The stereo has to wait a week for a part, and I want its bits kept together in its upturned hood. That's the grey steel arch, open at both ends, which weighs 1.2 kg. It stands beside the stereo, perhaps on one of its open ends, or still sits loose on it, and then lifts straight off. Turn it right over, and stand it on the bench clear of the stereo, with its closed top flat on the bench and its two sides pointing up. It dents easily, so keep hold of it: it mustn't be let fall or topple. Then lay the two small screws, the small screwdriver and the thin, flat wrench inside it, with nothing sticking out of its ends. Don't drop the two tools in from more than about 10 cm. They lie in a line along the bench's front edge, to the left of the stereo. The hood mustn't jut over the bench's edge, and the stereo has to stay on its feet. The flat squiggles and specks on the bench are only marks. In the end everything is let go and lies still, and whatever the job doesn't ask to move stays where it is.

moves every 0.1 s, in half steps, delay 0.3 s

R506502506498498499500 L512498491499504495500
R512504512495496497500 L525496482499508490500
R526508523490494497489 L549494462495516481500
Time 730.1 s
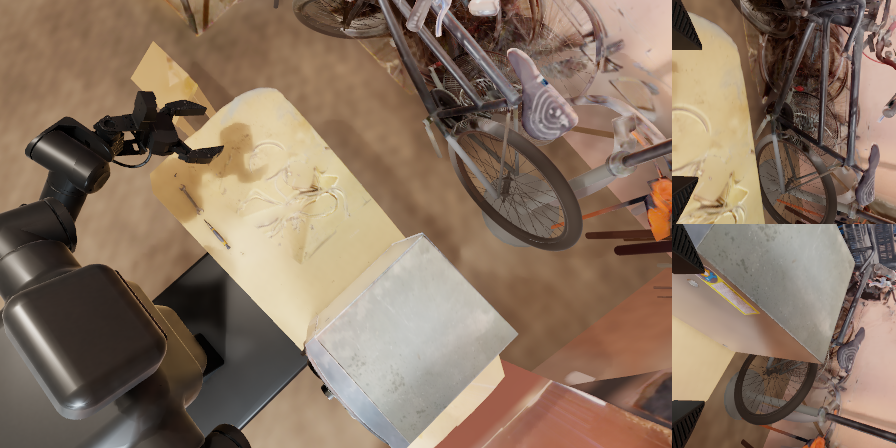C580 R564689173523560577595501470108e469678121 L434723354573559536545500411108e339707269

R535512531489492496489 L567490447495522474500
R542516542490488494480 L585488432495528466500e499498490
R545520546490488494485 L598488419495532462500e498500499
R543524545493488496480 L598494414497534463500
R540524543499488495486 L600494408497536463500
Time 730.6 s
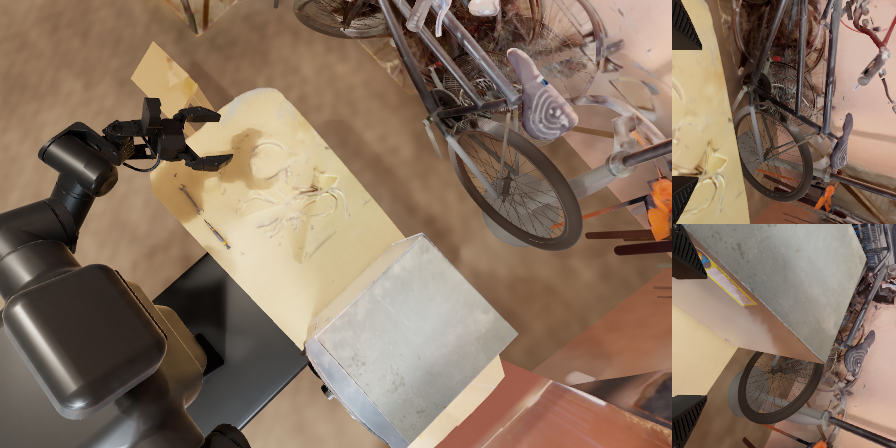C580 R571691179521565573597496476096e475676121 L448719344588542522528490405108e341708267

R535528539505488496480 L600490408501534463500
R531530537509490496485 L599490405504534463500e535520535
R526532534515492498479 L598490400506536464500e539520547
R521534531520492498485 L593496400508536467500
R516538528525492497480 L591494396510536468500
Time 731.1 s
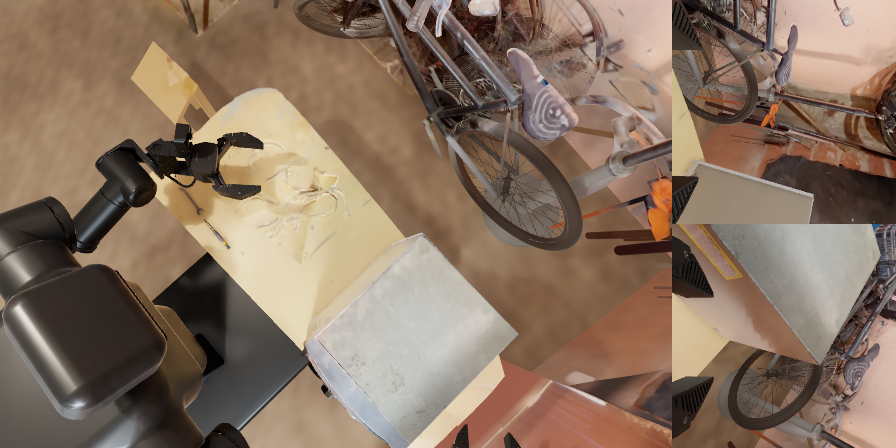C580 R580697190516564575599491486068e485676124 L473715321599509493494488401108e349712268

R512540523532494498486 L589492395510536468500
R505544519539496498482 L587492394512538472500e593518556
R503544518542496497488 L586494393514538473500e599510564
R497546517548498498488 L578498393519538476500
R495544516550500498493 L576498389518538478500
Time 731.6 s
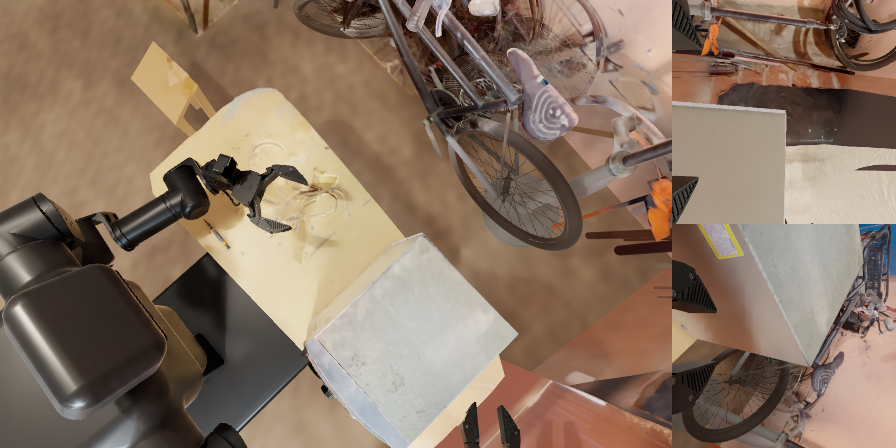C580 R584706197513543590599490491043e487685132 L495712295591484461461503408108e368717277

R491546511550500498495 L570496400516536481500
R492540509550500498500e534538579 L564498405515534486500e617474538
R493530512543502498500e534524567 L555500421513528489500e598470538
R487530513535502500500 L549502427512524491500
R486518515524502498500 L539502442508516495500
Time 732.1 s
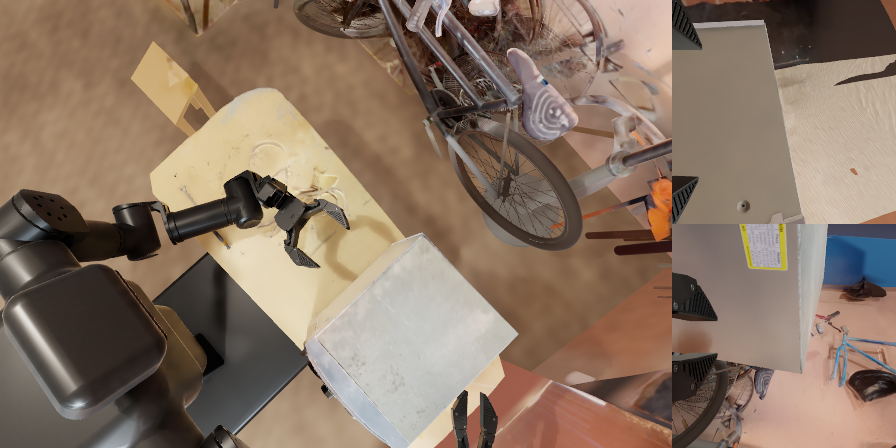C580 R581716199511501599599490490031e489698147 L512712268570476432437525427108e394716285

R490510517516502500500 L533502457504508498500
R490500513507502500500 L520504475e529482518
R491500511e489500487 L513504482
R492500505e495496485 L505504491
R493508503 L504500498
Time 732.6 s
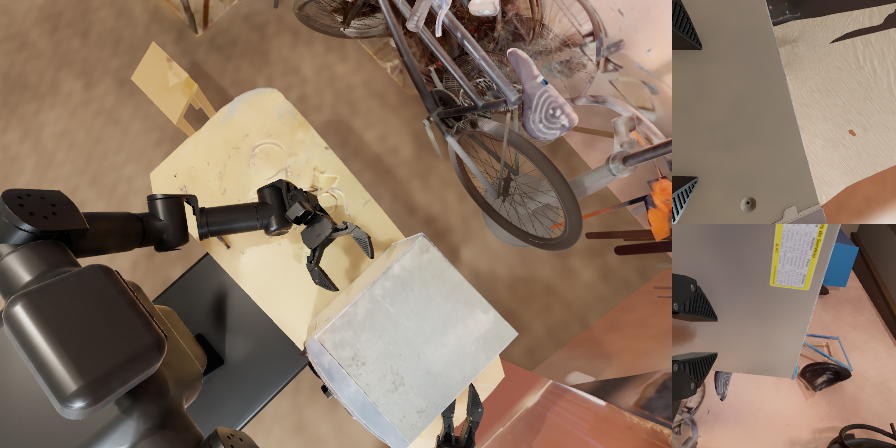C580 R577720203512482598599492487030e493702157 L522711255560477423430532436108e411710289

hold
hold
hold
hold
R498500503 L502500497
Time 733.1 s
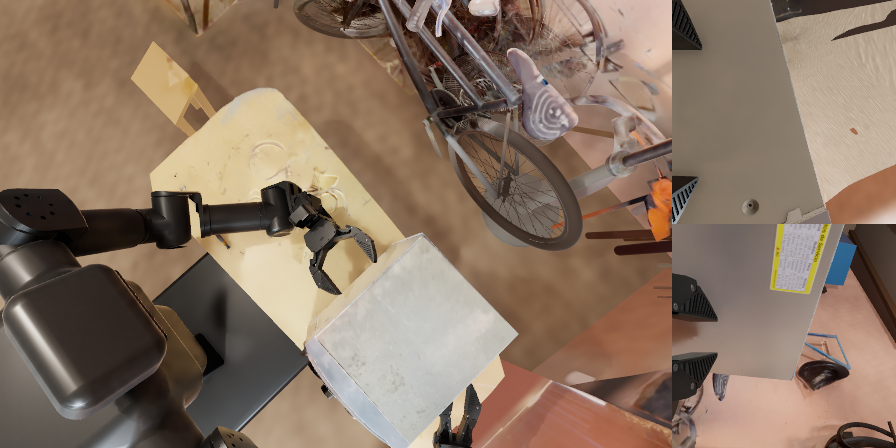C580 R577721203512482598599492486030e491702156 L522712255560478423430532436108e413709290

R494500506 L503500495
R490500508 L506500494
R491502507 L505500496e505490522
R492502505 L502500497e505488526
R492502505e498494485 L500508493
R491502507e497492482 L502504492
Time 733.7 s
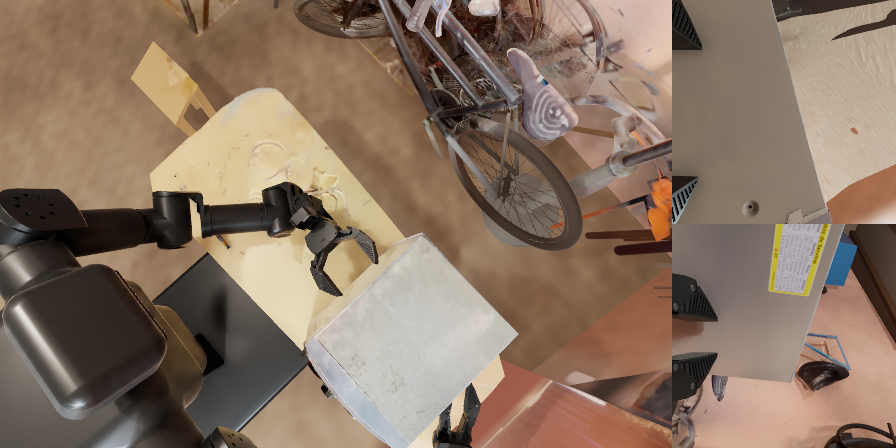C580 R576720204512482598599492486030e490702155 L523711254560476424431532435108e413709290

R489506507 L505500496
R491502507 L505500496
R494500506 L505500496e509490517
R491502507 L505502496e509488520
R491502507 L501504491
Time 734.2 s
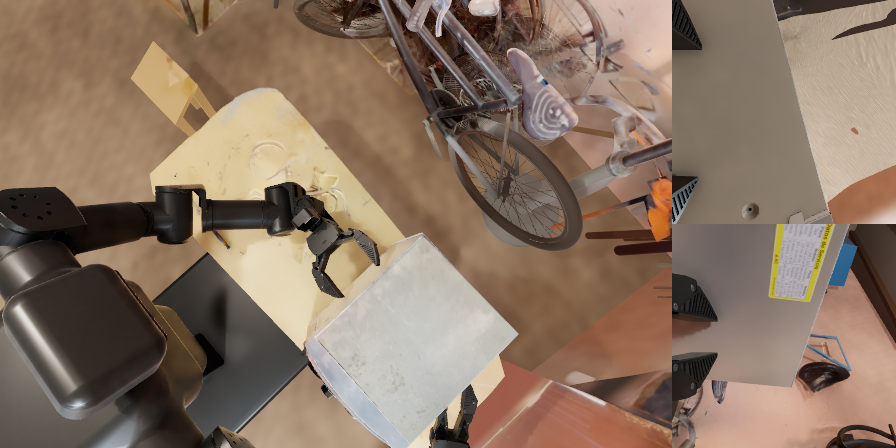C580 R575720206512482598599492486030e488702153 L524712253560478423430533437108e415707293

R492502505 L501506491
R491502507e500494488 L503506490
R491502507e502492489 L503506490
R491504507 L503504490
R491504507 L502504489
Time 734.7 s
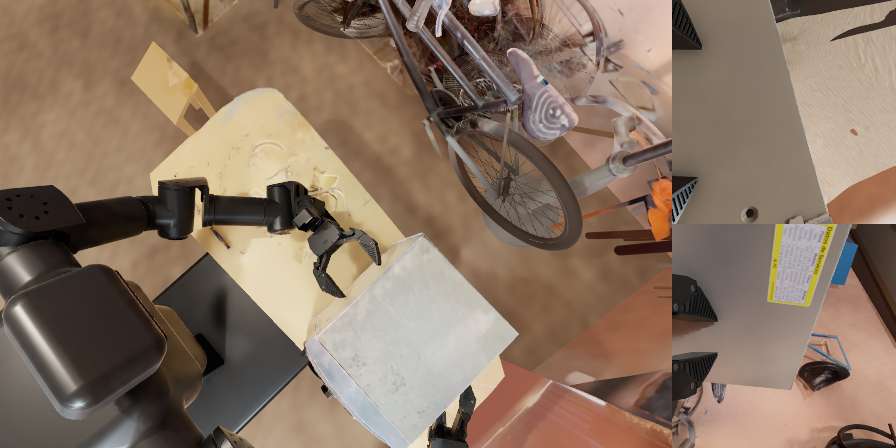C580 R574720206514481597599492485030e487702152 L524712253560477423431533436109e416706295

R491504507 L502504489
R491504507 L502504489
R492504505 L502504489
R492504505 L502504489
R492504505 L502504489
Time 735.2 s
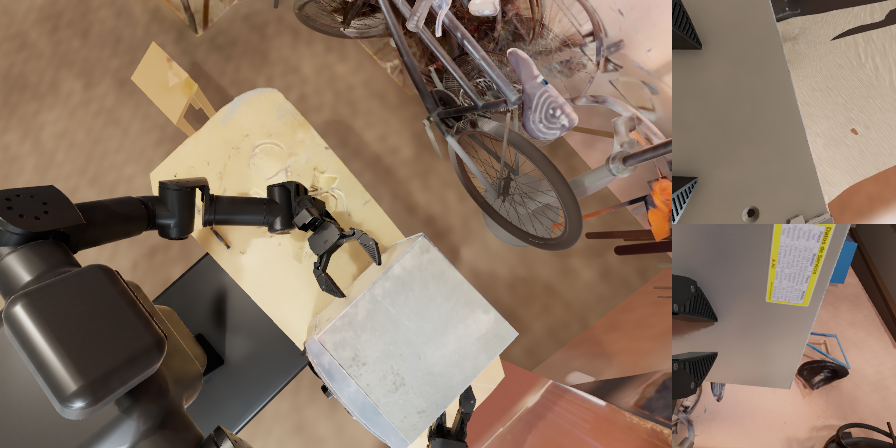C580 R574720206513481597599492485029e487701150 L525712253560477423430533436109e416706296

R492504505 L502504489
R492504505 L502504489
R492504505 L502504489
R492504505 L502504489
R492504505 L502504489
R493502508 L501502491
R493502508500496500500 L501498491
R493500508 L501494491500502500500
R493498508500494500500 L501492491e507492509
R493498508 L501492491e507490511
R495494509 L501490491
R496490507 L502486492
R496488507e506490487 L502482492
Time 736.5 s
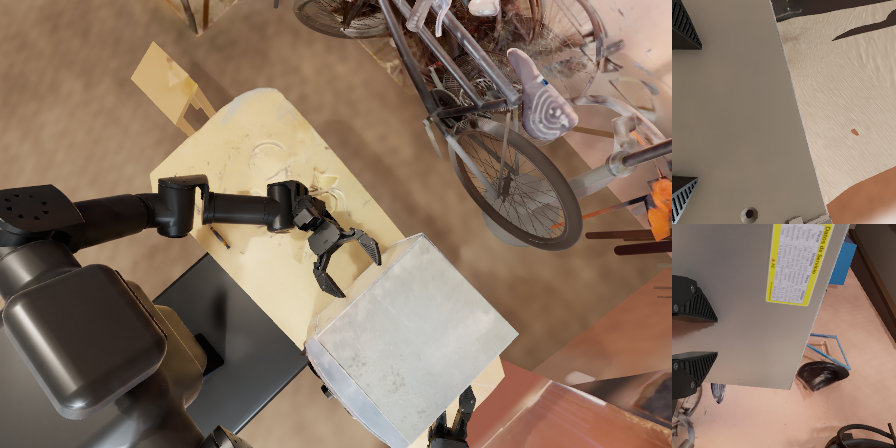C580 R574720206512482598599492486029e488701150 L525712253560478423430533437109e416705297

R494488506500498496500e506490487 L502482492
R494496506 L502484492
R494500506 L502490492e511494502
R494500506 L502492492e511494502
R494500506 L502492492
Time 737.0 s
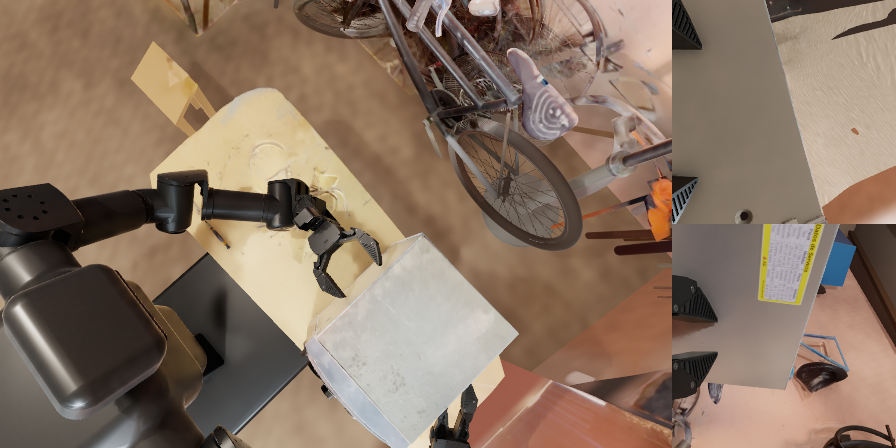C580 R574718207512481597599491486029e488700148 L525710253560478423430533437109e415705299

R494500506 L502492492
R494500506 L502492492
R494500506 L501492494
R494500506 L501492494
R494500506 L502492492
R494500506 L502492492
R494500506 L501492494
R494500506 L501492494
R494500506 L502492492
R490500508500496500500 L502492489
R487502511 L501492487499502497500
R483504513499492502500 L500492484
R481506516499492502500 L501492479498504499500
R479510515498492499500 L501496479
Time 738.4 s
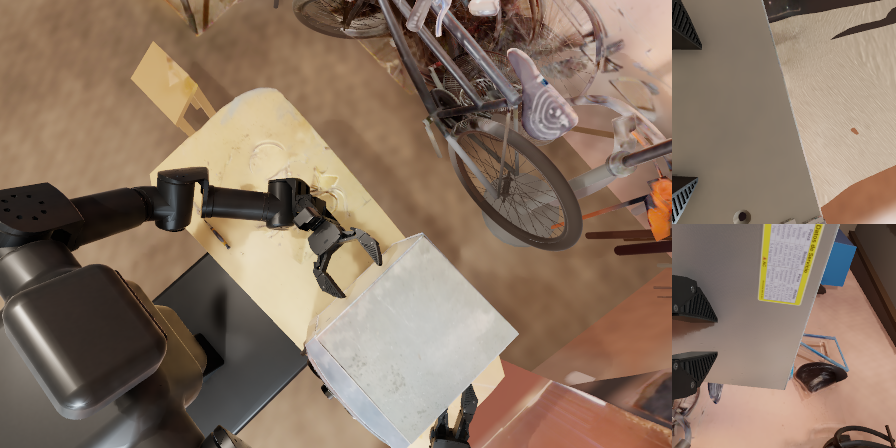C580 R574718207512481597599491486028e488699148 L525710253560478423430533437109e415704300

R479514515498492499500 L499500478
R478514517499492502500 L499502478e508494502
R478518517498492503500 L499506478499504502500e509492505
R476520516498492503500e504496498 L499510478
R476522516498492503500e504496498 L499512478
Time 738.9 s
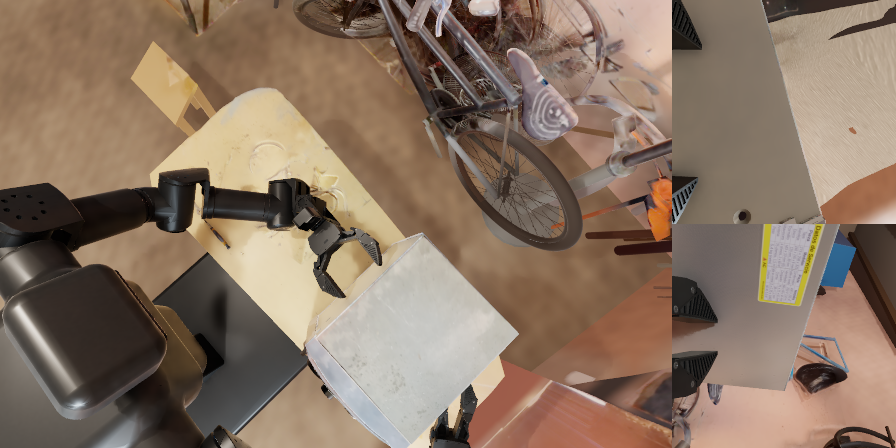C580 R574718207512481597599491487027e489699148 L525710253559477423430533436109e416704299

R476524516496492502500 L498514480
R476526516496492502500 L498518480501504505500
R476526516496492502500 L498520480503504507500
R476524516496492502500 L498522480501502505500
R476524516496492502500 L496524479
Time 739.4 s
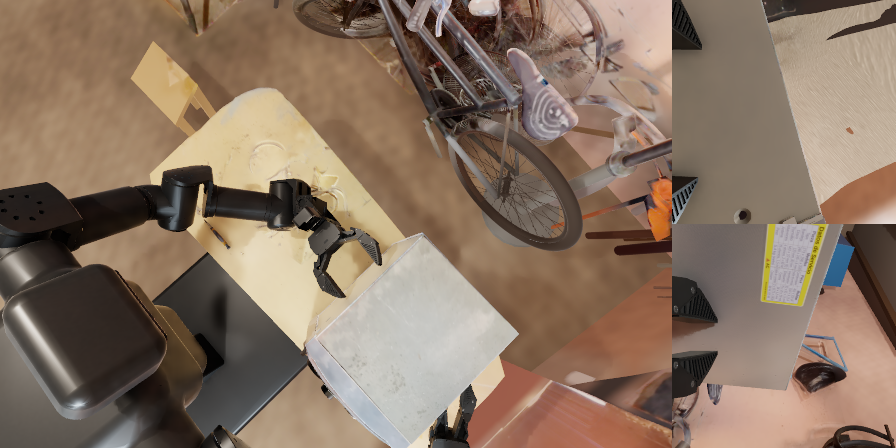C580 R574719207512481597599492486027e489699148 L524710253559476423430533437109e418703300

R475524515496492502500 L496524479501504505500
R475526515496492502500 L498522480501504505500
R475526515496492502500 L497520482
R475524518498492503500 L497516482
R476520516498492503500 L498514480e504496500
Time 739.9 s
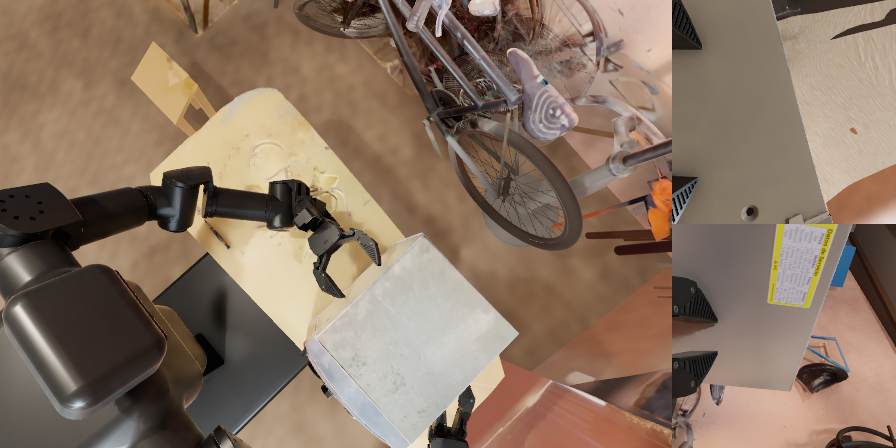C580 R574720207512481598599492487027e490699149 L524712253559478423430533437109e418703299

R476518516496492502500e500498496 L498512480e504496500
R476516516496492502500e500496496 L496512479
R475518518496490502500 L498512480
R476516516496492502500 L498512480
R476516516496492502500 L498512480
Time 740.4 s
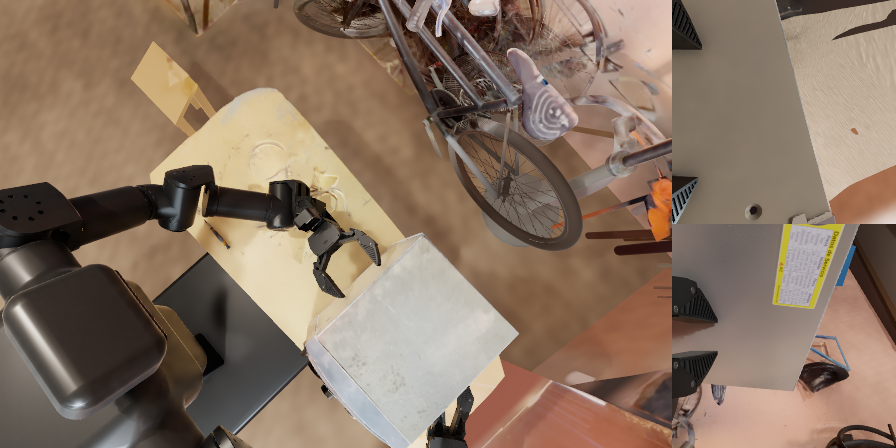C580 R573721207512481598599492486027e490699149 L524713253559478423430532436109e418702299

R476516516497492501500 L498510480
R476516516497490501500 L498510480
R476516516496490502500 L498510480
R476516516498492503500 L498510480
R476516516498492503500 L498510480
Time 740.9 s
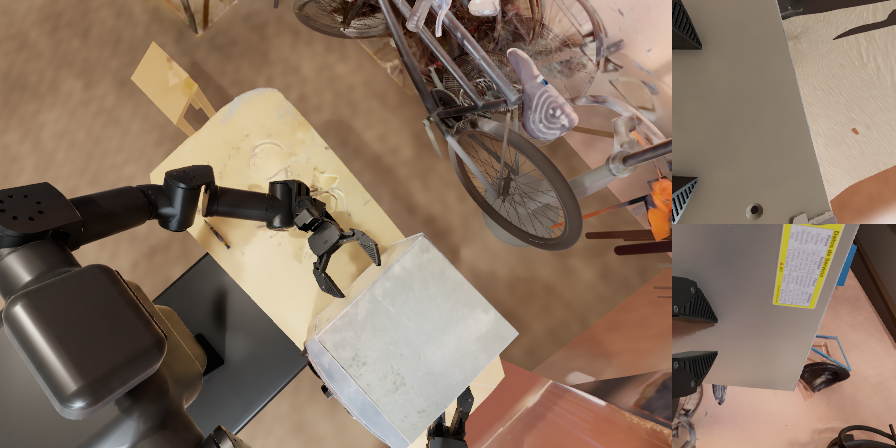C580 R573721207512481598599492487027e490699148 L524713253560478423430532437109e418702299

R476516516497492501500 L498510480
R476516516497492501500 L498510480
R476514516499492502500 L498506480
R478512517499492502500 L498502480502504501500
R478508517500492500500 L499494478501504498500
R479504515499492497500 L502488478
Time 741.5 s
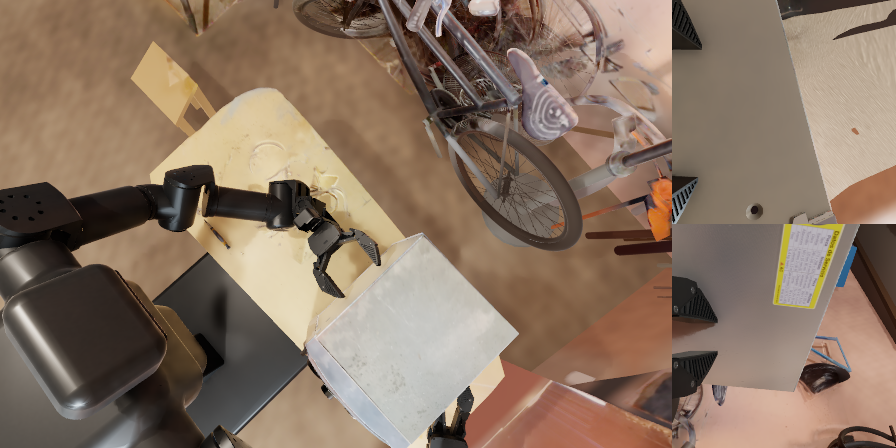C580 R573721207512481598599492487027e491699149 L524713253560478423430532437109e418702300

R481500516499492497500 L502484478499504497500
R481496516499492497500 L502480478
R481494516501492498500 L502476478498504496500
R482490517501492498500 L502472478499504495500
R482490517499492497500e499492486 L502472478499504495500
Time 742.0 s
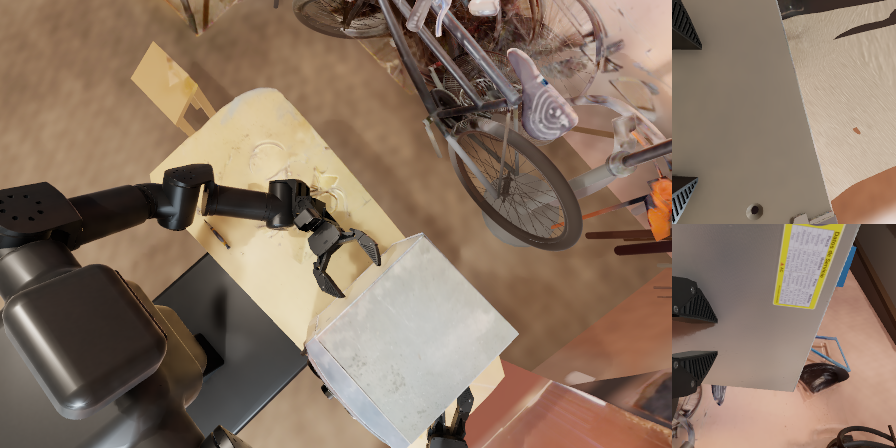C580 R573721206512481597599492486027e491698148 L524713253560479423430532437109e418702300

R482490517499492497500e499490486 L502472478
R481494519499492497500 L502478478
R500500500500500500500 L500500500500500500500
R500500500
hold
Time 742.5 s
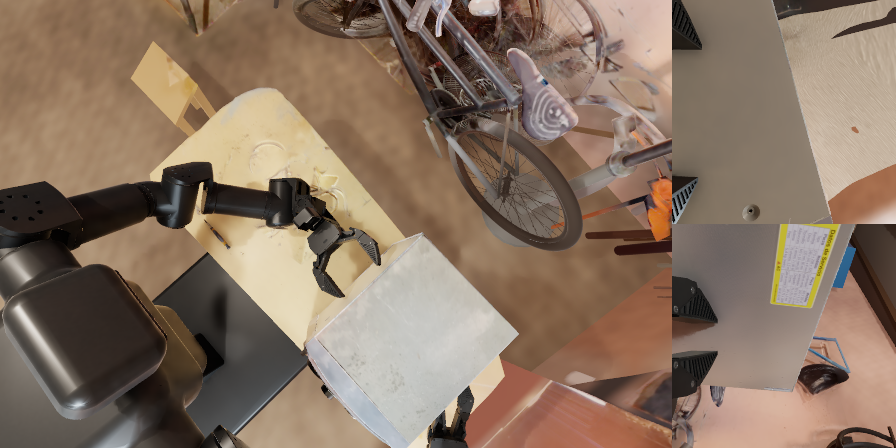C580 R573720207512481598599492487027e490697147 L524712253559479423430533437109e417702301

R498500503
R498500503
R496500502
R501500498
R506500494500502500500 L498500503
R514502485 L494500506
R521502477501506503500 L490500508
R520498482501506503500 L493500508
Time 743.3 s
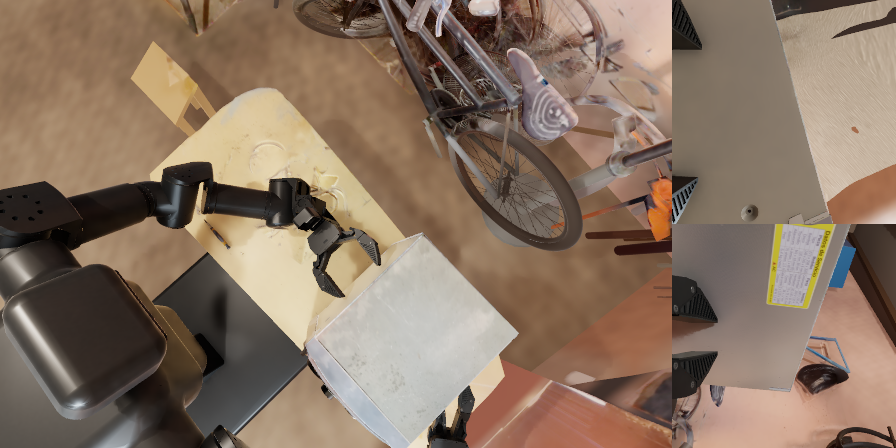C580 R573720206511481598599492487028e491697147 L524712253559478422430533437108e417702302

R510494480 L485500505499498502479
R501494475502504501500 L476498504498498503479
R499494471502504504500 L468500502498500503483
R496494472 L468496499499502502492
R500496481 L479500499
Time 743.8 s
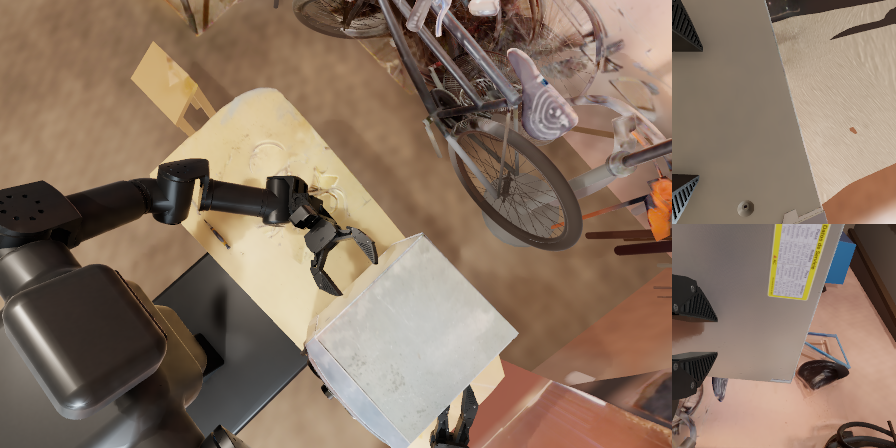C580 R575720202513481597599493485029e491697147 L521711255560478423430532436096e413703304

R498494480501500503500 L480500498499500502476
R491490476 L475498494496500502476
R489488472502502504500 L469498493495500504481
R489488472 L469496493497500505493e467496524
R486488473502502504500 L469496493e467496524
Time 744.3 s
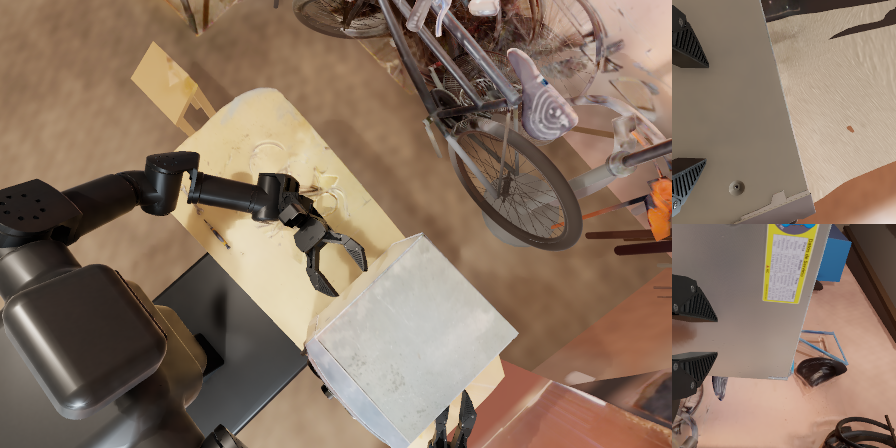C580 R573719198513481597599496485029e489696143 L515710254560478423429530436071e406703310

R492492479 L478498494
R490492482501500503500e492484479 L483496490497500501480
R486486480e488482474 L482496487496498502480
R482488480500500504500 L478496482497500505484
R483486478 L478496482497500505494
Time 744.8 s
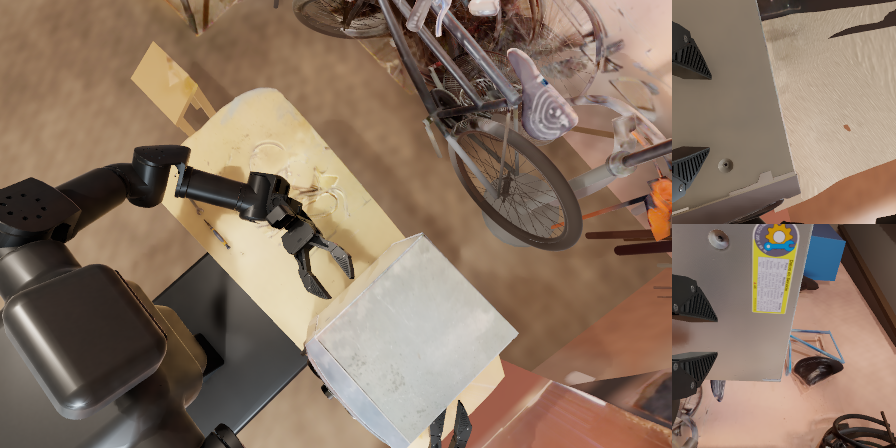C580 R570716193514479597599498485029e485693138 L509709253560478423429528436061e398703314

R483486478502500504500 L478494482
R483486478 L478496482498500503500
R490492485 L486498489
R489494487502502504500 L488498488499500502488
R487492487 L488498486498500503488
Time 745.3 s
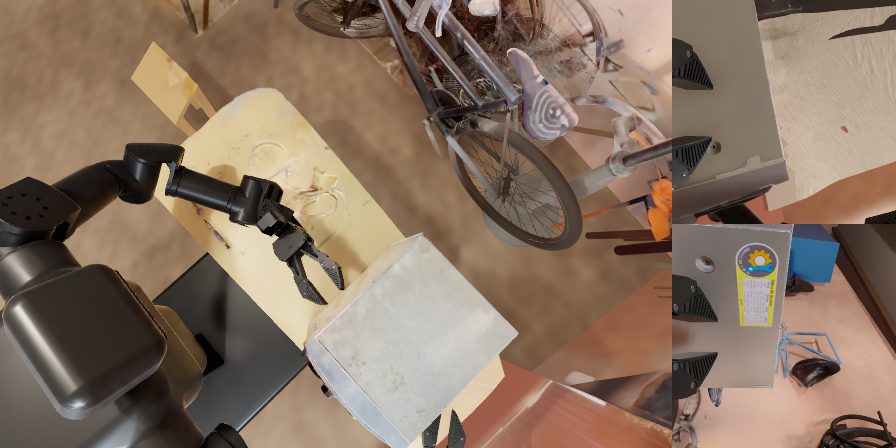C580 R564713189513479597599501487029e481690132 L504707249561478424428524435045e393703315

R483492485 L485498482496500502490
R486492485501502503500 L487498483
R488492486 L488500486499500502500
R490494489502502504500 L490498489
R492494490 L492500490498500503500
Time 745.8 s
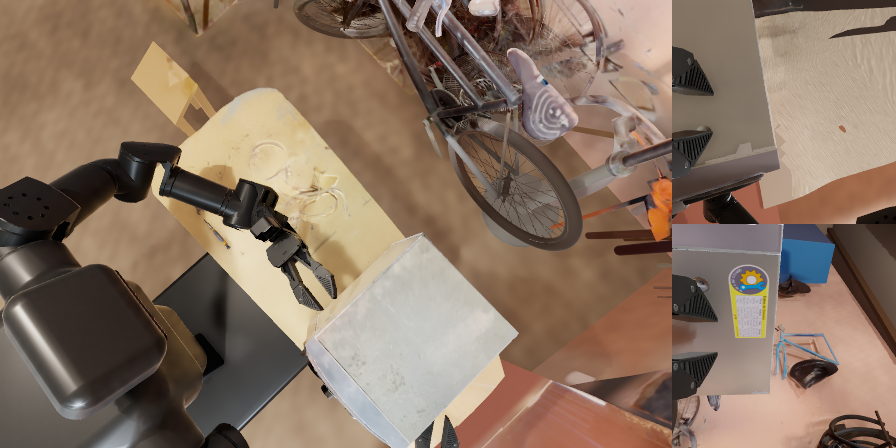C580 R560711186514478597599503487029e477688129 L501706245561477425428522434034e390703316

R492494493 L495500490
R492494493 L497502489
R493496496 L497500489
R494496494e496488491 L497500489
R496496495501500503500e499488490 L498500492
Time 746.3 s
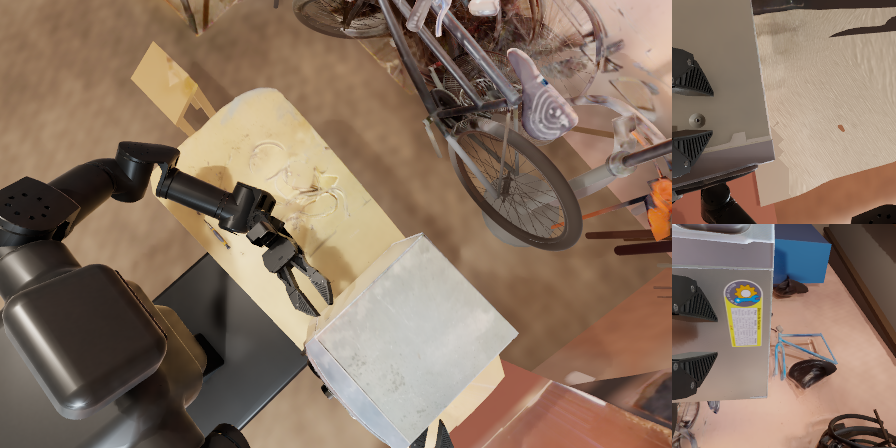C580 R557710185514477596599504487029e474686127 L500706242562477425427521434033e389704316

R496500500 L501502494
R498498503 L504502493
R498498503 L505502491
L503504495
R497500501 L502502497
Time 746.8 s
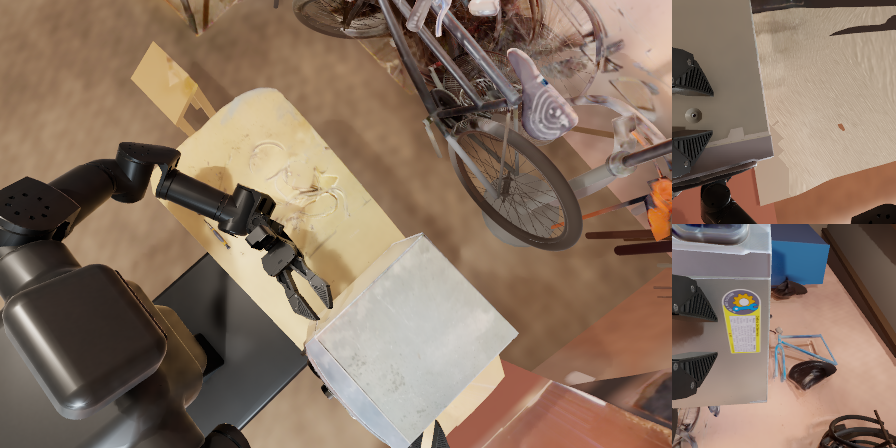C580 R556710186514477596599506487029e473685126 L500705240562477425427520434033e389704316

R496498502 L502502497
L500502496e495506492
R497500501500498500500 L500500496e495506492
R497500501 L500500493499500502500
L500500493
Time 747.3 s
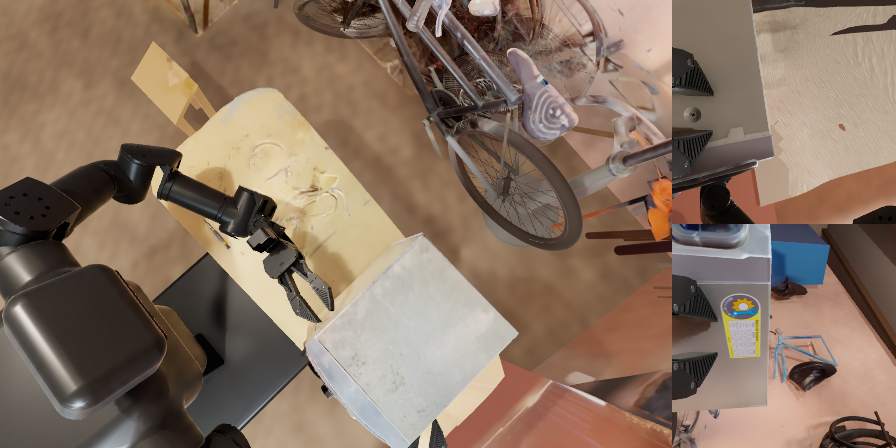C580 R554710187513477596599506488029e472684125 L500705239562477425427520434033e390704315

R499500502 L500500493
R498500503501498498500 L500500493
R498500503 L500500493
R498500503 L500500493
R498500503 L499500495
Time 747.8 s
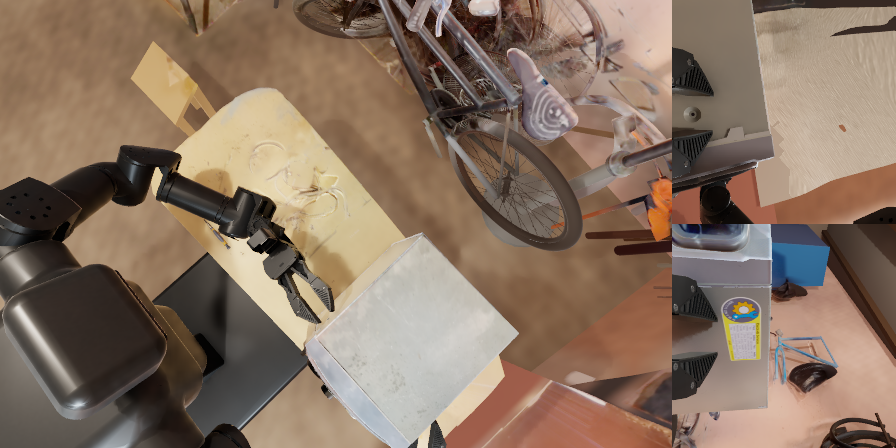C580 R554710187513477597599505488029e472684125 L501705239562477425428520434033e389705314

R498500503 L499500495
R498500503 L500500493
R498500503 L500500493
R498500503 L499500495
R498500503 L499500495
R498500503 L500500493
R498500503 L500500493
R498500503 L499500495
R498500503 L499500495
R498500503 L500500493
L501500491
R497500501 L503500488
R499500502 L504498489
L503498490
R501496503 L505496491
R502494504 L507492492497502501500
R503490507 L509488496
R507486509 L513486498496500502500
R507482511 L515480502495498504500
R500500500500500500500 L500500500500500500500
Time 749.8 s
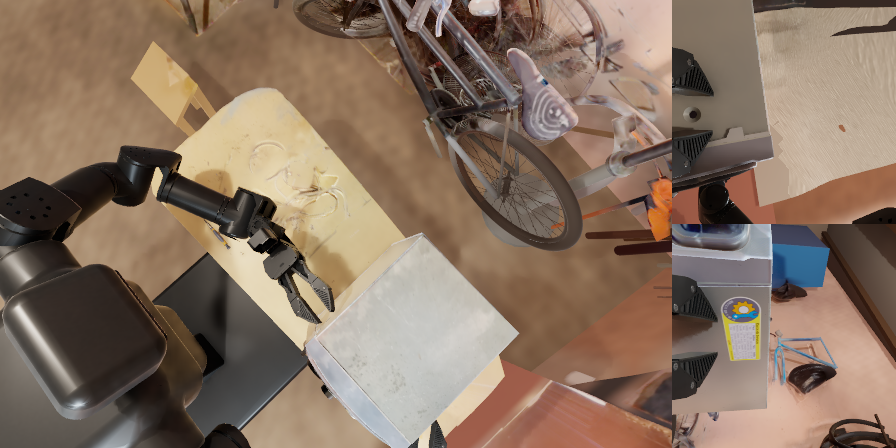C580 R554710187513477597599505488029e472685125 L501705239562477425427519435033e389705314

R500500500 L500500500500500500500
L496508495
L496508495
L496506495
L499504497
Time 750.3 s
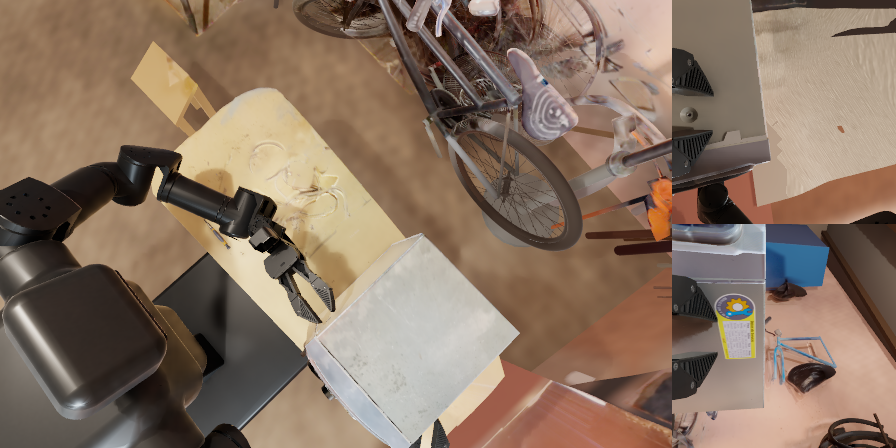C580 R555709187513477597599505488029e473684125 L501705239562477425427517434033e389705314

L499504497
L499504497
R502500497 L498504499
R506502494500502500500 L497504501
R510504487 L495504501
R513508482500506500500 L494502506
R516506481500506500500 L496500507
R514504485500506500500 L497498505
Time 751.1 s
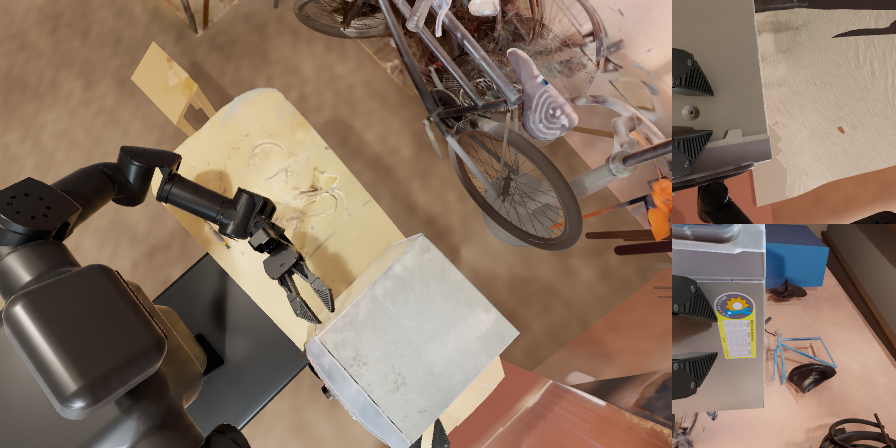C580 R556709187512477597599505489029e473684125 L500705239562477425427517434033e389705314

R509502489 L498498503
R507502492 L498498503
R506500494
R506500494
R504500493
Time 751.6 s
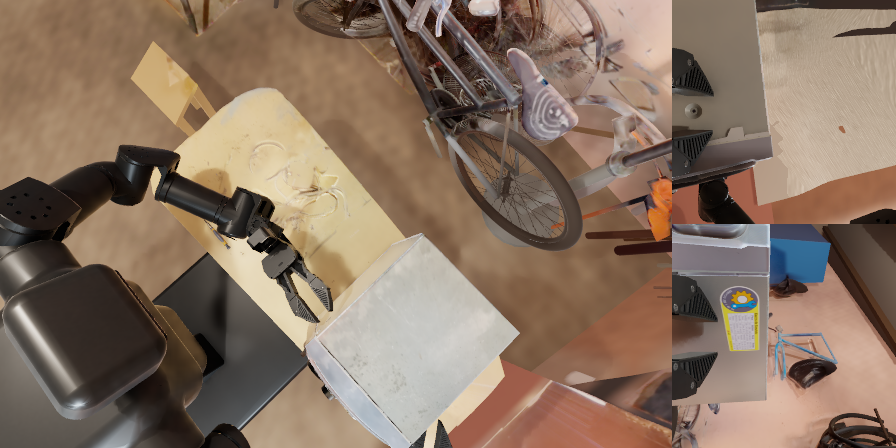C580 R557710185515478596599505486029e474685126 L500705240562477425427517434033e388705315

R504500493
R503500495
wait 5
R493498508500496500500 L507502504502500497500
R486498515501492498500 L512502507503498495500
R482498517501492498500 L512502503
R487498518 L507500500
R487498513 L507498497
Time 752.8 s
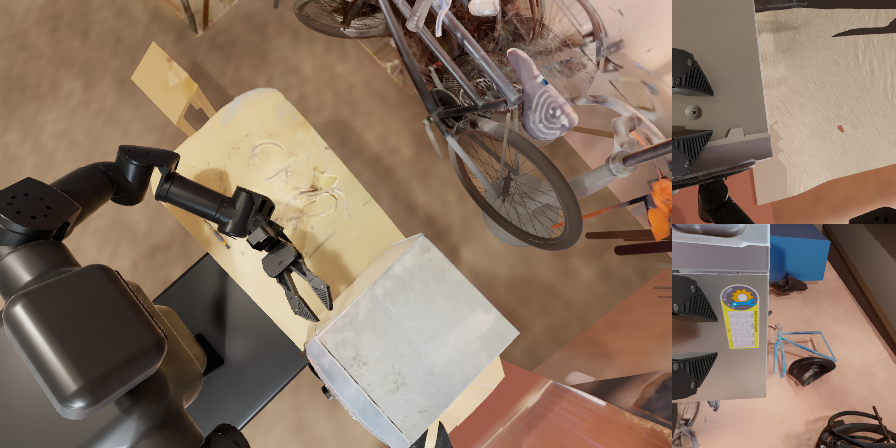C580 R557710185513477596599505487029e473685126 L500706240562477425427519434033e389705314

R487502511 L507498497
R489504507499496502500 L505498496
R485504510499494502500 L503500495
R484504511499494502500 L503498495
R484504511500494500500 L501498494
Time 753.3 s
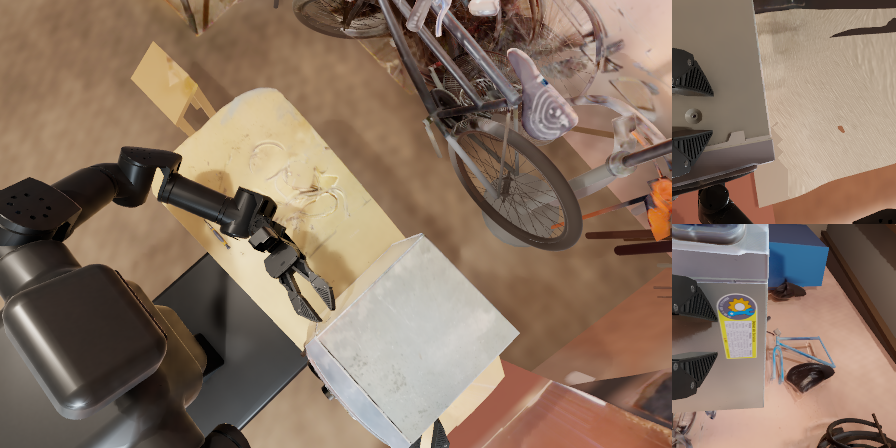C580 R555709188513477596599504488029e473685126 L501706240562477425427519434033e390705314

R484504511500494500500 L501498494
R484504511500494500500 L501498494
R484504511499494502500 L501498494
R484504511499494502500 L501498494
R484504511500492500500 L501498494
R484504511500492500500 L501498494
R486504512498494499500 L501498494
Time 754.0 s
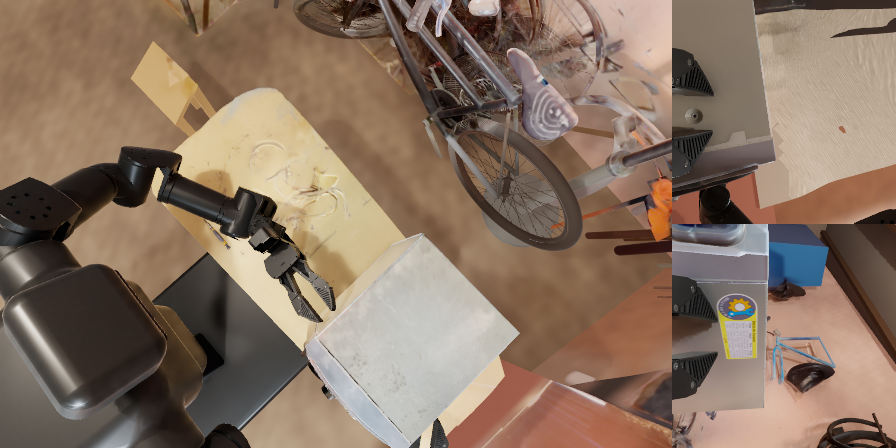C580 R555709188513477596599505488028e473685126 L501706240562477425428520434033e390705314

R486504512497494501500 L501498494
R486504512499494502500 L501498494
R486504512499494502500 L501498494
R486504512500494500500 L501498494
R486504512500494500500 L501498494
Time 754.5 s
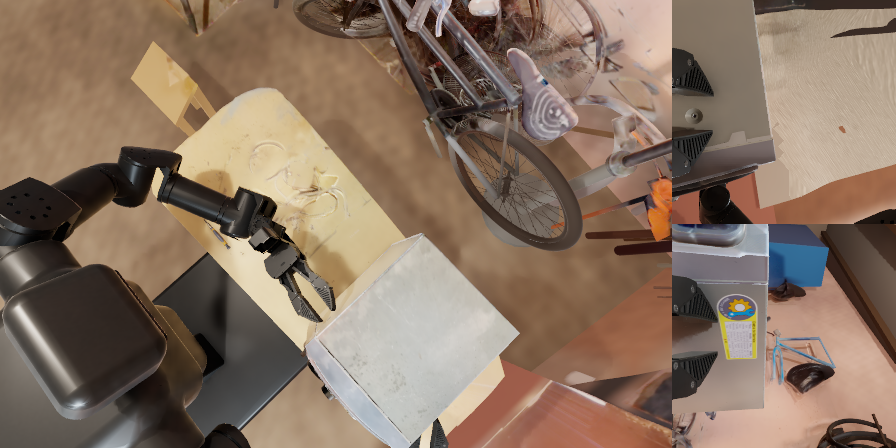C580 R555709188513477596599505488028e473685126 L501706240562477425428520434033e390705314

R486504512499492502500 L501498494
R486504512499492502500 L501498494
R486504512498494499500 L501498494
R486504512498494499500 L501498494
R486504512500494500500 L501498494
R487504511499494502500 L503496495
R487502511500494500500 L503494495
R488502512500494500500 L505494496
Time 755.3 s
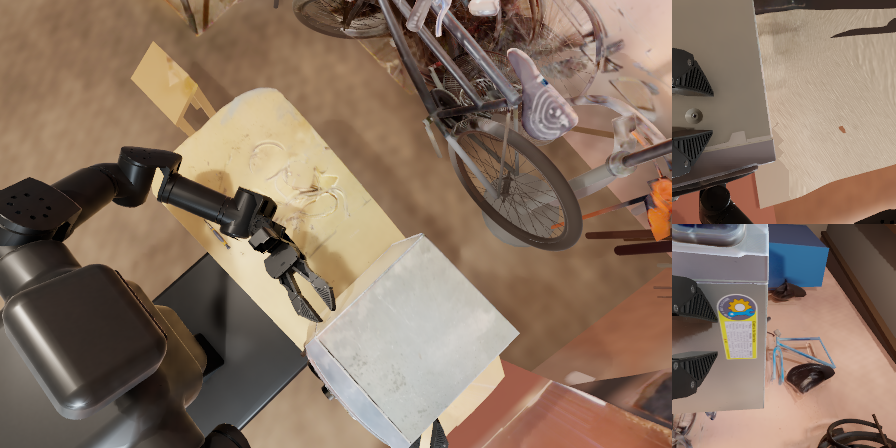C580 R555709188513477596599504488028e473685126 L501706240562477425428520434033e390705314

R488500512500494500500 L505492496
R490500513500494500500 L507490497
R489498514500494500500 L508490498497500501500
R491496515500494500500 L507488500
R492494516500494500500 L507488500
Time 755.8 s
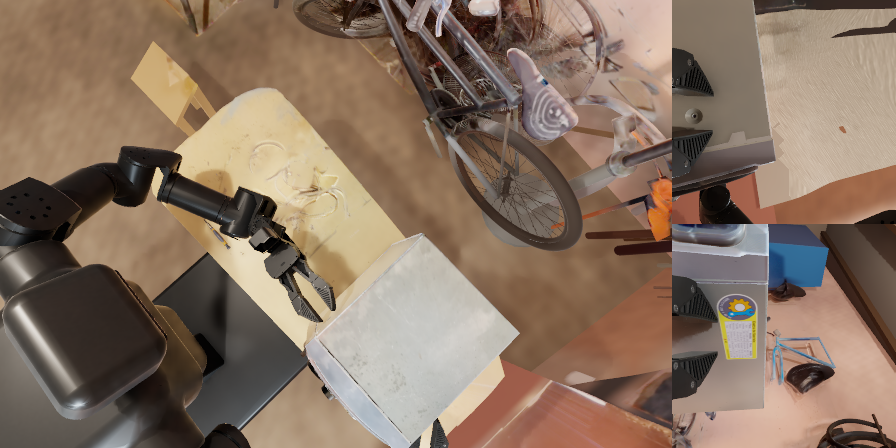C580 R555709188513476596599505488028e473685126 L501706240562477425428519434033e390705314

R492490516498494499500 L507486500497502501500
R494490517498492499500 L509484501
R494490517500492500500 L509484501497500501500
R496488519500494500500 L512482500
R496486519 L511482502496500502500
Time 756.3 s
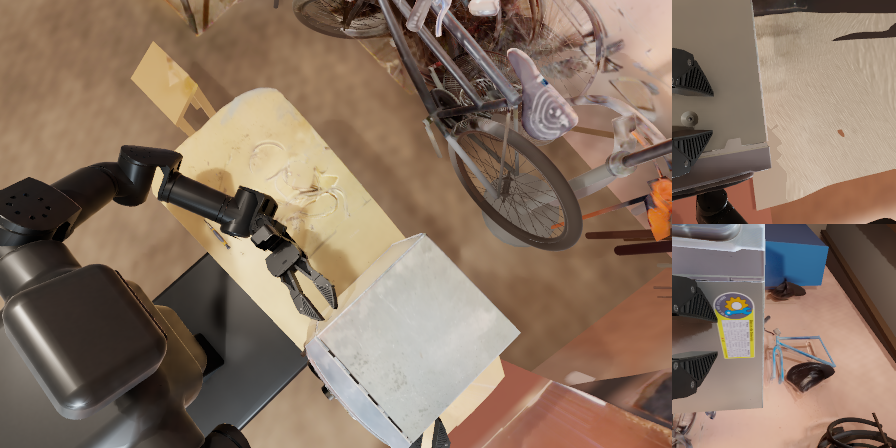C580 R556708188512477597599505488028e473684125 L503704241562477425427517434033e390705314

R496486519501494498500 L512480503
R495488520501494498500 L511482502496500502500
R497486521501494498500 L512482503
R495486520498492499500 L511484502499500502500
R493486519498492499500 L511484502499500502500
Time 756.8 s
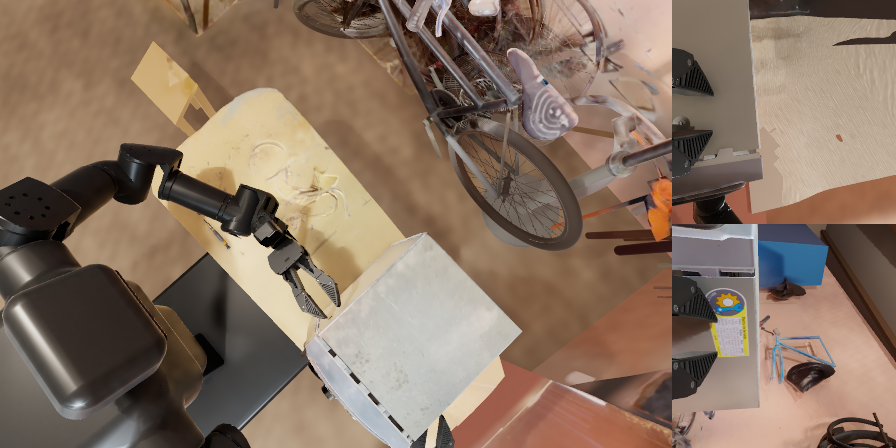C580 R558706190513477596599505488028e474683125 L504702242563477426427513433033e390704315

R491492515501494498500 L507486500
R489496514501494498500 L504490498
R487498513501494498500 L502492497
R487498513500494500500 L503492495
R487498513500494500500 L503492495
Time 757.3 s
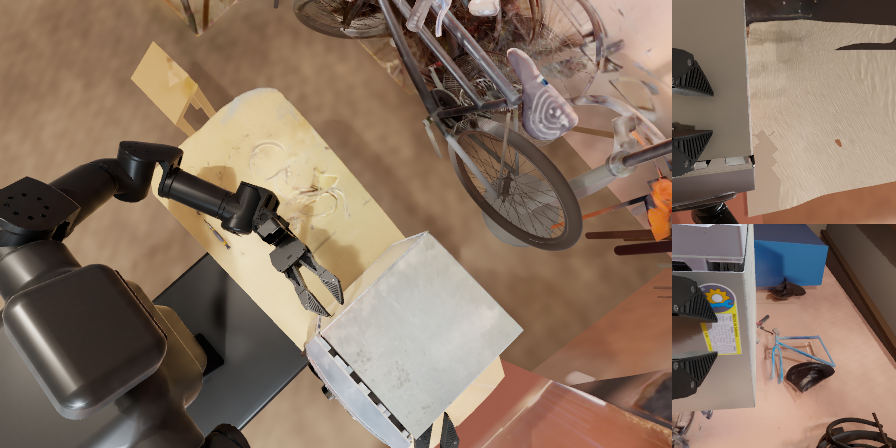C580 R559704191512477596599505488028e475682124 L506701243564477426427511433033e391703316

R487498513500494500500 L503492495
R487496513501494498500 L503492495
R487496513501494498500 L503492495
R487498513501494498500 L503492495
R487498513500494500500 L503492495
R487498513498494499500e507492497 L503492495
R487498513498494499500 L503492495
R486498512501494498500 L503492495
R486498512501494498500 L501492494
R486498512500494500500 L501492494
R487498513500492500500 L503492495
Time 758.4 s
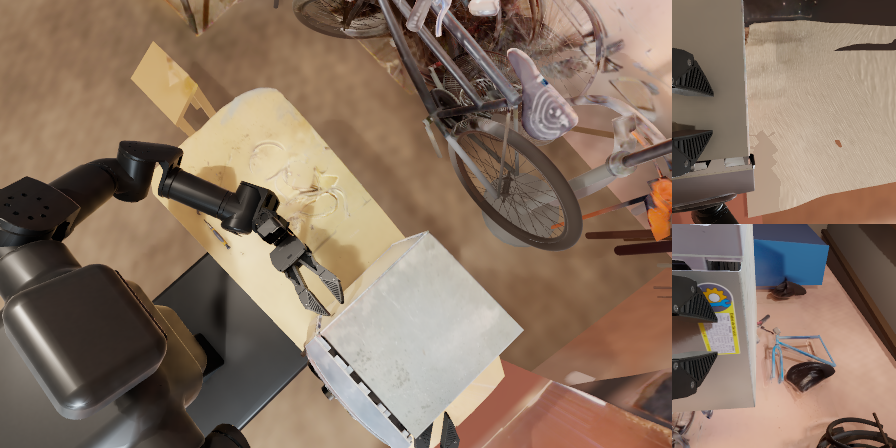C580 R559704191513477597599505488028e475682124 L506700243564477427427511433033e391703316

R487498513500492500500 L503494495
R486498512501494498500 L501494494
R487498511501494498500 L501492494
R488498512501494498500 L501492494
R487498513498494499500 L501492494
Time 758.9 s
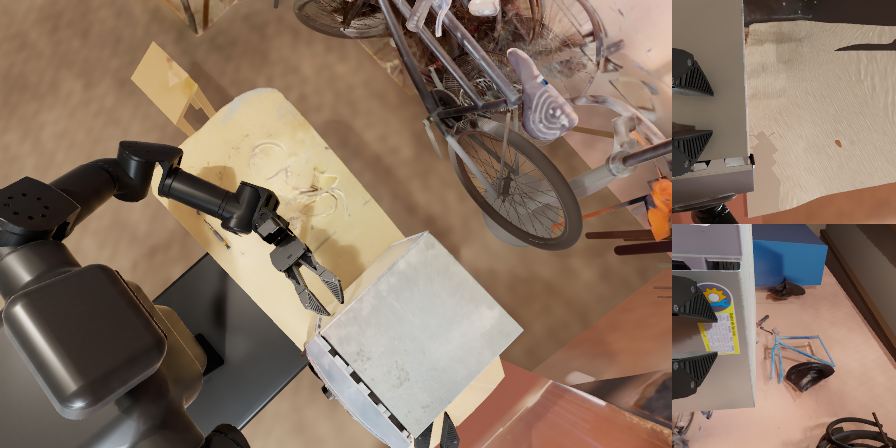C580 R559704191513477596599505488028e475682124 L506700243564477427427511433033e391703316

R487500513498494499500 L501494494
R487500513500494500500 L501494494
R487498511500494500500 L501492494
R487498511500494500500 L501492494
R490498508 L500494496
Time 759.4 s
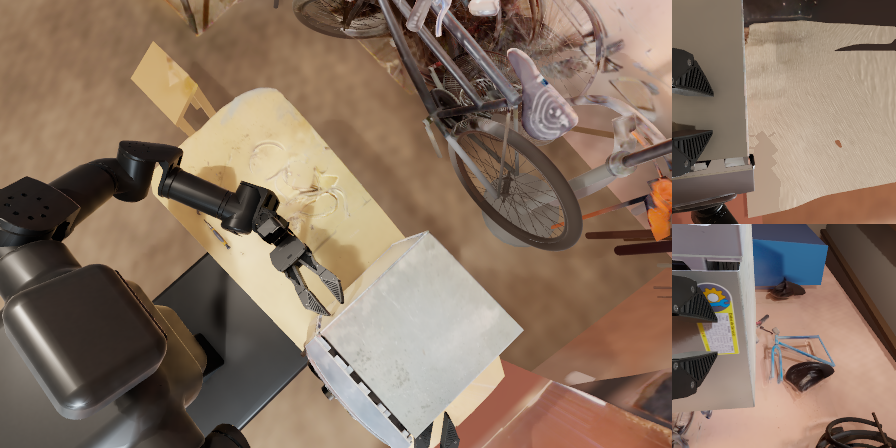C580 R559704191513477596599505488028e475682124 L506700243564477427427511433033e391703316

R495500504 L498494499
R502500497498498499500 L496496502
R511502490 L493500508
R519500481494500487511 L493504512502498501489
R522498478488496474511 L494502510502498501489
R528494477480492463523 L493500503500500500484
R528490477477490456518 L493500500500500500489
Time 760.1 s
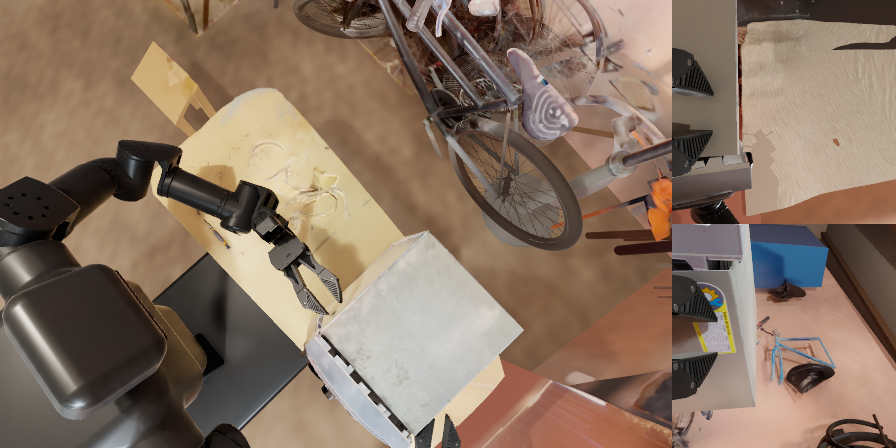C580 R560704189511478597599502490031e478682125 L505700245564477427427511433031e390703317

R521486489475490448525 L490500494499500502489
R512486503475490445518 L487500490500500500493
R502484515473488444524 L486500485500500500493
R494482522471486443517 L485502486
R490480524471486440524 L486502485
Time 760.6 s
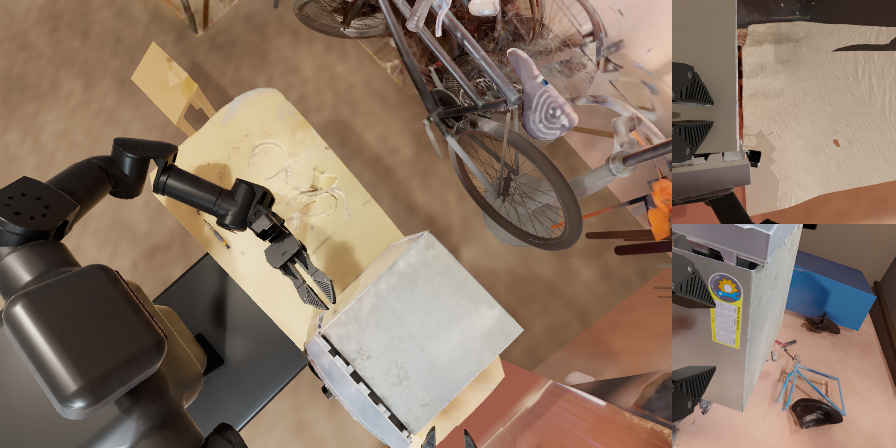C580 R564703185496498600592461502063e489682130 L502699244564477427427511433012e387702318

R487480525471486440517 L486502485
R486482524470486442523e519452481 L488500486500500500493
R486484524471486443516e511458478 L491502488499500502494
R480496521473486451513 L496502491
R481498519478488459507 L501504494
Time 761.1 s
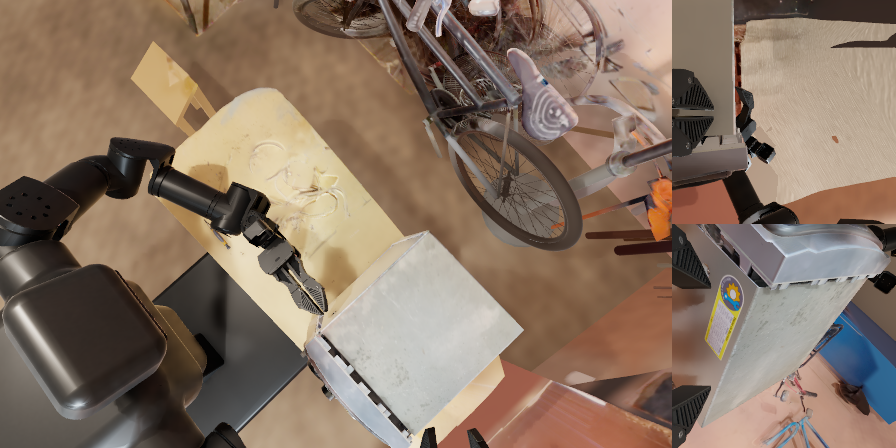C580 R562698191493527596558423526094e494678130 L499699241564476427427511433003e385703318

R482500517485492467500 L504504493
R484500519487494471500 L504504493
R484500519492496481500 L504504493
R487494518499498490500 L506504494
R489498514 L506502494
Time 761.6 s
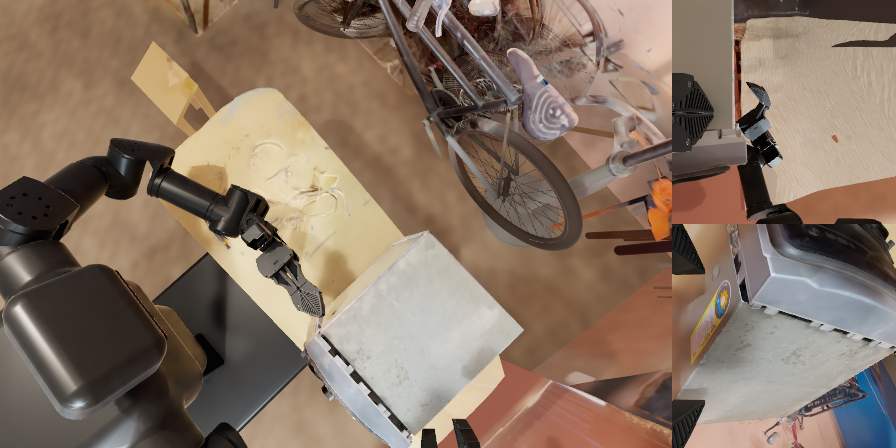C580 R557700196497548588526416547107e493676127 L499699240564476427427511433000e385703317

R491498511 L503502495
R493498508 L504502493
R494498506 L505502491
R494500506 L503502490
R495500504500498500500 L501502494
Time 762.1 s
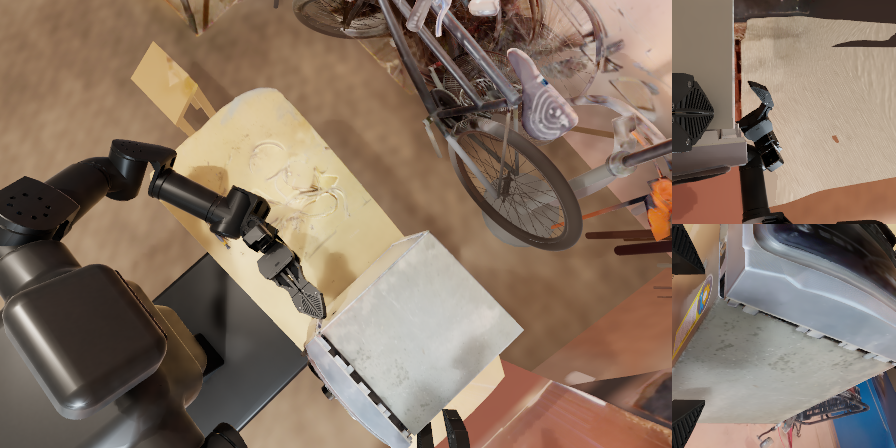C580 R555699199499548588522415547107e489679128 L500699239564476427427510432000e386703317

R495500504 L501502494
R494500506 L501500494500502500500
R494500506 L501500494
R495500504 L501502494e500506493
R495500504 L501502494e498506492
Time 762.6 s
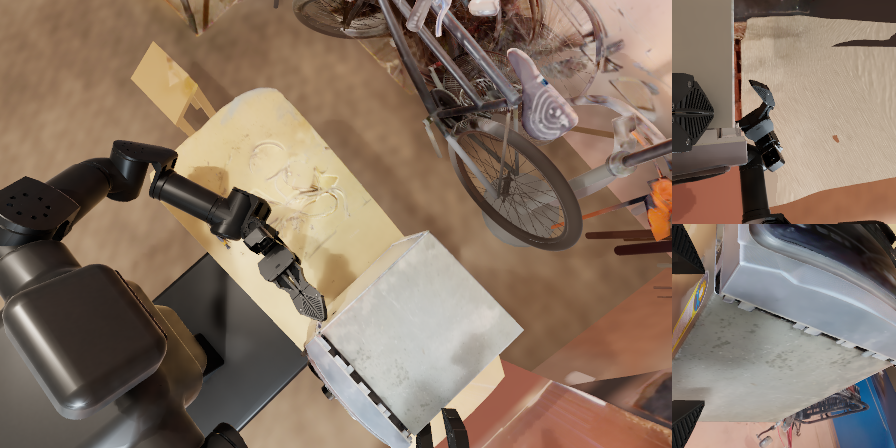C580 R555699200499548588522415547108e489679128 L500699238564476427427510433000e386704316

R495500504 L501500494
R495500504 L501500494
R495500504 L501502494
R495500504 L501502494
R495500504 L501500494
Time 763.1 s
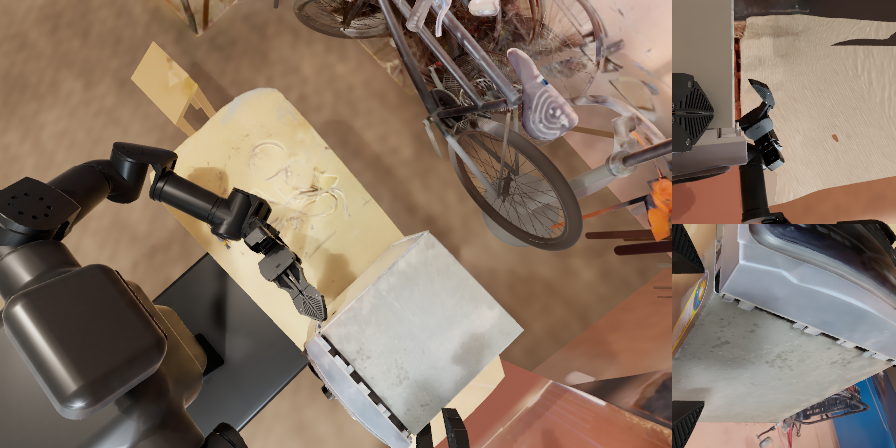C580 R555699200499548588522415547108e489679127 L500699238564476427427511433000e386704316

R495500504 L501500494
R495500504 L501502494
R495500504 L501502494
R495500504 L501500494
R495500504 L501500494
R492500505502496501500 L501500491
R491498507 L502500489
R492496509 L501498487
R491494511503496499500 L501496487
R491492511 L501492487
R491490511 L503488488
R493486512e500508504 L503486488
R493482512e500506504 L504482489
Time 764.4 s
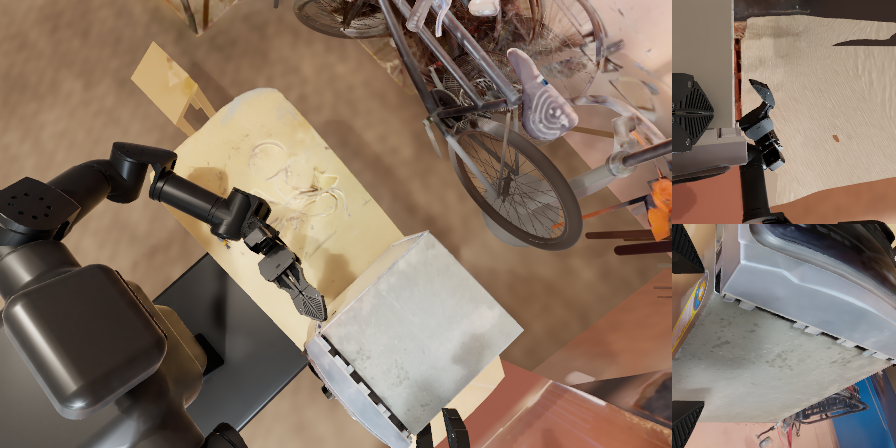C580 R555699200498548588523415547108e489679128 L500699238564477427427510433000e386704316

R494478513505498499500 L503480490
R494474513505498499500 L503476490
R492476514505496499500 L503478490
R490476513505496499500 L503478490
R493476515504496498500 L504478493
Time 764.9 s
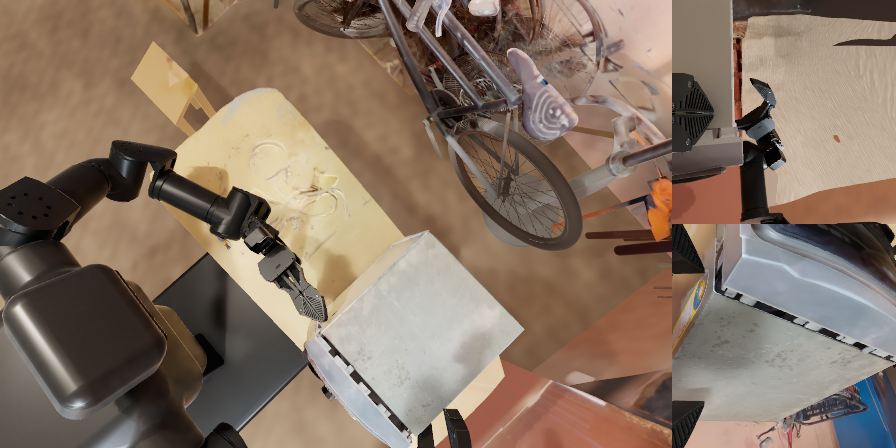C580 R555697200498549587523415548108e489679128 L500697238564477427427510433000e386703317

R495476516504496498500 L508478495
R498476520504494500500 L509480496
R498478520504494500500 L511480497
R500500500500500500500 L500500500
R500500500500500500500 L500500500
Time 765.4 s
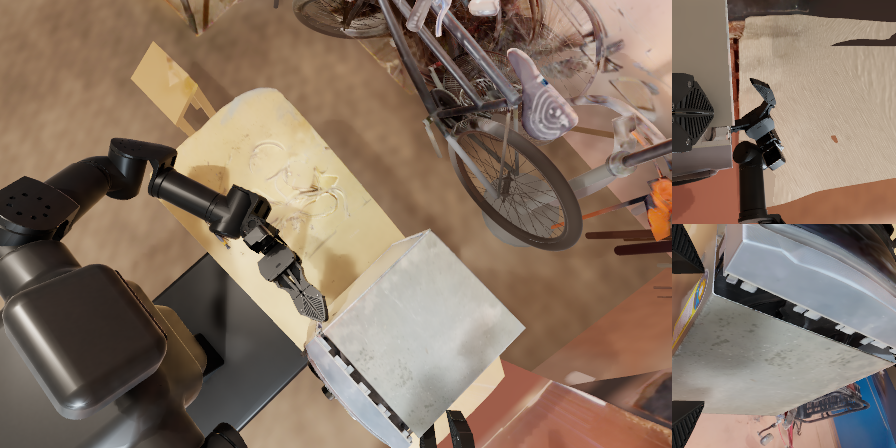C580 R556694200498548588522415548108e489679127 L501694239564477427427510433000e386703318

R492506498 L493508496
R494506499 L496508495
R497506498 L498506496
R498504499
R497504501
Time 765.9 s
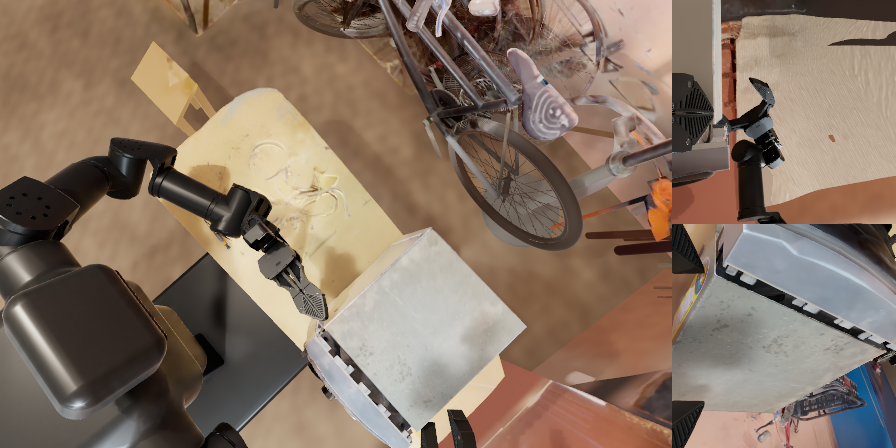C580 R556693201498548588522414547108e490678127 L500695239563476426426511433000e386703318

R497504501
R499504497 L499502502
R503504495 L496502502
R508510498 L499506509501498503500
R511514502 L504512512
R514520508 L512520514
R516524512498500499500 L516524516
R514522511 L517520515
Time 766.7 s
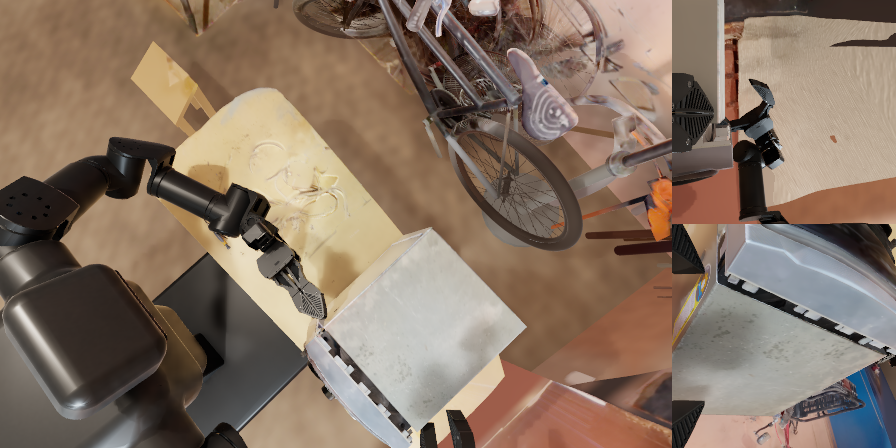C580 R556696200497548588522415547108e491678128 L500696240564477427427510433000e386703318

R511516509 L513518513
R509508505 L508508507
R506502501 L504504505
hold
hold
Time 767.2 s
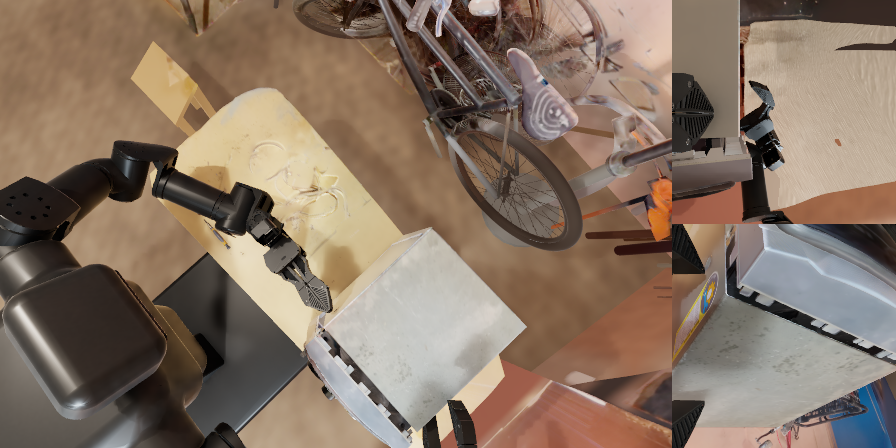C580 R558701203497549587522415548108e494680131 L503701243564478427427510433000e387704316

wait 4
R499496502498502499500 L504498498501500498500
R499492506 L505496496
R493494508 L504496493
R491498507 L504496493
R492500505502500501500 L503496490501502498500
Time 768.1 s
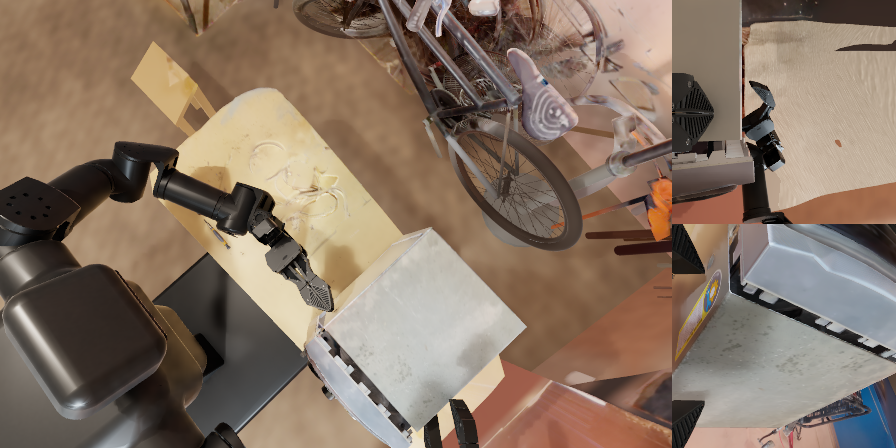C580 R559700203498549587522415548108e494681131 L503700243564477427427510433000e388704316

R494498506 L503496490
R495496509 L504494493
R497496510 L507494497
R497496512 L510494499
R501496514 L511494502
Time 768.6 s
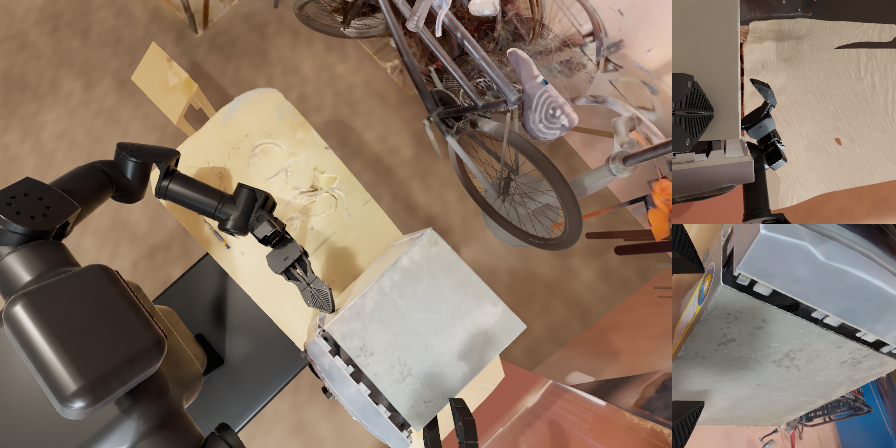C580 R559700204499550587522415549108e493681131 L504700242564477426427511433000e389704316

R503496518 L516494505
R505496519 L518494509
R505494522 L522494511
R507494523 L521494512
R509494524504496500500 L522494513
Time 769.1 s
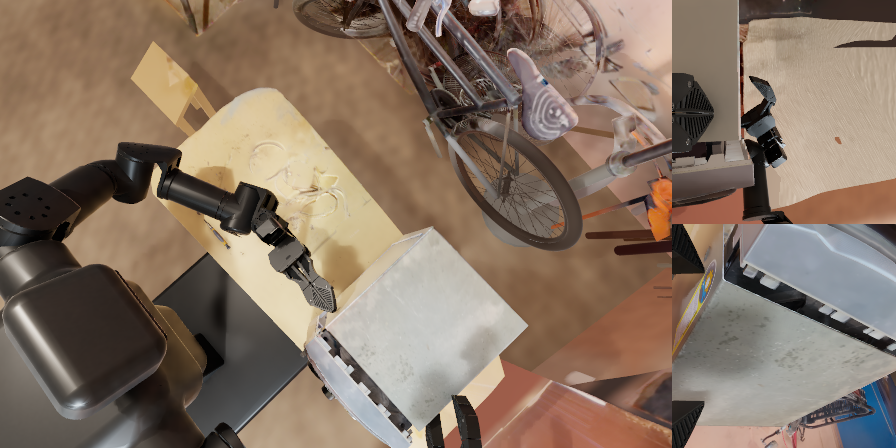C580 R561700205499550587522416549108e494681132 L505700243563477426426511434000e390704316

R511494525504496500500 L522496513
R511494525 L522496513
R500500500500500500500 L500500500
R500500500 L500500500
L489500491
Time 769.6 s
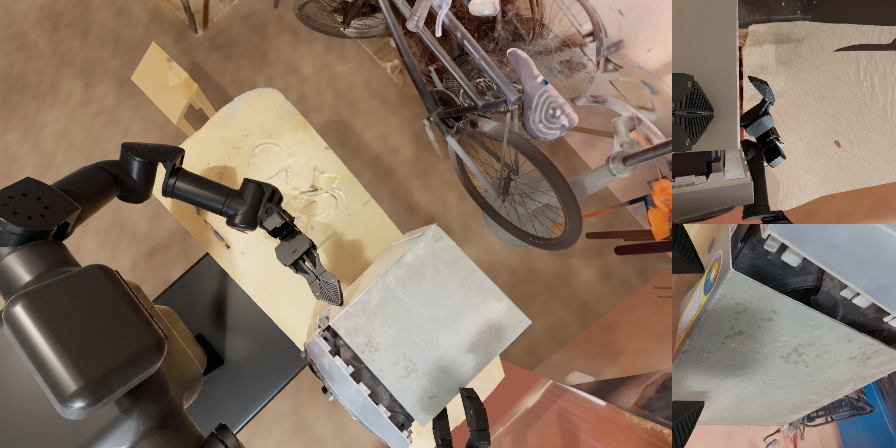C580 R564700209498549587522415549108e498681134 L508700246563477426426511434000e392703316

R500500504 L492502493
L496504495
L498504499
hold
hold
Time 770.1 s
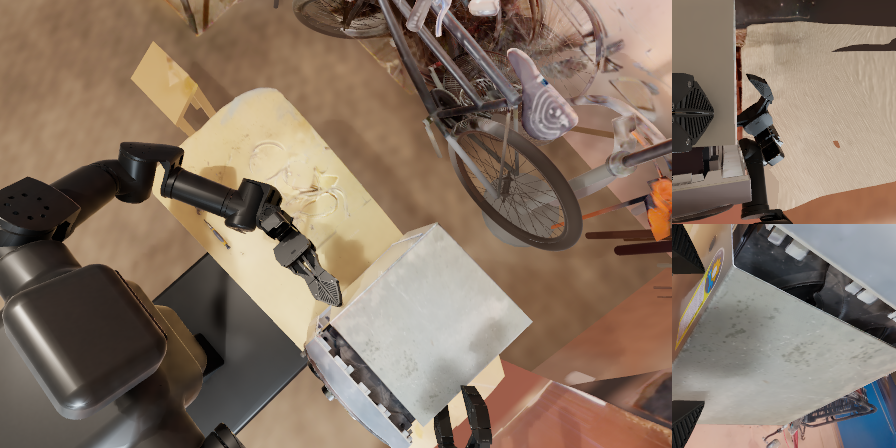C580 R564700209498550587522416549108e499680134 L508699246563477426426511433000e391703316

R501498498 L494504506
R504498498 L492502514
R510494492 L488500528503500499500
R514490485 L486498538505500496500
R514476485 L507496551518492490500
R510466487 L525496555529488487500
R505452491 L543490561537484480500
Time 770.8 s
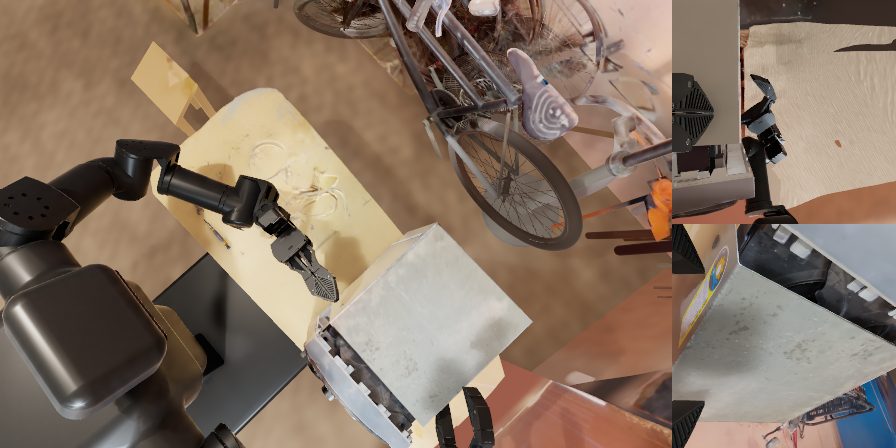C580 R566698208498549587522415548108e500679134 L505700250563478426426513434000e390702318

R501444494 L553492562543480479500
R499440497 L556490562543480479500e517482515
R497442498 L556488562543482479500e519484511
R487454502492504505500 L558486563544480477500
R479466504486506508500 L556486562544480477500
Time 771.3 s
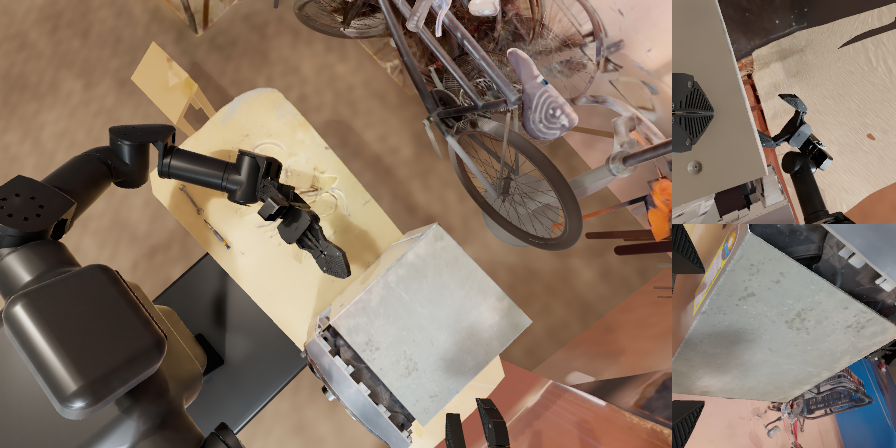C580 R567685206498549587523415548108e500673131 L515700263571492430440546435000e392696324

R464484506481510512500 L557486560543482479500
R454494510477514514500 L561488562543480479500
R450498510476514516500e453478465 L568484562544480477500
R449498511475514515500e464468467 L572486559544482477500e539486498
R450502510473514518500 L576484560543482479500e545486495
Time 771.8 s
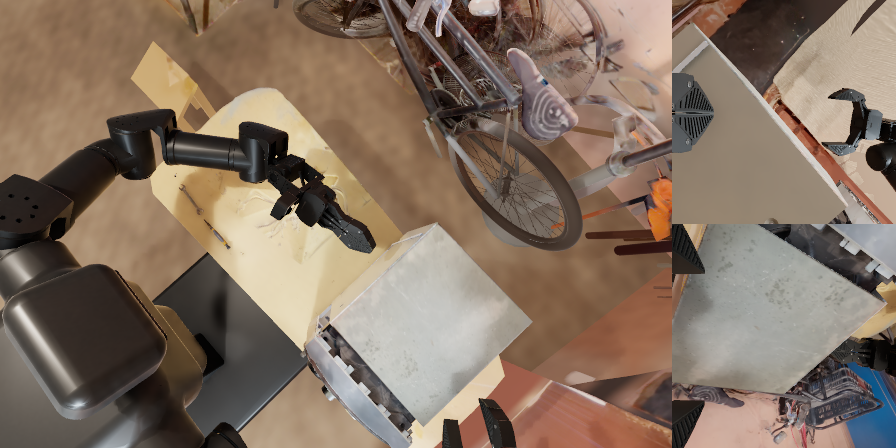C580 R561678208500559581534424556108e495669125 L529699278581504442462579452000e398692326

R449500511474514517500 L578482561541480478500
R451498512476512516500 L578482561541480478500
R451500512475512515500 L577484558543482479500
R457506514476512516500e503456488 L574490547538484483500
R460510516477512514500e509454489 L571490538533486485500
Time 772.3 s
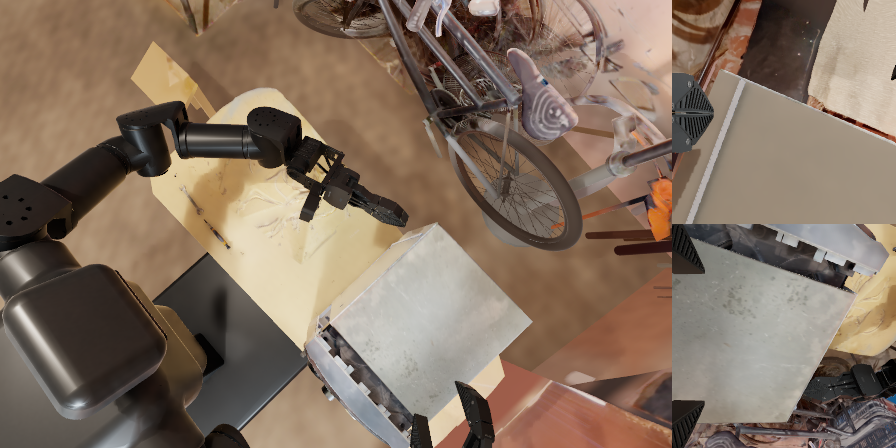C580 R549677212498575566552444564108e488663119 L548697293591507459485597483000e408687326

R467524513477512514500 L563496515520492491500
R480516509486506508500e514490504 L536498506507498497500e535488484
R482520510486506508500 L534498497503500499500
R490512508491504507500e515502507 L524498503e523490488
R484516511489504507500 L531494491
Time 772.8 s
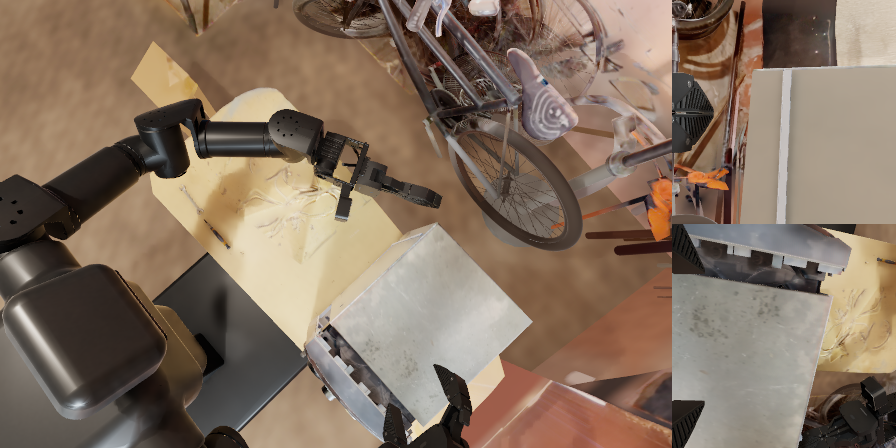C580 R540680215495585552565463567108e490657118 L563696299595505469496600505000e420682323

R494512506492504505500e512502507 L520500498e521488489
R484516511490504505500 L530498490
R488516509491506507500 L528500496
R491508507495502504500e510498506 L517498491e518488490
R495508501495502504500 L512500500
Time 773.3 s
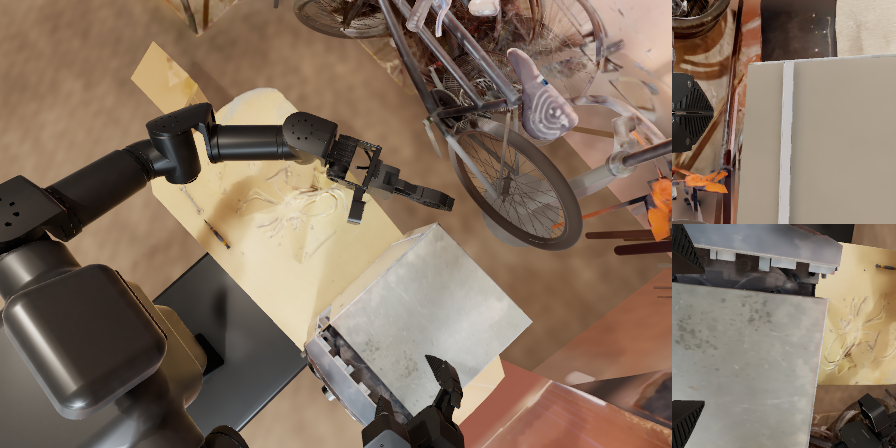C580 R538684217492589545571473566108e494656120 L570696299595505470496600506000e427679319

R496504502 L509500501
L504496498
hold
hold
hold
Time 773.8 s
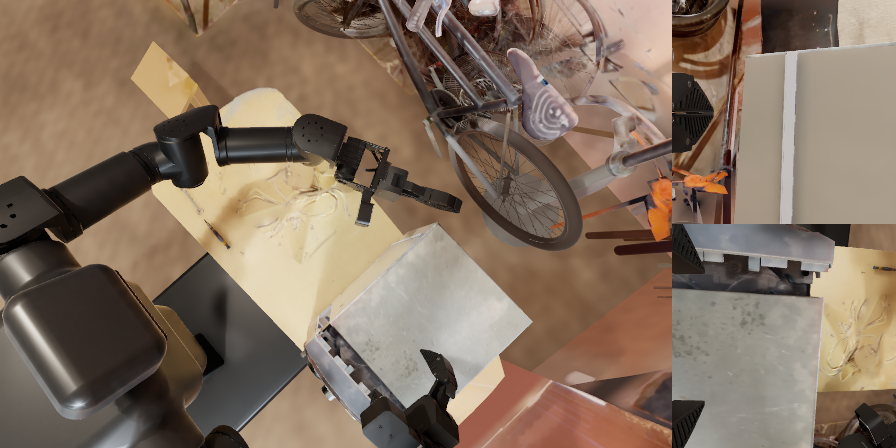C580 R536686219490590542572477566108e496655121 L573696298595505469496600506000e431677317

hold
Re504528509
Re508550519
R501496505
R502498504
R499504497
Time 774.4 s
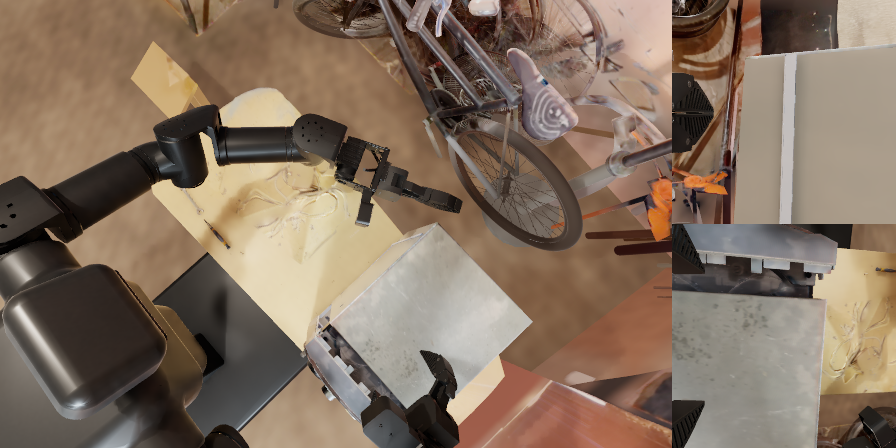C580 R536686218490591541572478566108e497657122 L573696298595505469497600506000e430677317

R499504497
hold
hold
hold
hold
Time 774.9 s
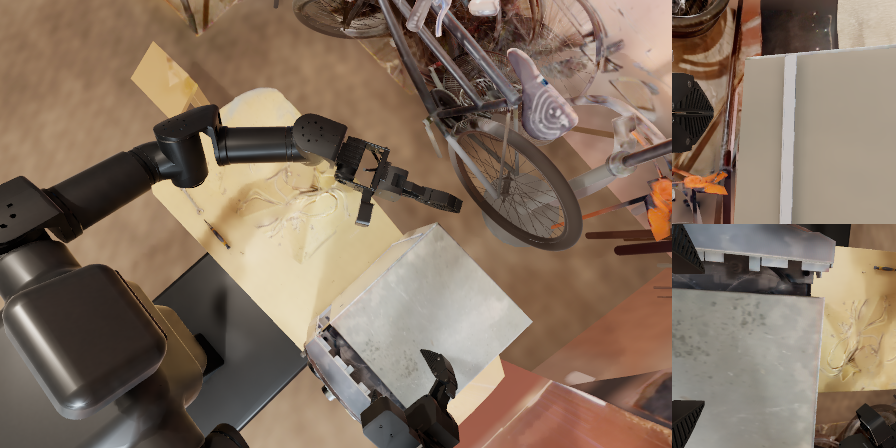C580 R536686218490590542572477566108e497660123 L573696298595505469497600506000e430677317

hold
hold
R501510503
R502520504500502500500
R502524504
R501524503e495482490
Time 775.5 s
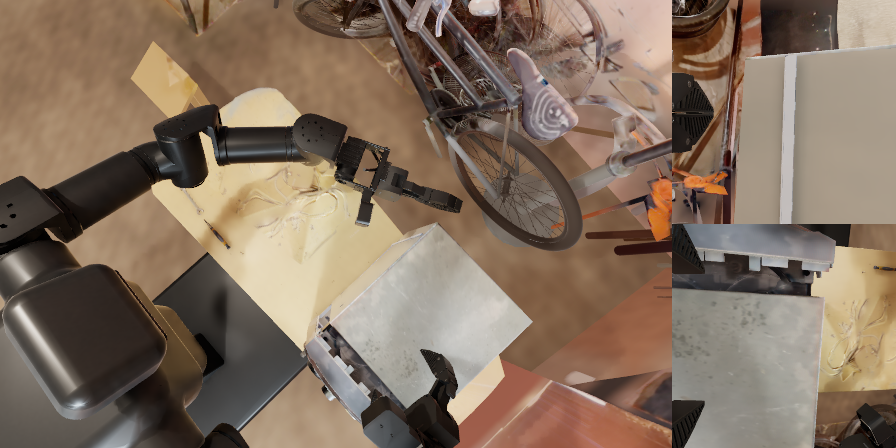C580 R536686219490590542572477565108e497661123 L573696298595505469497600506000e430677317

R501522503e495476490
R503522499
R502518501
R502514501
R502512501
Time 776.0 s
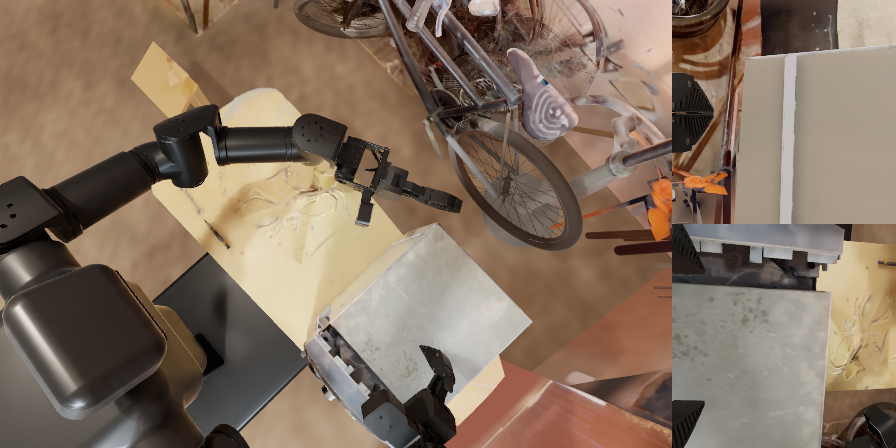C580 R537692220491590542573477565108e496659122 L573696298595505469497600506000e430677317

R502512501
R502512501e500484496
R502512501e500482496
R503510499
R502510501
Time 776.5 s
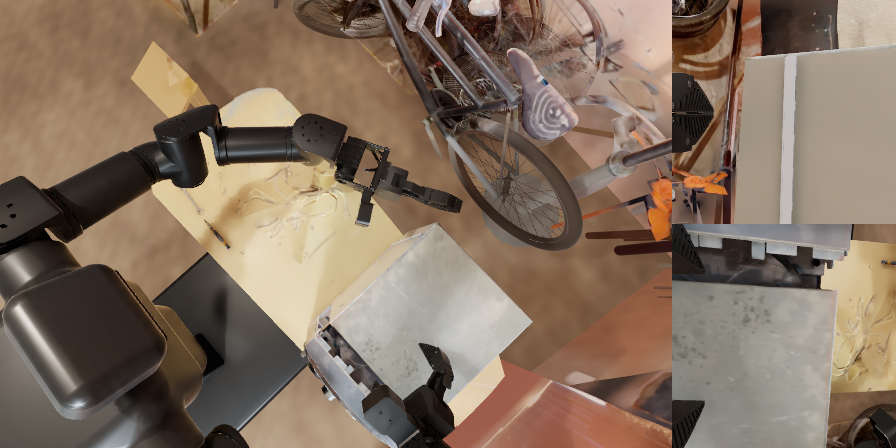C580 R537694220491590543573477565108e496658121 L573696298595505469497600506000e430677317

R502508504
R501506503e503502502 Le500502500
R503506502
R503506502
R505506503
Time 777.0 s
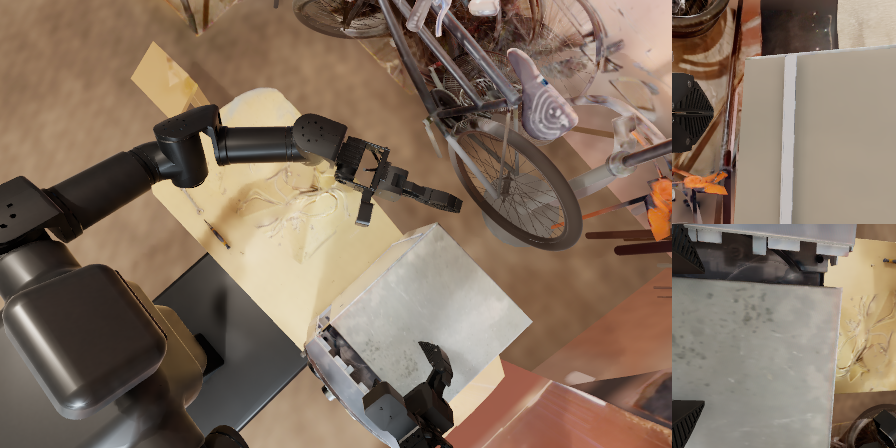C580 R537696221490590542573478565108e496657121 L573696298595505469496600506000e430677317

R504506505
R506506506502500497500
R507506504
R509502505503500495500
R510500506
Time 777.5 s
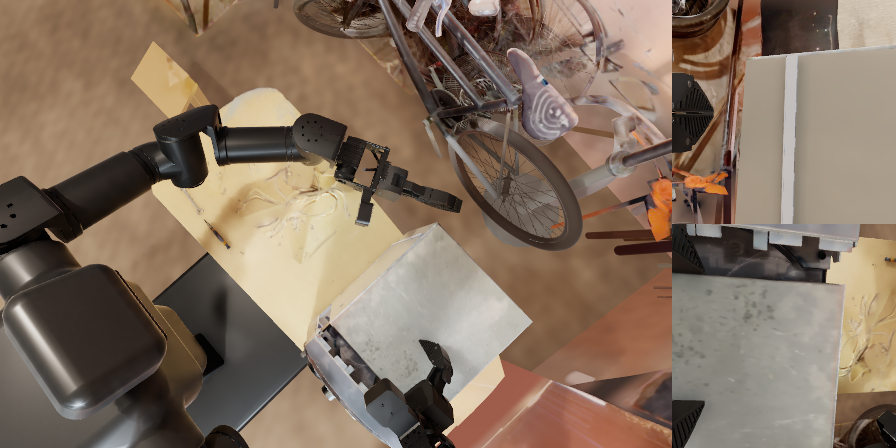C580 R538698221491590542573477565108e496657121 L573696298595505469497600506000e430677317

R510500506
R509500505
R508498502
R508498502
R508498502
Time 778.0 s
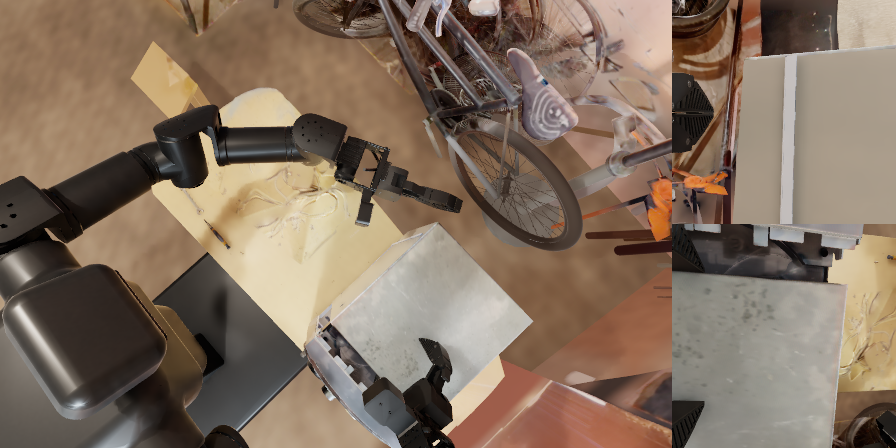C580 R538698222492590543572476565108e496658121 L573696298595505469497600506000e430677317

R508498502
R508498502
R508498502
R508498502
R508498502
R508498502
R508498502
R508498502
R513496506504502493500
R520494510508502491500
R521490512513502487500
R521486512516504481500
R519484511518504478500
R517482510520502479500
R515482509519502481500
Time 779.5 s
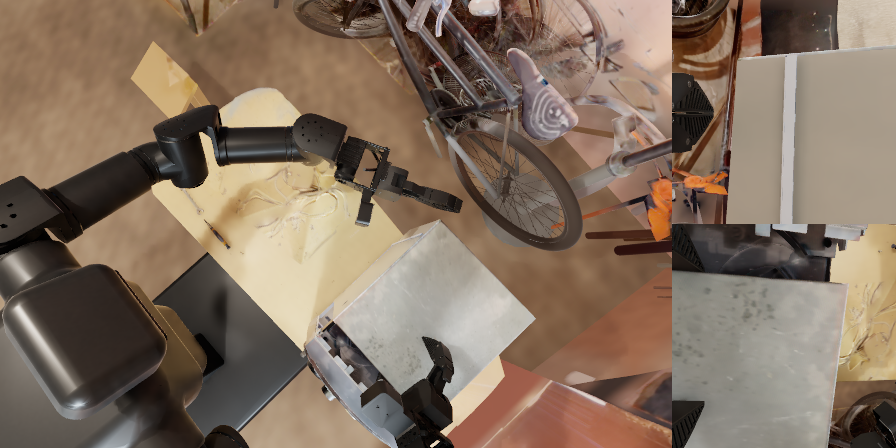C580 R541697224499587549570466562108e492660120 L573696298595505469497600506000e430677317

R515482509519504481500
R515482509519504481500
R515484509516502481500
R514484511515502483500
R514484511515502483500
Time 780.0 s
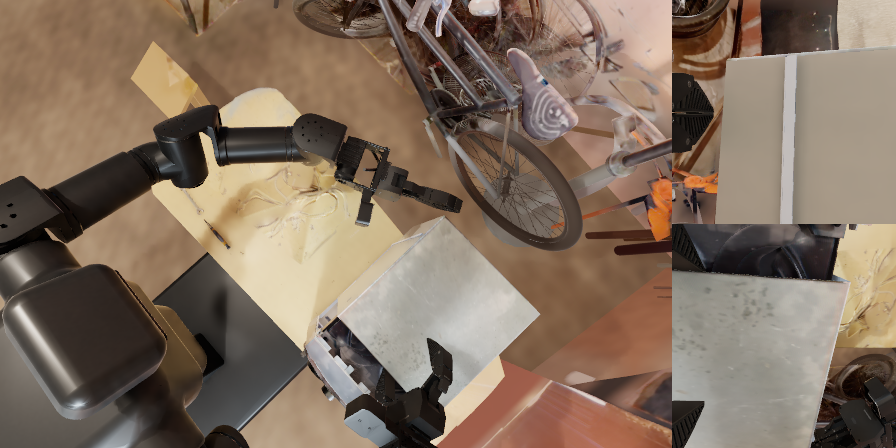C580 R544694226514577562564446554108e482665118 L573696298595505469497600506000e430677317

R514484511515502483500
R514484508514502485500
R514486508513502487500
R512486507512502488500
R510488506509502493500
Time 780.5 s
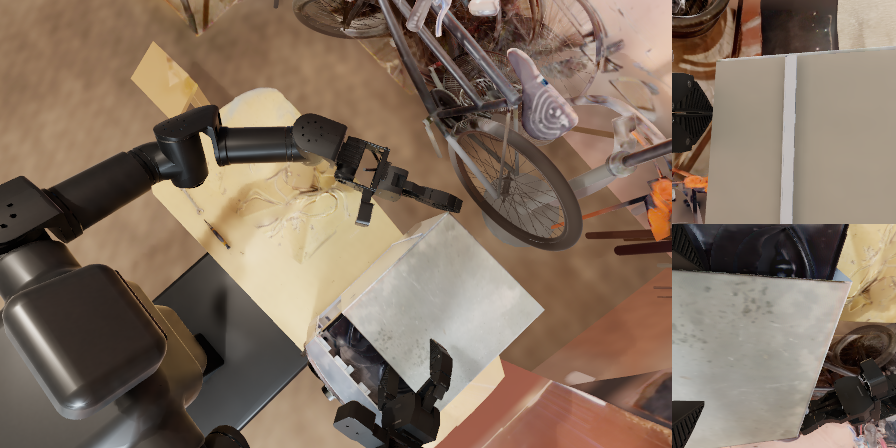C580 R546692228524568570556432547108e475669117 L573696298595505469497600506000e430677317

R509490505506500494500
R509490505505500496500
R508492502
R506492501
R506492501
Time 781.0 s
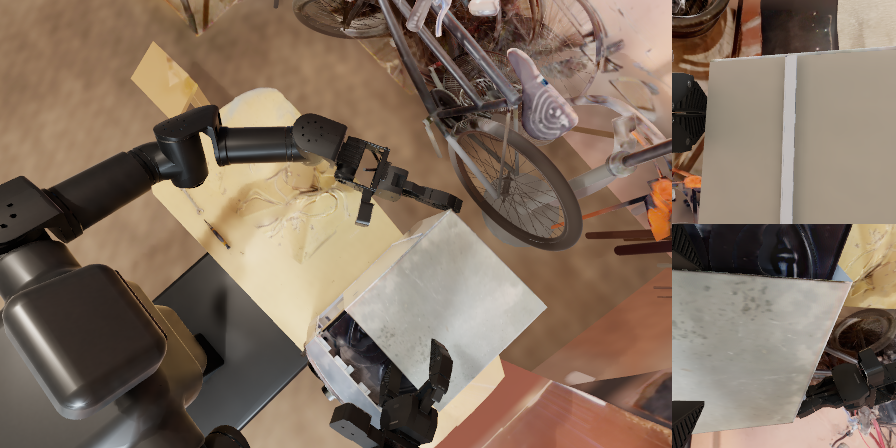C580 R547691229527563573553427543108e472671117 L573696298595505469497600506000e430677317

R506492501
R504494500
R504494500
R504494500
R504494500
R504494500
R504494500
R504496500
R504496500
R504496500
R503498499
R503498499
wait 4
R503494499504502493500
R503490499509502489500
R502484501513502487500
R503476502516502484500
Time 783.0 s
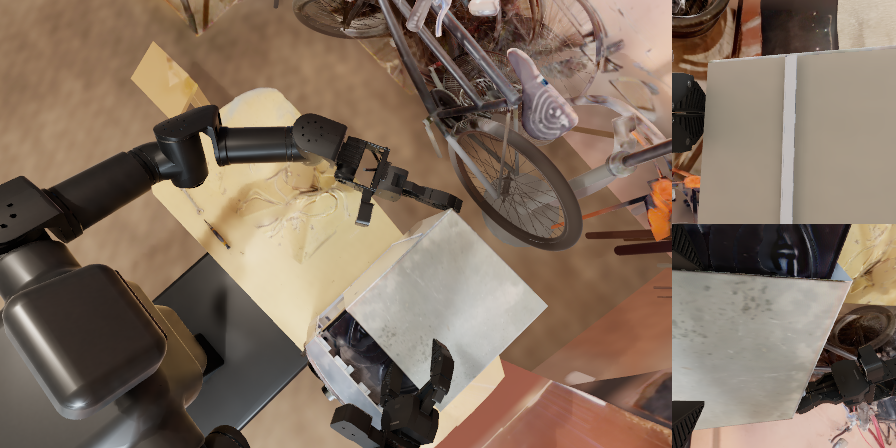C580 R548689229529560574551425541108e470672118 L573696298595505469497600506000e430677317

R499472495518502483492
R495470490518502483492
R490474485516502484482
R490474482516502484485
R490478485515502483477
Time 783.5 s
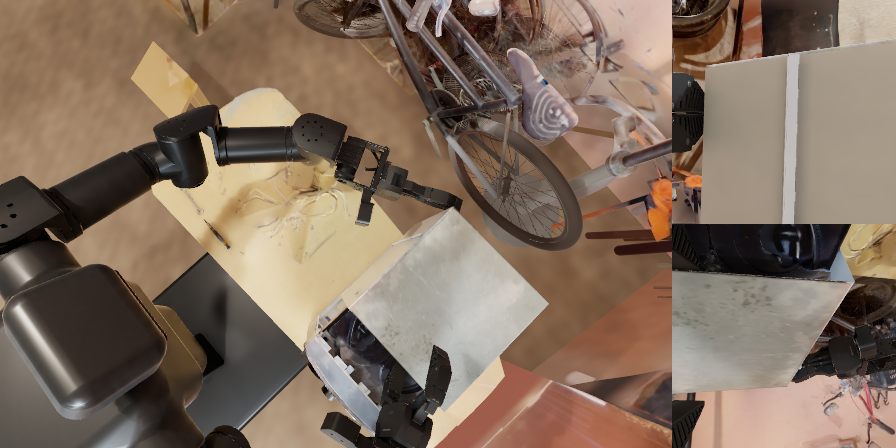C580 R548683229538544581540413529105e461676119 L573696298595505470496600506000e430677317

R493482489514502485482
R494486494514500488475
R494484499514500488481 L500500496
R495492504511500490475 L501498494
R498494508510500492482 L501498494
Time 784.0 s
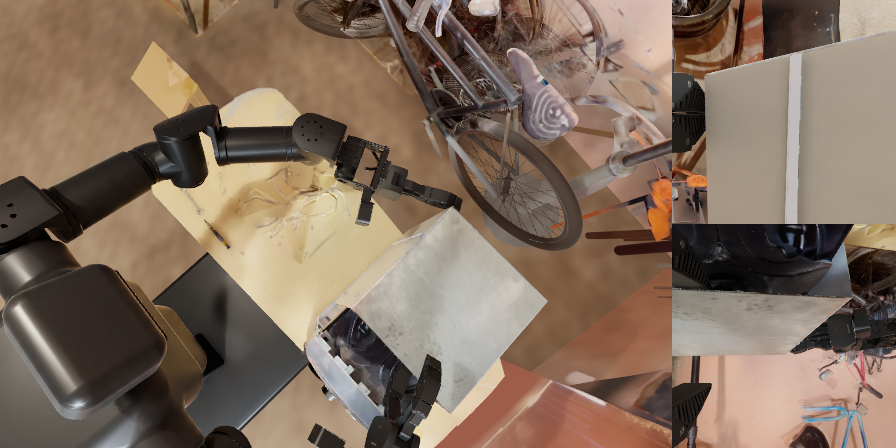C580 R547678225545527585526405517079e451680122 L573696299595505470496600506000e430677317

R501498514508500495477 L501496494
R501500517505500499484 L501496494
R500502519504498498483 L500496493
R500502519504498498489 L500496493
R498500515503498499492e508496495 L500496493
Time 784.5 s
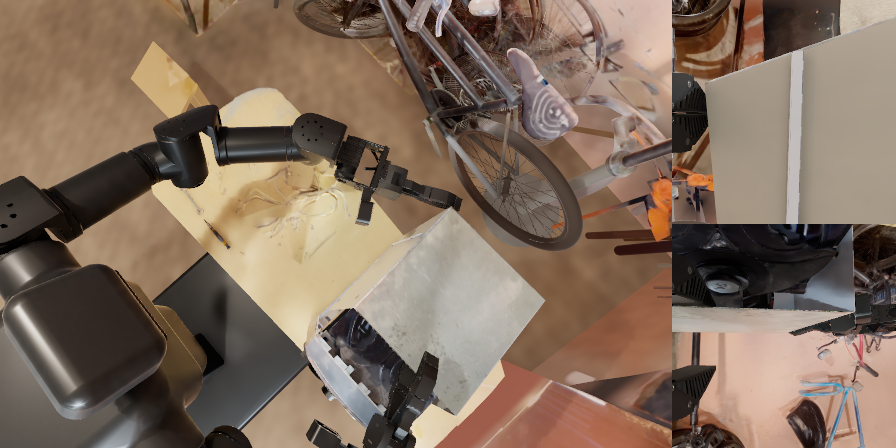C580 R547677226547519586520403510049e449684125 L573697299595506470496600506000e430677317

R495498509e504492493 L500496493
R492498505 L501496491
R492498505 L501496491
R494498506 L501496491
R494498506 L500496493
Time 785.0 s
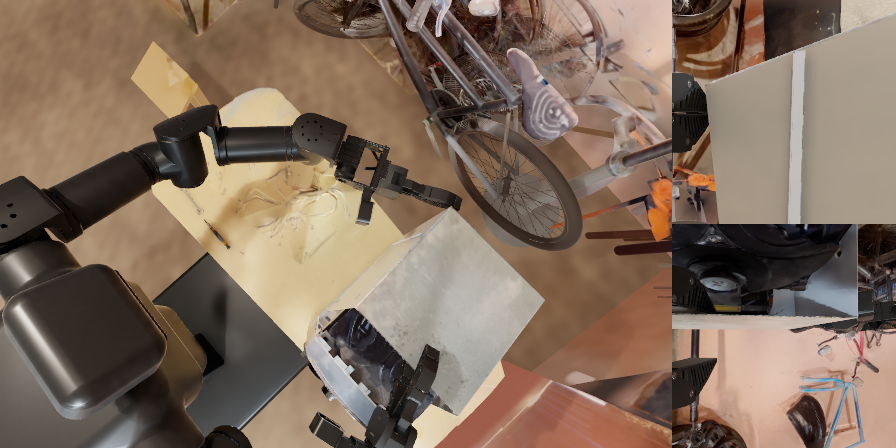C580 R548677228548517586519402508040e450684125 L573697299595506470496600506000e430677317

R494498506 L500496493
R494498506 L500496493
R495498504 L500496493
R496500502 L500496493
L500498493
L500498493
L501498494
L501498494
L499498495
L499498495
L500498496
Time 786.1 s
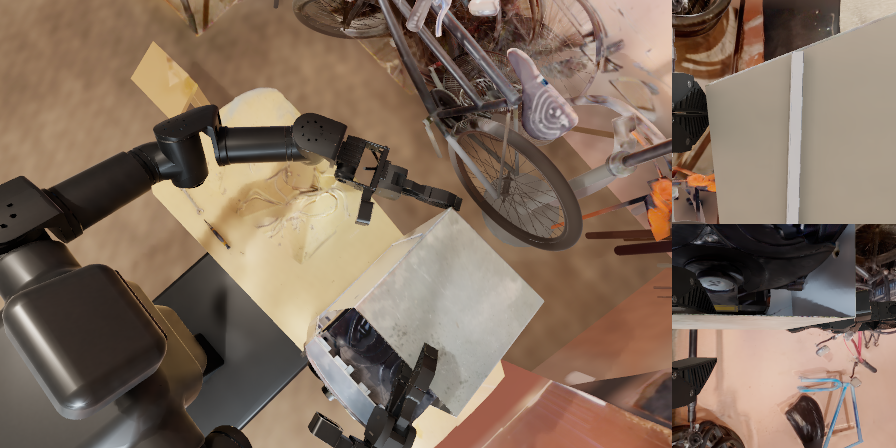C580 R547677228547517587519402508040e450684125 L573697299595505470496600506000e430677317

L500498496
L500498496
L500498496
R503504507500500500493 L500498496
R504508512499498502493 L500498496
R510510518499498502487 L500498496
R514512520499498502490 L500498496
R514514520501496503485
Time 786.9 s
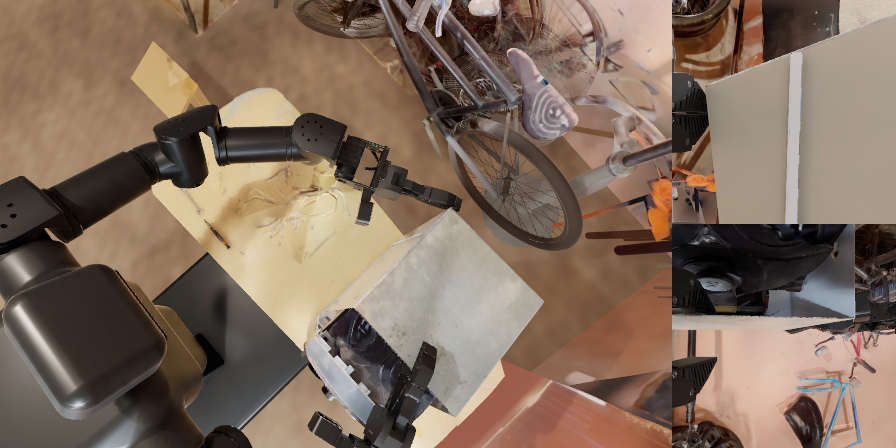C580 R547678230546517587519402509036e451685125 L573696299595505470496600506000e430677317

R514514520502496501489
R516514519503496499486
R516512519503498499490
R514510515501498498490
R512508512501498498493
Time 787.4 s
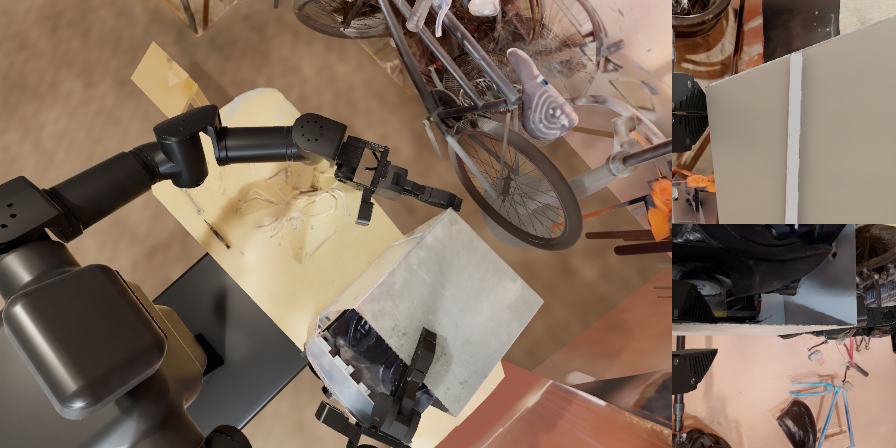C580 R549681235542517589520402509020e457686125 L573696299595505470496600506000e430677317

R509508508503500499493
R510508503503500499500
R507504500501500498490
R508502498501502498493
R507498497
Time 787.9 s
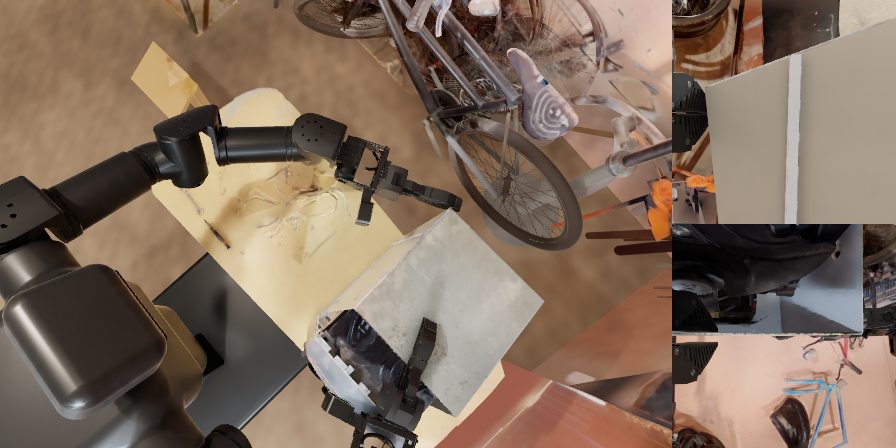C580 R550683239540515590518402508007e461687126 L573696299595505470496600506000e430677317

R507498497
R508496498
R508496498
R508496498
R508496498
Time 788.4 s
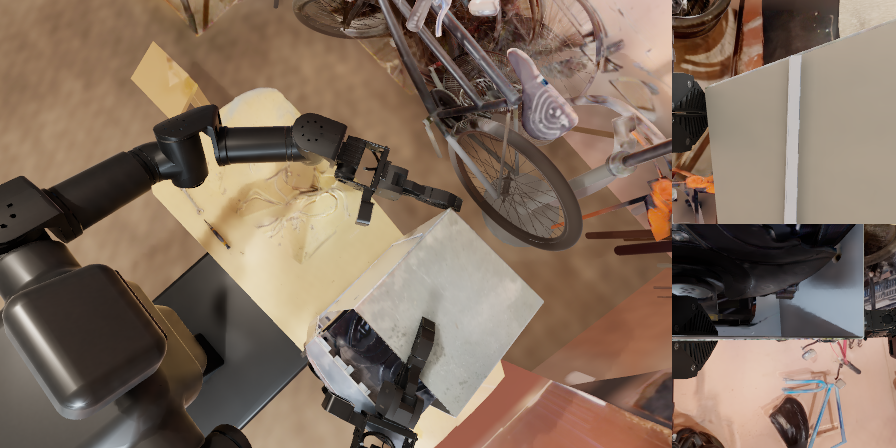C580 R550684239540515590518402508003e461688126 L573696299595505470497600506000e430677317

R508496498
R508496498
R508496498
R508496498
R507496497
R508496498
R508496498
R508496498
R508496498
R507496497
R507496497
R505494499 L500502504
R505492499 L498502511
R504484500 L489500519
R503478499502502497498 L482502526
R503478499505502496498 L482504526
R505472499506502494498 L481508528
R505466499506502494498 L477506531
R504462500506502494498 L476506532
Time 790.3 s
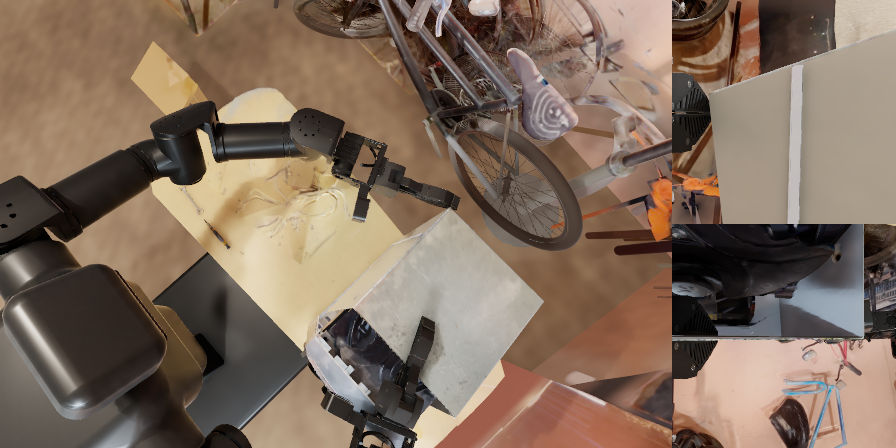C580 R550683239541515590518402508003e461688127 L570695299594504468497600506000e428677319

R505466499506502494498 L481506531500494500500
R504468498506502494498 L484506527500494500500e475498522
R504466498508502495498 L482508526502494501500e475496522
R504464498506502494498 L483510525503496502500
R505466499506502494498 L486508524
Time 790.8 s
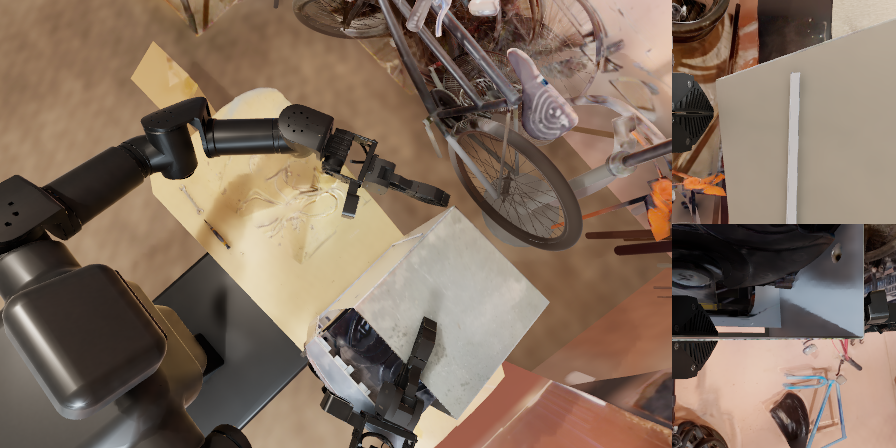C580 R550680239542513590516402507003e461688127 L565694301595503468498600505000e423679323

R504468498505500496498 L487510525501494503500
R504472498505502496498 L489508526501494503500
R504472498505502496498 L490506524
R504472498505500496498 L491506527502494501500
R505472499 L491508527501494503500
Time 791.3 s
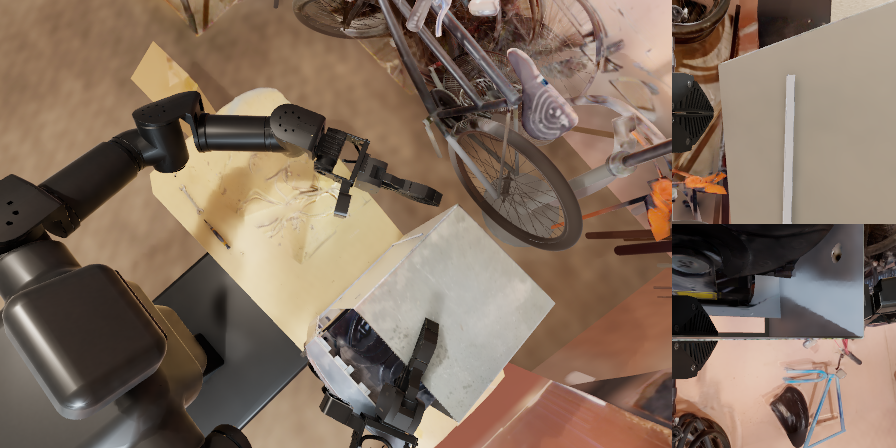C580 R550676239542511590514401505003e461688127 L561695301594504467498600506000e418679326

R505474499 L493508526501494503500
R504476498 L493506526500494500500
R504474498505502496498 L492506525
R503472499505502496498 L493508526501494503500
R504474498505502496498 L496506526501494503500
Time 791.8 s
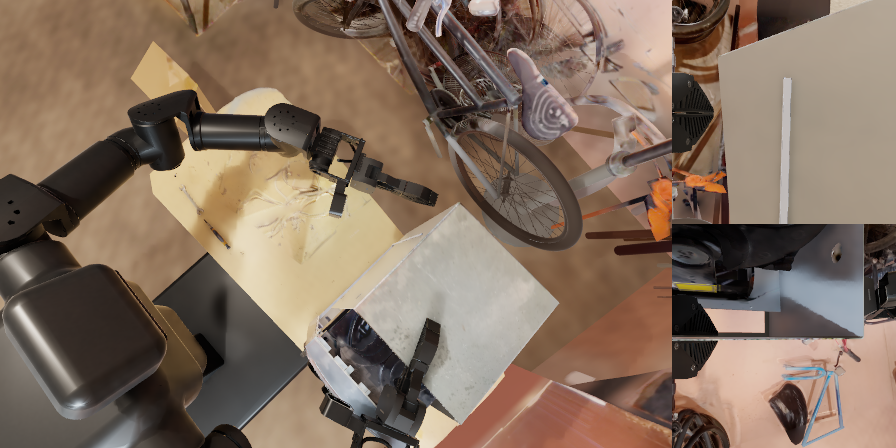C580 R550674239542510590514401505003e461688127 L559694301594504467498600506000e416680327

R504474498 L496506526502494501500
R504474498 L495508527502494501500
R504472498 L493508526501494503500
R504472498 L493506526499494502500
R504472498 L496506526
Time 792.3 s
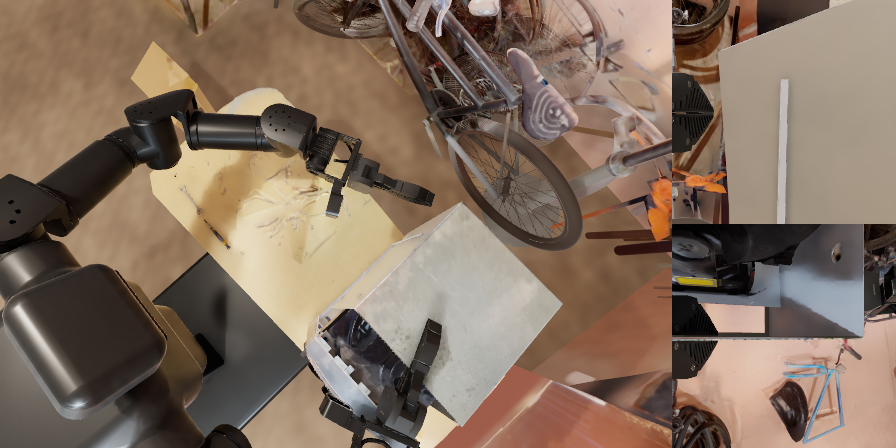C580 R550672239542509590513401504003e461688127 L557694301594504467498600506000e414680328

R503476499505500496498 L498508527502494501500
R503480499505500496498 L501506526502494501500
R503482499 L501506526
R505486499 L501506526
R505486499 L501506526
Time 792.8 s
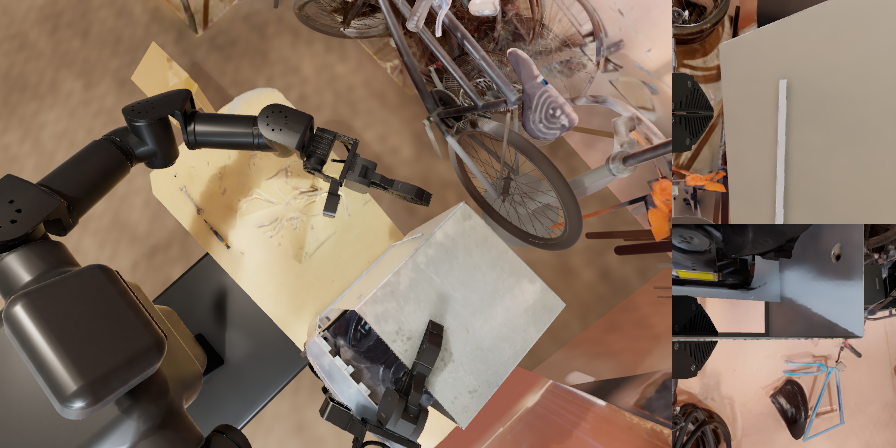C580 R550670239542509590513401503003e462688127 L556694301594504467497600506000e413680329

R504488498 L500506519
R502492497 L501504510
R501496498 L500502507
L500502504
hold
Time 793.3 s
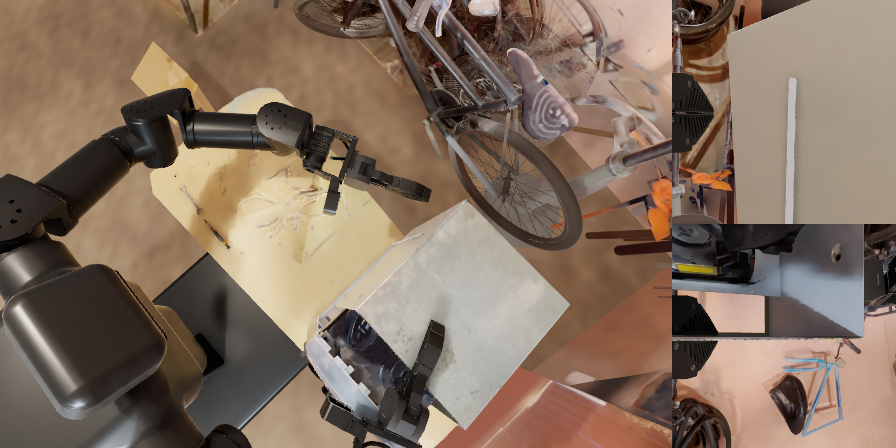C580 R551668238543507590512401502003e462688127 L556695304595505469497600506000e412681329

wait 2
R500494500 L487502502496496500514
R500488500 L475502503491492499506
R499476497 L449506500483486501505
R499466497 L431506498478480501500
R498452496 L407512495469474500505
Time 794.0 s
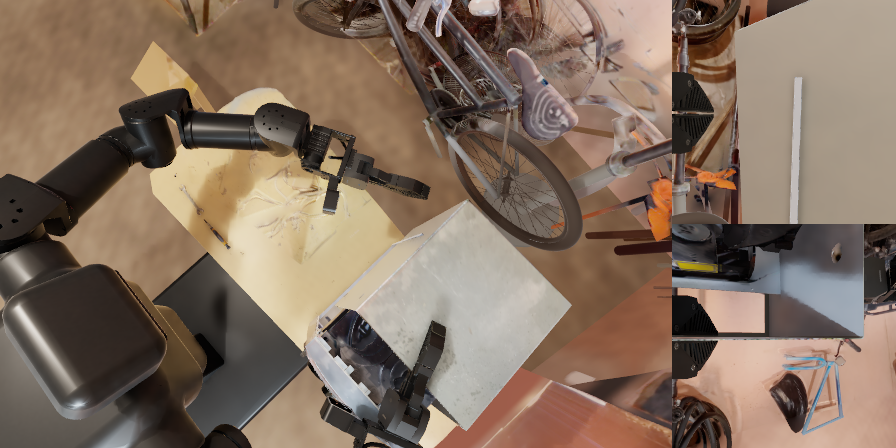C580 R551668238543507590512401502003e462688127 L554696306596504473497600504006e406683329

R498446496 L389512494465470500505
R498440496 L380514493462468501508
R499440495 L379508495461468500506
R497440493500500496498 L379510495461468500509
R496438495 L380512498462466501507e395528446
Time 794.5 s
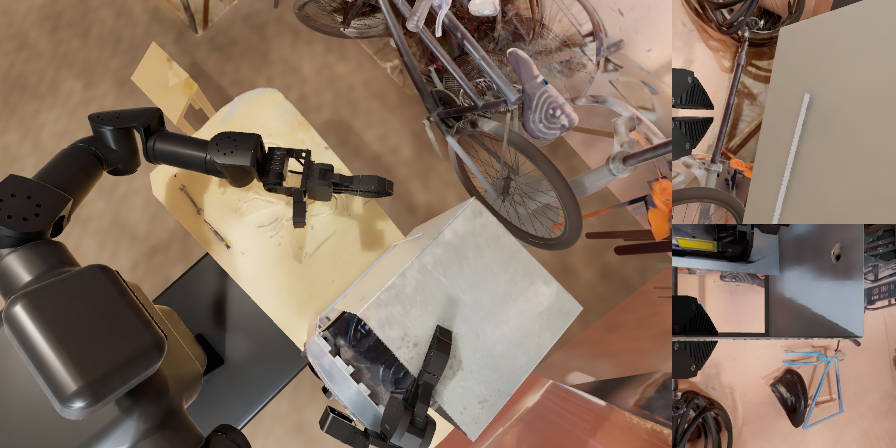C580 R551657237543507590513401501003e465686126 L531699309600502499498597477009e382694326

R499440495 L380512498462466501509e401524440
R499440495 L379512500461466500506
R497440493 L380514502461466500509
R497440493 L380514502461466500507
R499438495 L384516514461466500510
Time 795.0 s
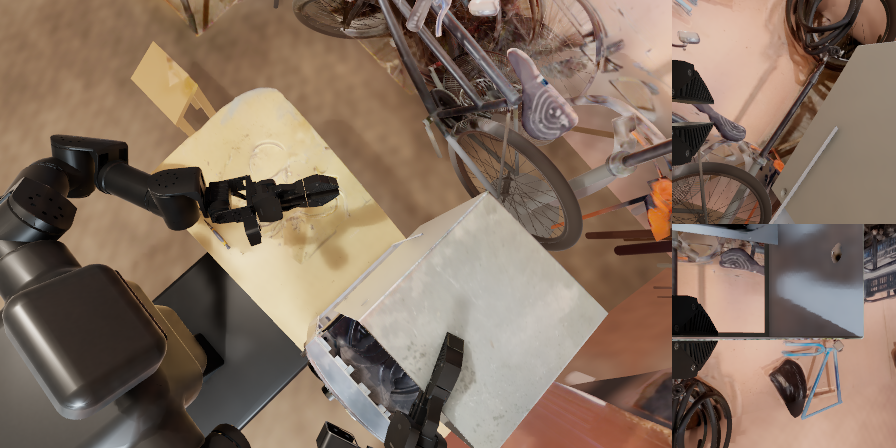C580 R550642236542506590512401501003e471684125 L500702311595506529511584447020e356699314

R500438493500502496498 L388518524462466498507
R500438493 L395522547463466492510
R501440491 L401526560462466489507
R502440492 L405534585466466487510e424462394
R502438492 L410536595465466484508e444470392
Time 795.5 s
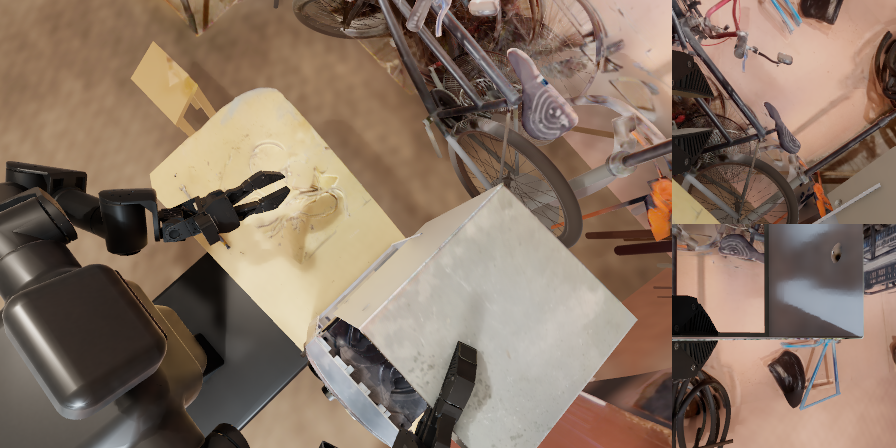C580 R550627234543505590511401500003e479681124 L472706316584518552532561427032e334696297

R503438490 L406546602465464484511
R504436489502502497498 L409538601468466483508
R504436489 L408534580473472484509
R504436489 L405526562477478484506
R504438489 L398526525482486487507
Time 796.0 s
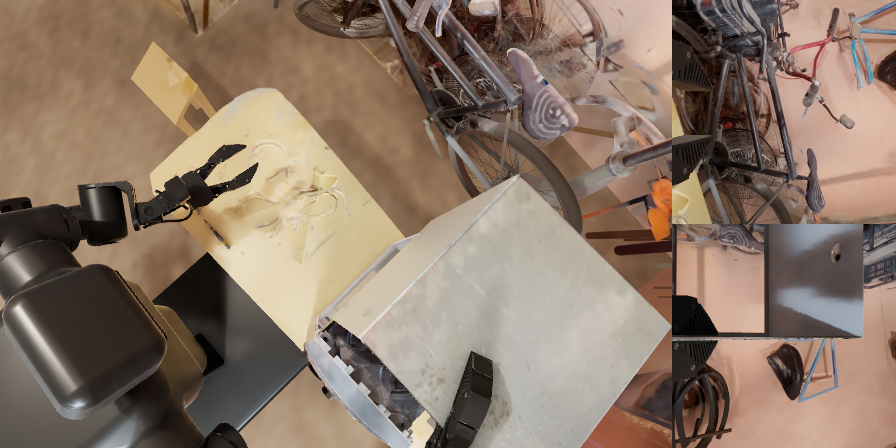C580 R549613233542505590510401500003e488675124 L450715338570526567560528426047e320688273

R506440490 L393518503489492487505
R507448488 L388518472493500489505
R511456486 L383516458496504491500
R512468488502504497498 L384516449496504491500e486414438
R511476490 L385516450496504491500
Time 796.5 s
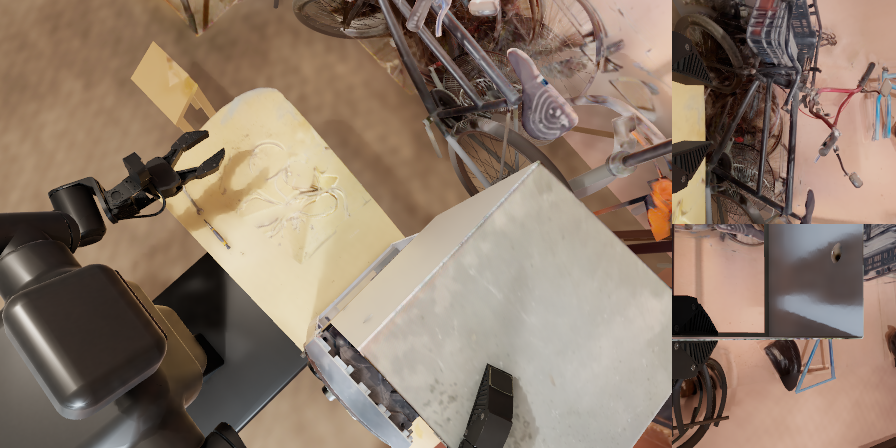C580 R548600232542504591510400500003e496668125 L427718342568525569569509428055e314676256

R512486491 L402514457498504492500
R512492491 L416512466499502495500
R512496491 L442508477498502496500e489470510
R512496491 L459506482e488478521
R512496491 L483504490
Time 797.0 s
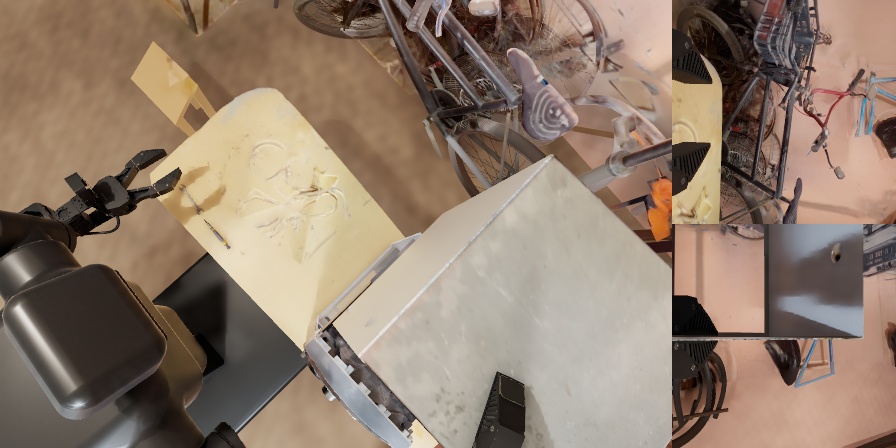C580 R548596232542503591508400500003e498666125 L402720330574519565566501425057e311659245

R512496491 L493504496
R509496493
R505498496
hold
hold
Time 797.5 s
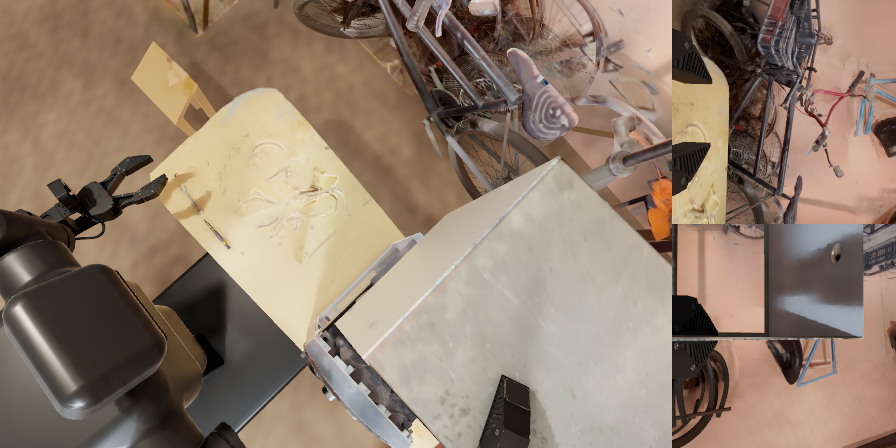C580 R549595231543503590509400499003e498665125 L397721328574520564565501424057e310655246

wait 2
R493500508500498500498
R485498517500496500498
R469498535500490500498
R457498549501488498498
R445496565501484498498
R437496574500480496498
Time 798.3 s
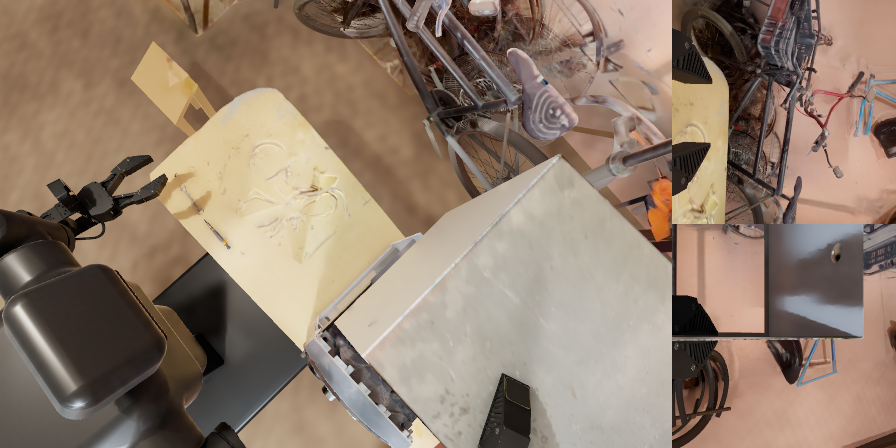C580 R547595234541503591509400499003e500664126 L397721328574519564566500425057e310655246

R430496586500476496498
R430496589501476498498
R430498589501476498498
R433498588502476497498
R433498588502476497498
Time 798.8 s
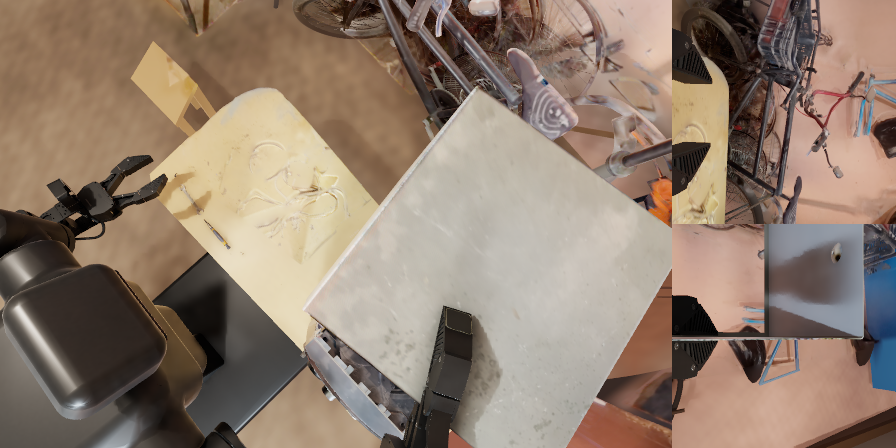C580 R531593252524500597506400499003e506655128 L397721328574519564566500425057e310655246

R435500589499474497498
R439502589498476499498
R442502589500476500498
R441510586500476500498
R442516584497476501498
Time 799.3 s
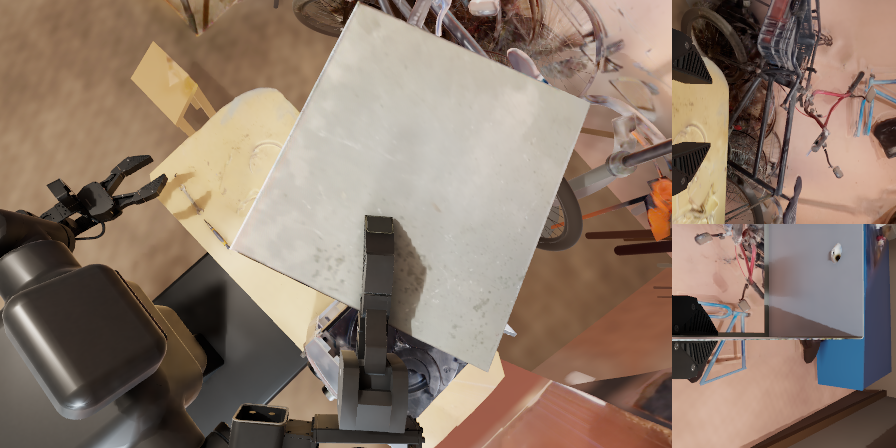C580 R513591275502498600503400498003e516639135 L397721328574519564566500425057e310655246

R447532580492476502498
R450542575492476502498
R459558569487482502498
R465568565483486501498
R471576560477492503498
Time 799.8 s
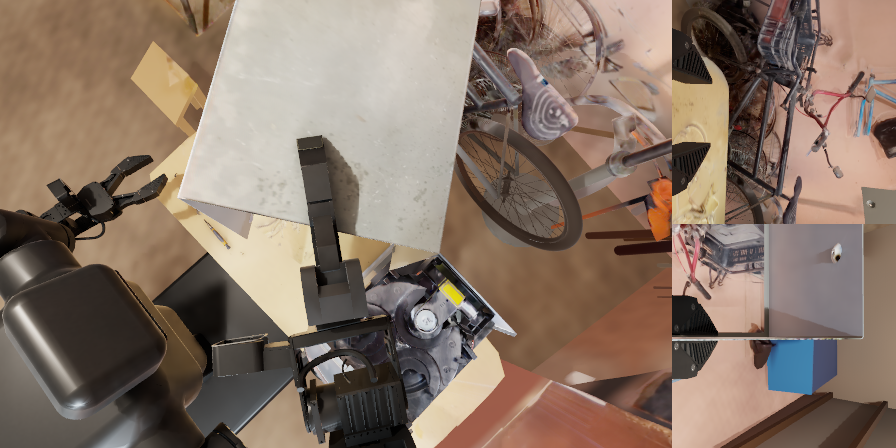C580 R496596295479501598502400501003e523622149 L397721328574519564566500425057e310655246

R475578557475496503498
R483578555472502504498
R488574556469506505498
R490568552469510505498
R489566549469512505498
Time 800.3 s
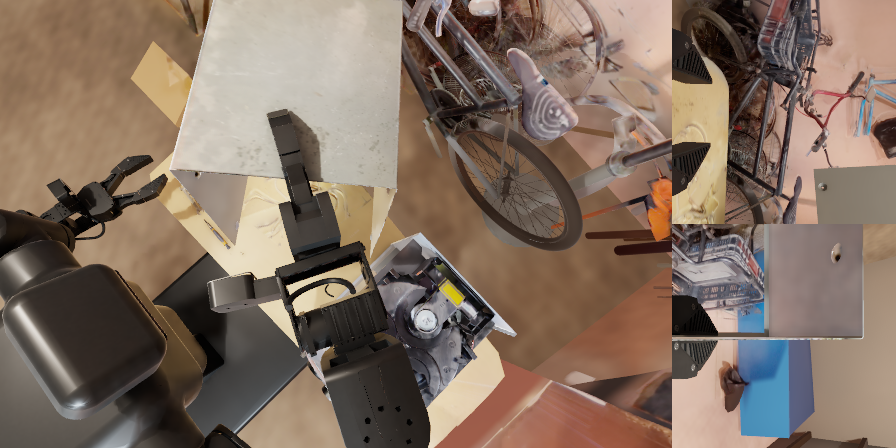C580 R487615310472520594502402522003e526611165 L397721328574519564566500425057e310655246

R490562548470514503498
R490560548472514504498
R491560546471512506498
R493562543473514507498
R498564538473516507498
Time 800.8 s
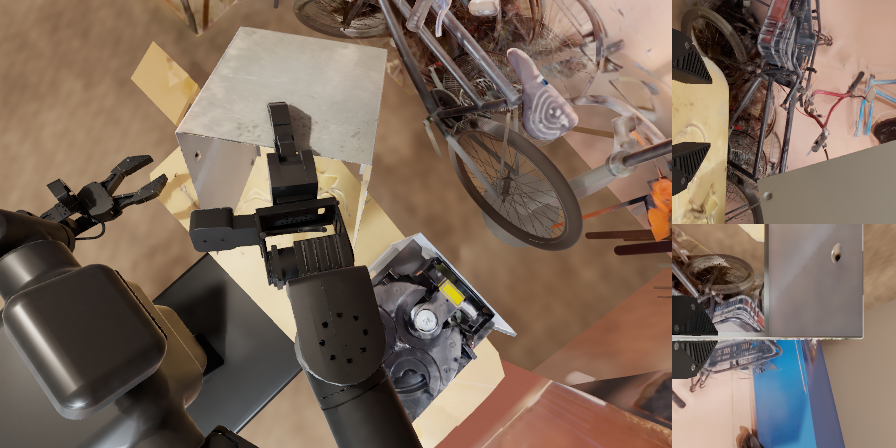C580 R483633322480545587510412547003e524601182 L397721328574519564566500425057e310655246

R498566534473516507498
R501566529473516510498
R504570524473518510498
R510572515475520511498
R511572509475520511498
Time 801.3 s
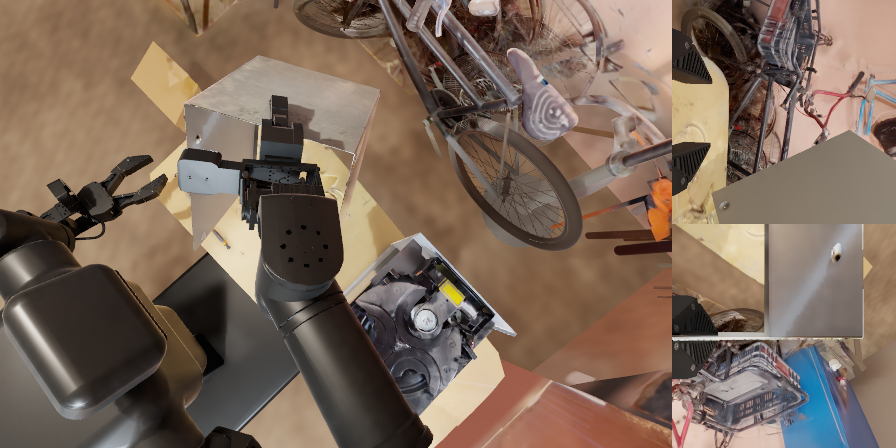C580 R481650331487564575522428566003e519596200 L397721328574519564566500425057e310655246

R513574501477520512498
R518576497477522512498
R520578491477522514498
R522578487479524515498
R524576484479524515498
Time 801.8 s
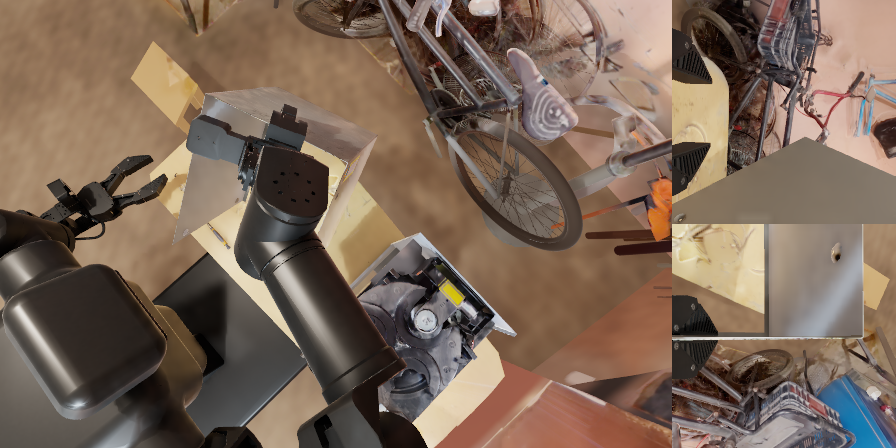C580 R483669333493578562541446573003e515597213 L397721328574519564566500425057e310655246

R521574480479524515498
R520568479481524516498e512540523
R519564481481524516498e513542522
R512552484484520516498
R504542486487514513498
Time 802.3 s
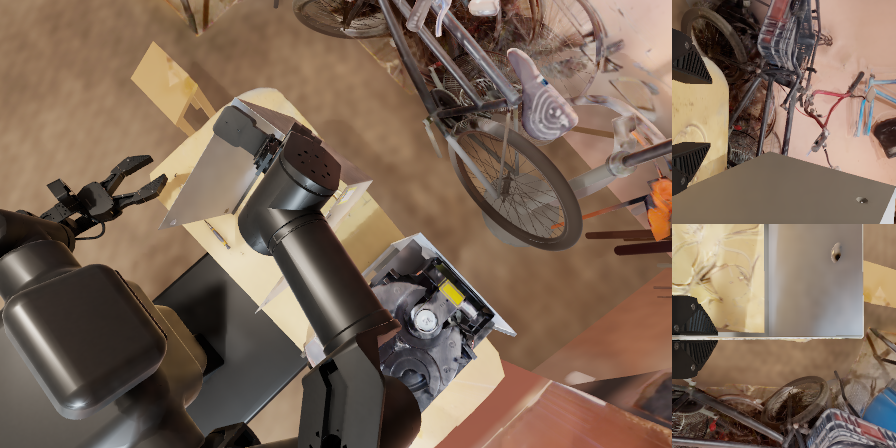C580 R488686329495587549561463570003e515603221 L397721328574519564566500425057e310655246

R503530488492510509498
R504522489493508508498
R501514491494504506498
R500508493497502505498
R498508492
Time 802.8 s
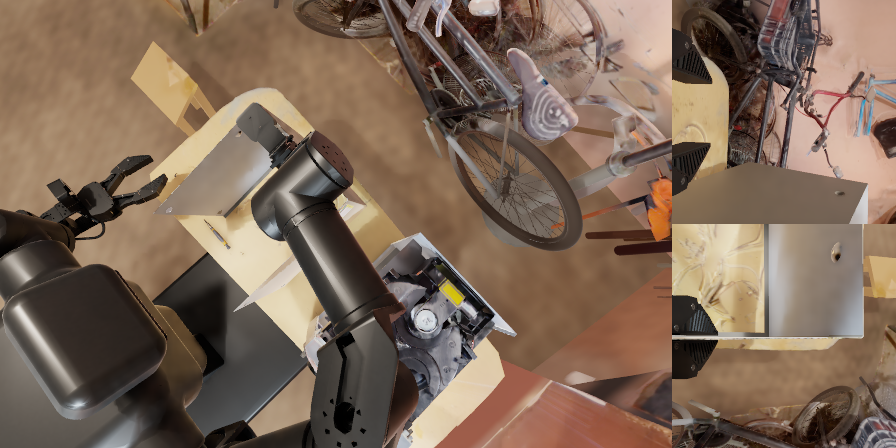C580 R491695327494590543572474564003e517608224 L397721328574519564566500425057e310655246

R498506492
R495506492
R495506492
R497504493
R499504497
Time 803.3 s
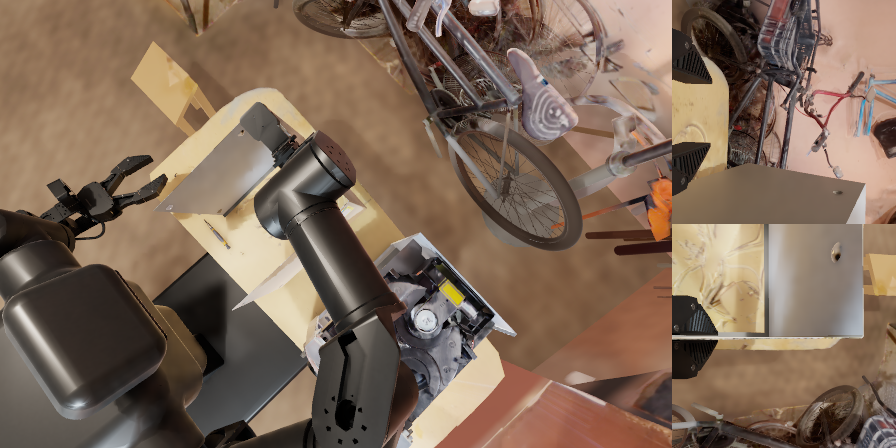C580 R491695327494590542573475564003e517609224 L397721328574519564566500425057e310655246

R499502497
hold
hold
hold
hold
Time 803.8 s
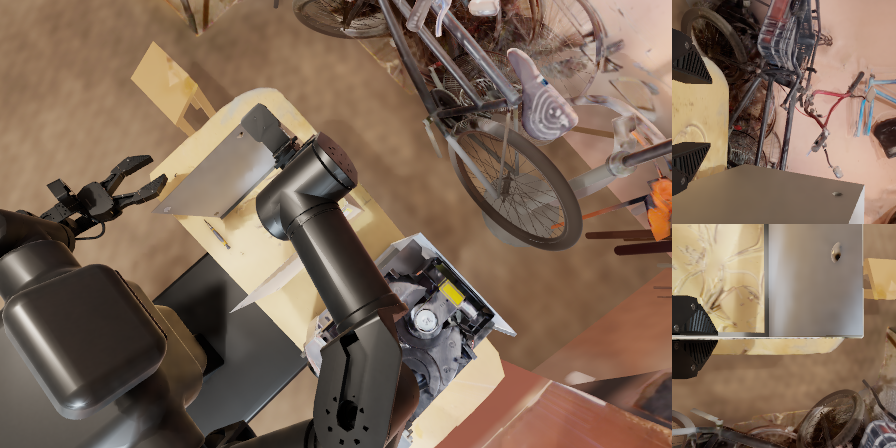C580 R491696326493591542573476564003e517610225 L397721328574519564566500425057e310655246

R504510505
R510520511498500503498
R515534514494502506498
R517540515494502506498
R517542518493500508498
R519544519492500509498
R523544521492502509498e499542525
R524544519490502508498e496544526
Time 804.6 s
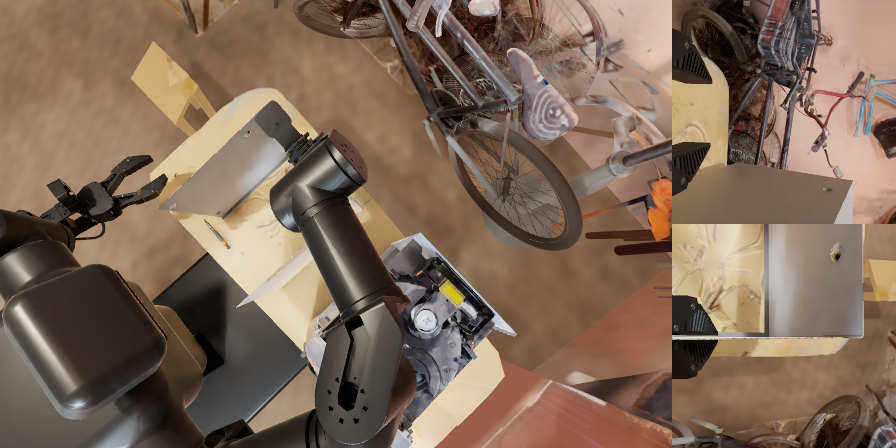C580 R494703329488592538574482565003e517614228 L397721328574519564566500425057e310655246

R522542518490502508498
R520540517491500507498
R518538513493500508498
R517536510492502505498
R514530508493502503498
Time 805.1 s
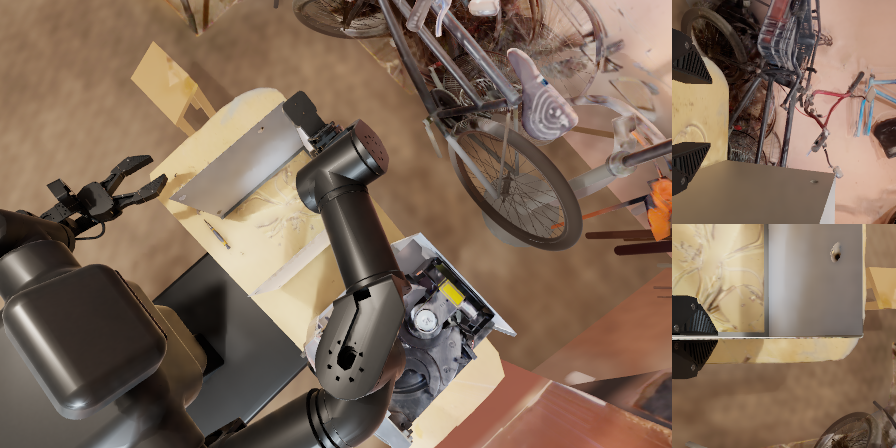C580 R499712334480593532575494566002e516623233 L397721328574519564566500425057e310655246

R509526508496500502498e494532513
R510522503e499530509
R507520500497502501498
R507518497
R506516494
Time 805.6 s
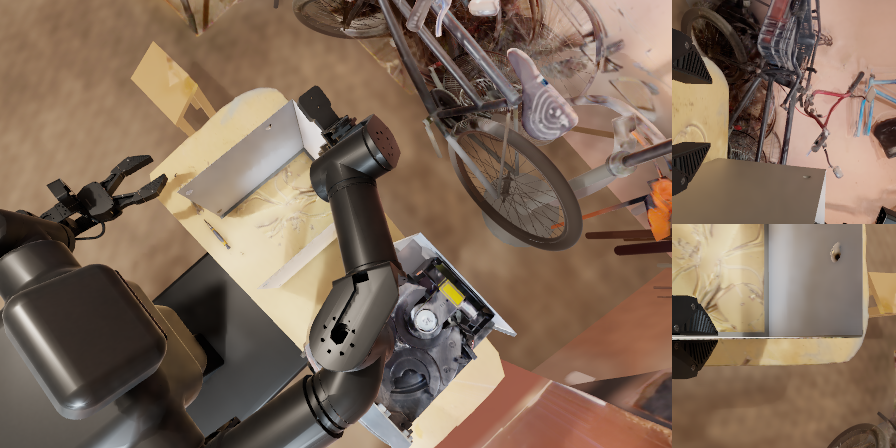C580 R501716337476593529575499566003e514628237 L397721328574519564566500425057e310655246

R506516494
R506516494
R506516494
R506514494
R505514491
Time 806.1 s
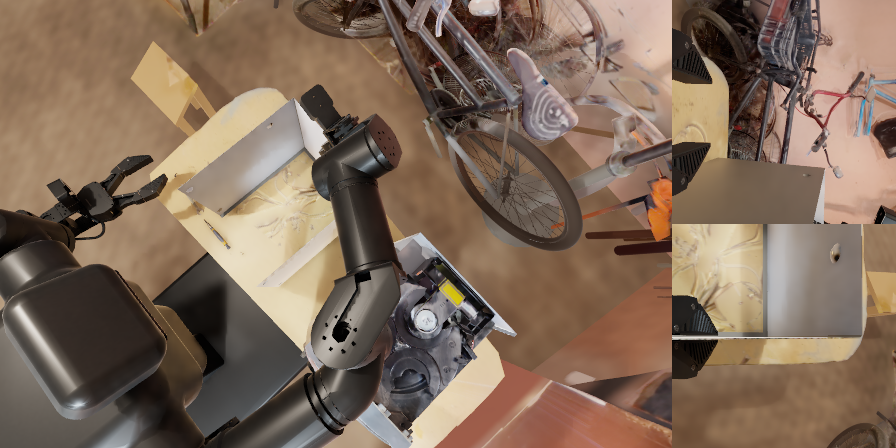C580 R501717338475592529575500566003e514629237 L397721328574519564566500425057e310655246

R505514491
R504514493
R504514493
R504514493
R504514493
R504514493
R506512494
R505508496
R504504498498500499514
R503500499500500500508 Le494500517
R503498499500500500521 Le493500519
R499496497500500500516
R502480492500500500522e511500490
R506462487499500502515e515492483
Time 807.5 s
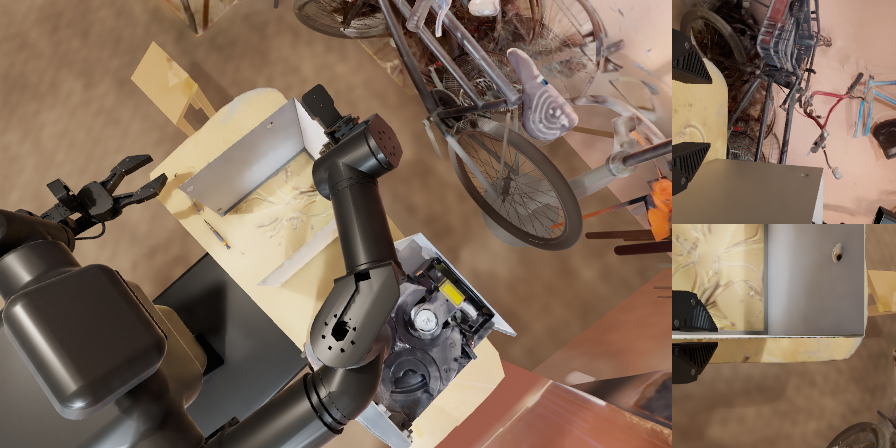C580 R502717338476593529576499566013e514629237 L397721328574519564566500425057e310655247

R511436478499500502510
R519418472500500500505
R526400472 Le496502514
R527400467 Le496502514
R537400457492504502500
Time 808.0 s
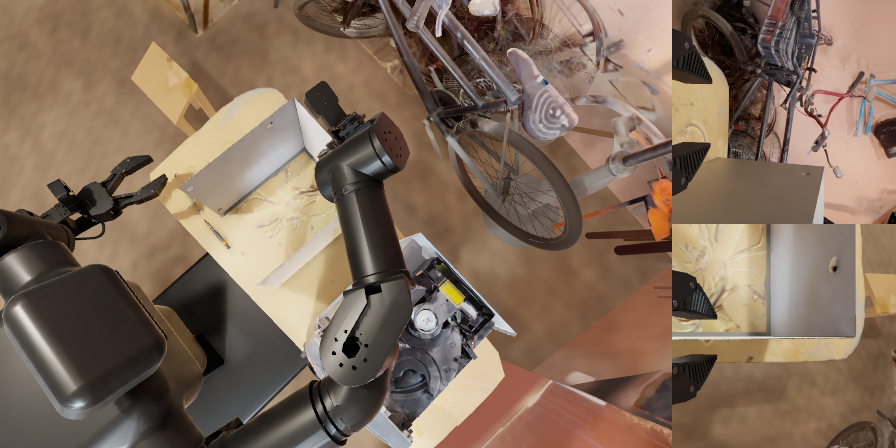C580 R505705334475592529576500565035e516625233 L397721328574519564566500425057e309655248

R549402450485508505500
R574406442479514508500e489460491
R585410432474518512500e483470501
R586422423481522512500 L503500495501500498500
R584430418489522507500 L510500487
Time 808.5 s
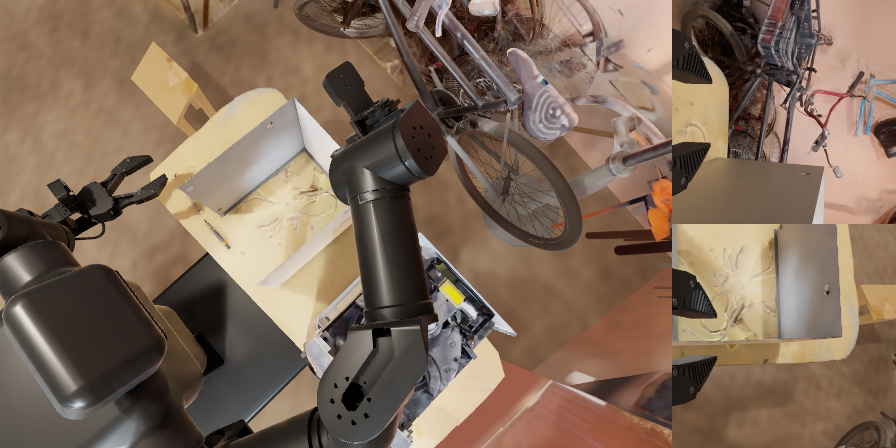C580 R516681322472594520578510562036e518612225 L397721328574519564566500425057e309655249

R581442400505524503506 L519500476502500497500
R576454389519528500506 L526498469
R565458376526526499509 L533498457503498495500
R560462377529524499506 L540498449504498493500
R558462376531526500508 L543500449504498493500e511522486
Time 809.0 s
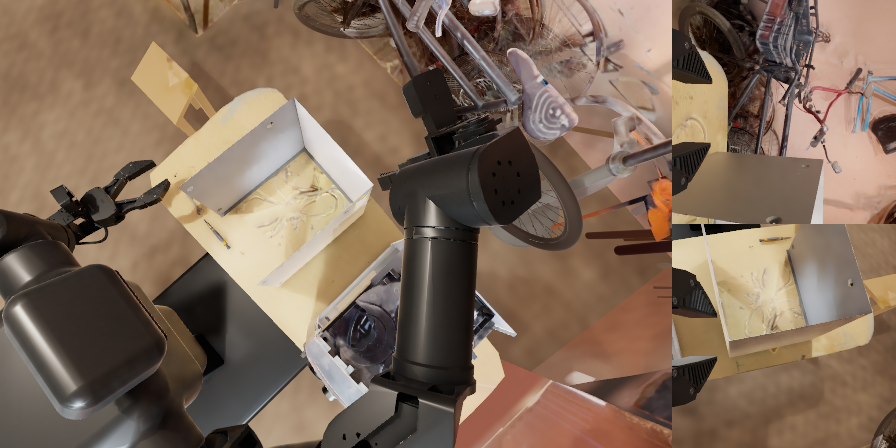C580 R537666299470592524588517544040e522607207 L400721324575518564565500424057e310656247

R561464376532526498506 L542502450503498495500e507520497
R560464377530526497508 L544502450501500494500
R560466377530526497506 L542502453502498492500
R562464378532526498508 L535500461503498495500
R563464379532526498506 L530502469502498497500e500520512
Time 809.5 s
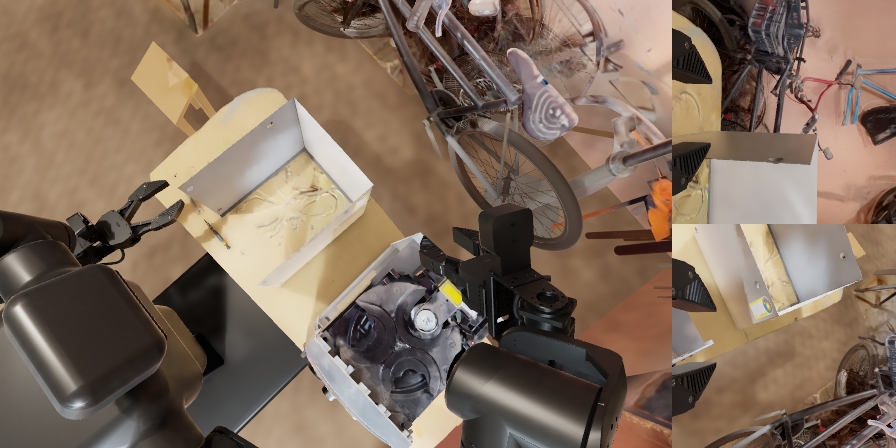C580 R554657269482582554597505525051e527617164 L410721310575513565566501425057e313661242

R560466384530526497508 L521500480e490516532
R554468390527524498506 L518500483502500497500
R538476418522518499505 L508500491
R526484445514512499500 Le492506525
R509492477507504500500 Le487502529
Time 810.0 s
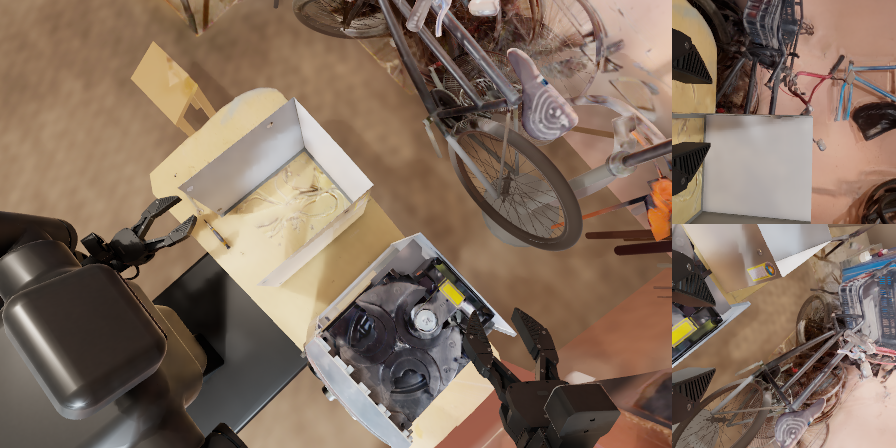C580 R570649239499566575600498502061e519635138 L417722302574509566567501425057e315665241

R499496495 L504498500
R495498501 L502500501
R496500502
hold
R496500500
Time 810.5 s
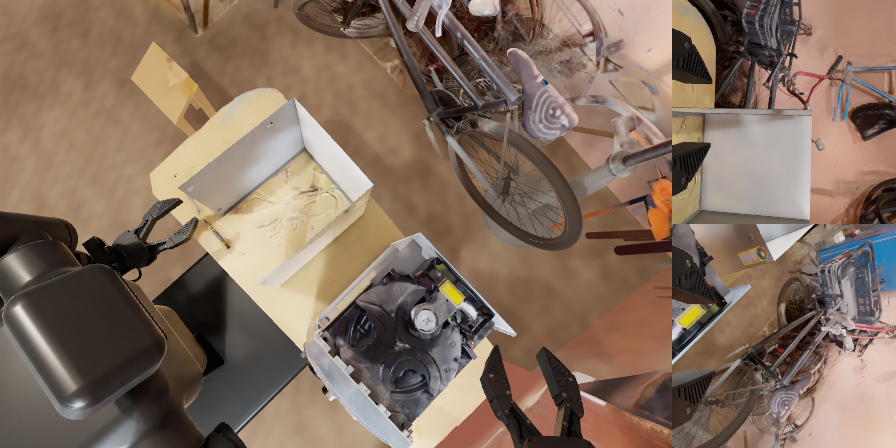C580 R574647232504560580600498497064e514642133 L417722302574508567567500426057e314666243

hold
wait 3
L513498513
L525498524
L549494546498502499500
L565494562e504546540
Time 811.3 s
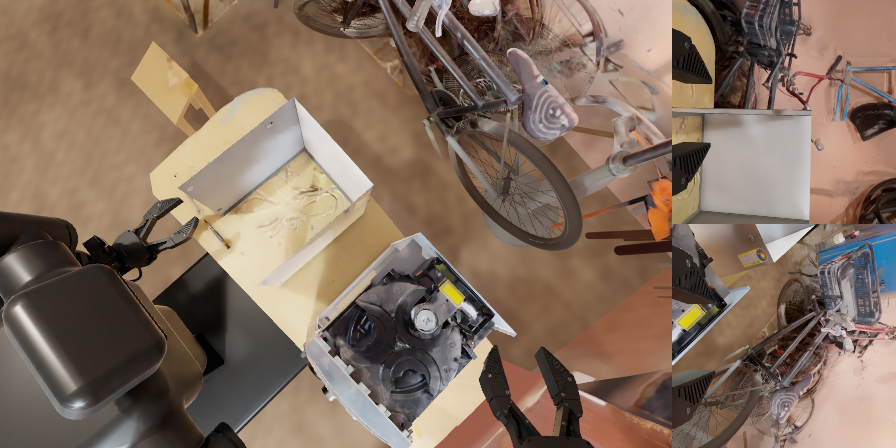C580 R574647232504560580600498497064e514642133 L418722303574509567567500426057e314668245

L575488569501502498480
L575490566504502498480
L565490555504502498471
L553490548501500498481
L535492531501500498484
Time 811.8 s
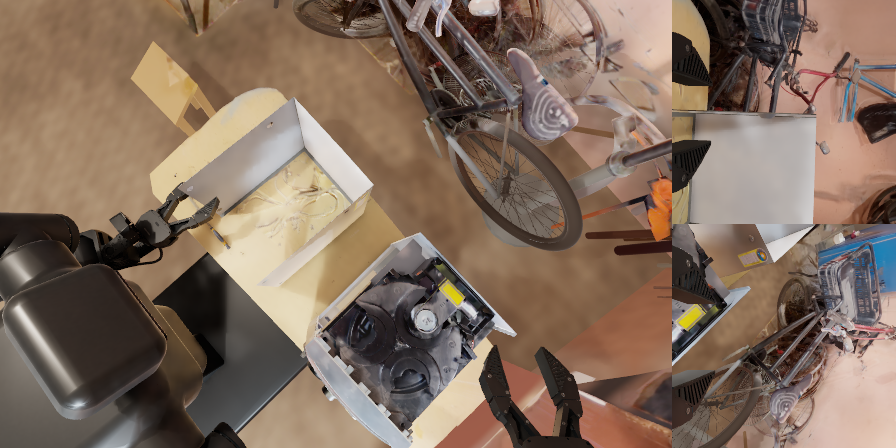C580 R574647232504560580600498497064e514642133 L433722317574510566567499425043e316677251

L522492518501502498492
L509498508500502500476
L503498502502500501478
L500498500502500501486
hold
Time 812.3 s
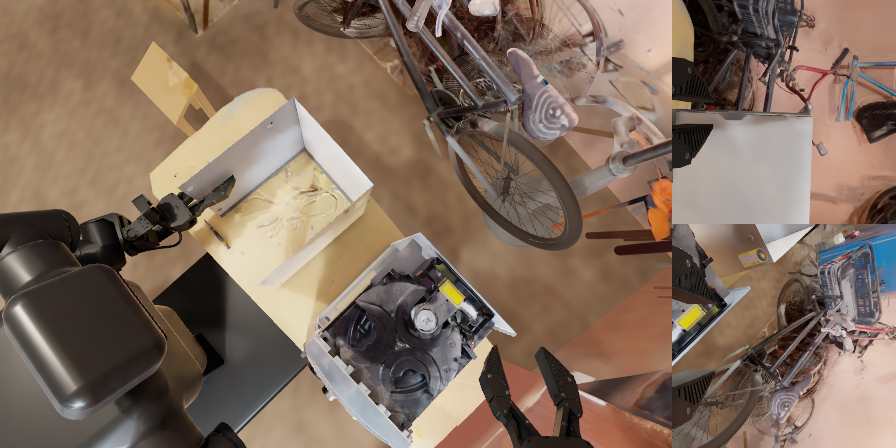C580 R574647232504560580600498497064e514642133 L441721324575509566566499425014e319685255

hold
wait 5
L499490509496502502498
L499482518494502506498
L491462539490506513498
L484448558484508519498
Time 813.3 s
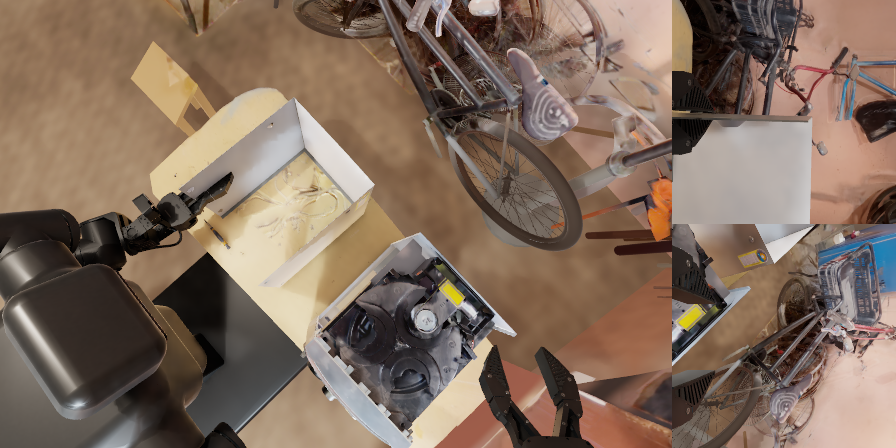C580 R574647232504560580600498497064e514642133 L441721325575510566566500425003e318683257

L481440570487510522497
L483440571489510522497
L488444567490510520497
L492446563492512521497
L499444560492512521497
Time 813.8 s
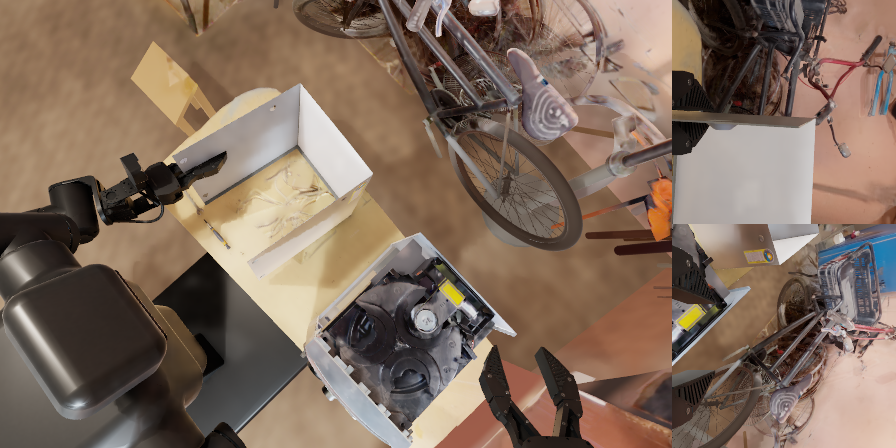C580 R574647232504560580600498497064e514642133 L438712338576532556560497420004e311672270

L504442559494510522497
L510436557494510522497
L513432559493510524497
L520432556493508524497
L524436554494506522497
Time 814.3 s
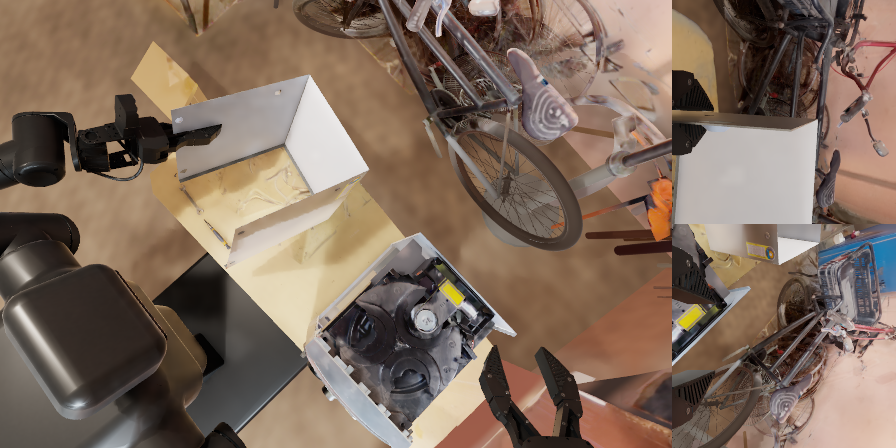C580 R574647232504560580600498497064e514642133 L437703349573555541551497414004e312663292

L529448548494504522496
L531458542491502523496
L530468535488500523496
L531474530487498525496
L531476526487494525496
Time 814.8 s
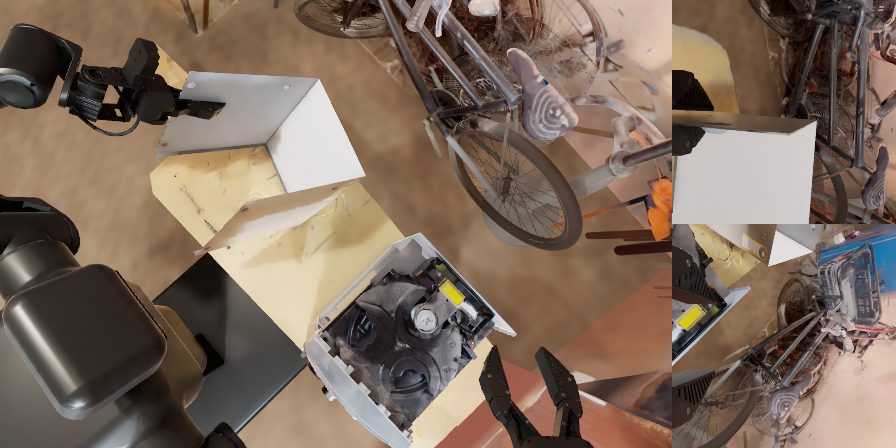C580 R574647232504560580600498497064e514642133 L442694357558576529545500411004e325650321

L529478522487492522496
L525486520485490521496
L522494518484488523496
L516506516486486524496
L514512515484484523496
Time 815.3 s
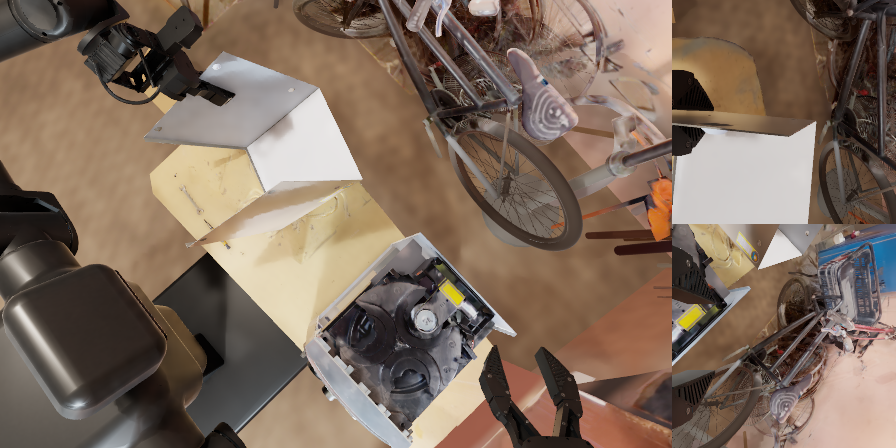C580 R574647232504560580600498497064e514642133 L447693361535592520548500412005e347640338

L509518517482484522496
L506522517482484522496
L502526520482484522496
L500528519482484522497
L501530517481486519497e576464501
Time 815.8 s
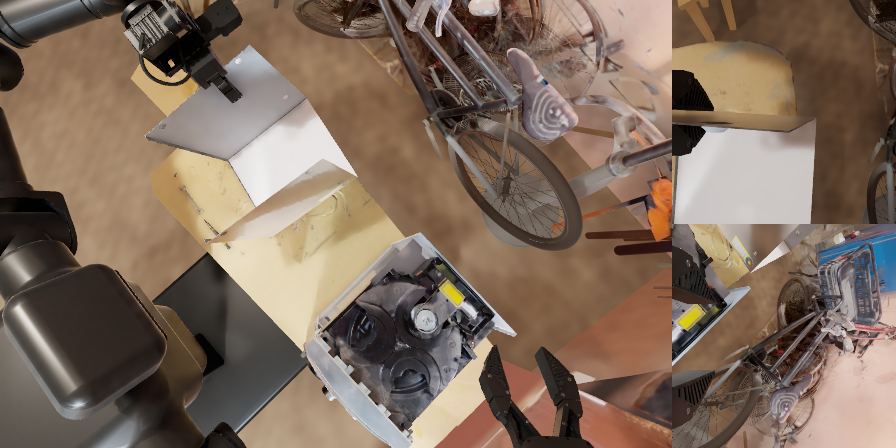C580 R574647232504560580600498497064e514642133 L448699364511599508558500419004e366634344

L500532519481488519497e584464497
L499516521487490513497
L503512518493492508497
L507504504495496501497
L510496495e512488496
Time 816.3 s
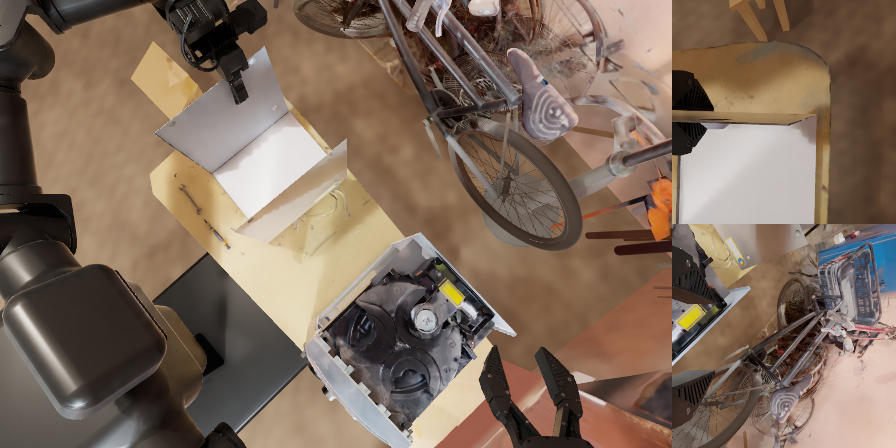C580 R574647232504560580600498497064e514642133 L446709368491599494566501425004e383629345

L512490496e505486496
L512484500
L509486501
L510486499
L510488499
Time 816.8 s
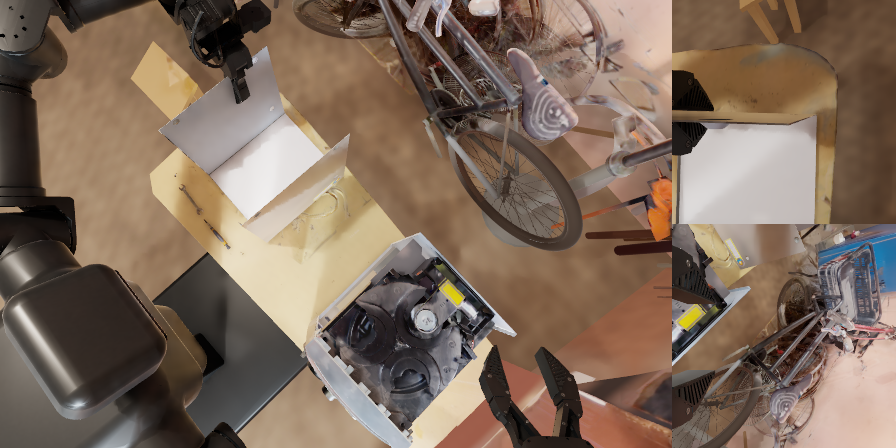C580 R574647232504560580600498497064e514642133 L446711368489599492568501426004e388629345

L508492498
L504496498
hold
hold
hold
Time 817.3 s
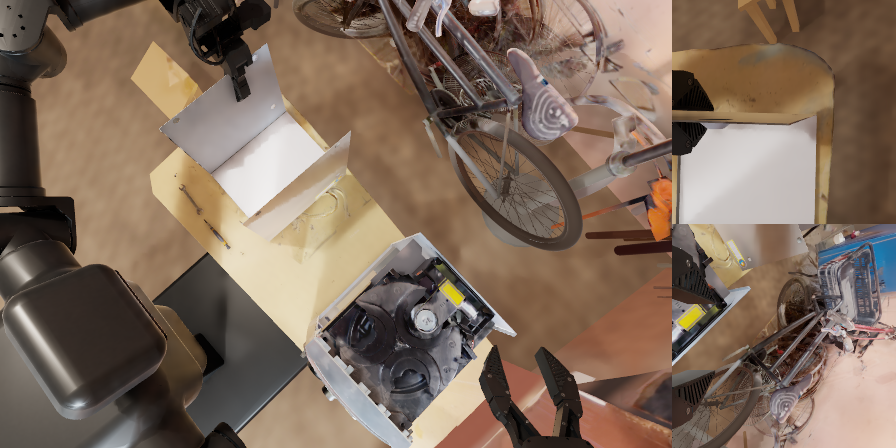C580 R574647232504560580600498497064e514642133 L447709368490599492568500426004e388628345

L500506500
L501510503
L498516503497500501497
L497514505e516490496
L498514503e515484495
L496510507
L491512507
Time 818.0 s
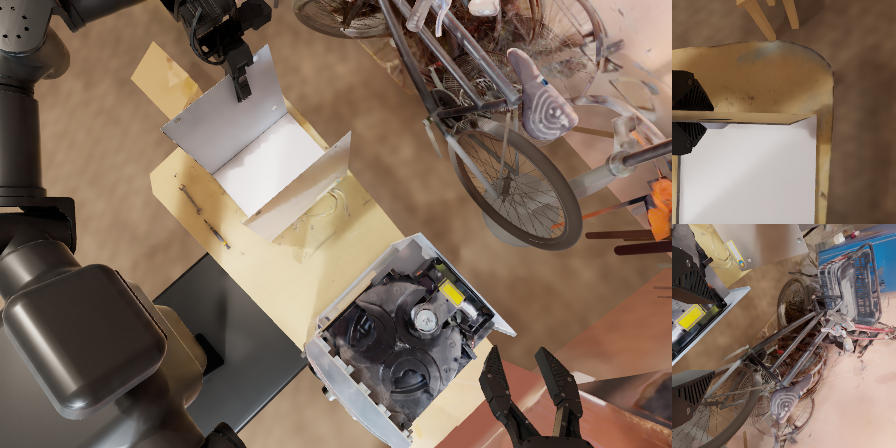C580 R574647232504560580600498497064e514642133 L448711368491599489567498426004e389629345

L495510501499498502535
L497506501499500502535e504492498
L491508507502500504528e504492498
L482512510504500505511
L482514510503500507500
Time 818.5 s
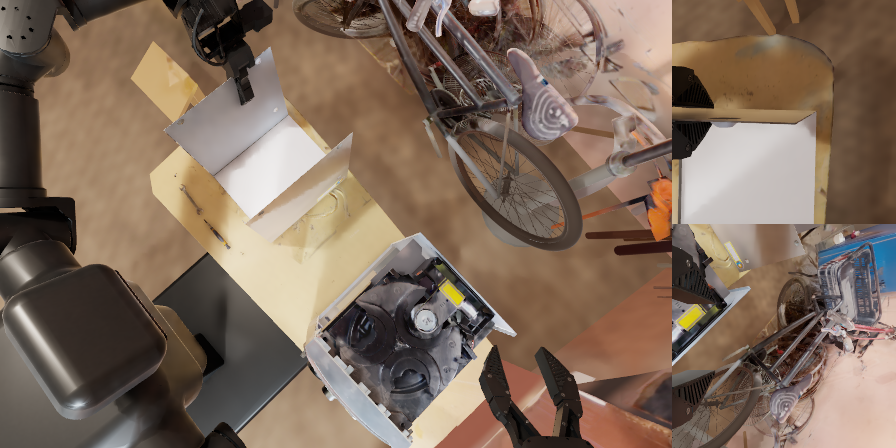C580 R574647232504560580600498497064e514642133 L450711367494599488567495426028e391627344

L490510505
L493506503
L493504503
hold
hold
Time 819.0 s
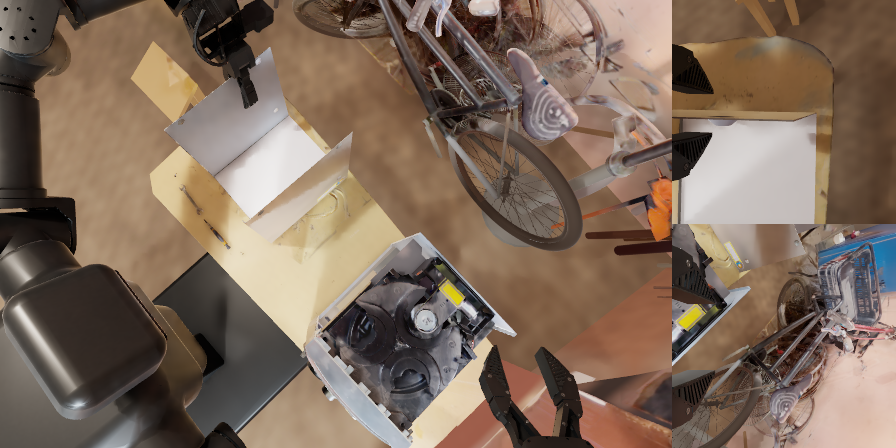C580 R574647232504560580600498497064e514642133 L448712369491599490567499426038e391626344

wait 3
L494488494
L488476488
L475454480
L464436471e451424480
L452414459e444398464
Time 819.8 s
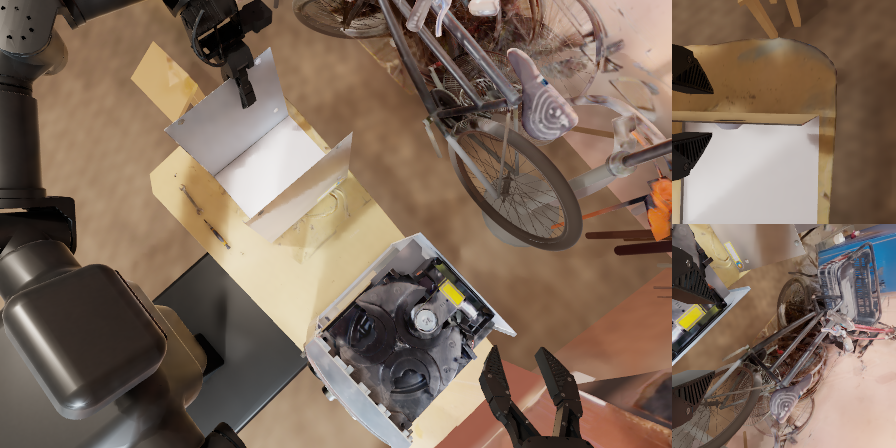C580 R574647232504560580600498497064e514642133 L447710368491599489567498426038e389622343

L442398453
L430406449503504499500
L422414448503510499500
L411442439499520497500
L405460436500528496500e400474456
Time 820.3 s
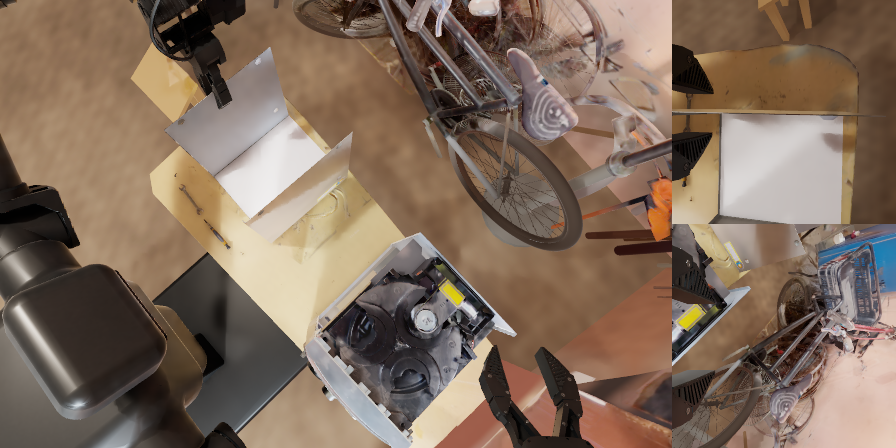C580 R574647232504560580600498497064e514642133 L435690357491599490566498425038e376605335

L404484438500534496500e399496463
L410492441500536496500
L415510444499536495500
L422516451500536496500
L430518458500538496500
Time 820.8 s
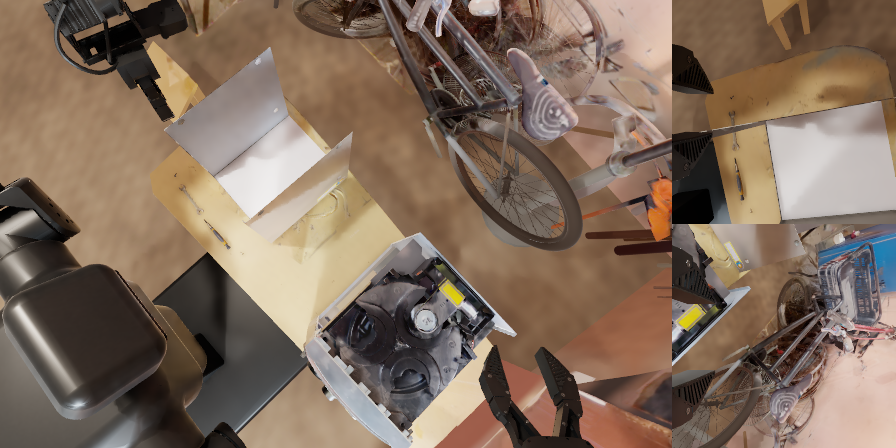C580 R574647232504560580600498497064e514642133 L411682342491599492546497411038e354597324

L437524462500540496500
L455534473500540496500
L471542482500538496500
L479552488500540496500e448560490
L483556490499542495500e454522463
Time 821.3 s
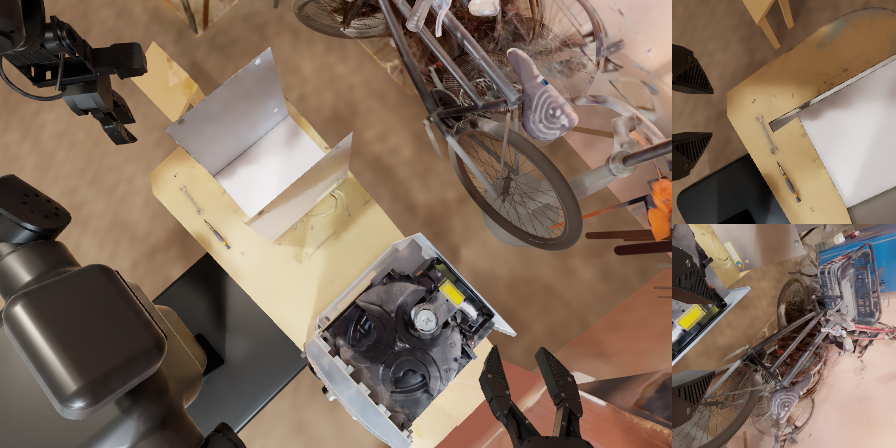C580 R574647232504560580600498497064e514642133 L394688335492600496515497401038e335603315

L482568491498548496500
L478578498498550496500
L478584494495550497500
L478582494495548497500
L481586493497544498500
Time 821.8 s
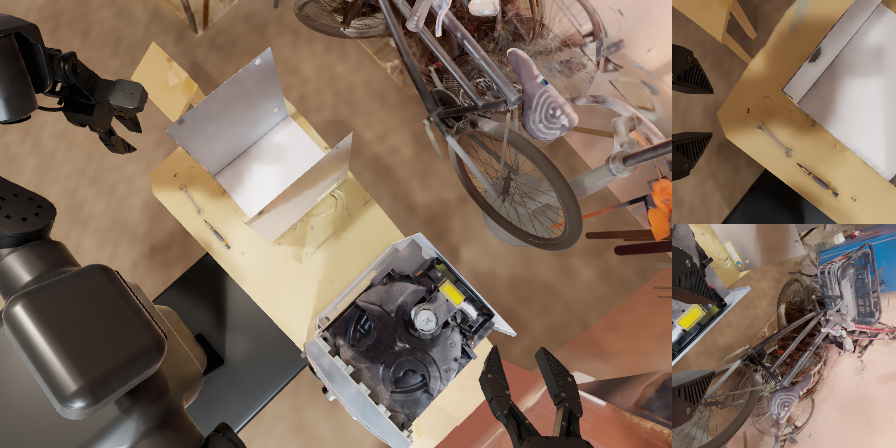C580 R573647232504560580600498497064e514642133 L391702336497600500473499404038e325609310

L480590498497540498500
L484596495496532500500
L487604494496524500500
L492610493496514500500
L493614491496506500500
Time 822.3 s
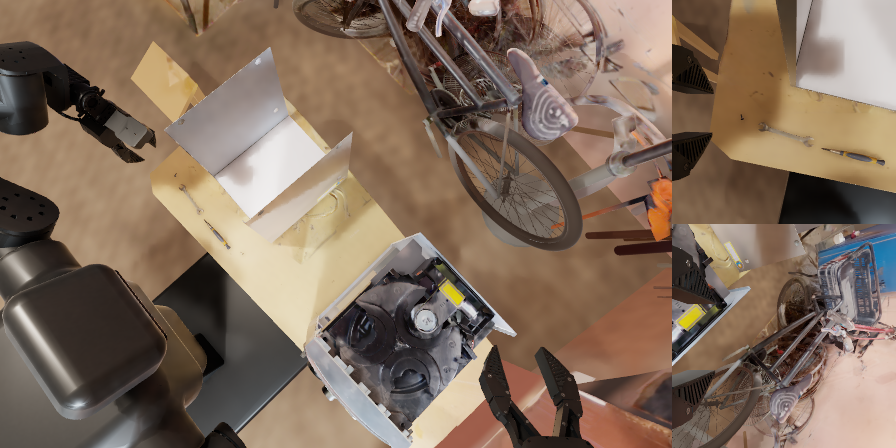C580 R573647232504560580600498497064e514642133 L387724338500600501438501421038e325610310

L493604491
L493590491
L496562495
L498542496
L498520499
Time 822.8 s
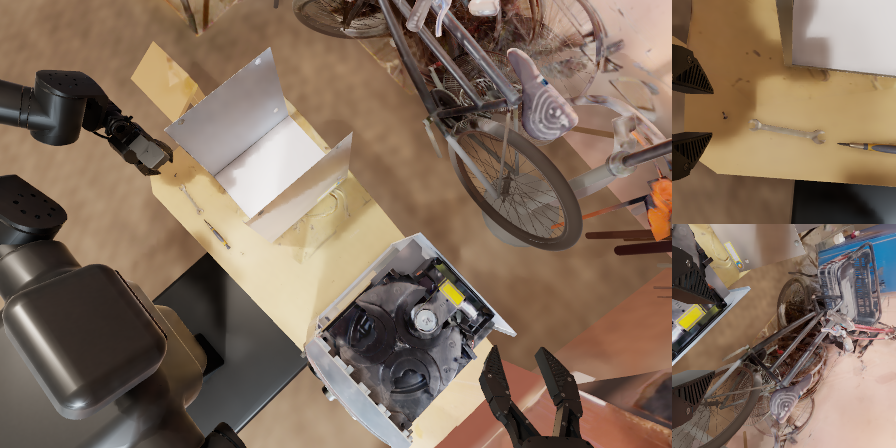C580 R573647232504560580600498497064e514642133 L387749337501600500433500426038e329622322

L499508497
hold
hold
L500522500
L498542503
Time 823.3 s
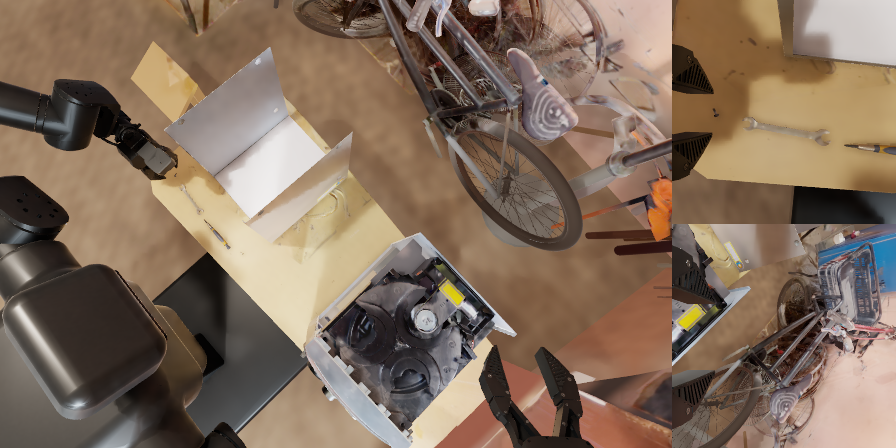C580 R573647232504560580600498497064e514642133 L386754337500600499433500426038e330629326

L493560500
L495562501
L495544497
L497526498
L500520500
L501514498500500500462
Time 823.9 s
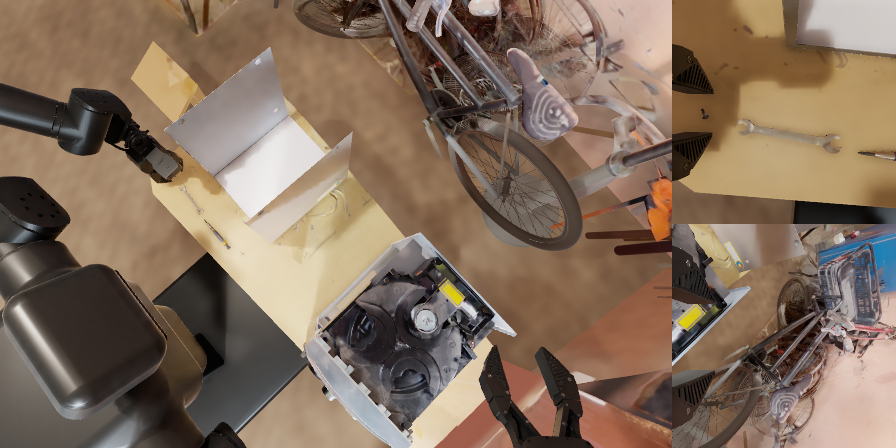C580 R573647232504560580600498497064e514642133 L385766338500600499433500426038e332636328

L501506498500500500462
L499502497500500500472
L499498497500500500489
L498498499500500500489
L498498499500500500489
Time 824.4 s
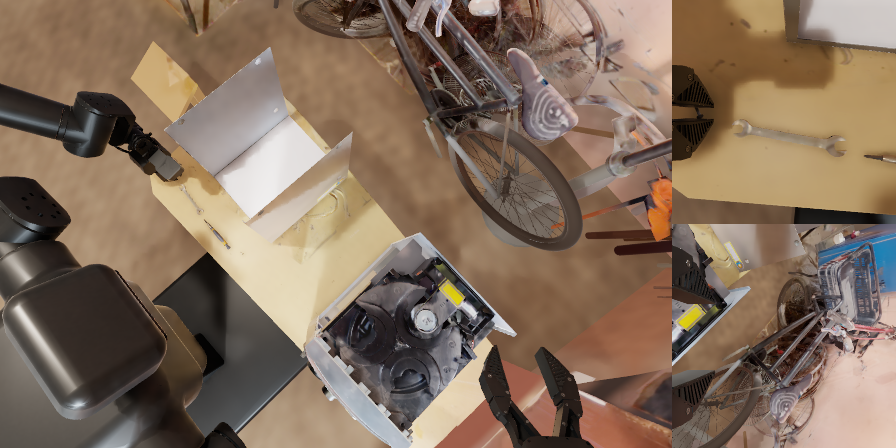C580 R573647232504560580600498497064e514642133 L386768338500600500433500426011e332638329

L501482498
L501464498
L503456502
L506454501
L506472501
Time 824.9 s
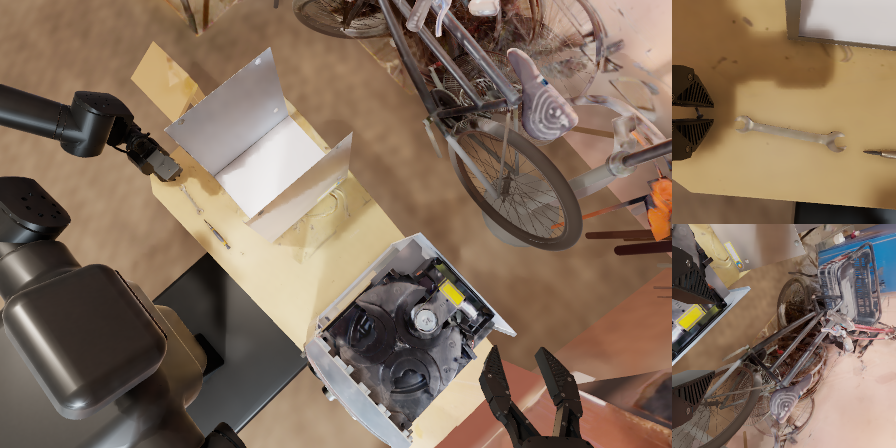C580 R573647232504560580600498497064e514642133 L385765337500600499433499426011e332636328

L506490501
hold
hold
hold
hold
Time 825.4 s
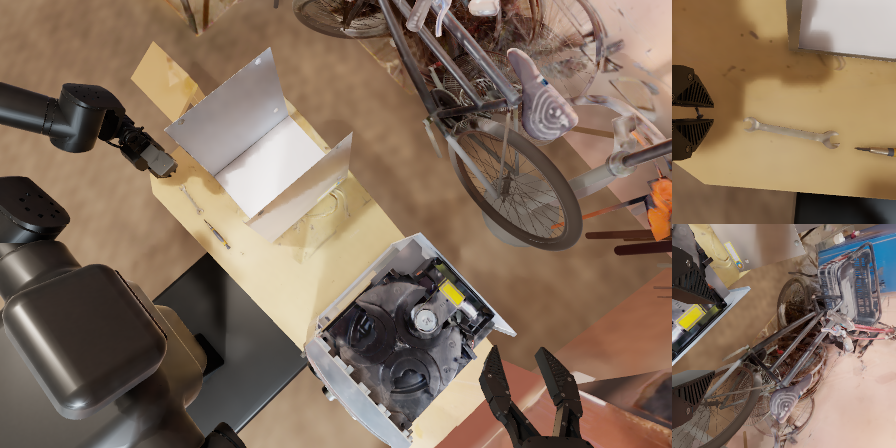C580 R573647232504560580600498497064e514642133 L385759338500600500433500426011e331630326

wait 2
L506496487505502496490
L513494475507502492490
L530492455514504485490
L547490444522504478490
L572490427526506472490
L592492425531508467490
L605496437528508468490
L609500454524506472490
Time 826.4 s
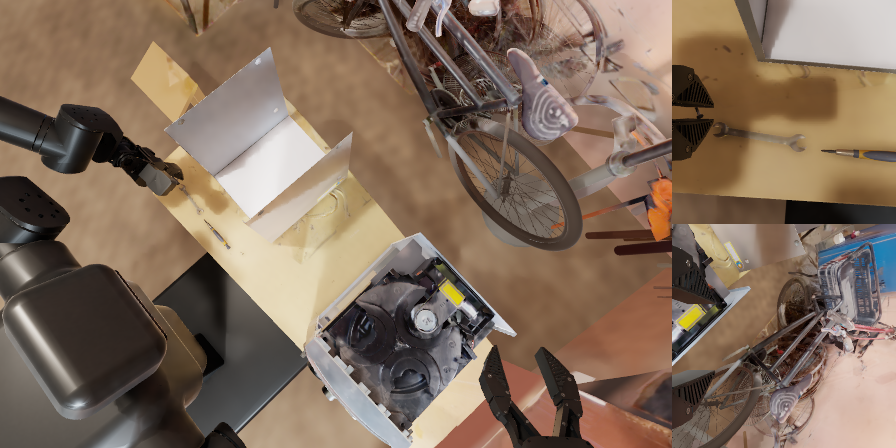C580 R573647232504560580600498497064e514642133 L397757329517597518433525430011e331634327

L608506490519504476490
L609510509514504480490
L593518532514502488490
L582524535510502492490
L555530533505500496490
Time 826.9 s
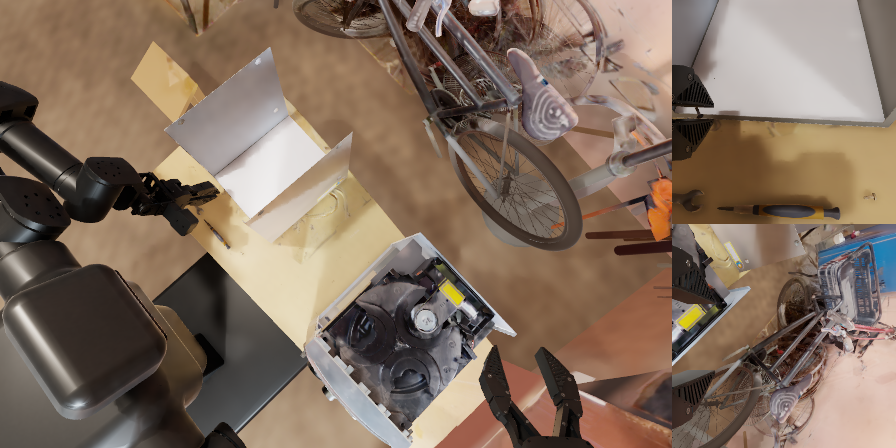C580 R573647232504560580600498497064e514642133 L425756324542583537439556443011e337659330

L539528528505500496490e516538493
L519524516e505526491
L504520505
L501510503499500502514
L499504502499500502513
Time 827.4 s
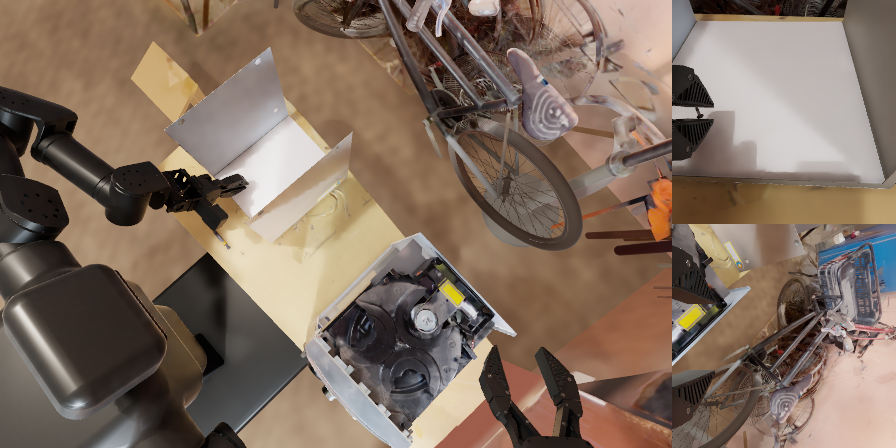C580 R573647232504560580600498497064e514642133 L440762330546579541442562447011e343673330

L499502502500500500511
hold
hold
hold
hold
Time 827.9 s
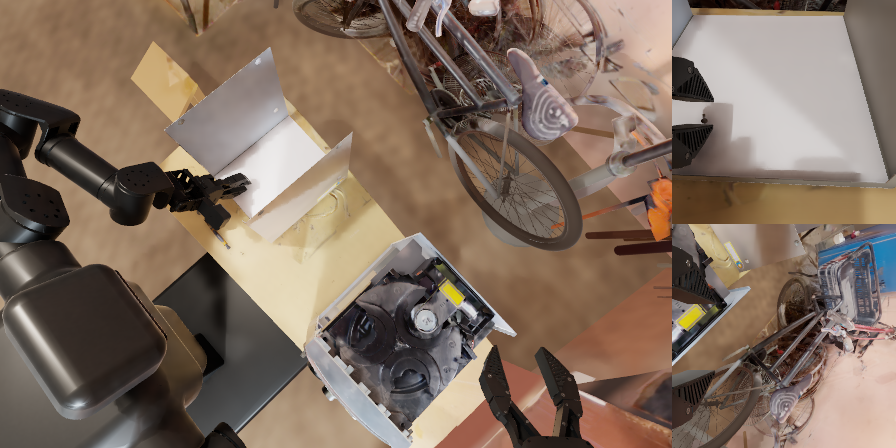C580 R573647232504560580600498497064e514642133 L440763330546579540441561447023e343674329

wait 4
L493490496
L485482491499500502500
L463474476493500508500
L444472464488502512500
L424470456484502519508
L411472451481502524508
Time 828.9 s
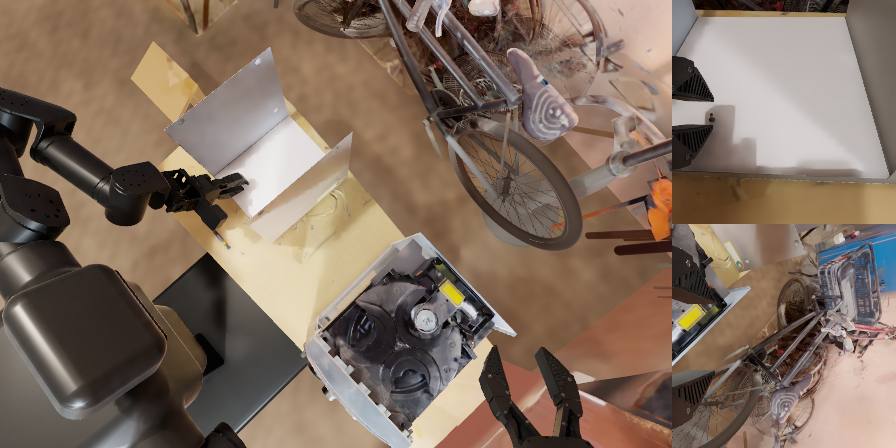C580 R573647232504560580600498497064e514642133 L435761329544581539440559446023e341669330

L412476456477504526509
L417484467474506528505
L428486487474504531500
L437490500473504533500
L451494512479504527500
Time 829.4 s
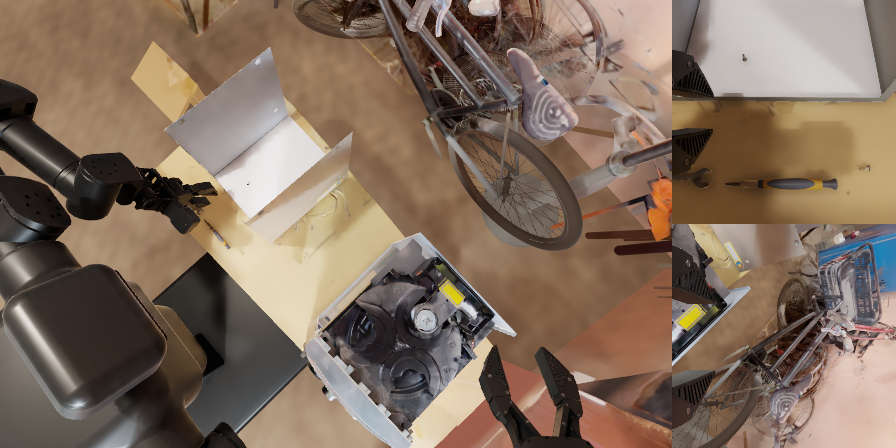C580 R573647232504560580600498497064e514642133 L413756317524595521428532438032e335652331

L460496520484502523500
L471498517488500516500
L484500519493500508500
L493500512
L499498506
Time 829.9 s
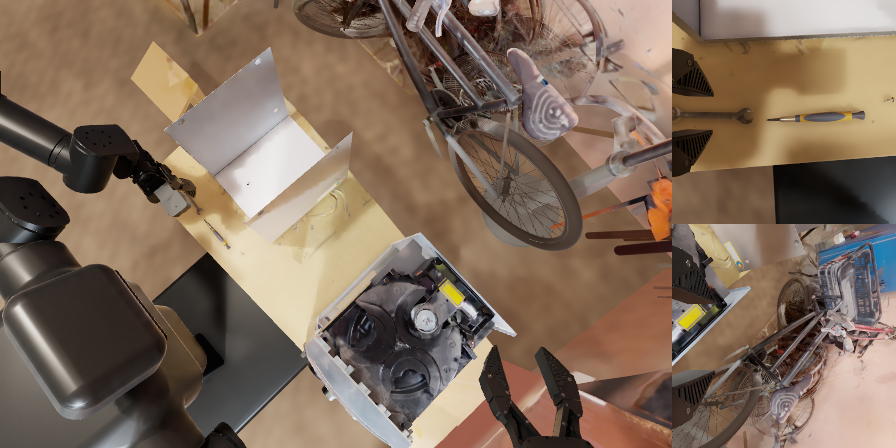C580 R573647232504560580600498497064e514642133 L399755318501600501422502437033e333642330

hold
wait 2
L501520498
L500540500
L496560495
L495562497
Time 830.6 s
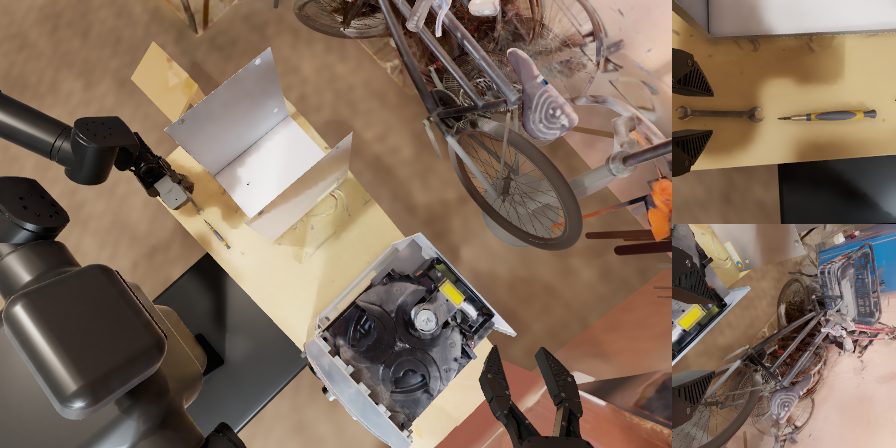C580 R573647232504560580600498497064e514642133 L399755320500600501422501437033e333642330

L494544494
L496528495
L498522496
L498514496500500500467
L498506496500500500467
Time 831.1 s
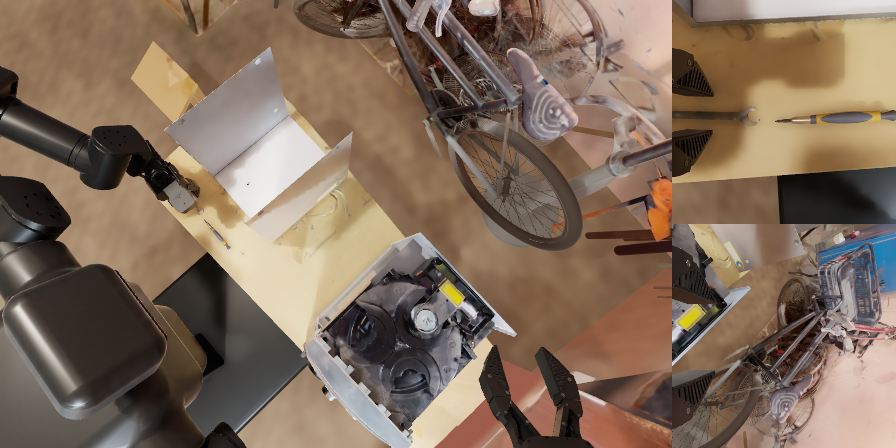C580 R573647232504560580600498497064e514642133 L399767320500600500422500437033e335650331

L499502497500500500476
L499502497500500500492
L499502497500500500492
L500502496500500500492
L499484495
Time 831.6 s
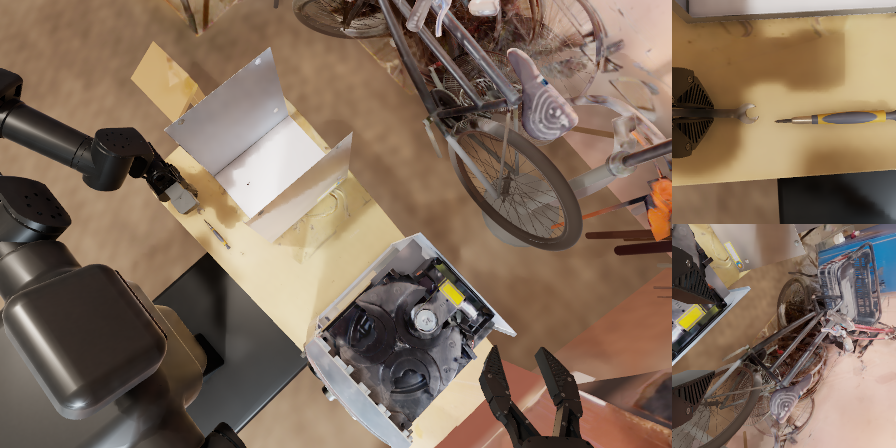C580 R573647232504560580600498497064e514642133 L399768320500600501422501437008e335650331

L499466495
L502456504
L505454508
L503470507
L503488507
L501498503
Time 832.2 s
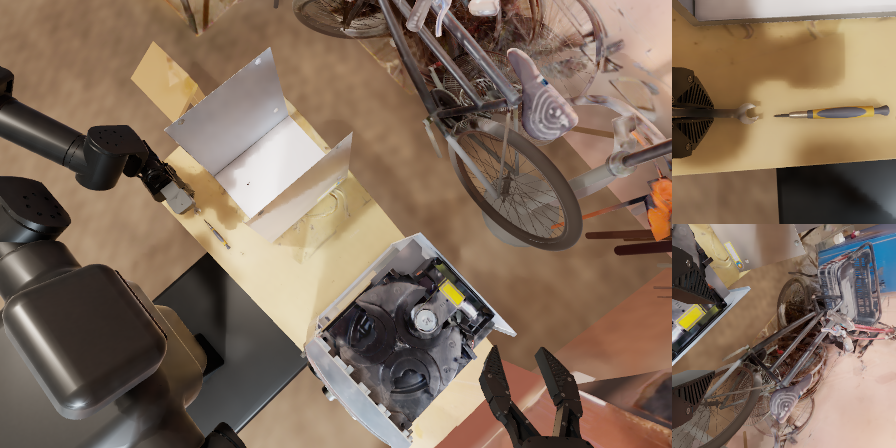C580 R573647232504560580600498497064e514642133 L398761319500600500422500437008e334647331

L501498503
L501498503
L501498503
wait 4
L508496495505502496492
L513492489508504491492
L532492477515508483492
L546492474522510478492
L568494469524512475492
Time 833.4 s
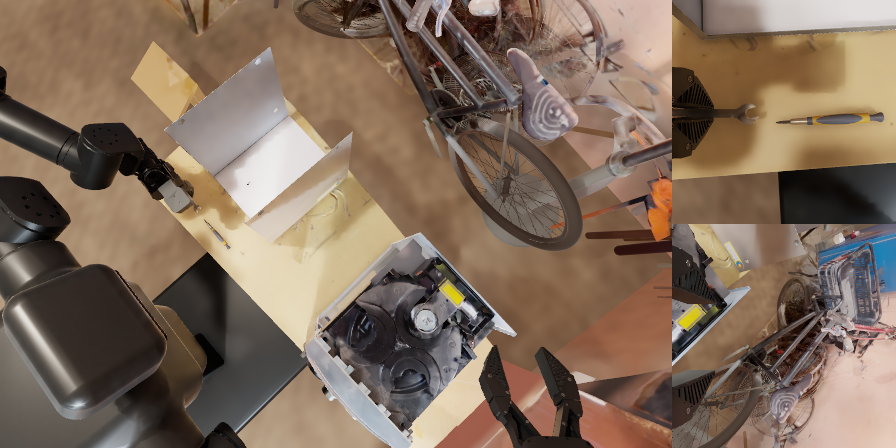C580 R573647232504560580600498497064e514642133 L400759319504600504422506438008e334647330

L580498476525512473492
L590506491521510477492
L589514507515506483492
L597516540512504488492
L603514557510504492492
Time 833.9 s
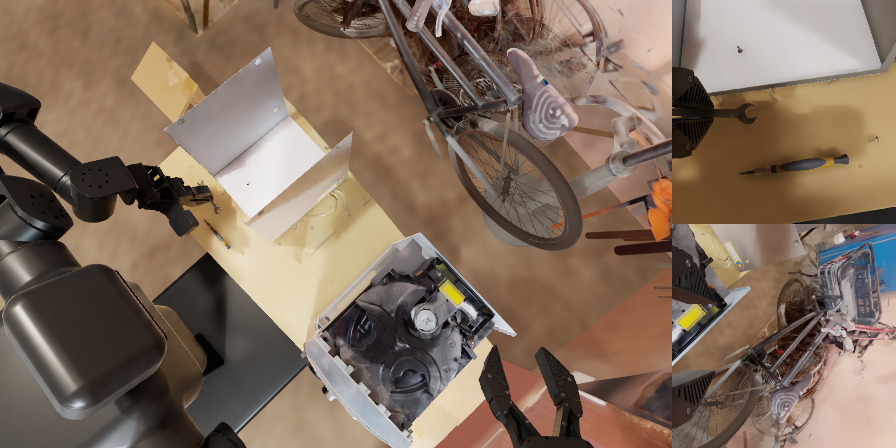C580 R573647232504560580600498497064e514642133 L420756318528592527421538452008e337660330

L601512565510502492492
L590516559507502492492e541554494
L564522545505500496492e531544491
L540526534
L521524515
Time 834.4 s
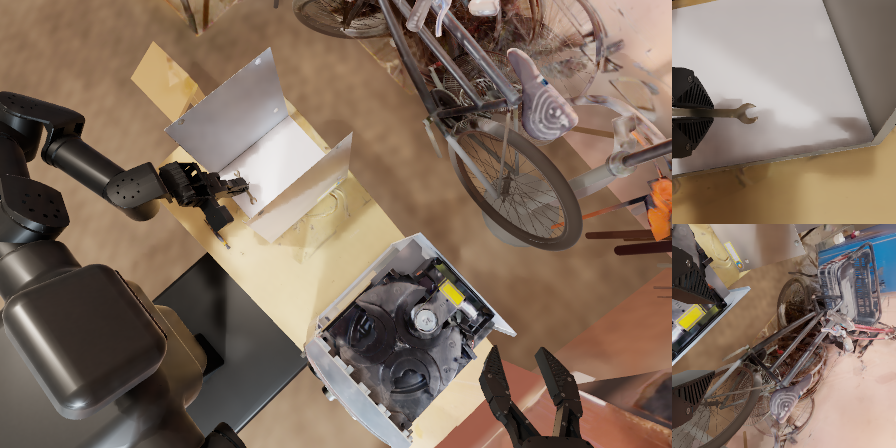C580 R573647232504560580600498497064e514642133 L445760329536587532423548458008e346678329

L511516509
L505508503501502498514
L504502500501502498513
L500502500500500500511
hold
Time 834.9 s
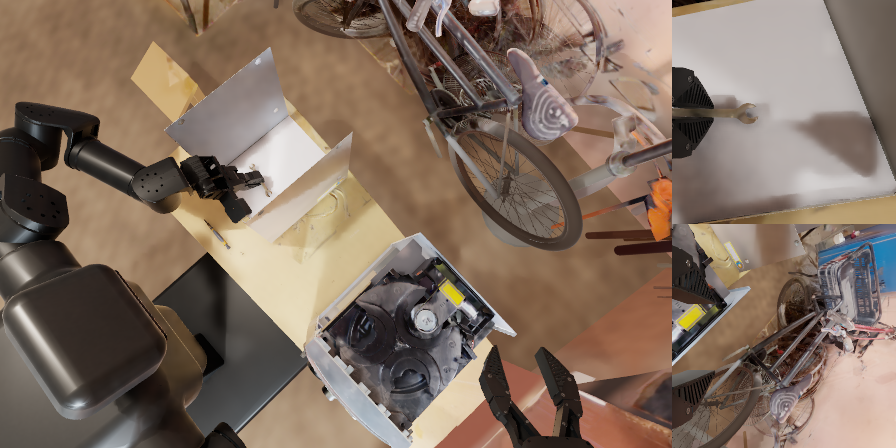C580 R573647232504560580600498497064e514642133 L450764334537587534423549458009e351683328

hold
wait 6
L493490491
L488480486498500503500
L473474460492500509500
L462468442488500512500
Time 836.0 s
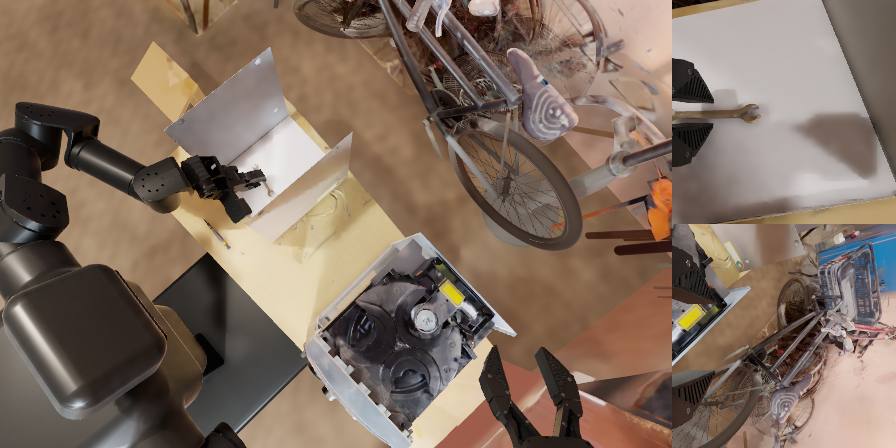C580 R573647232504560580600498497064e514642133 L450764334537586534424549458020e350683328

L449470414481500516506
L440474398477500523506
L435480386473500526509
L436486382472500527507
L442490395476500525507
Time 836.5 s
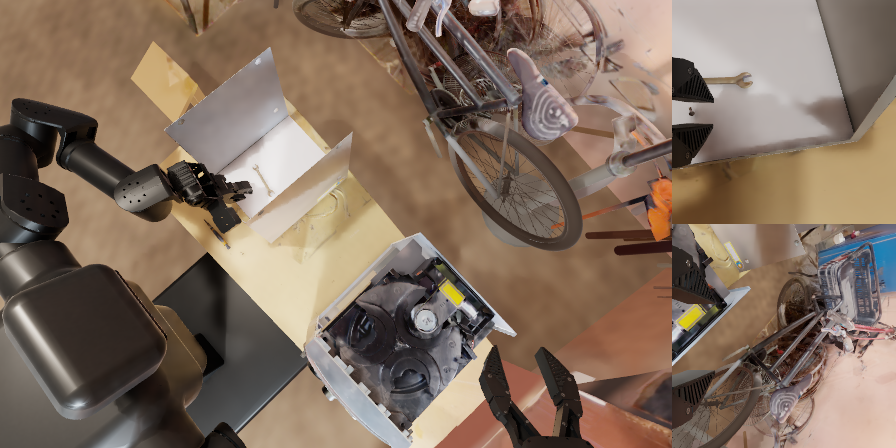C580 R573647232504560580600498497064e514642133 L438758317523595522418531451024e350682328

L451492410478500522505e515530486
L465494437484500516500e508522486
L475496457489500510500
L488498481495500504500
L496500491
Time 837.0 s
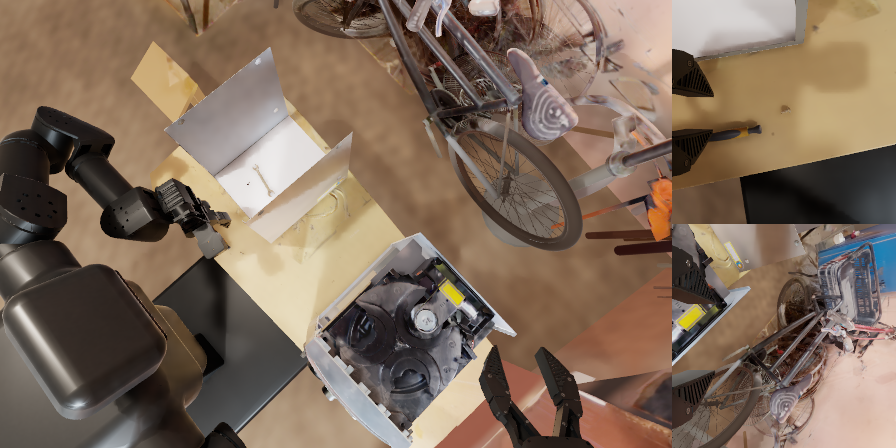C580 R573647232504560580600498497064e514642133 L424755293502600502415503447033e354687327

hold
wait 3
L500520500
L499538502
L495554504
L497556505
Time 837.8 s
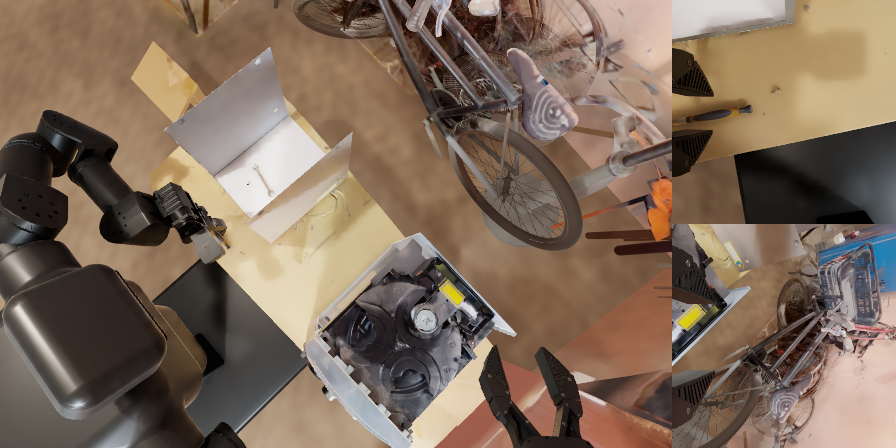C580 R573647232504560580600498497064e514642133 L422756291500600500415500447033e354689325

L498538503
L499522502
L501518503
L501512503500500500467
L501504503500500500467
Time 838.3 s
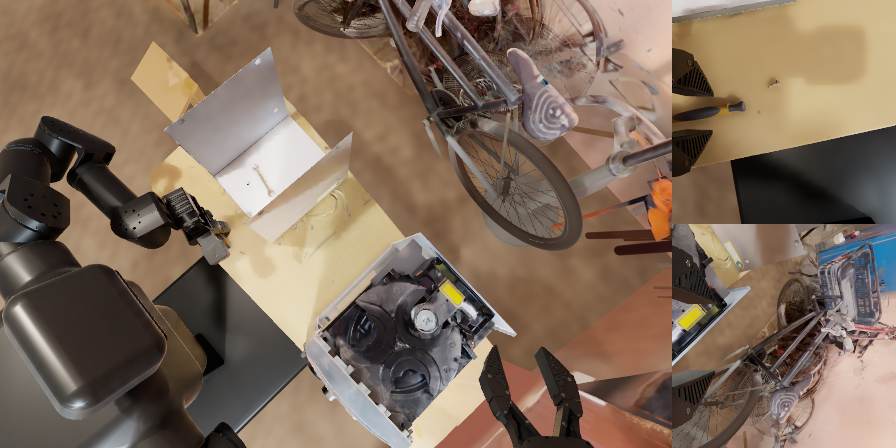C580 R573647232504560580600498497064e514642133 L422766291500600500415500447033e352690323

L502500501500500500476
L502500501500500500488
L502500501501500498488
L501500503501500498488
L501484503
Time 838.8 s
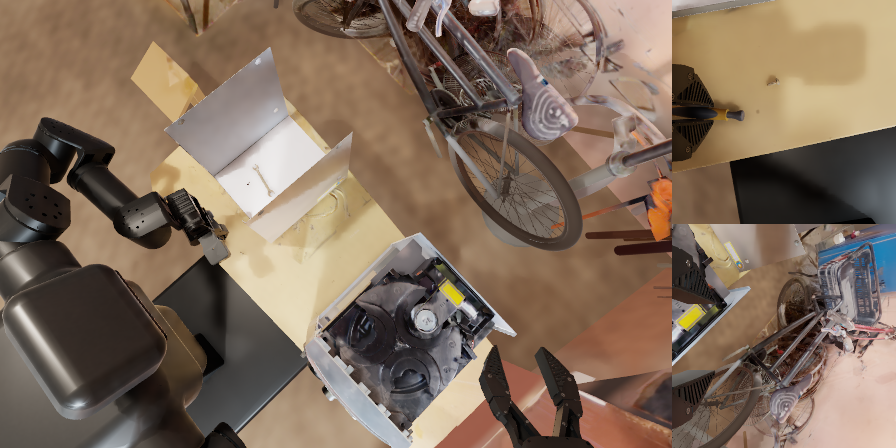C580 R573647232504560580600498497064e514642133 L422768291500600499415500447012e352690323

L499466502
L503458499
L503460499
L502476501
L502492501
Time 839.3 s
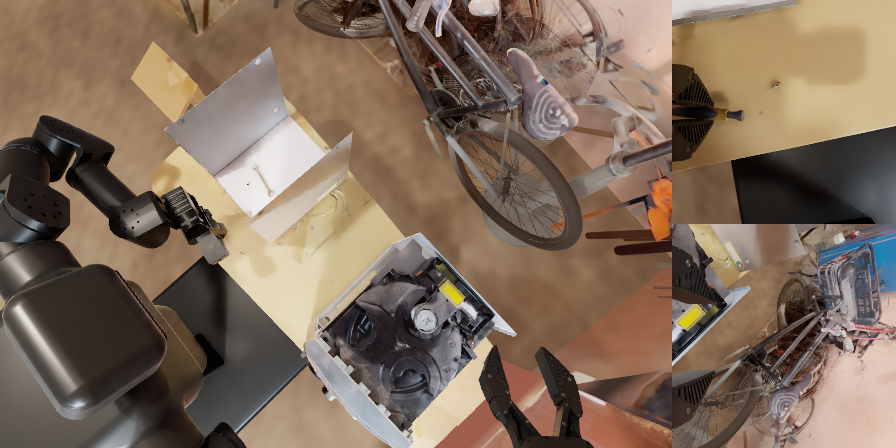C580 R573647232504560580600498497064e514642133 L422763291500600500415500447012e352690324

hold
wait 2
L507498511504498498490
L516498524506498494490
L533500546511496486490
L546498567517494480490
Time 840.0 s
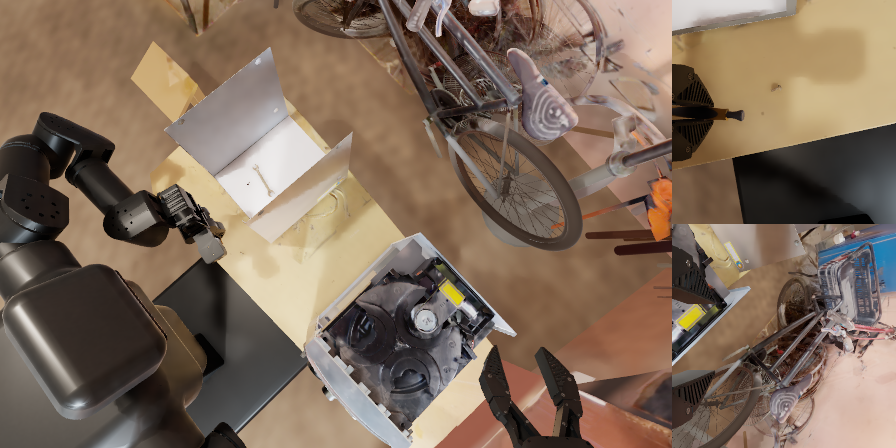C580 R573647232504560580600498497064e514642133 L422760292501600501415501447012e353688325

L555498582519490476490
L564498595522490471490
L567498601523490469490
L564498599523488469490e481506484
L565498602525488471490e486514480
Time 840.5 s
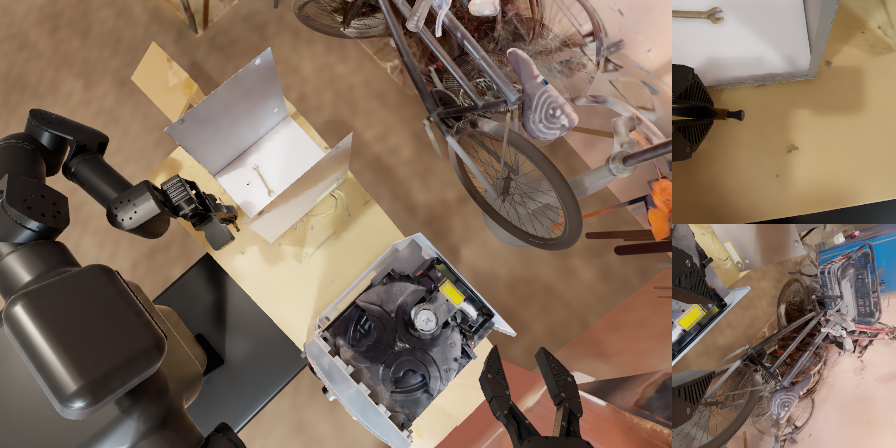C580 R573647232504560580600498497064e514642133 L435759309520597516421525444012e351687325

L562502595521488473490
L554506584519490476490
L549512574517492480490
L533522550510496487490
L522524534504496493490
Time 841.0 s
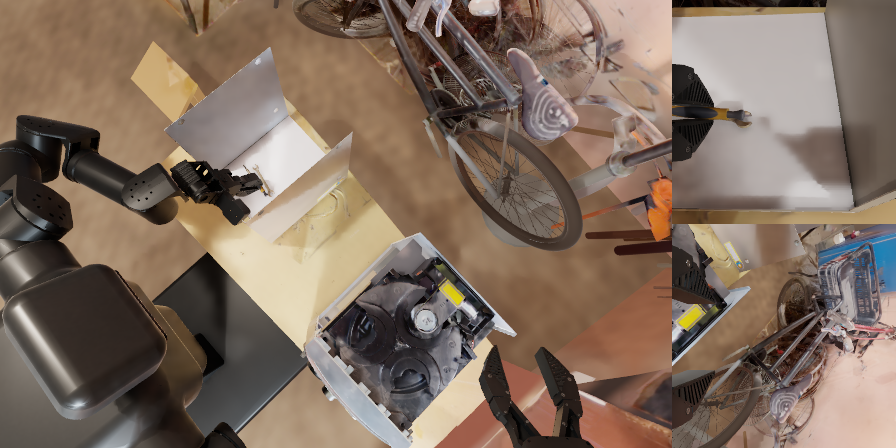C580 R573647232504560580600498497064e514642133 L452759333541583537437555446012e348689322

L512520519
L507514509
L504506505500500500514
L503502502500500500513
L502498501501500498511
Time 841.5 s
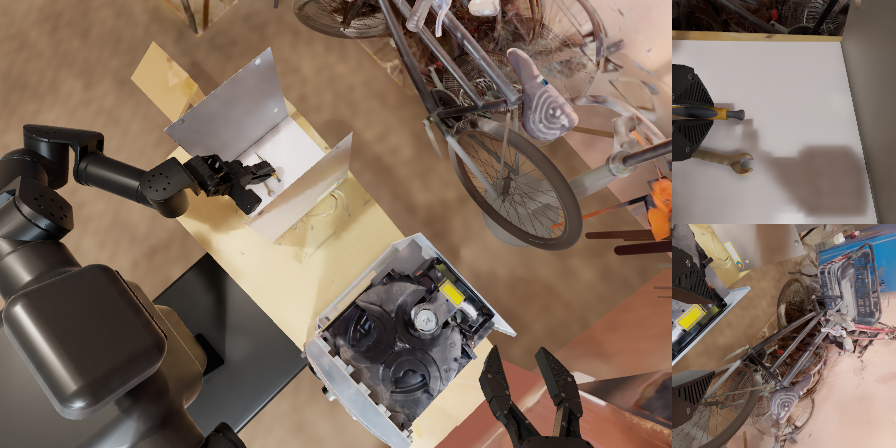C580 R573647232504560580600498497064e514642133 L458764341545579541442561446012e350692320

L500500500501500498505
hold
hold
hold
hold
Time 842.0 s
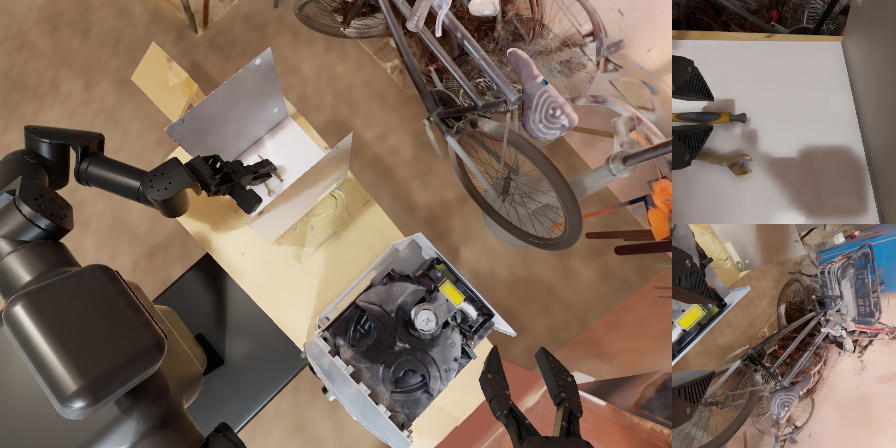C580 R573647232504560580600498497064e514642133 L458764341546579542442562447024e350692320

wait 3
L494490494499502502500
L488482486
L475474464497502505500
L462474442495504509500
L447476417491508511500
L435480403489512514500
L430486391488512516507
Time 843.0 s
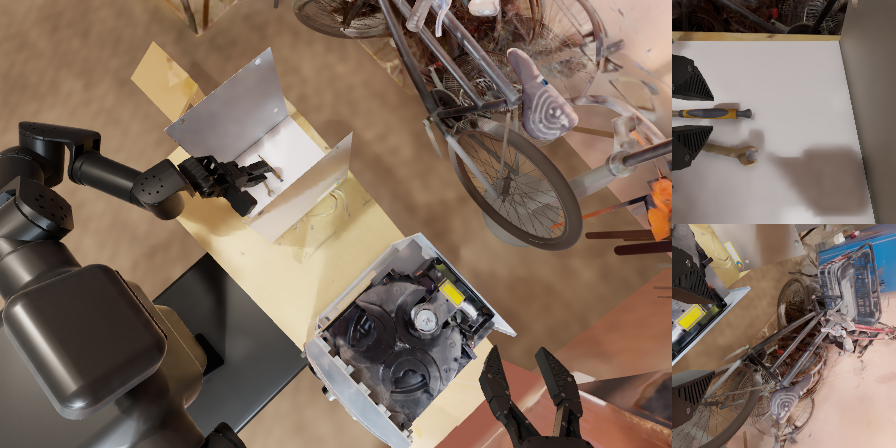C580 R573647232504560580600498497064e514642133 L453759336543581540439559447025e347690321

L430490388487512518507
L435496386485514521507
L443496393485514521500e493520477
L465498399482518526500e510536476
L474502403479520532500
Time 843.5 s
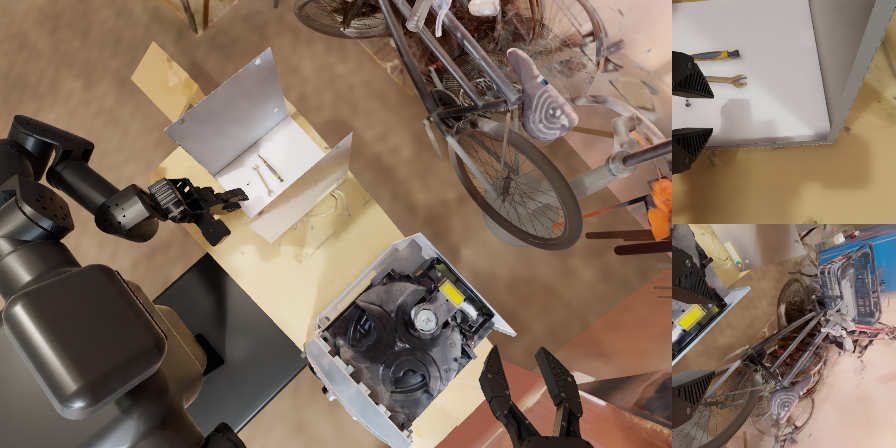C580 R573647232504560580600498497064e514642133 L436755311534590528426544449031e345688321

L506496424480520530500
L521498426479522532500
L536496444485518526500
L539498458490514520500e690448600
L531498479498512515500e656448575
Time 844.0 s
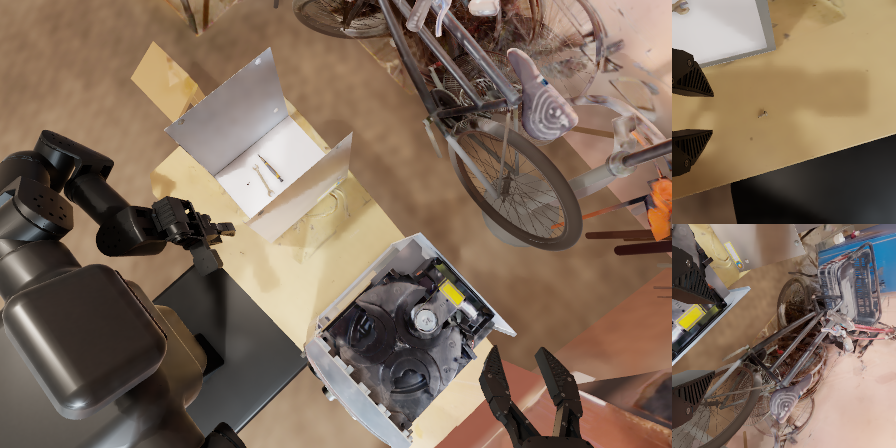C580 R573647232504560580600498497064e514642133 L431755287510599506410511458032e356694320

L529498494503510511500e606464538
L520498502503504502500
L506500501
hold
hold
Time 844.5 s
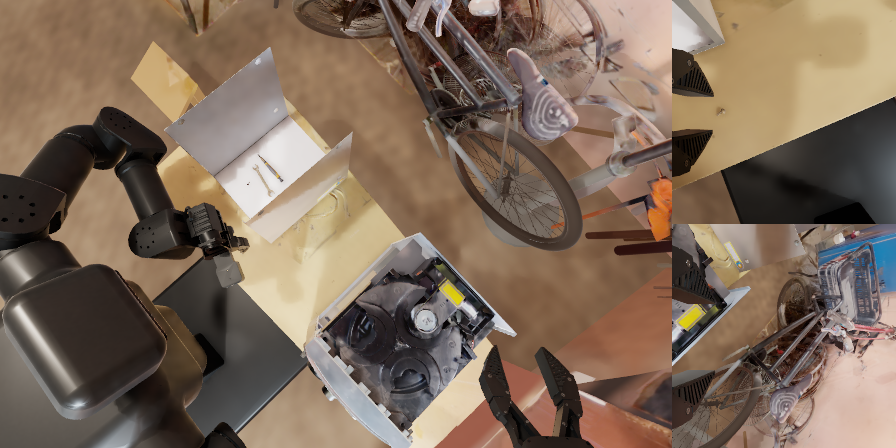C580 R573647232504560580600498497064e514642133 L438755280500600500407500464032e381691330

L500520500
L501540498
L498558499
L498560499
L498540499
L498524499
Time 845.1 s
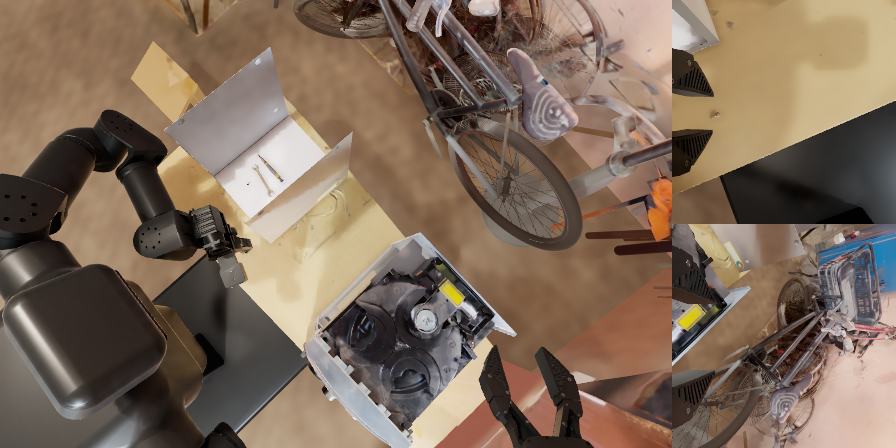C580 R573647232504560580600498497064e514642133 L439762280501600500406501465032e380692329

L501518498
L498512499500500500467
L500504500500500500467
L502500501500500500477
L500502500500500500492
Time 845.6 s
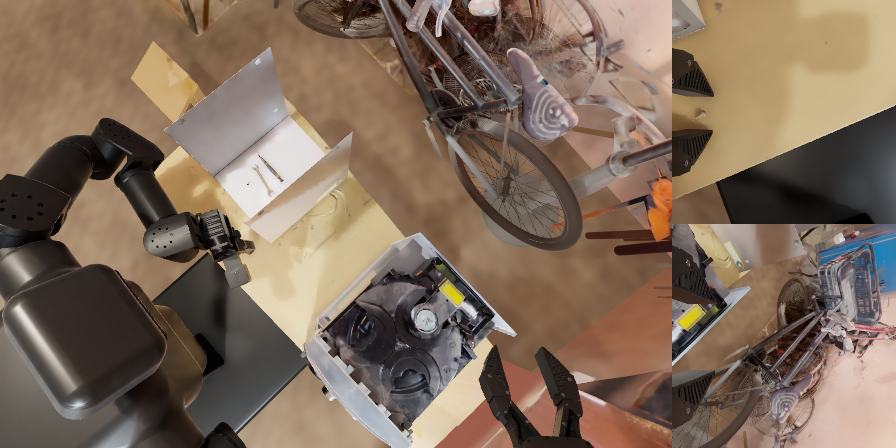C580 R573647232504560580600498497064e514642133 L438769280500600500407500464024e377695326

L500502500500500500492
L500502500500500500492
L500484500
L500466500
L503456499
L503454499
L501472498e521484515
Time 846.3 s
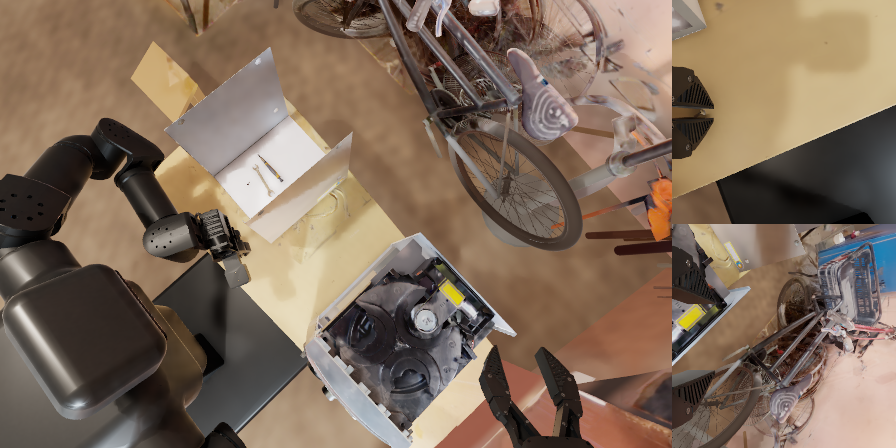C580 R573647232504560580600498497064e514642133 L438766280500600500407500464009e378694327

L504490498e514490508
hold
hold
hold
hold
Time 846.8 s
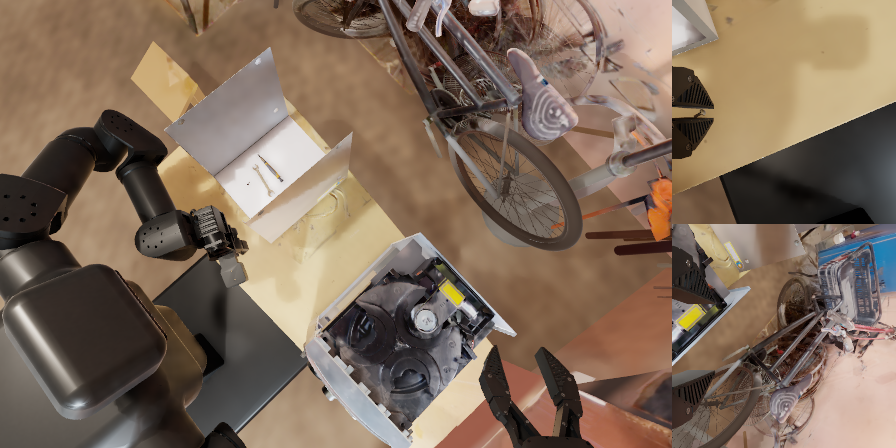C580 R573647232504560580600498497064e514642133 L438760280500600500407500464009e380691330

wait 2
L502498513502498497492
L503498525505494491492
L505498550511488481492
L505500566515482474492
L504500586519478469492
L507498597522476464492
L505498601524474463492e395496469
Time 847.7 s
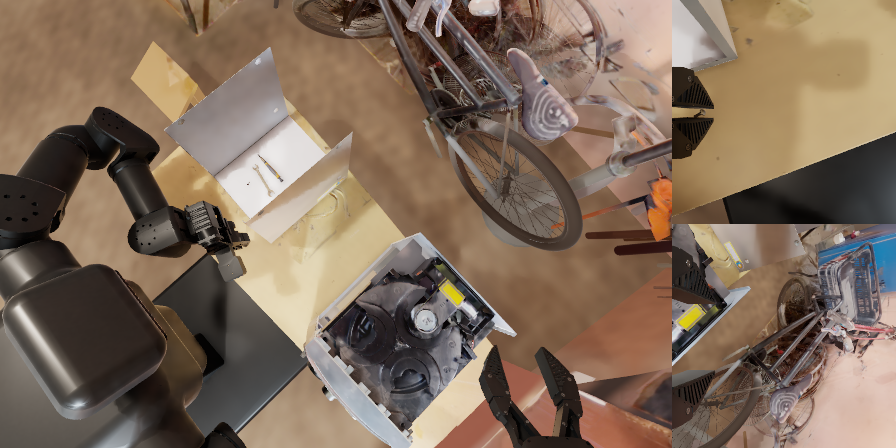C580 R573647232504560580600498497064e514642133 L441760290513599509411516458009e372690329

L502500597522474464492e400498461
L499510588519476469492
L504512579516480473492
L506518555510486483492
L502522543508490491492
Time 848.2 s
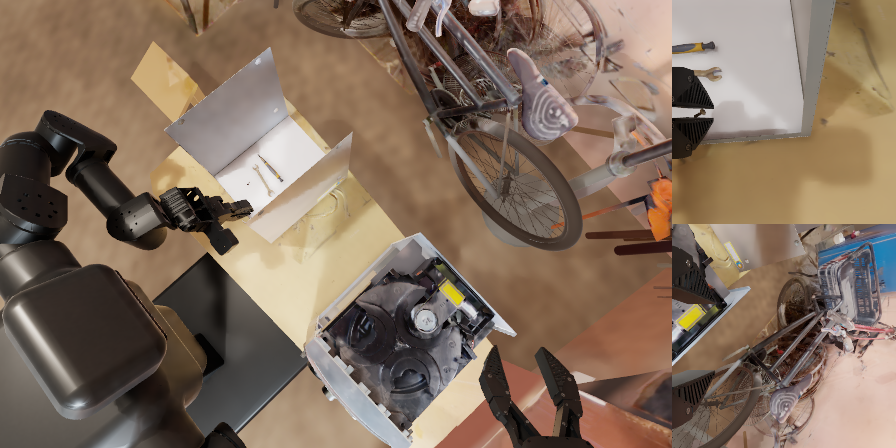C580 R573647232504560580600498497064e514642133 L444759315541585534433553448009e352688325

L504520524505496496492e485512479
L501518510e490512482
L499512502499500502514
L499504502500500500513
L499502502500500500511
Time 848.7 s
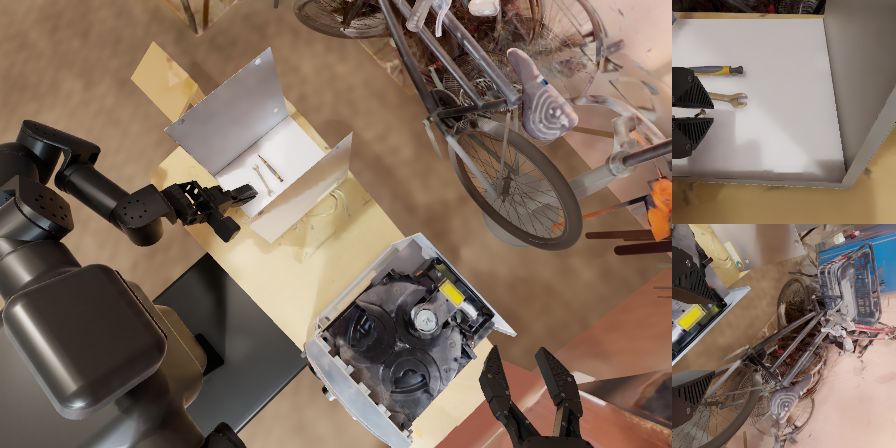C580 R573647232504560580600498497064e514642133 L446763324546578542442562447009e345689320

L499502502500500500505
hold
hold
hold
hold
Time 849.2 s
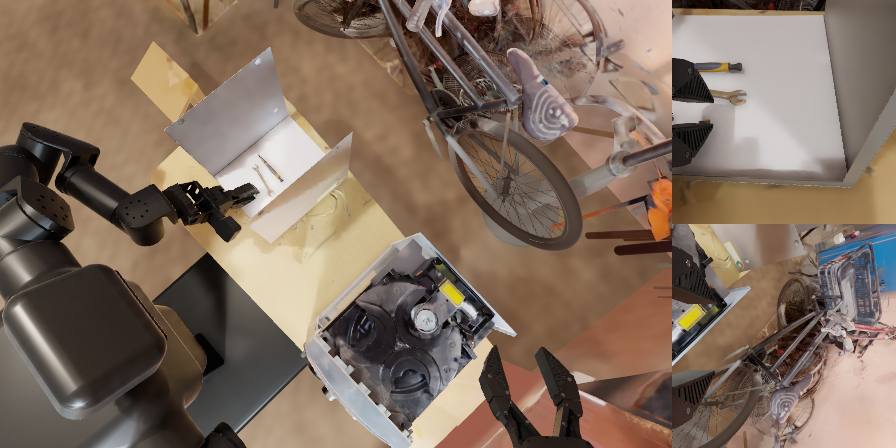C580 R573647232504560580600498497064e514642133 L446764324546579542442562447021e345689319

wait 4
L495490497
L491480492
L473470479497500501508
L459464471497500501508
L435466461499500502523
L419472452497500501519e440456483
L418482451497502501527e438452479
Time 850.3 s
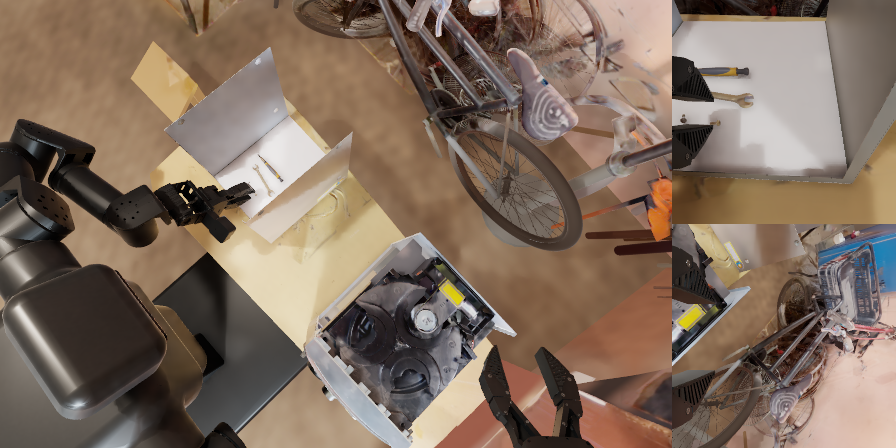C580 R573647232504560580600498497064e514642133 L441758322546578542442562447027e341685320

L424490456497500501518
L442496468496500502517
L460496478498500503510
L484494492500500500506
L492500493e491498492
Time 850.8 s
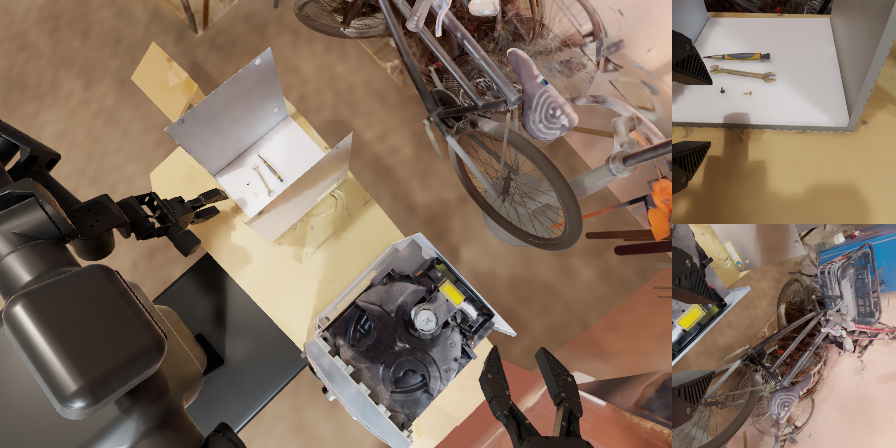C580 R573647232504560580600498497064e514642133 L423753312546579541442562447059e330675318

Le493502491
hold
hold
hold
hold
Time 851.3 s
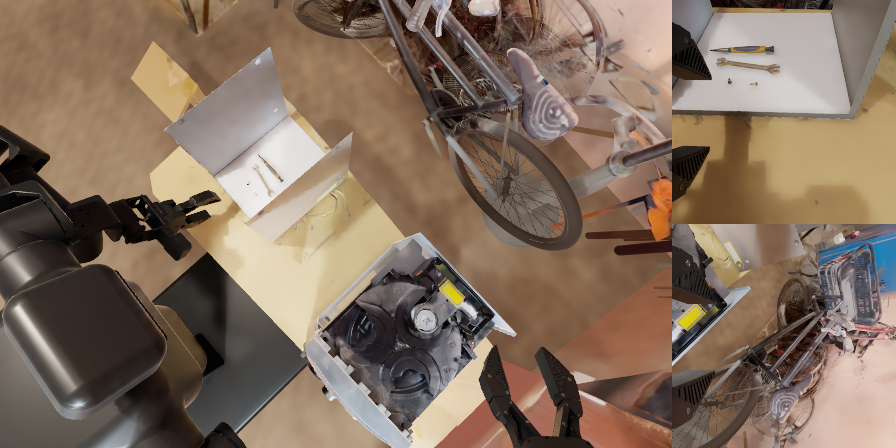C580 R573647232504560580600498497064e514642133 L421753311546579542442562447064e328672317

hold
hold
hold
hold
hold
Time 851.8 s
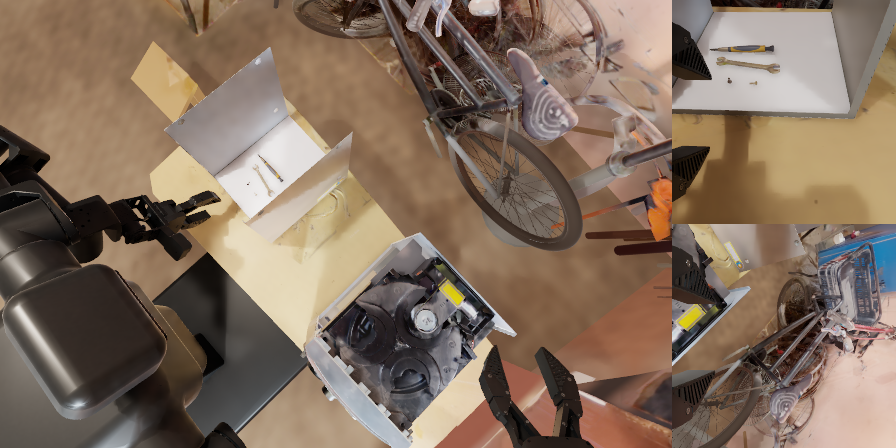C580 R573647232504560580600498497064e514642133 L421753311546579542442562447064e328672317

hold
hold
hold
hold
hold
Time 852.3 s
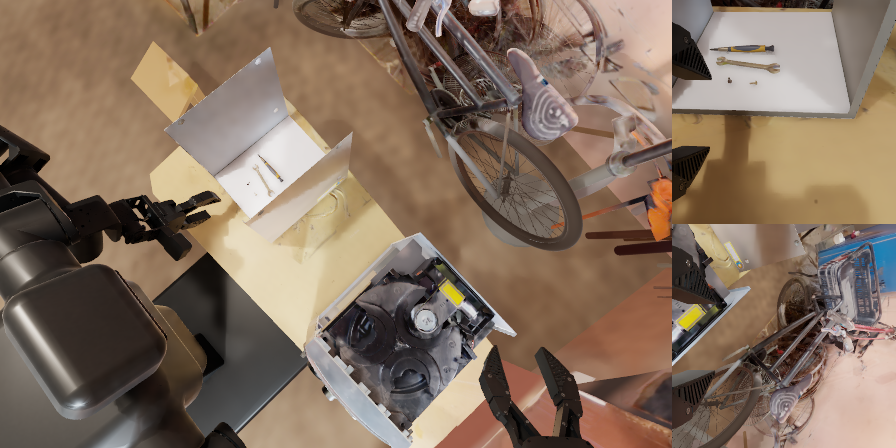C580 R573647232504560580600498497064e514642133 L421753311546579542442562447064e328672317

done
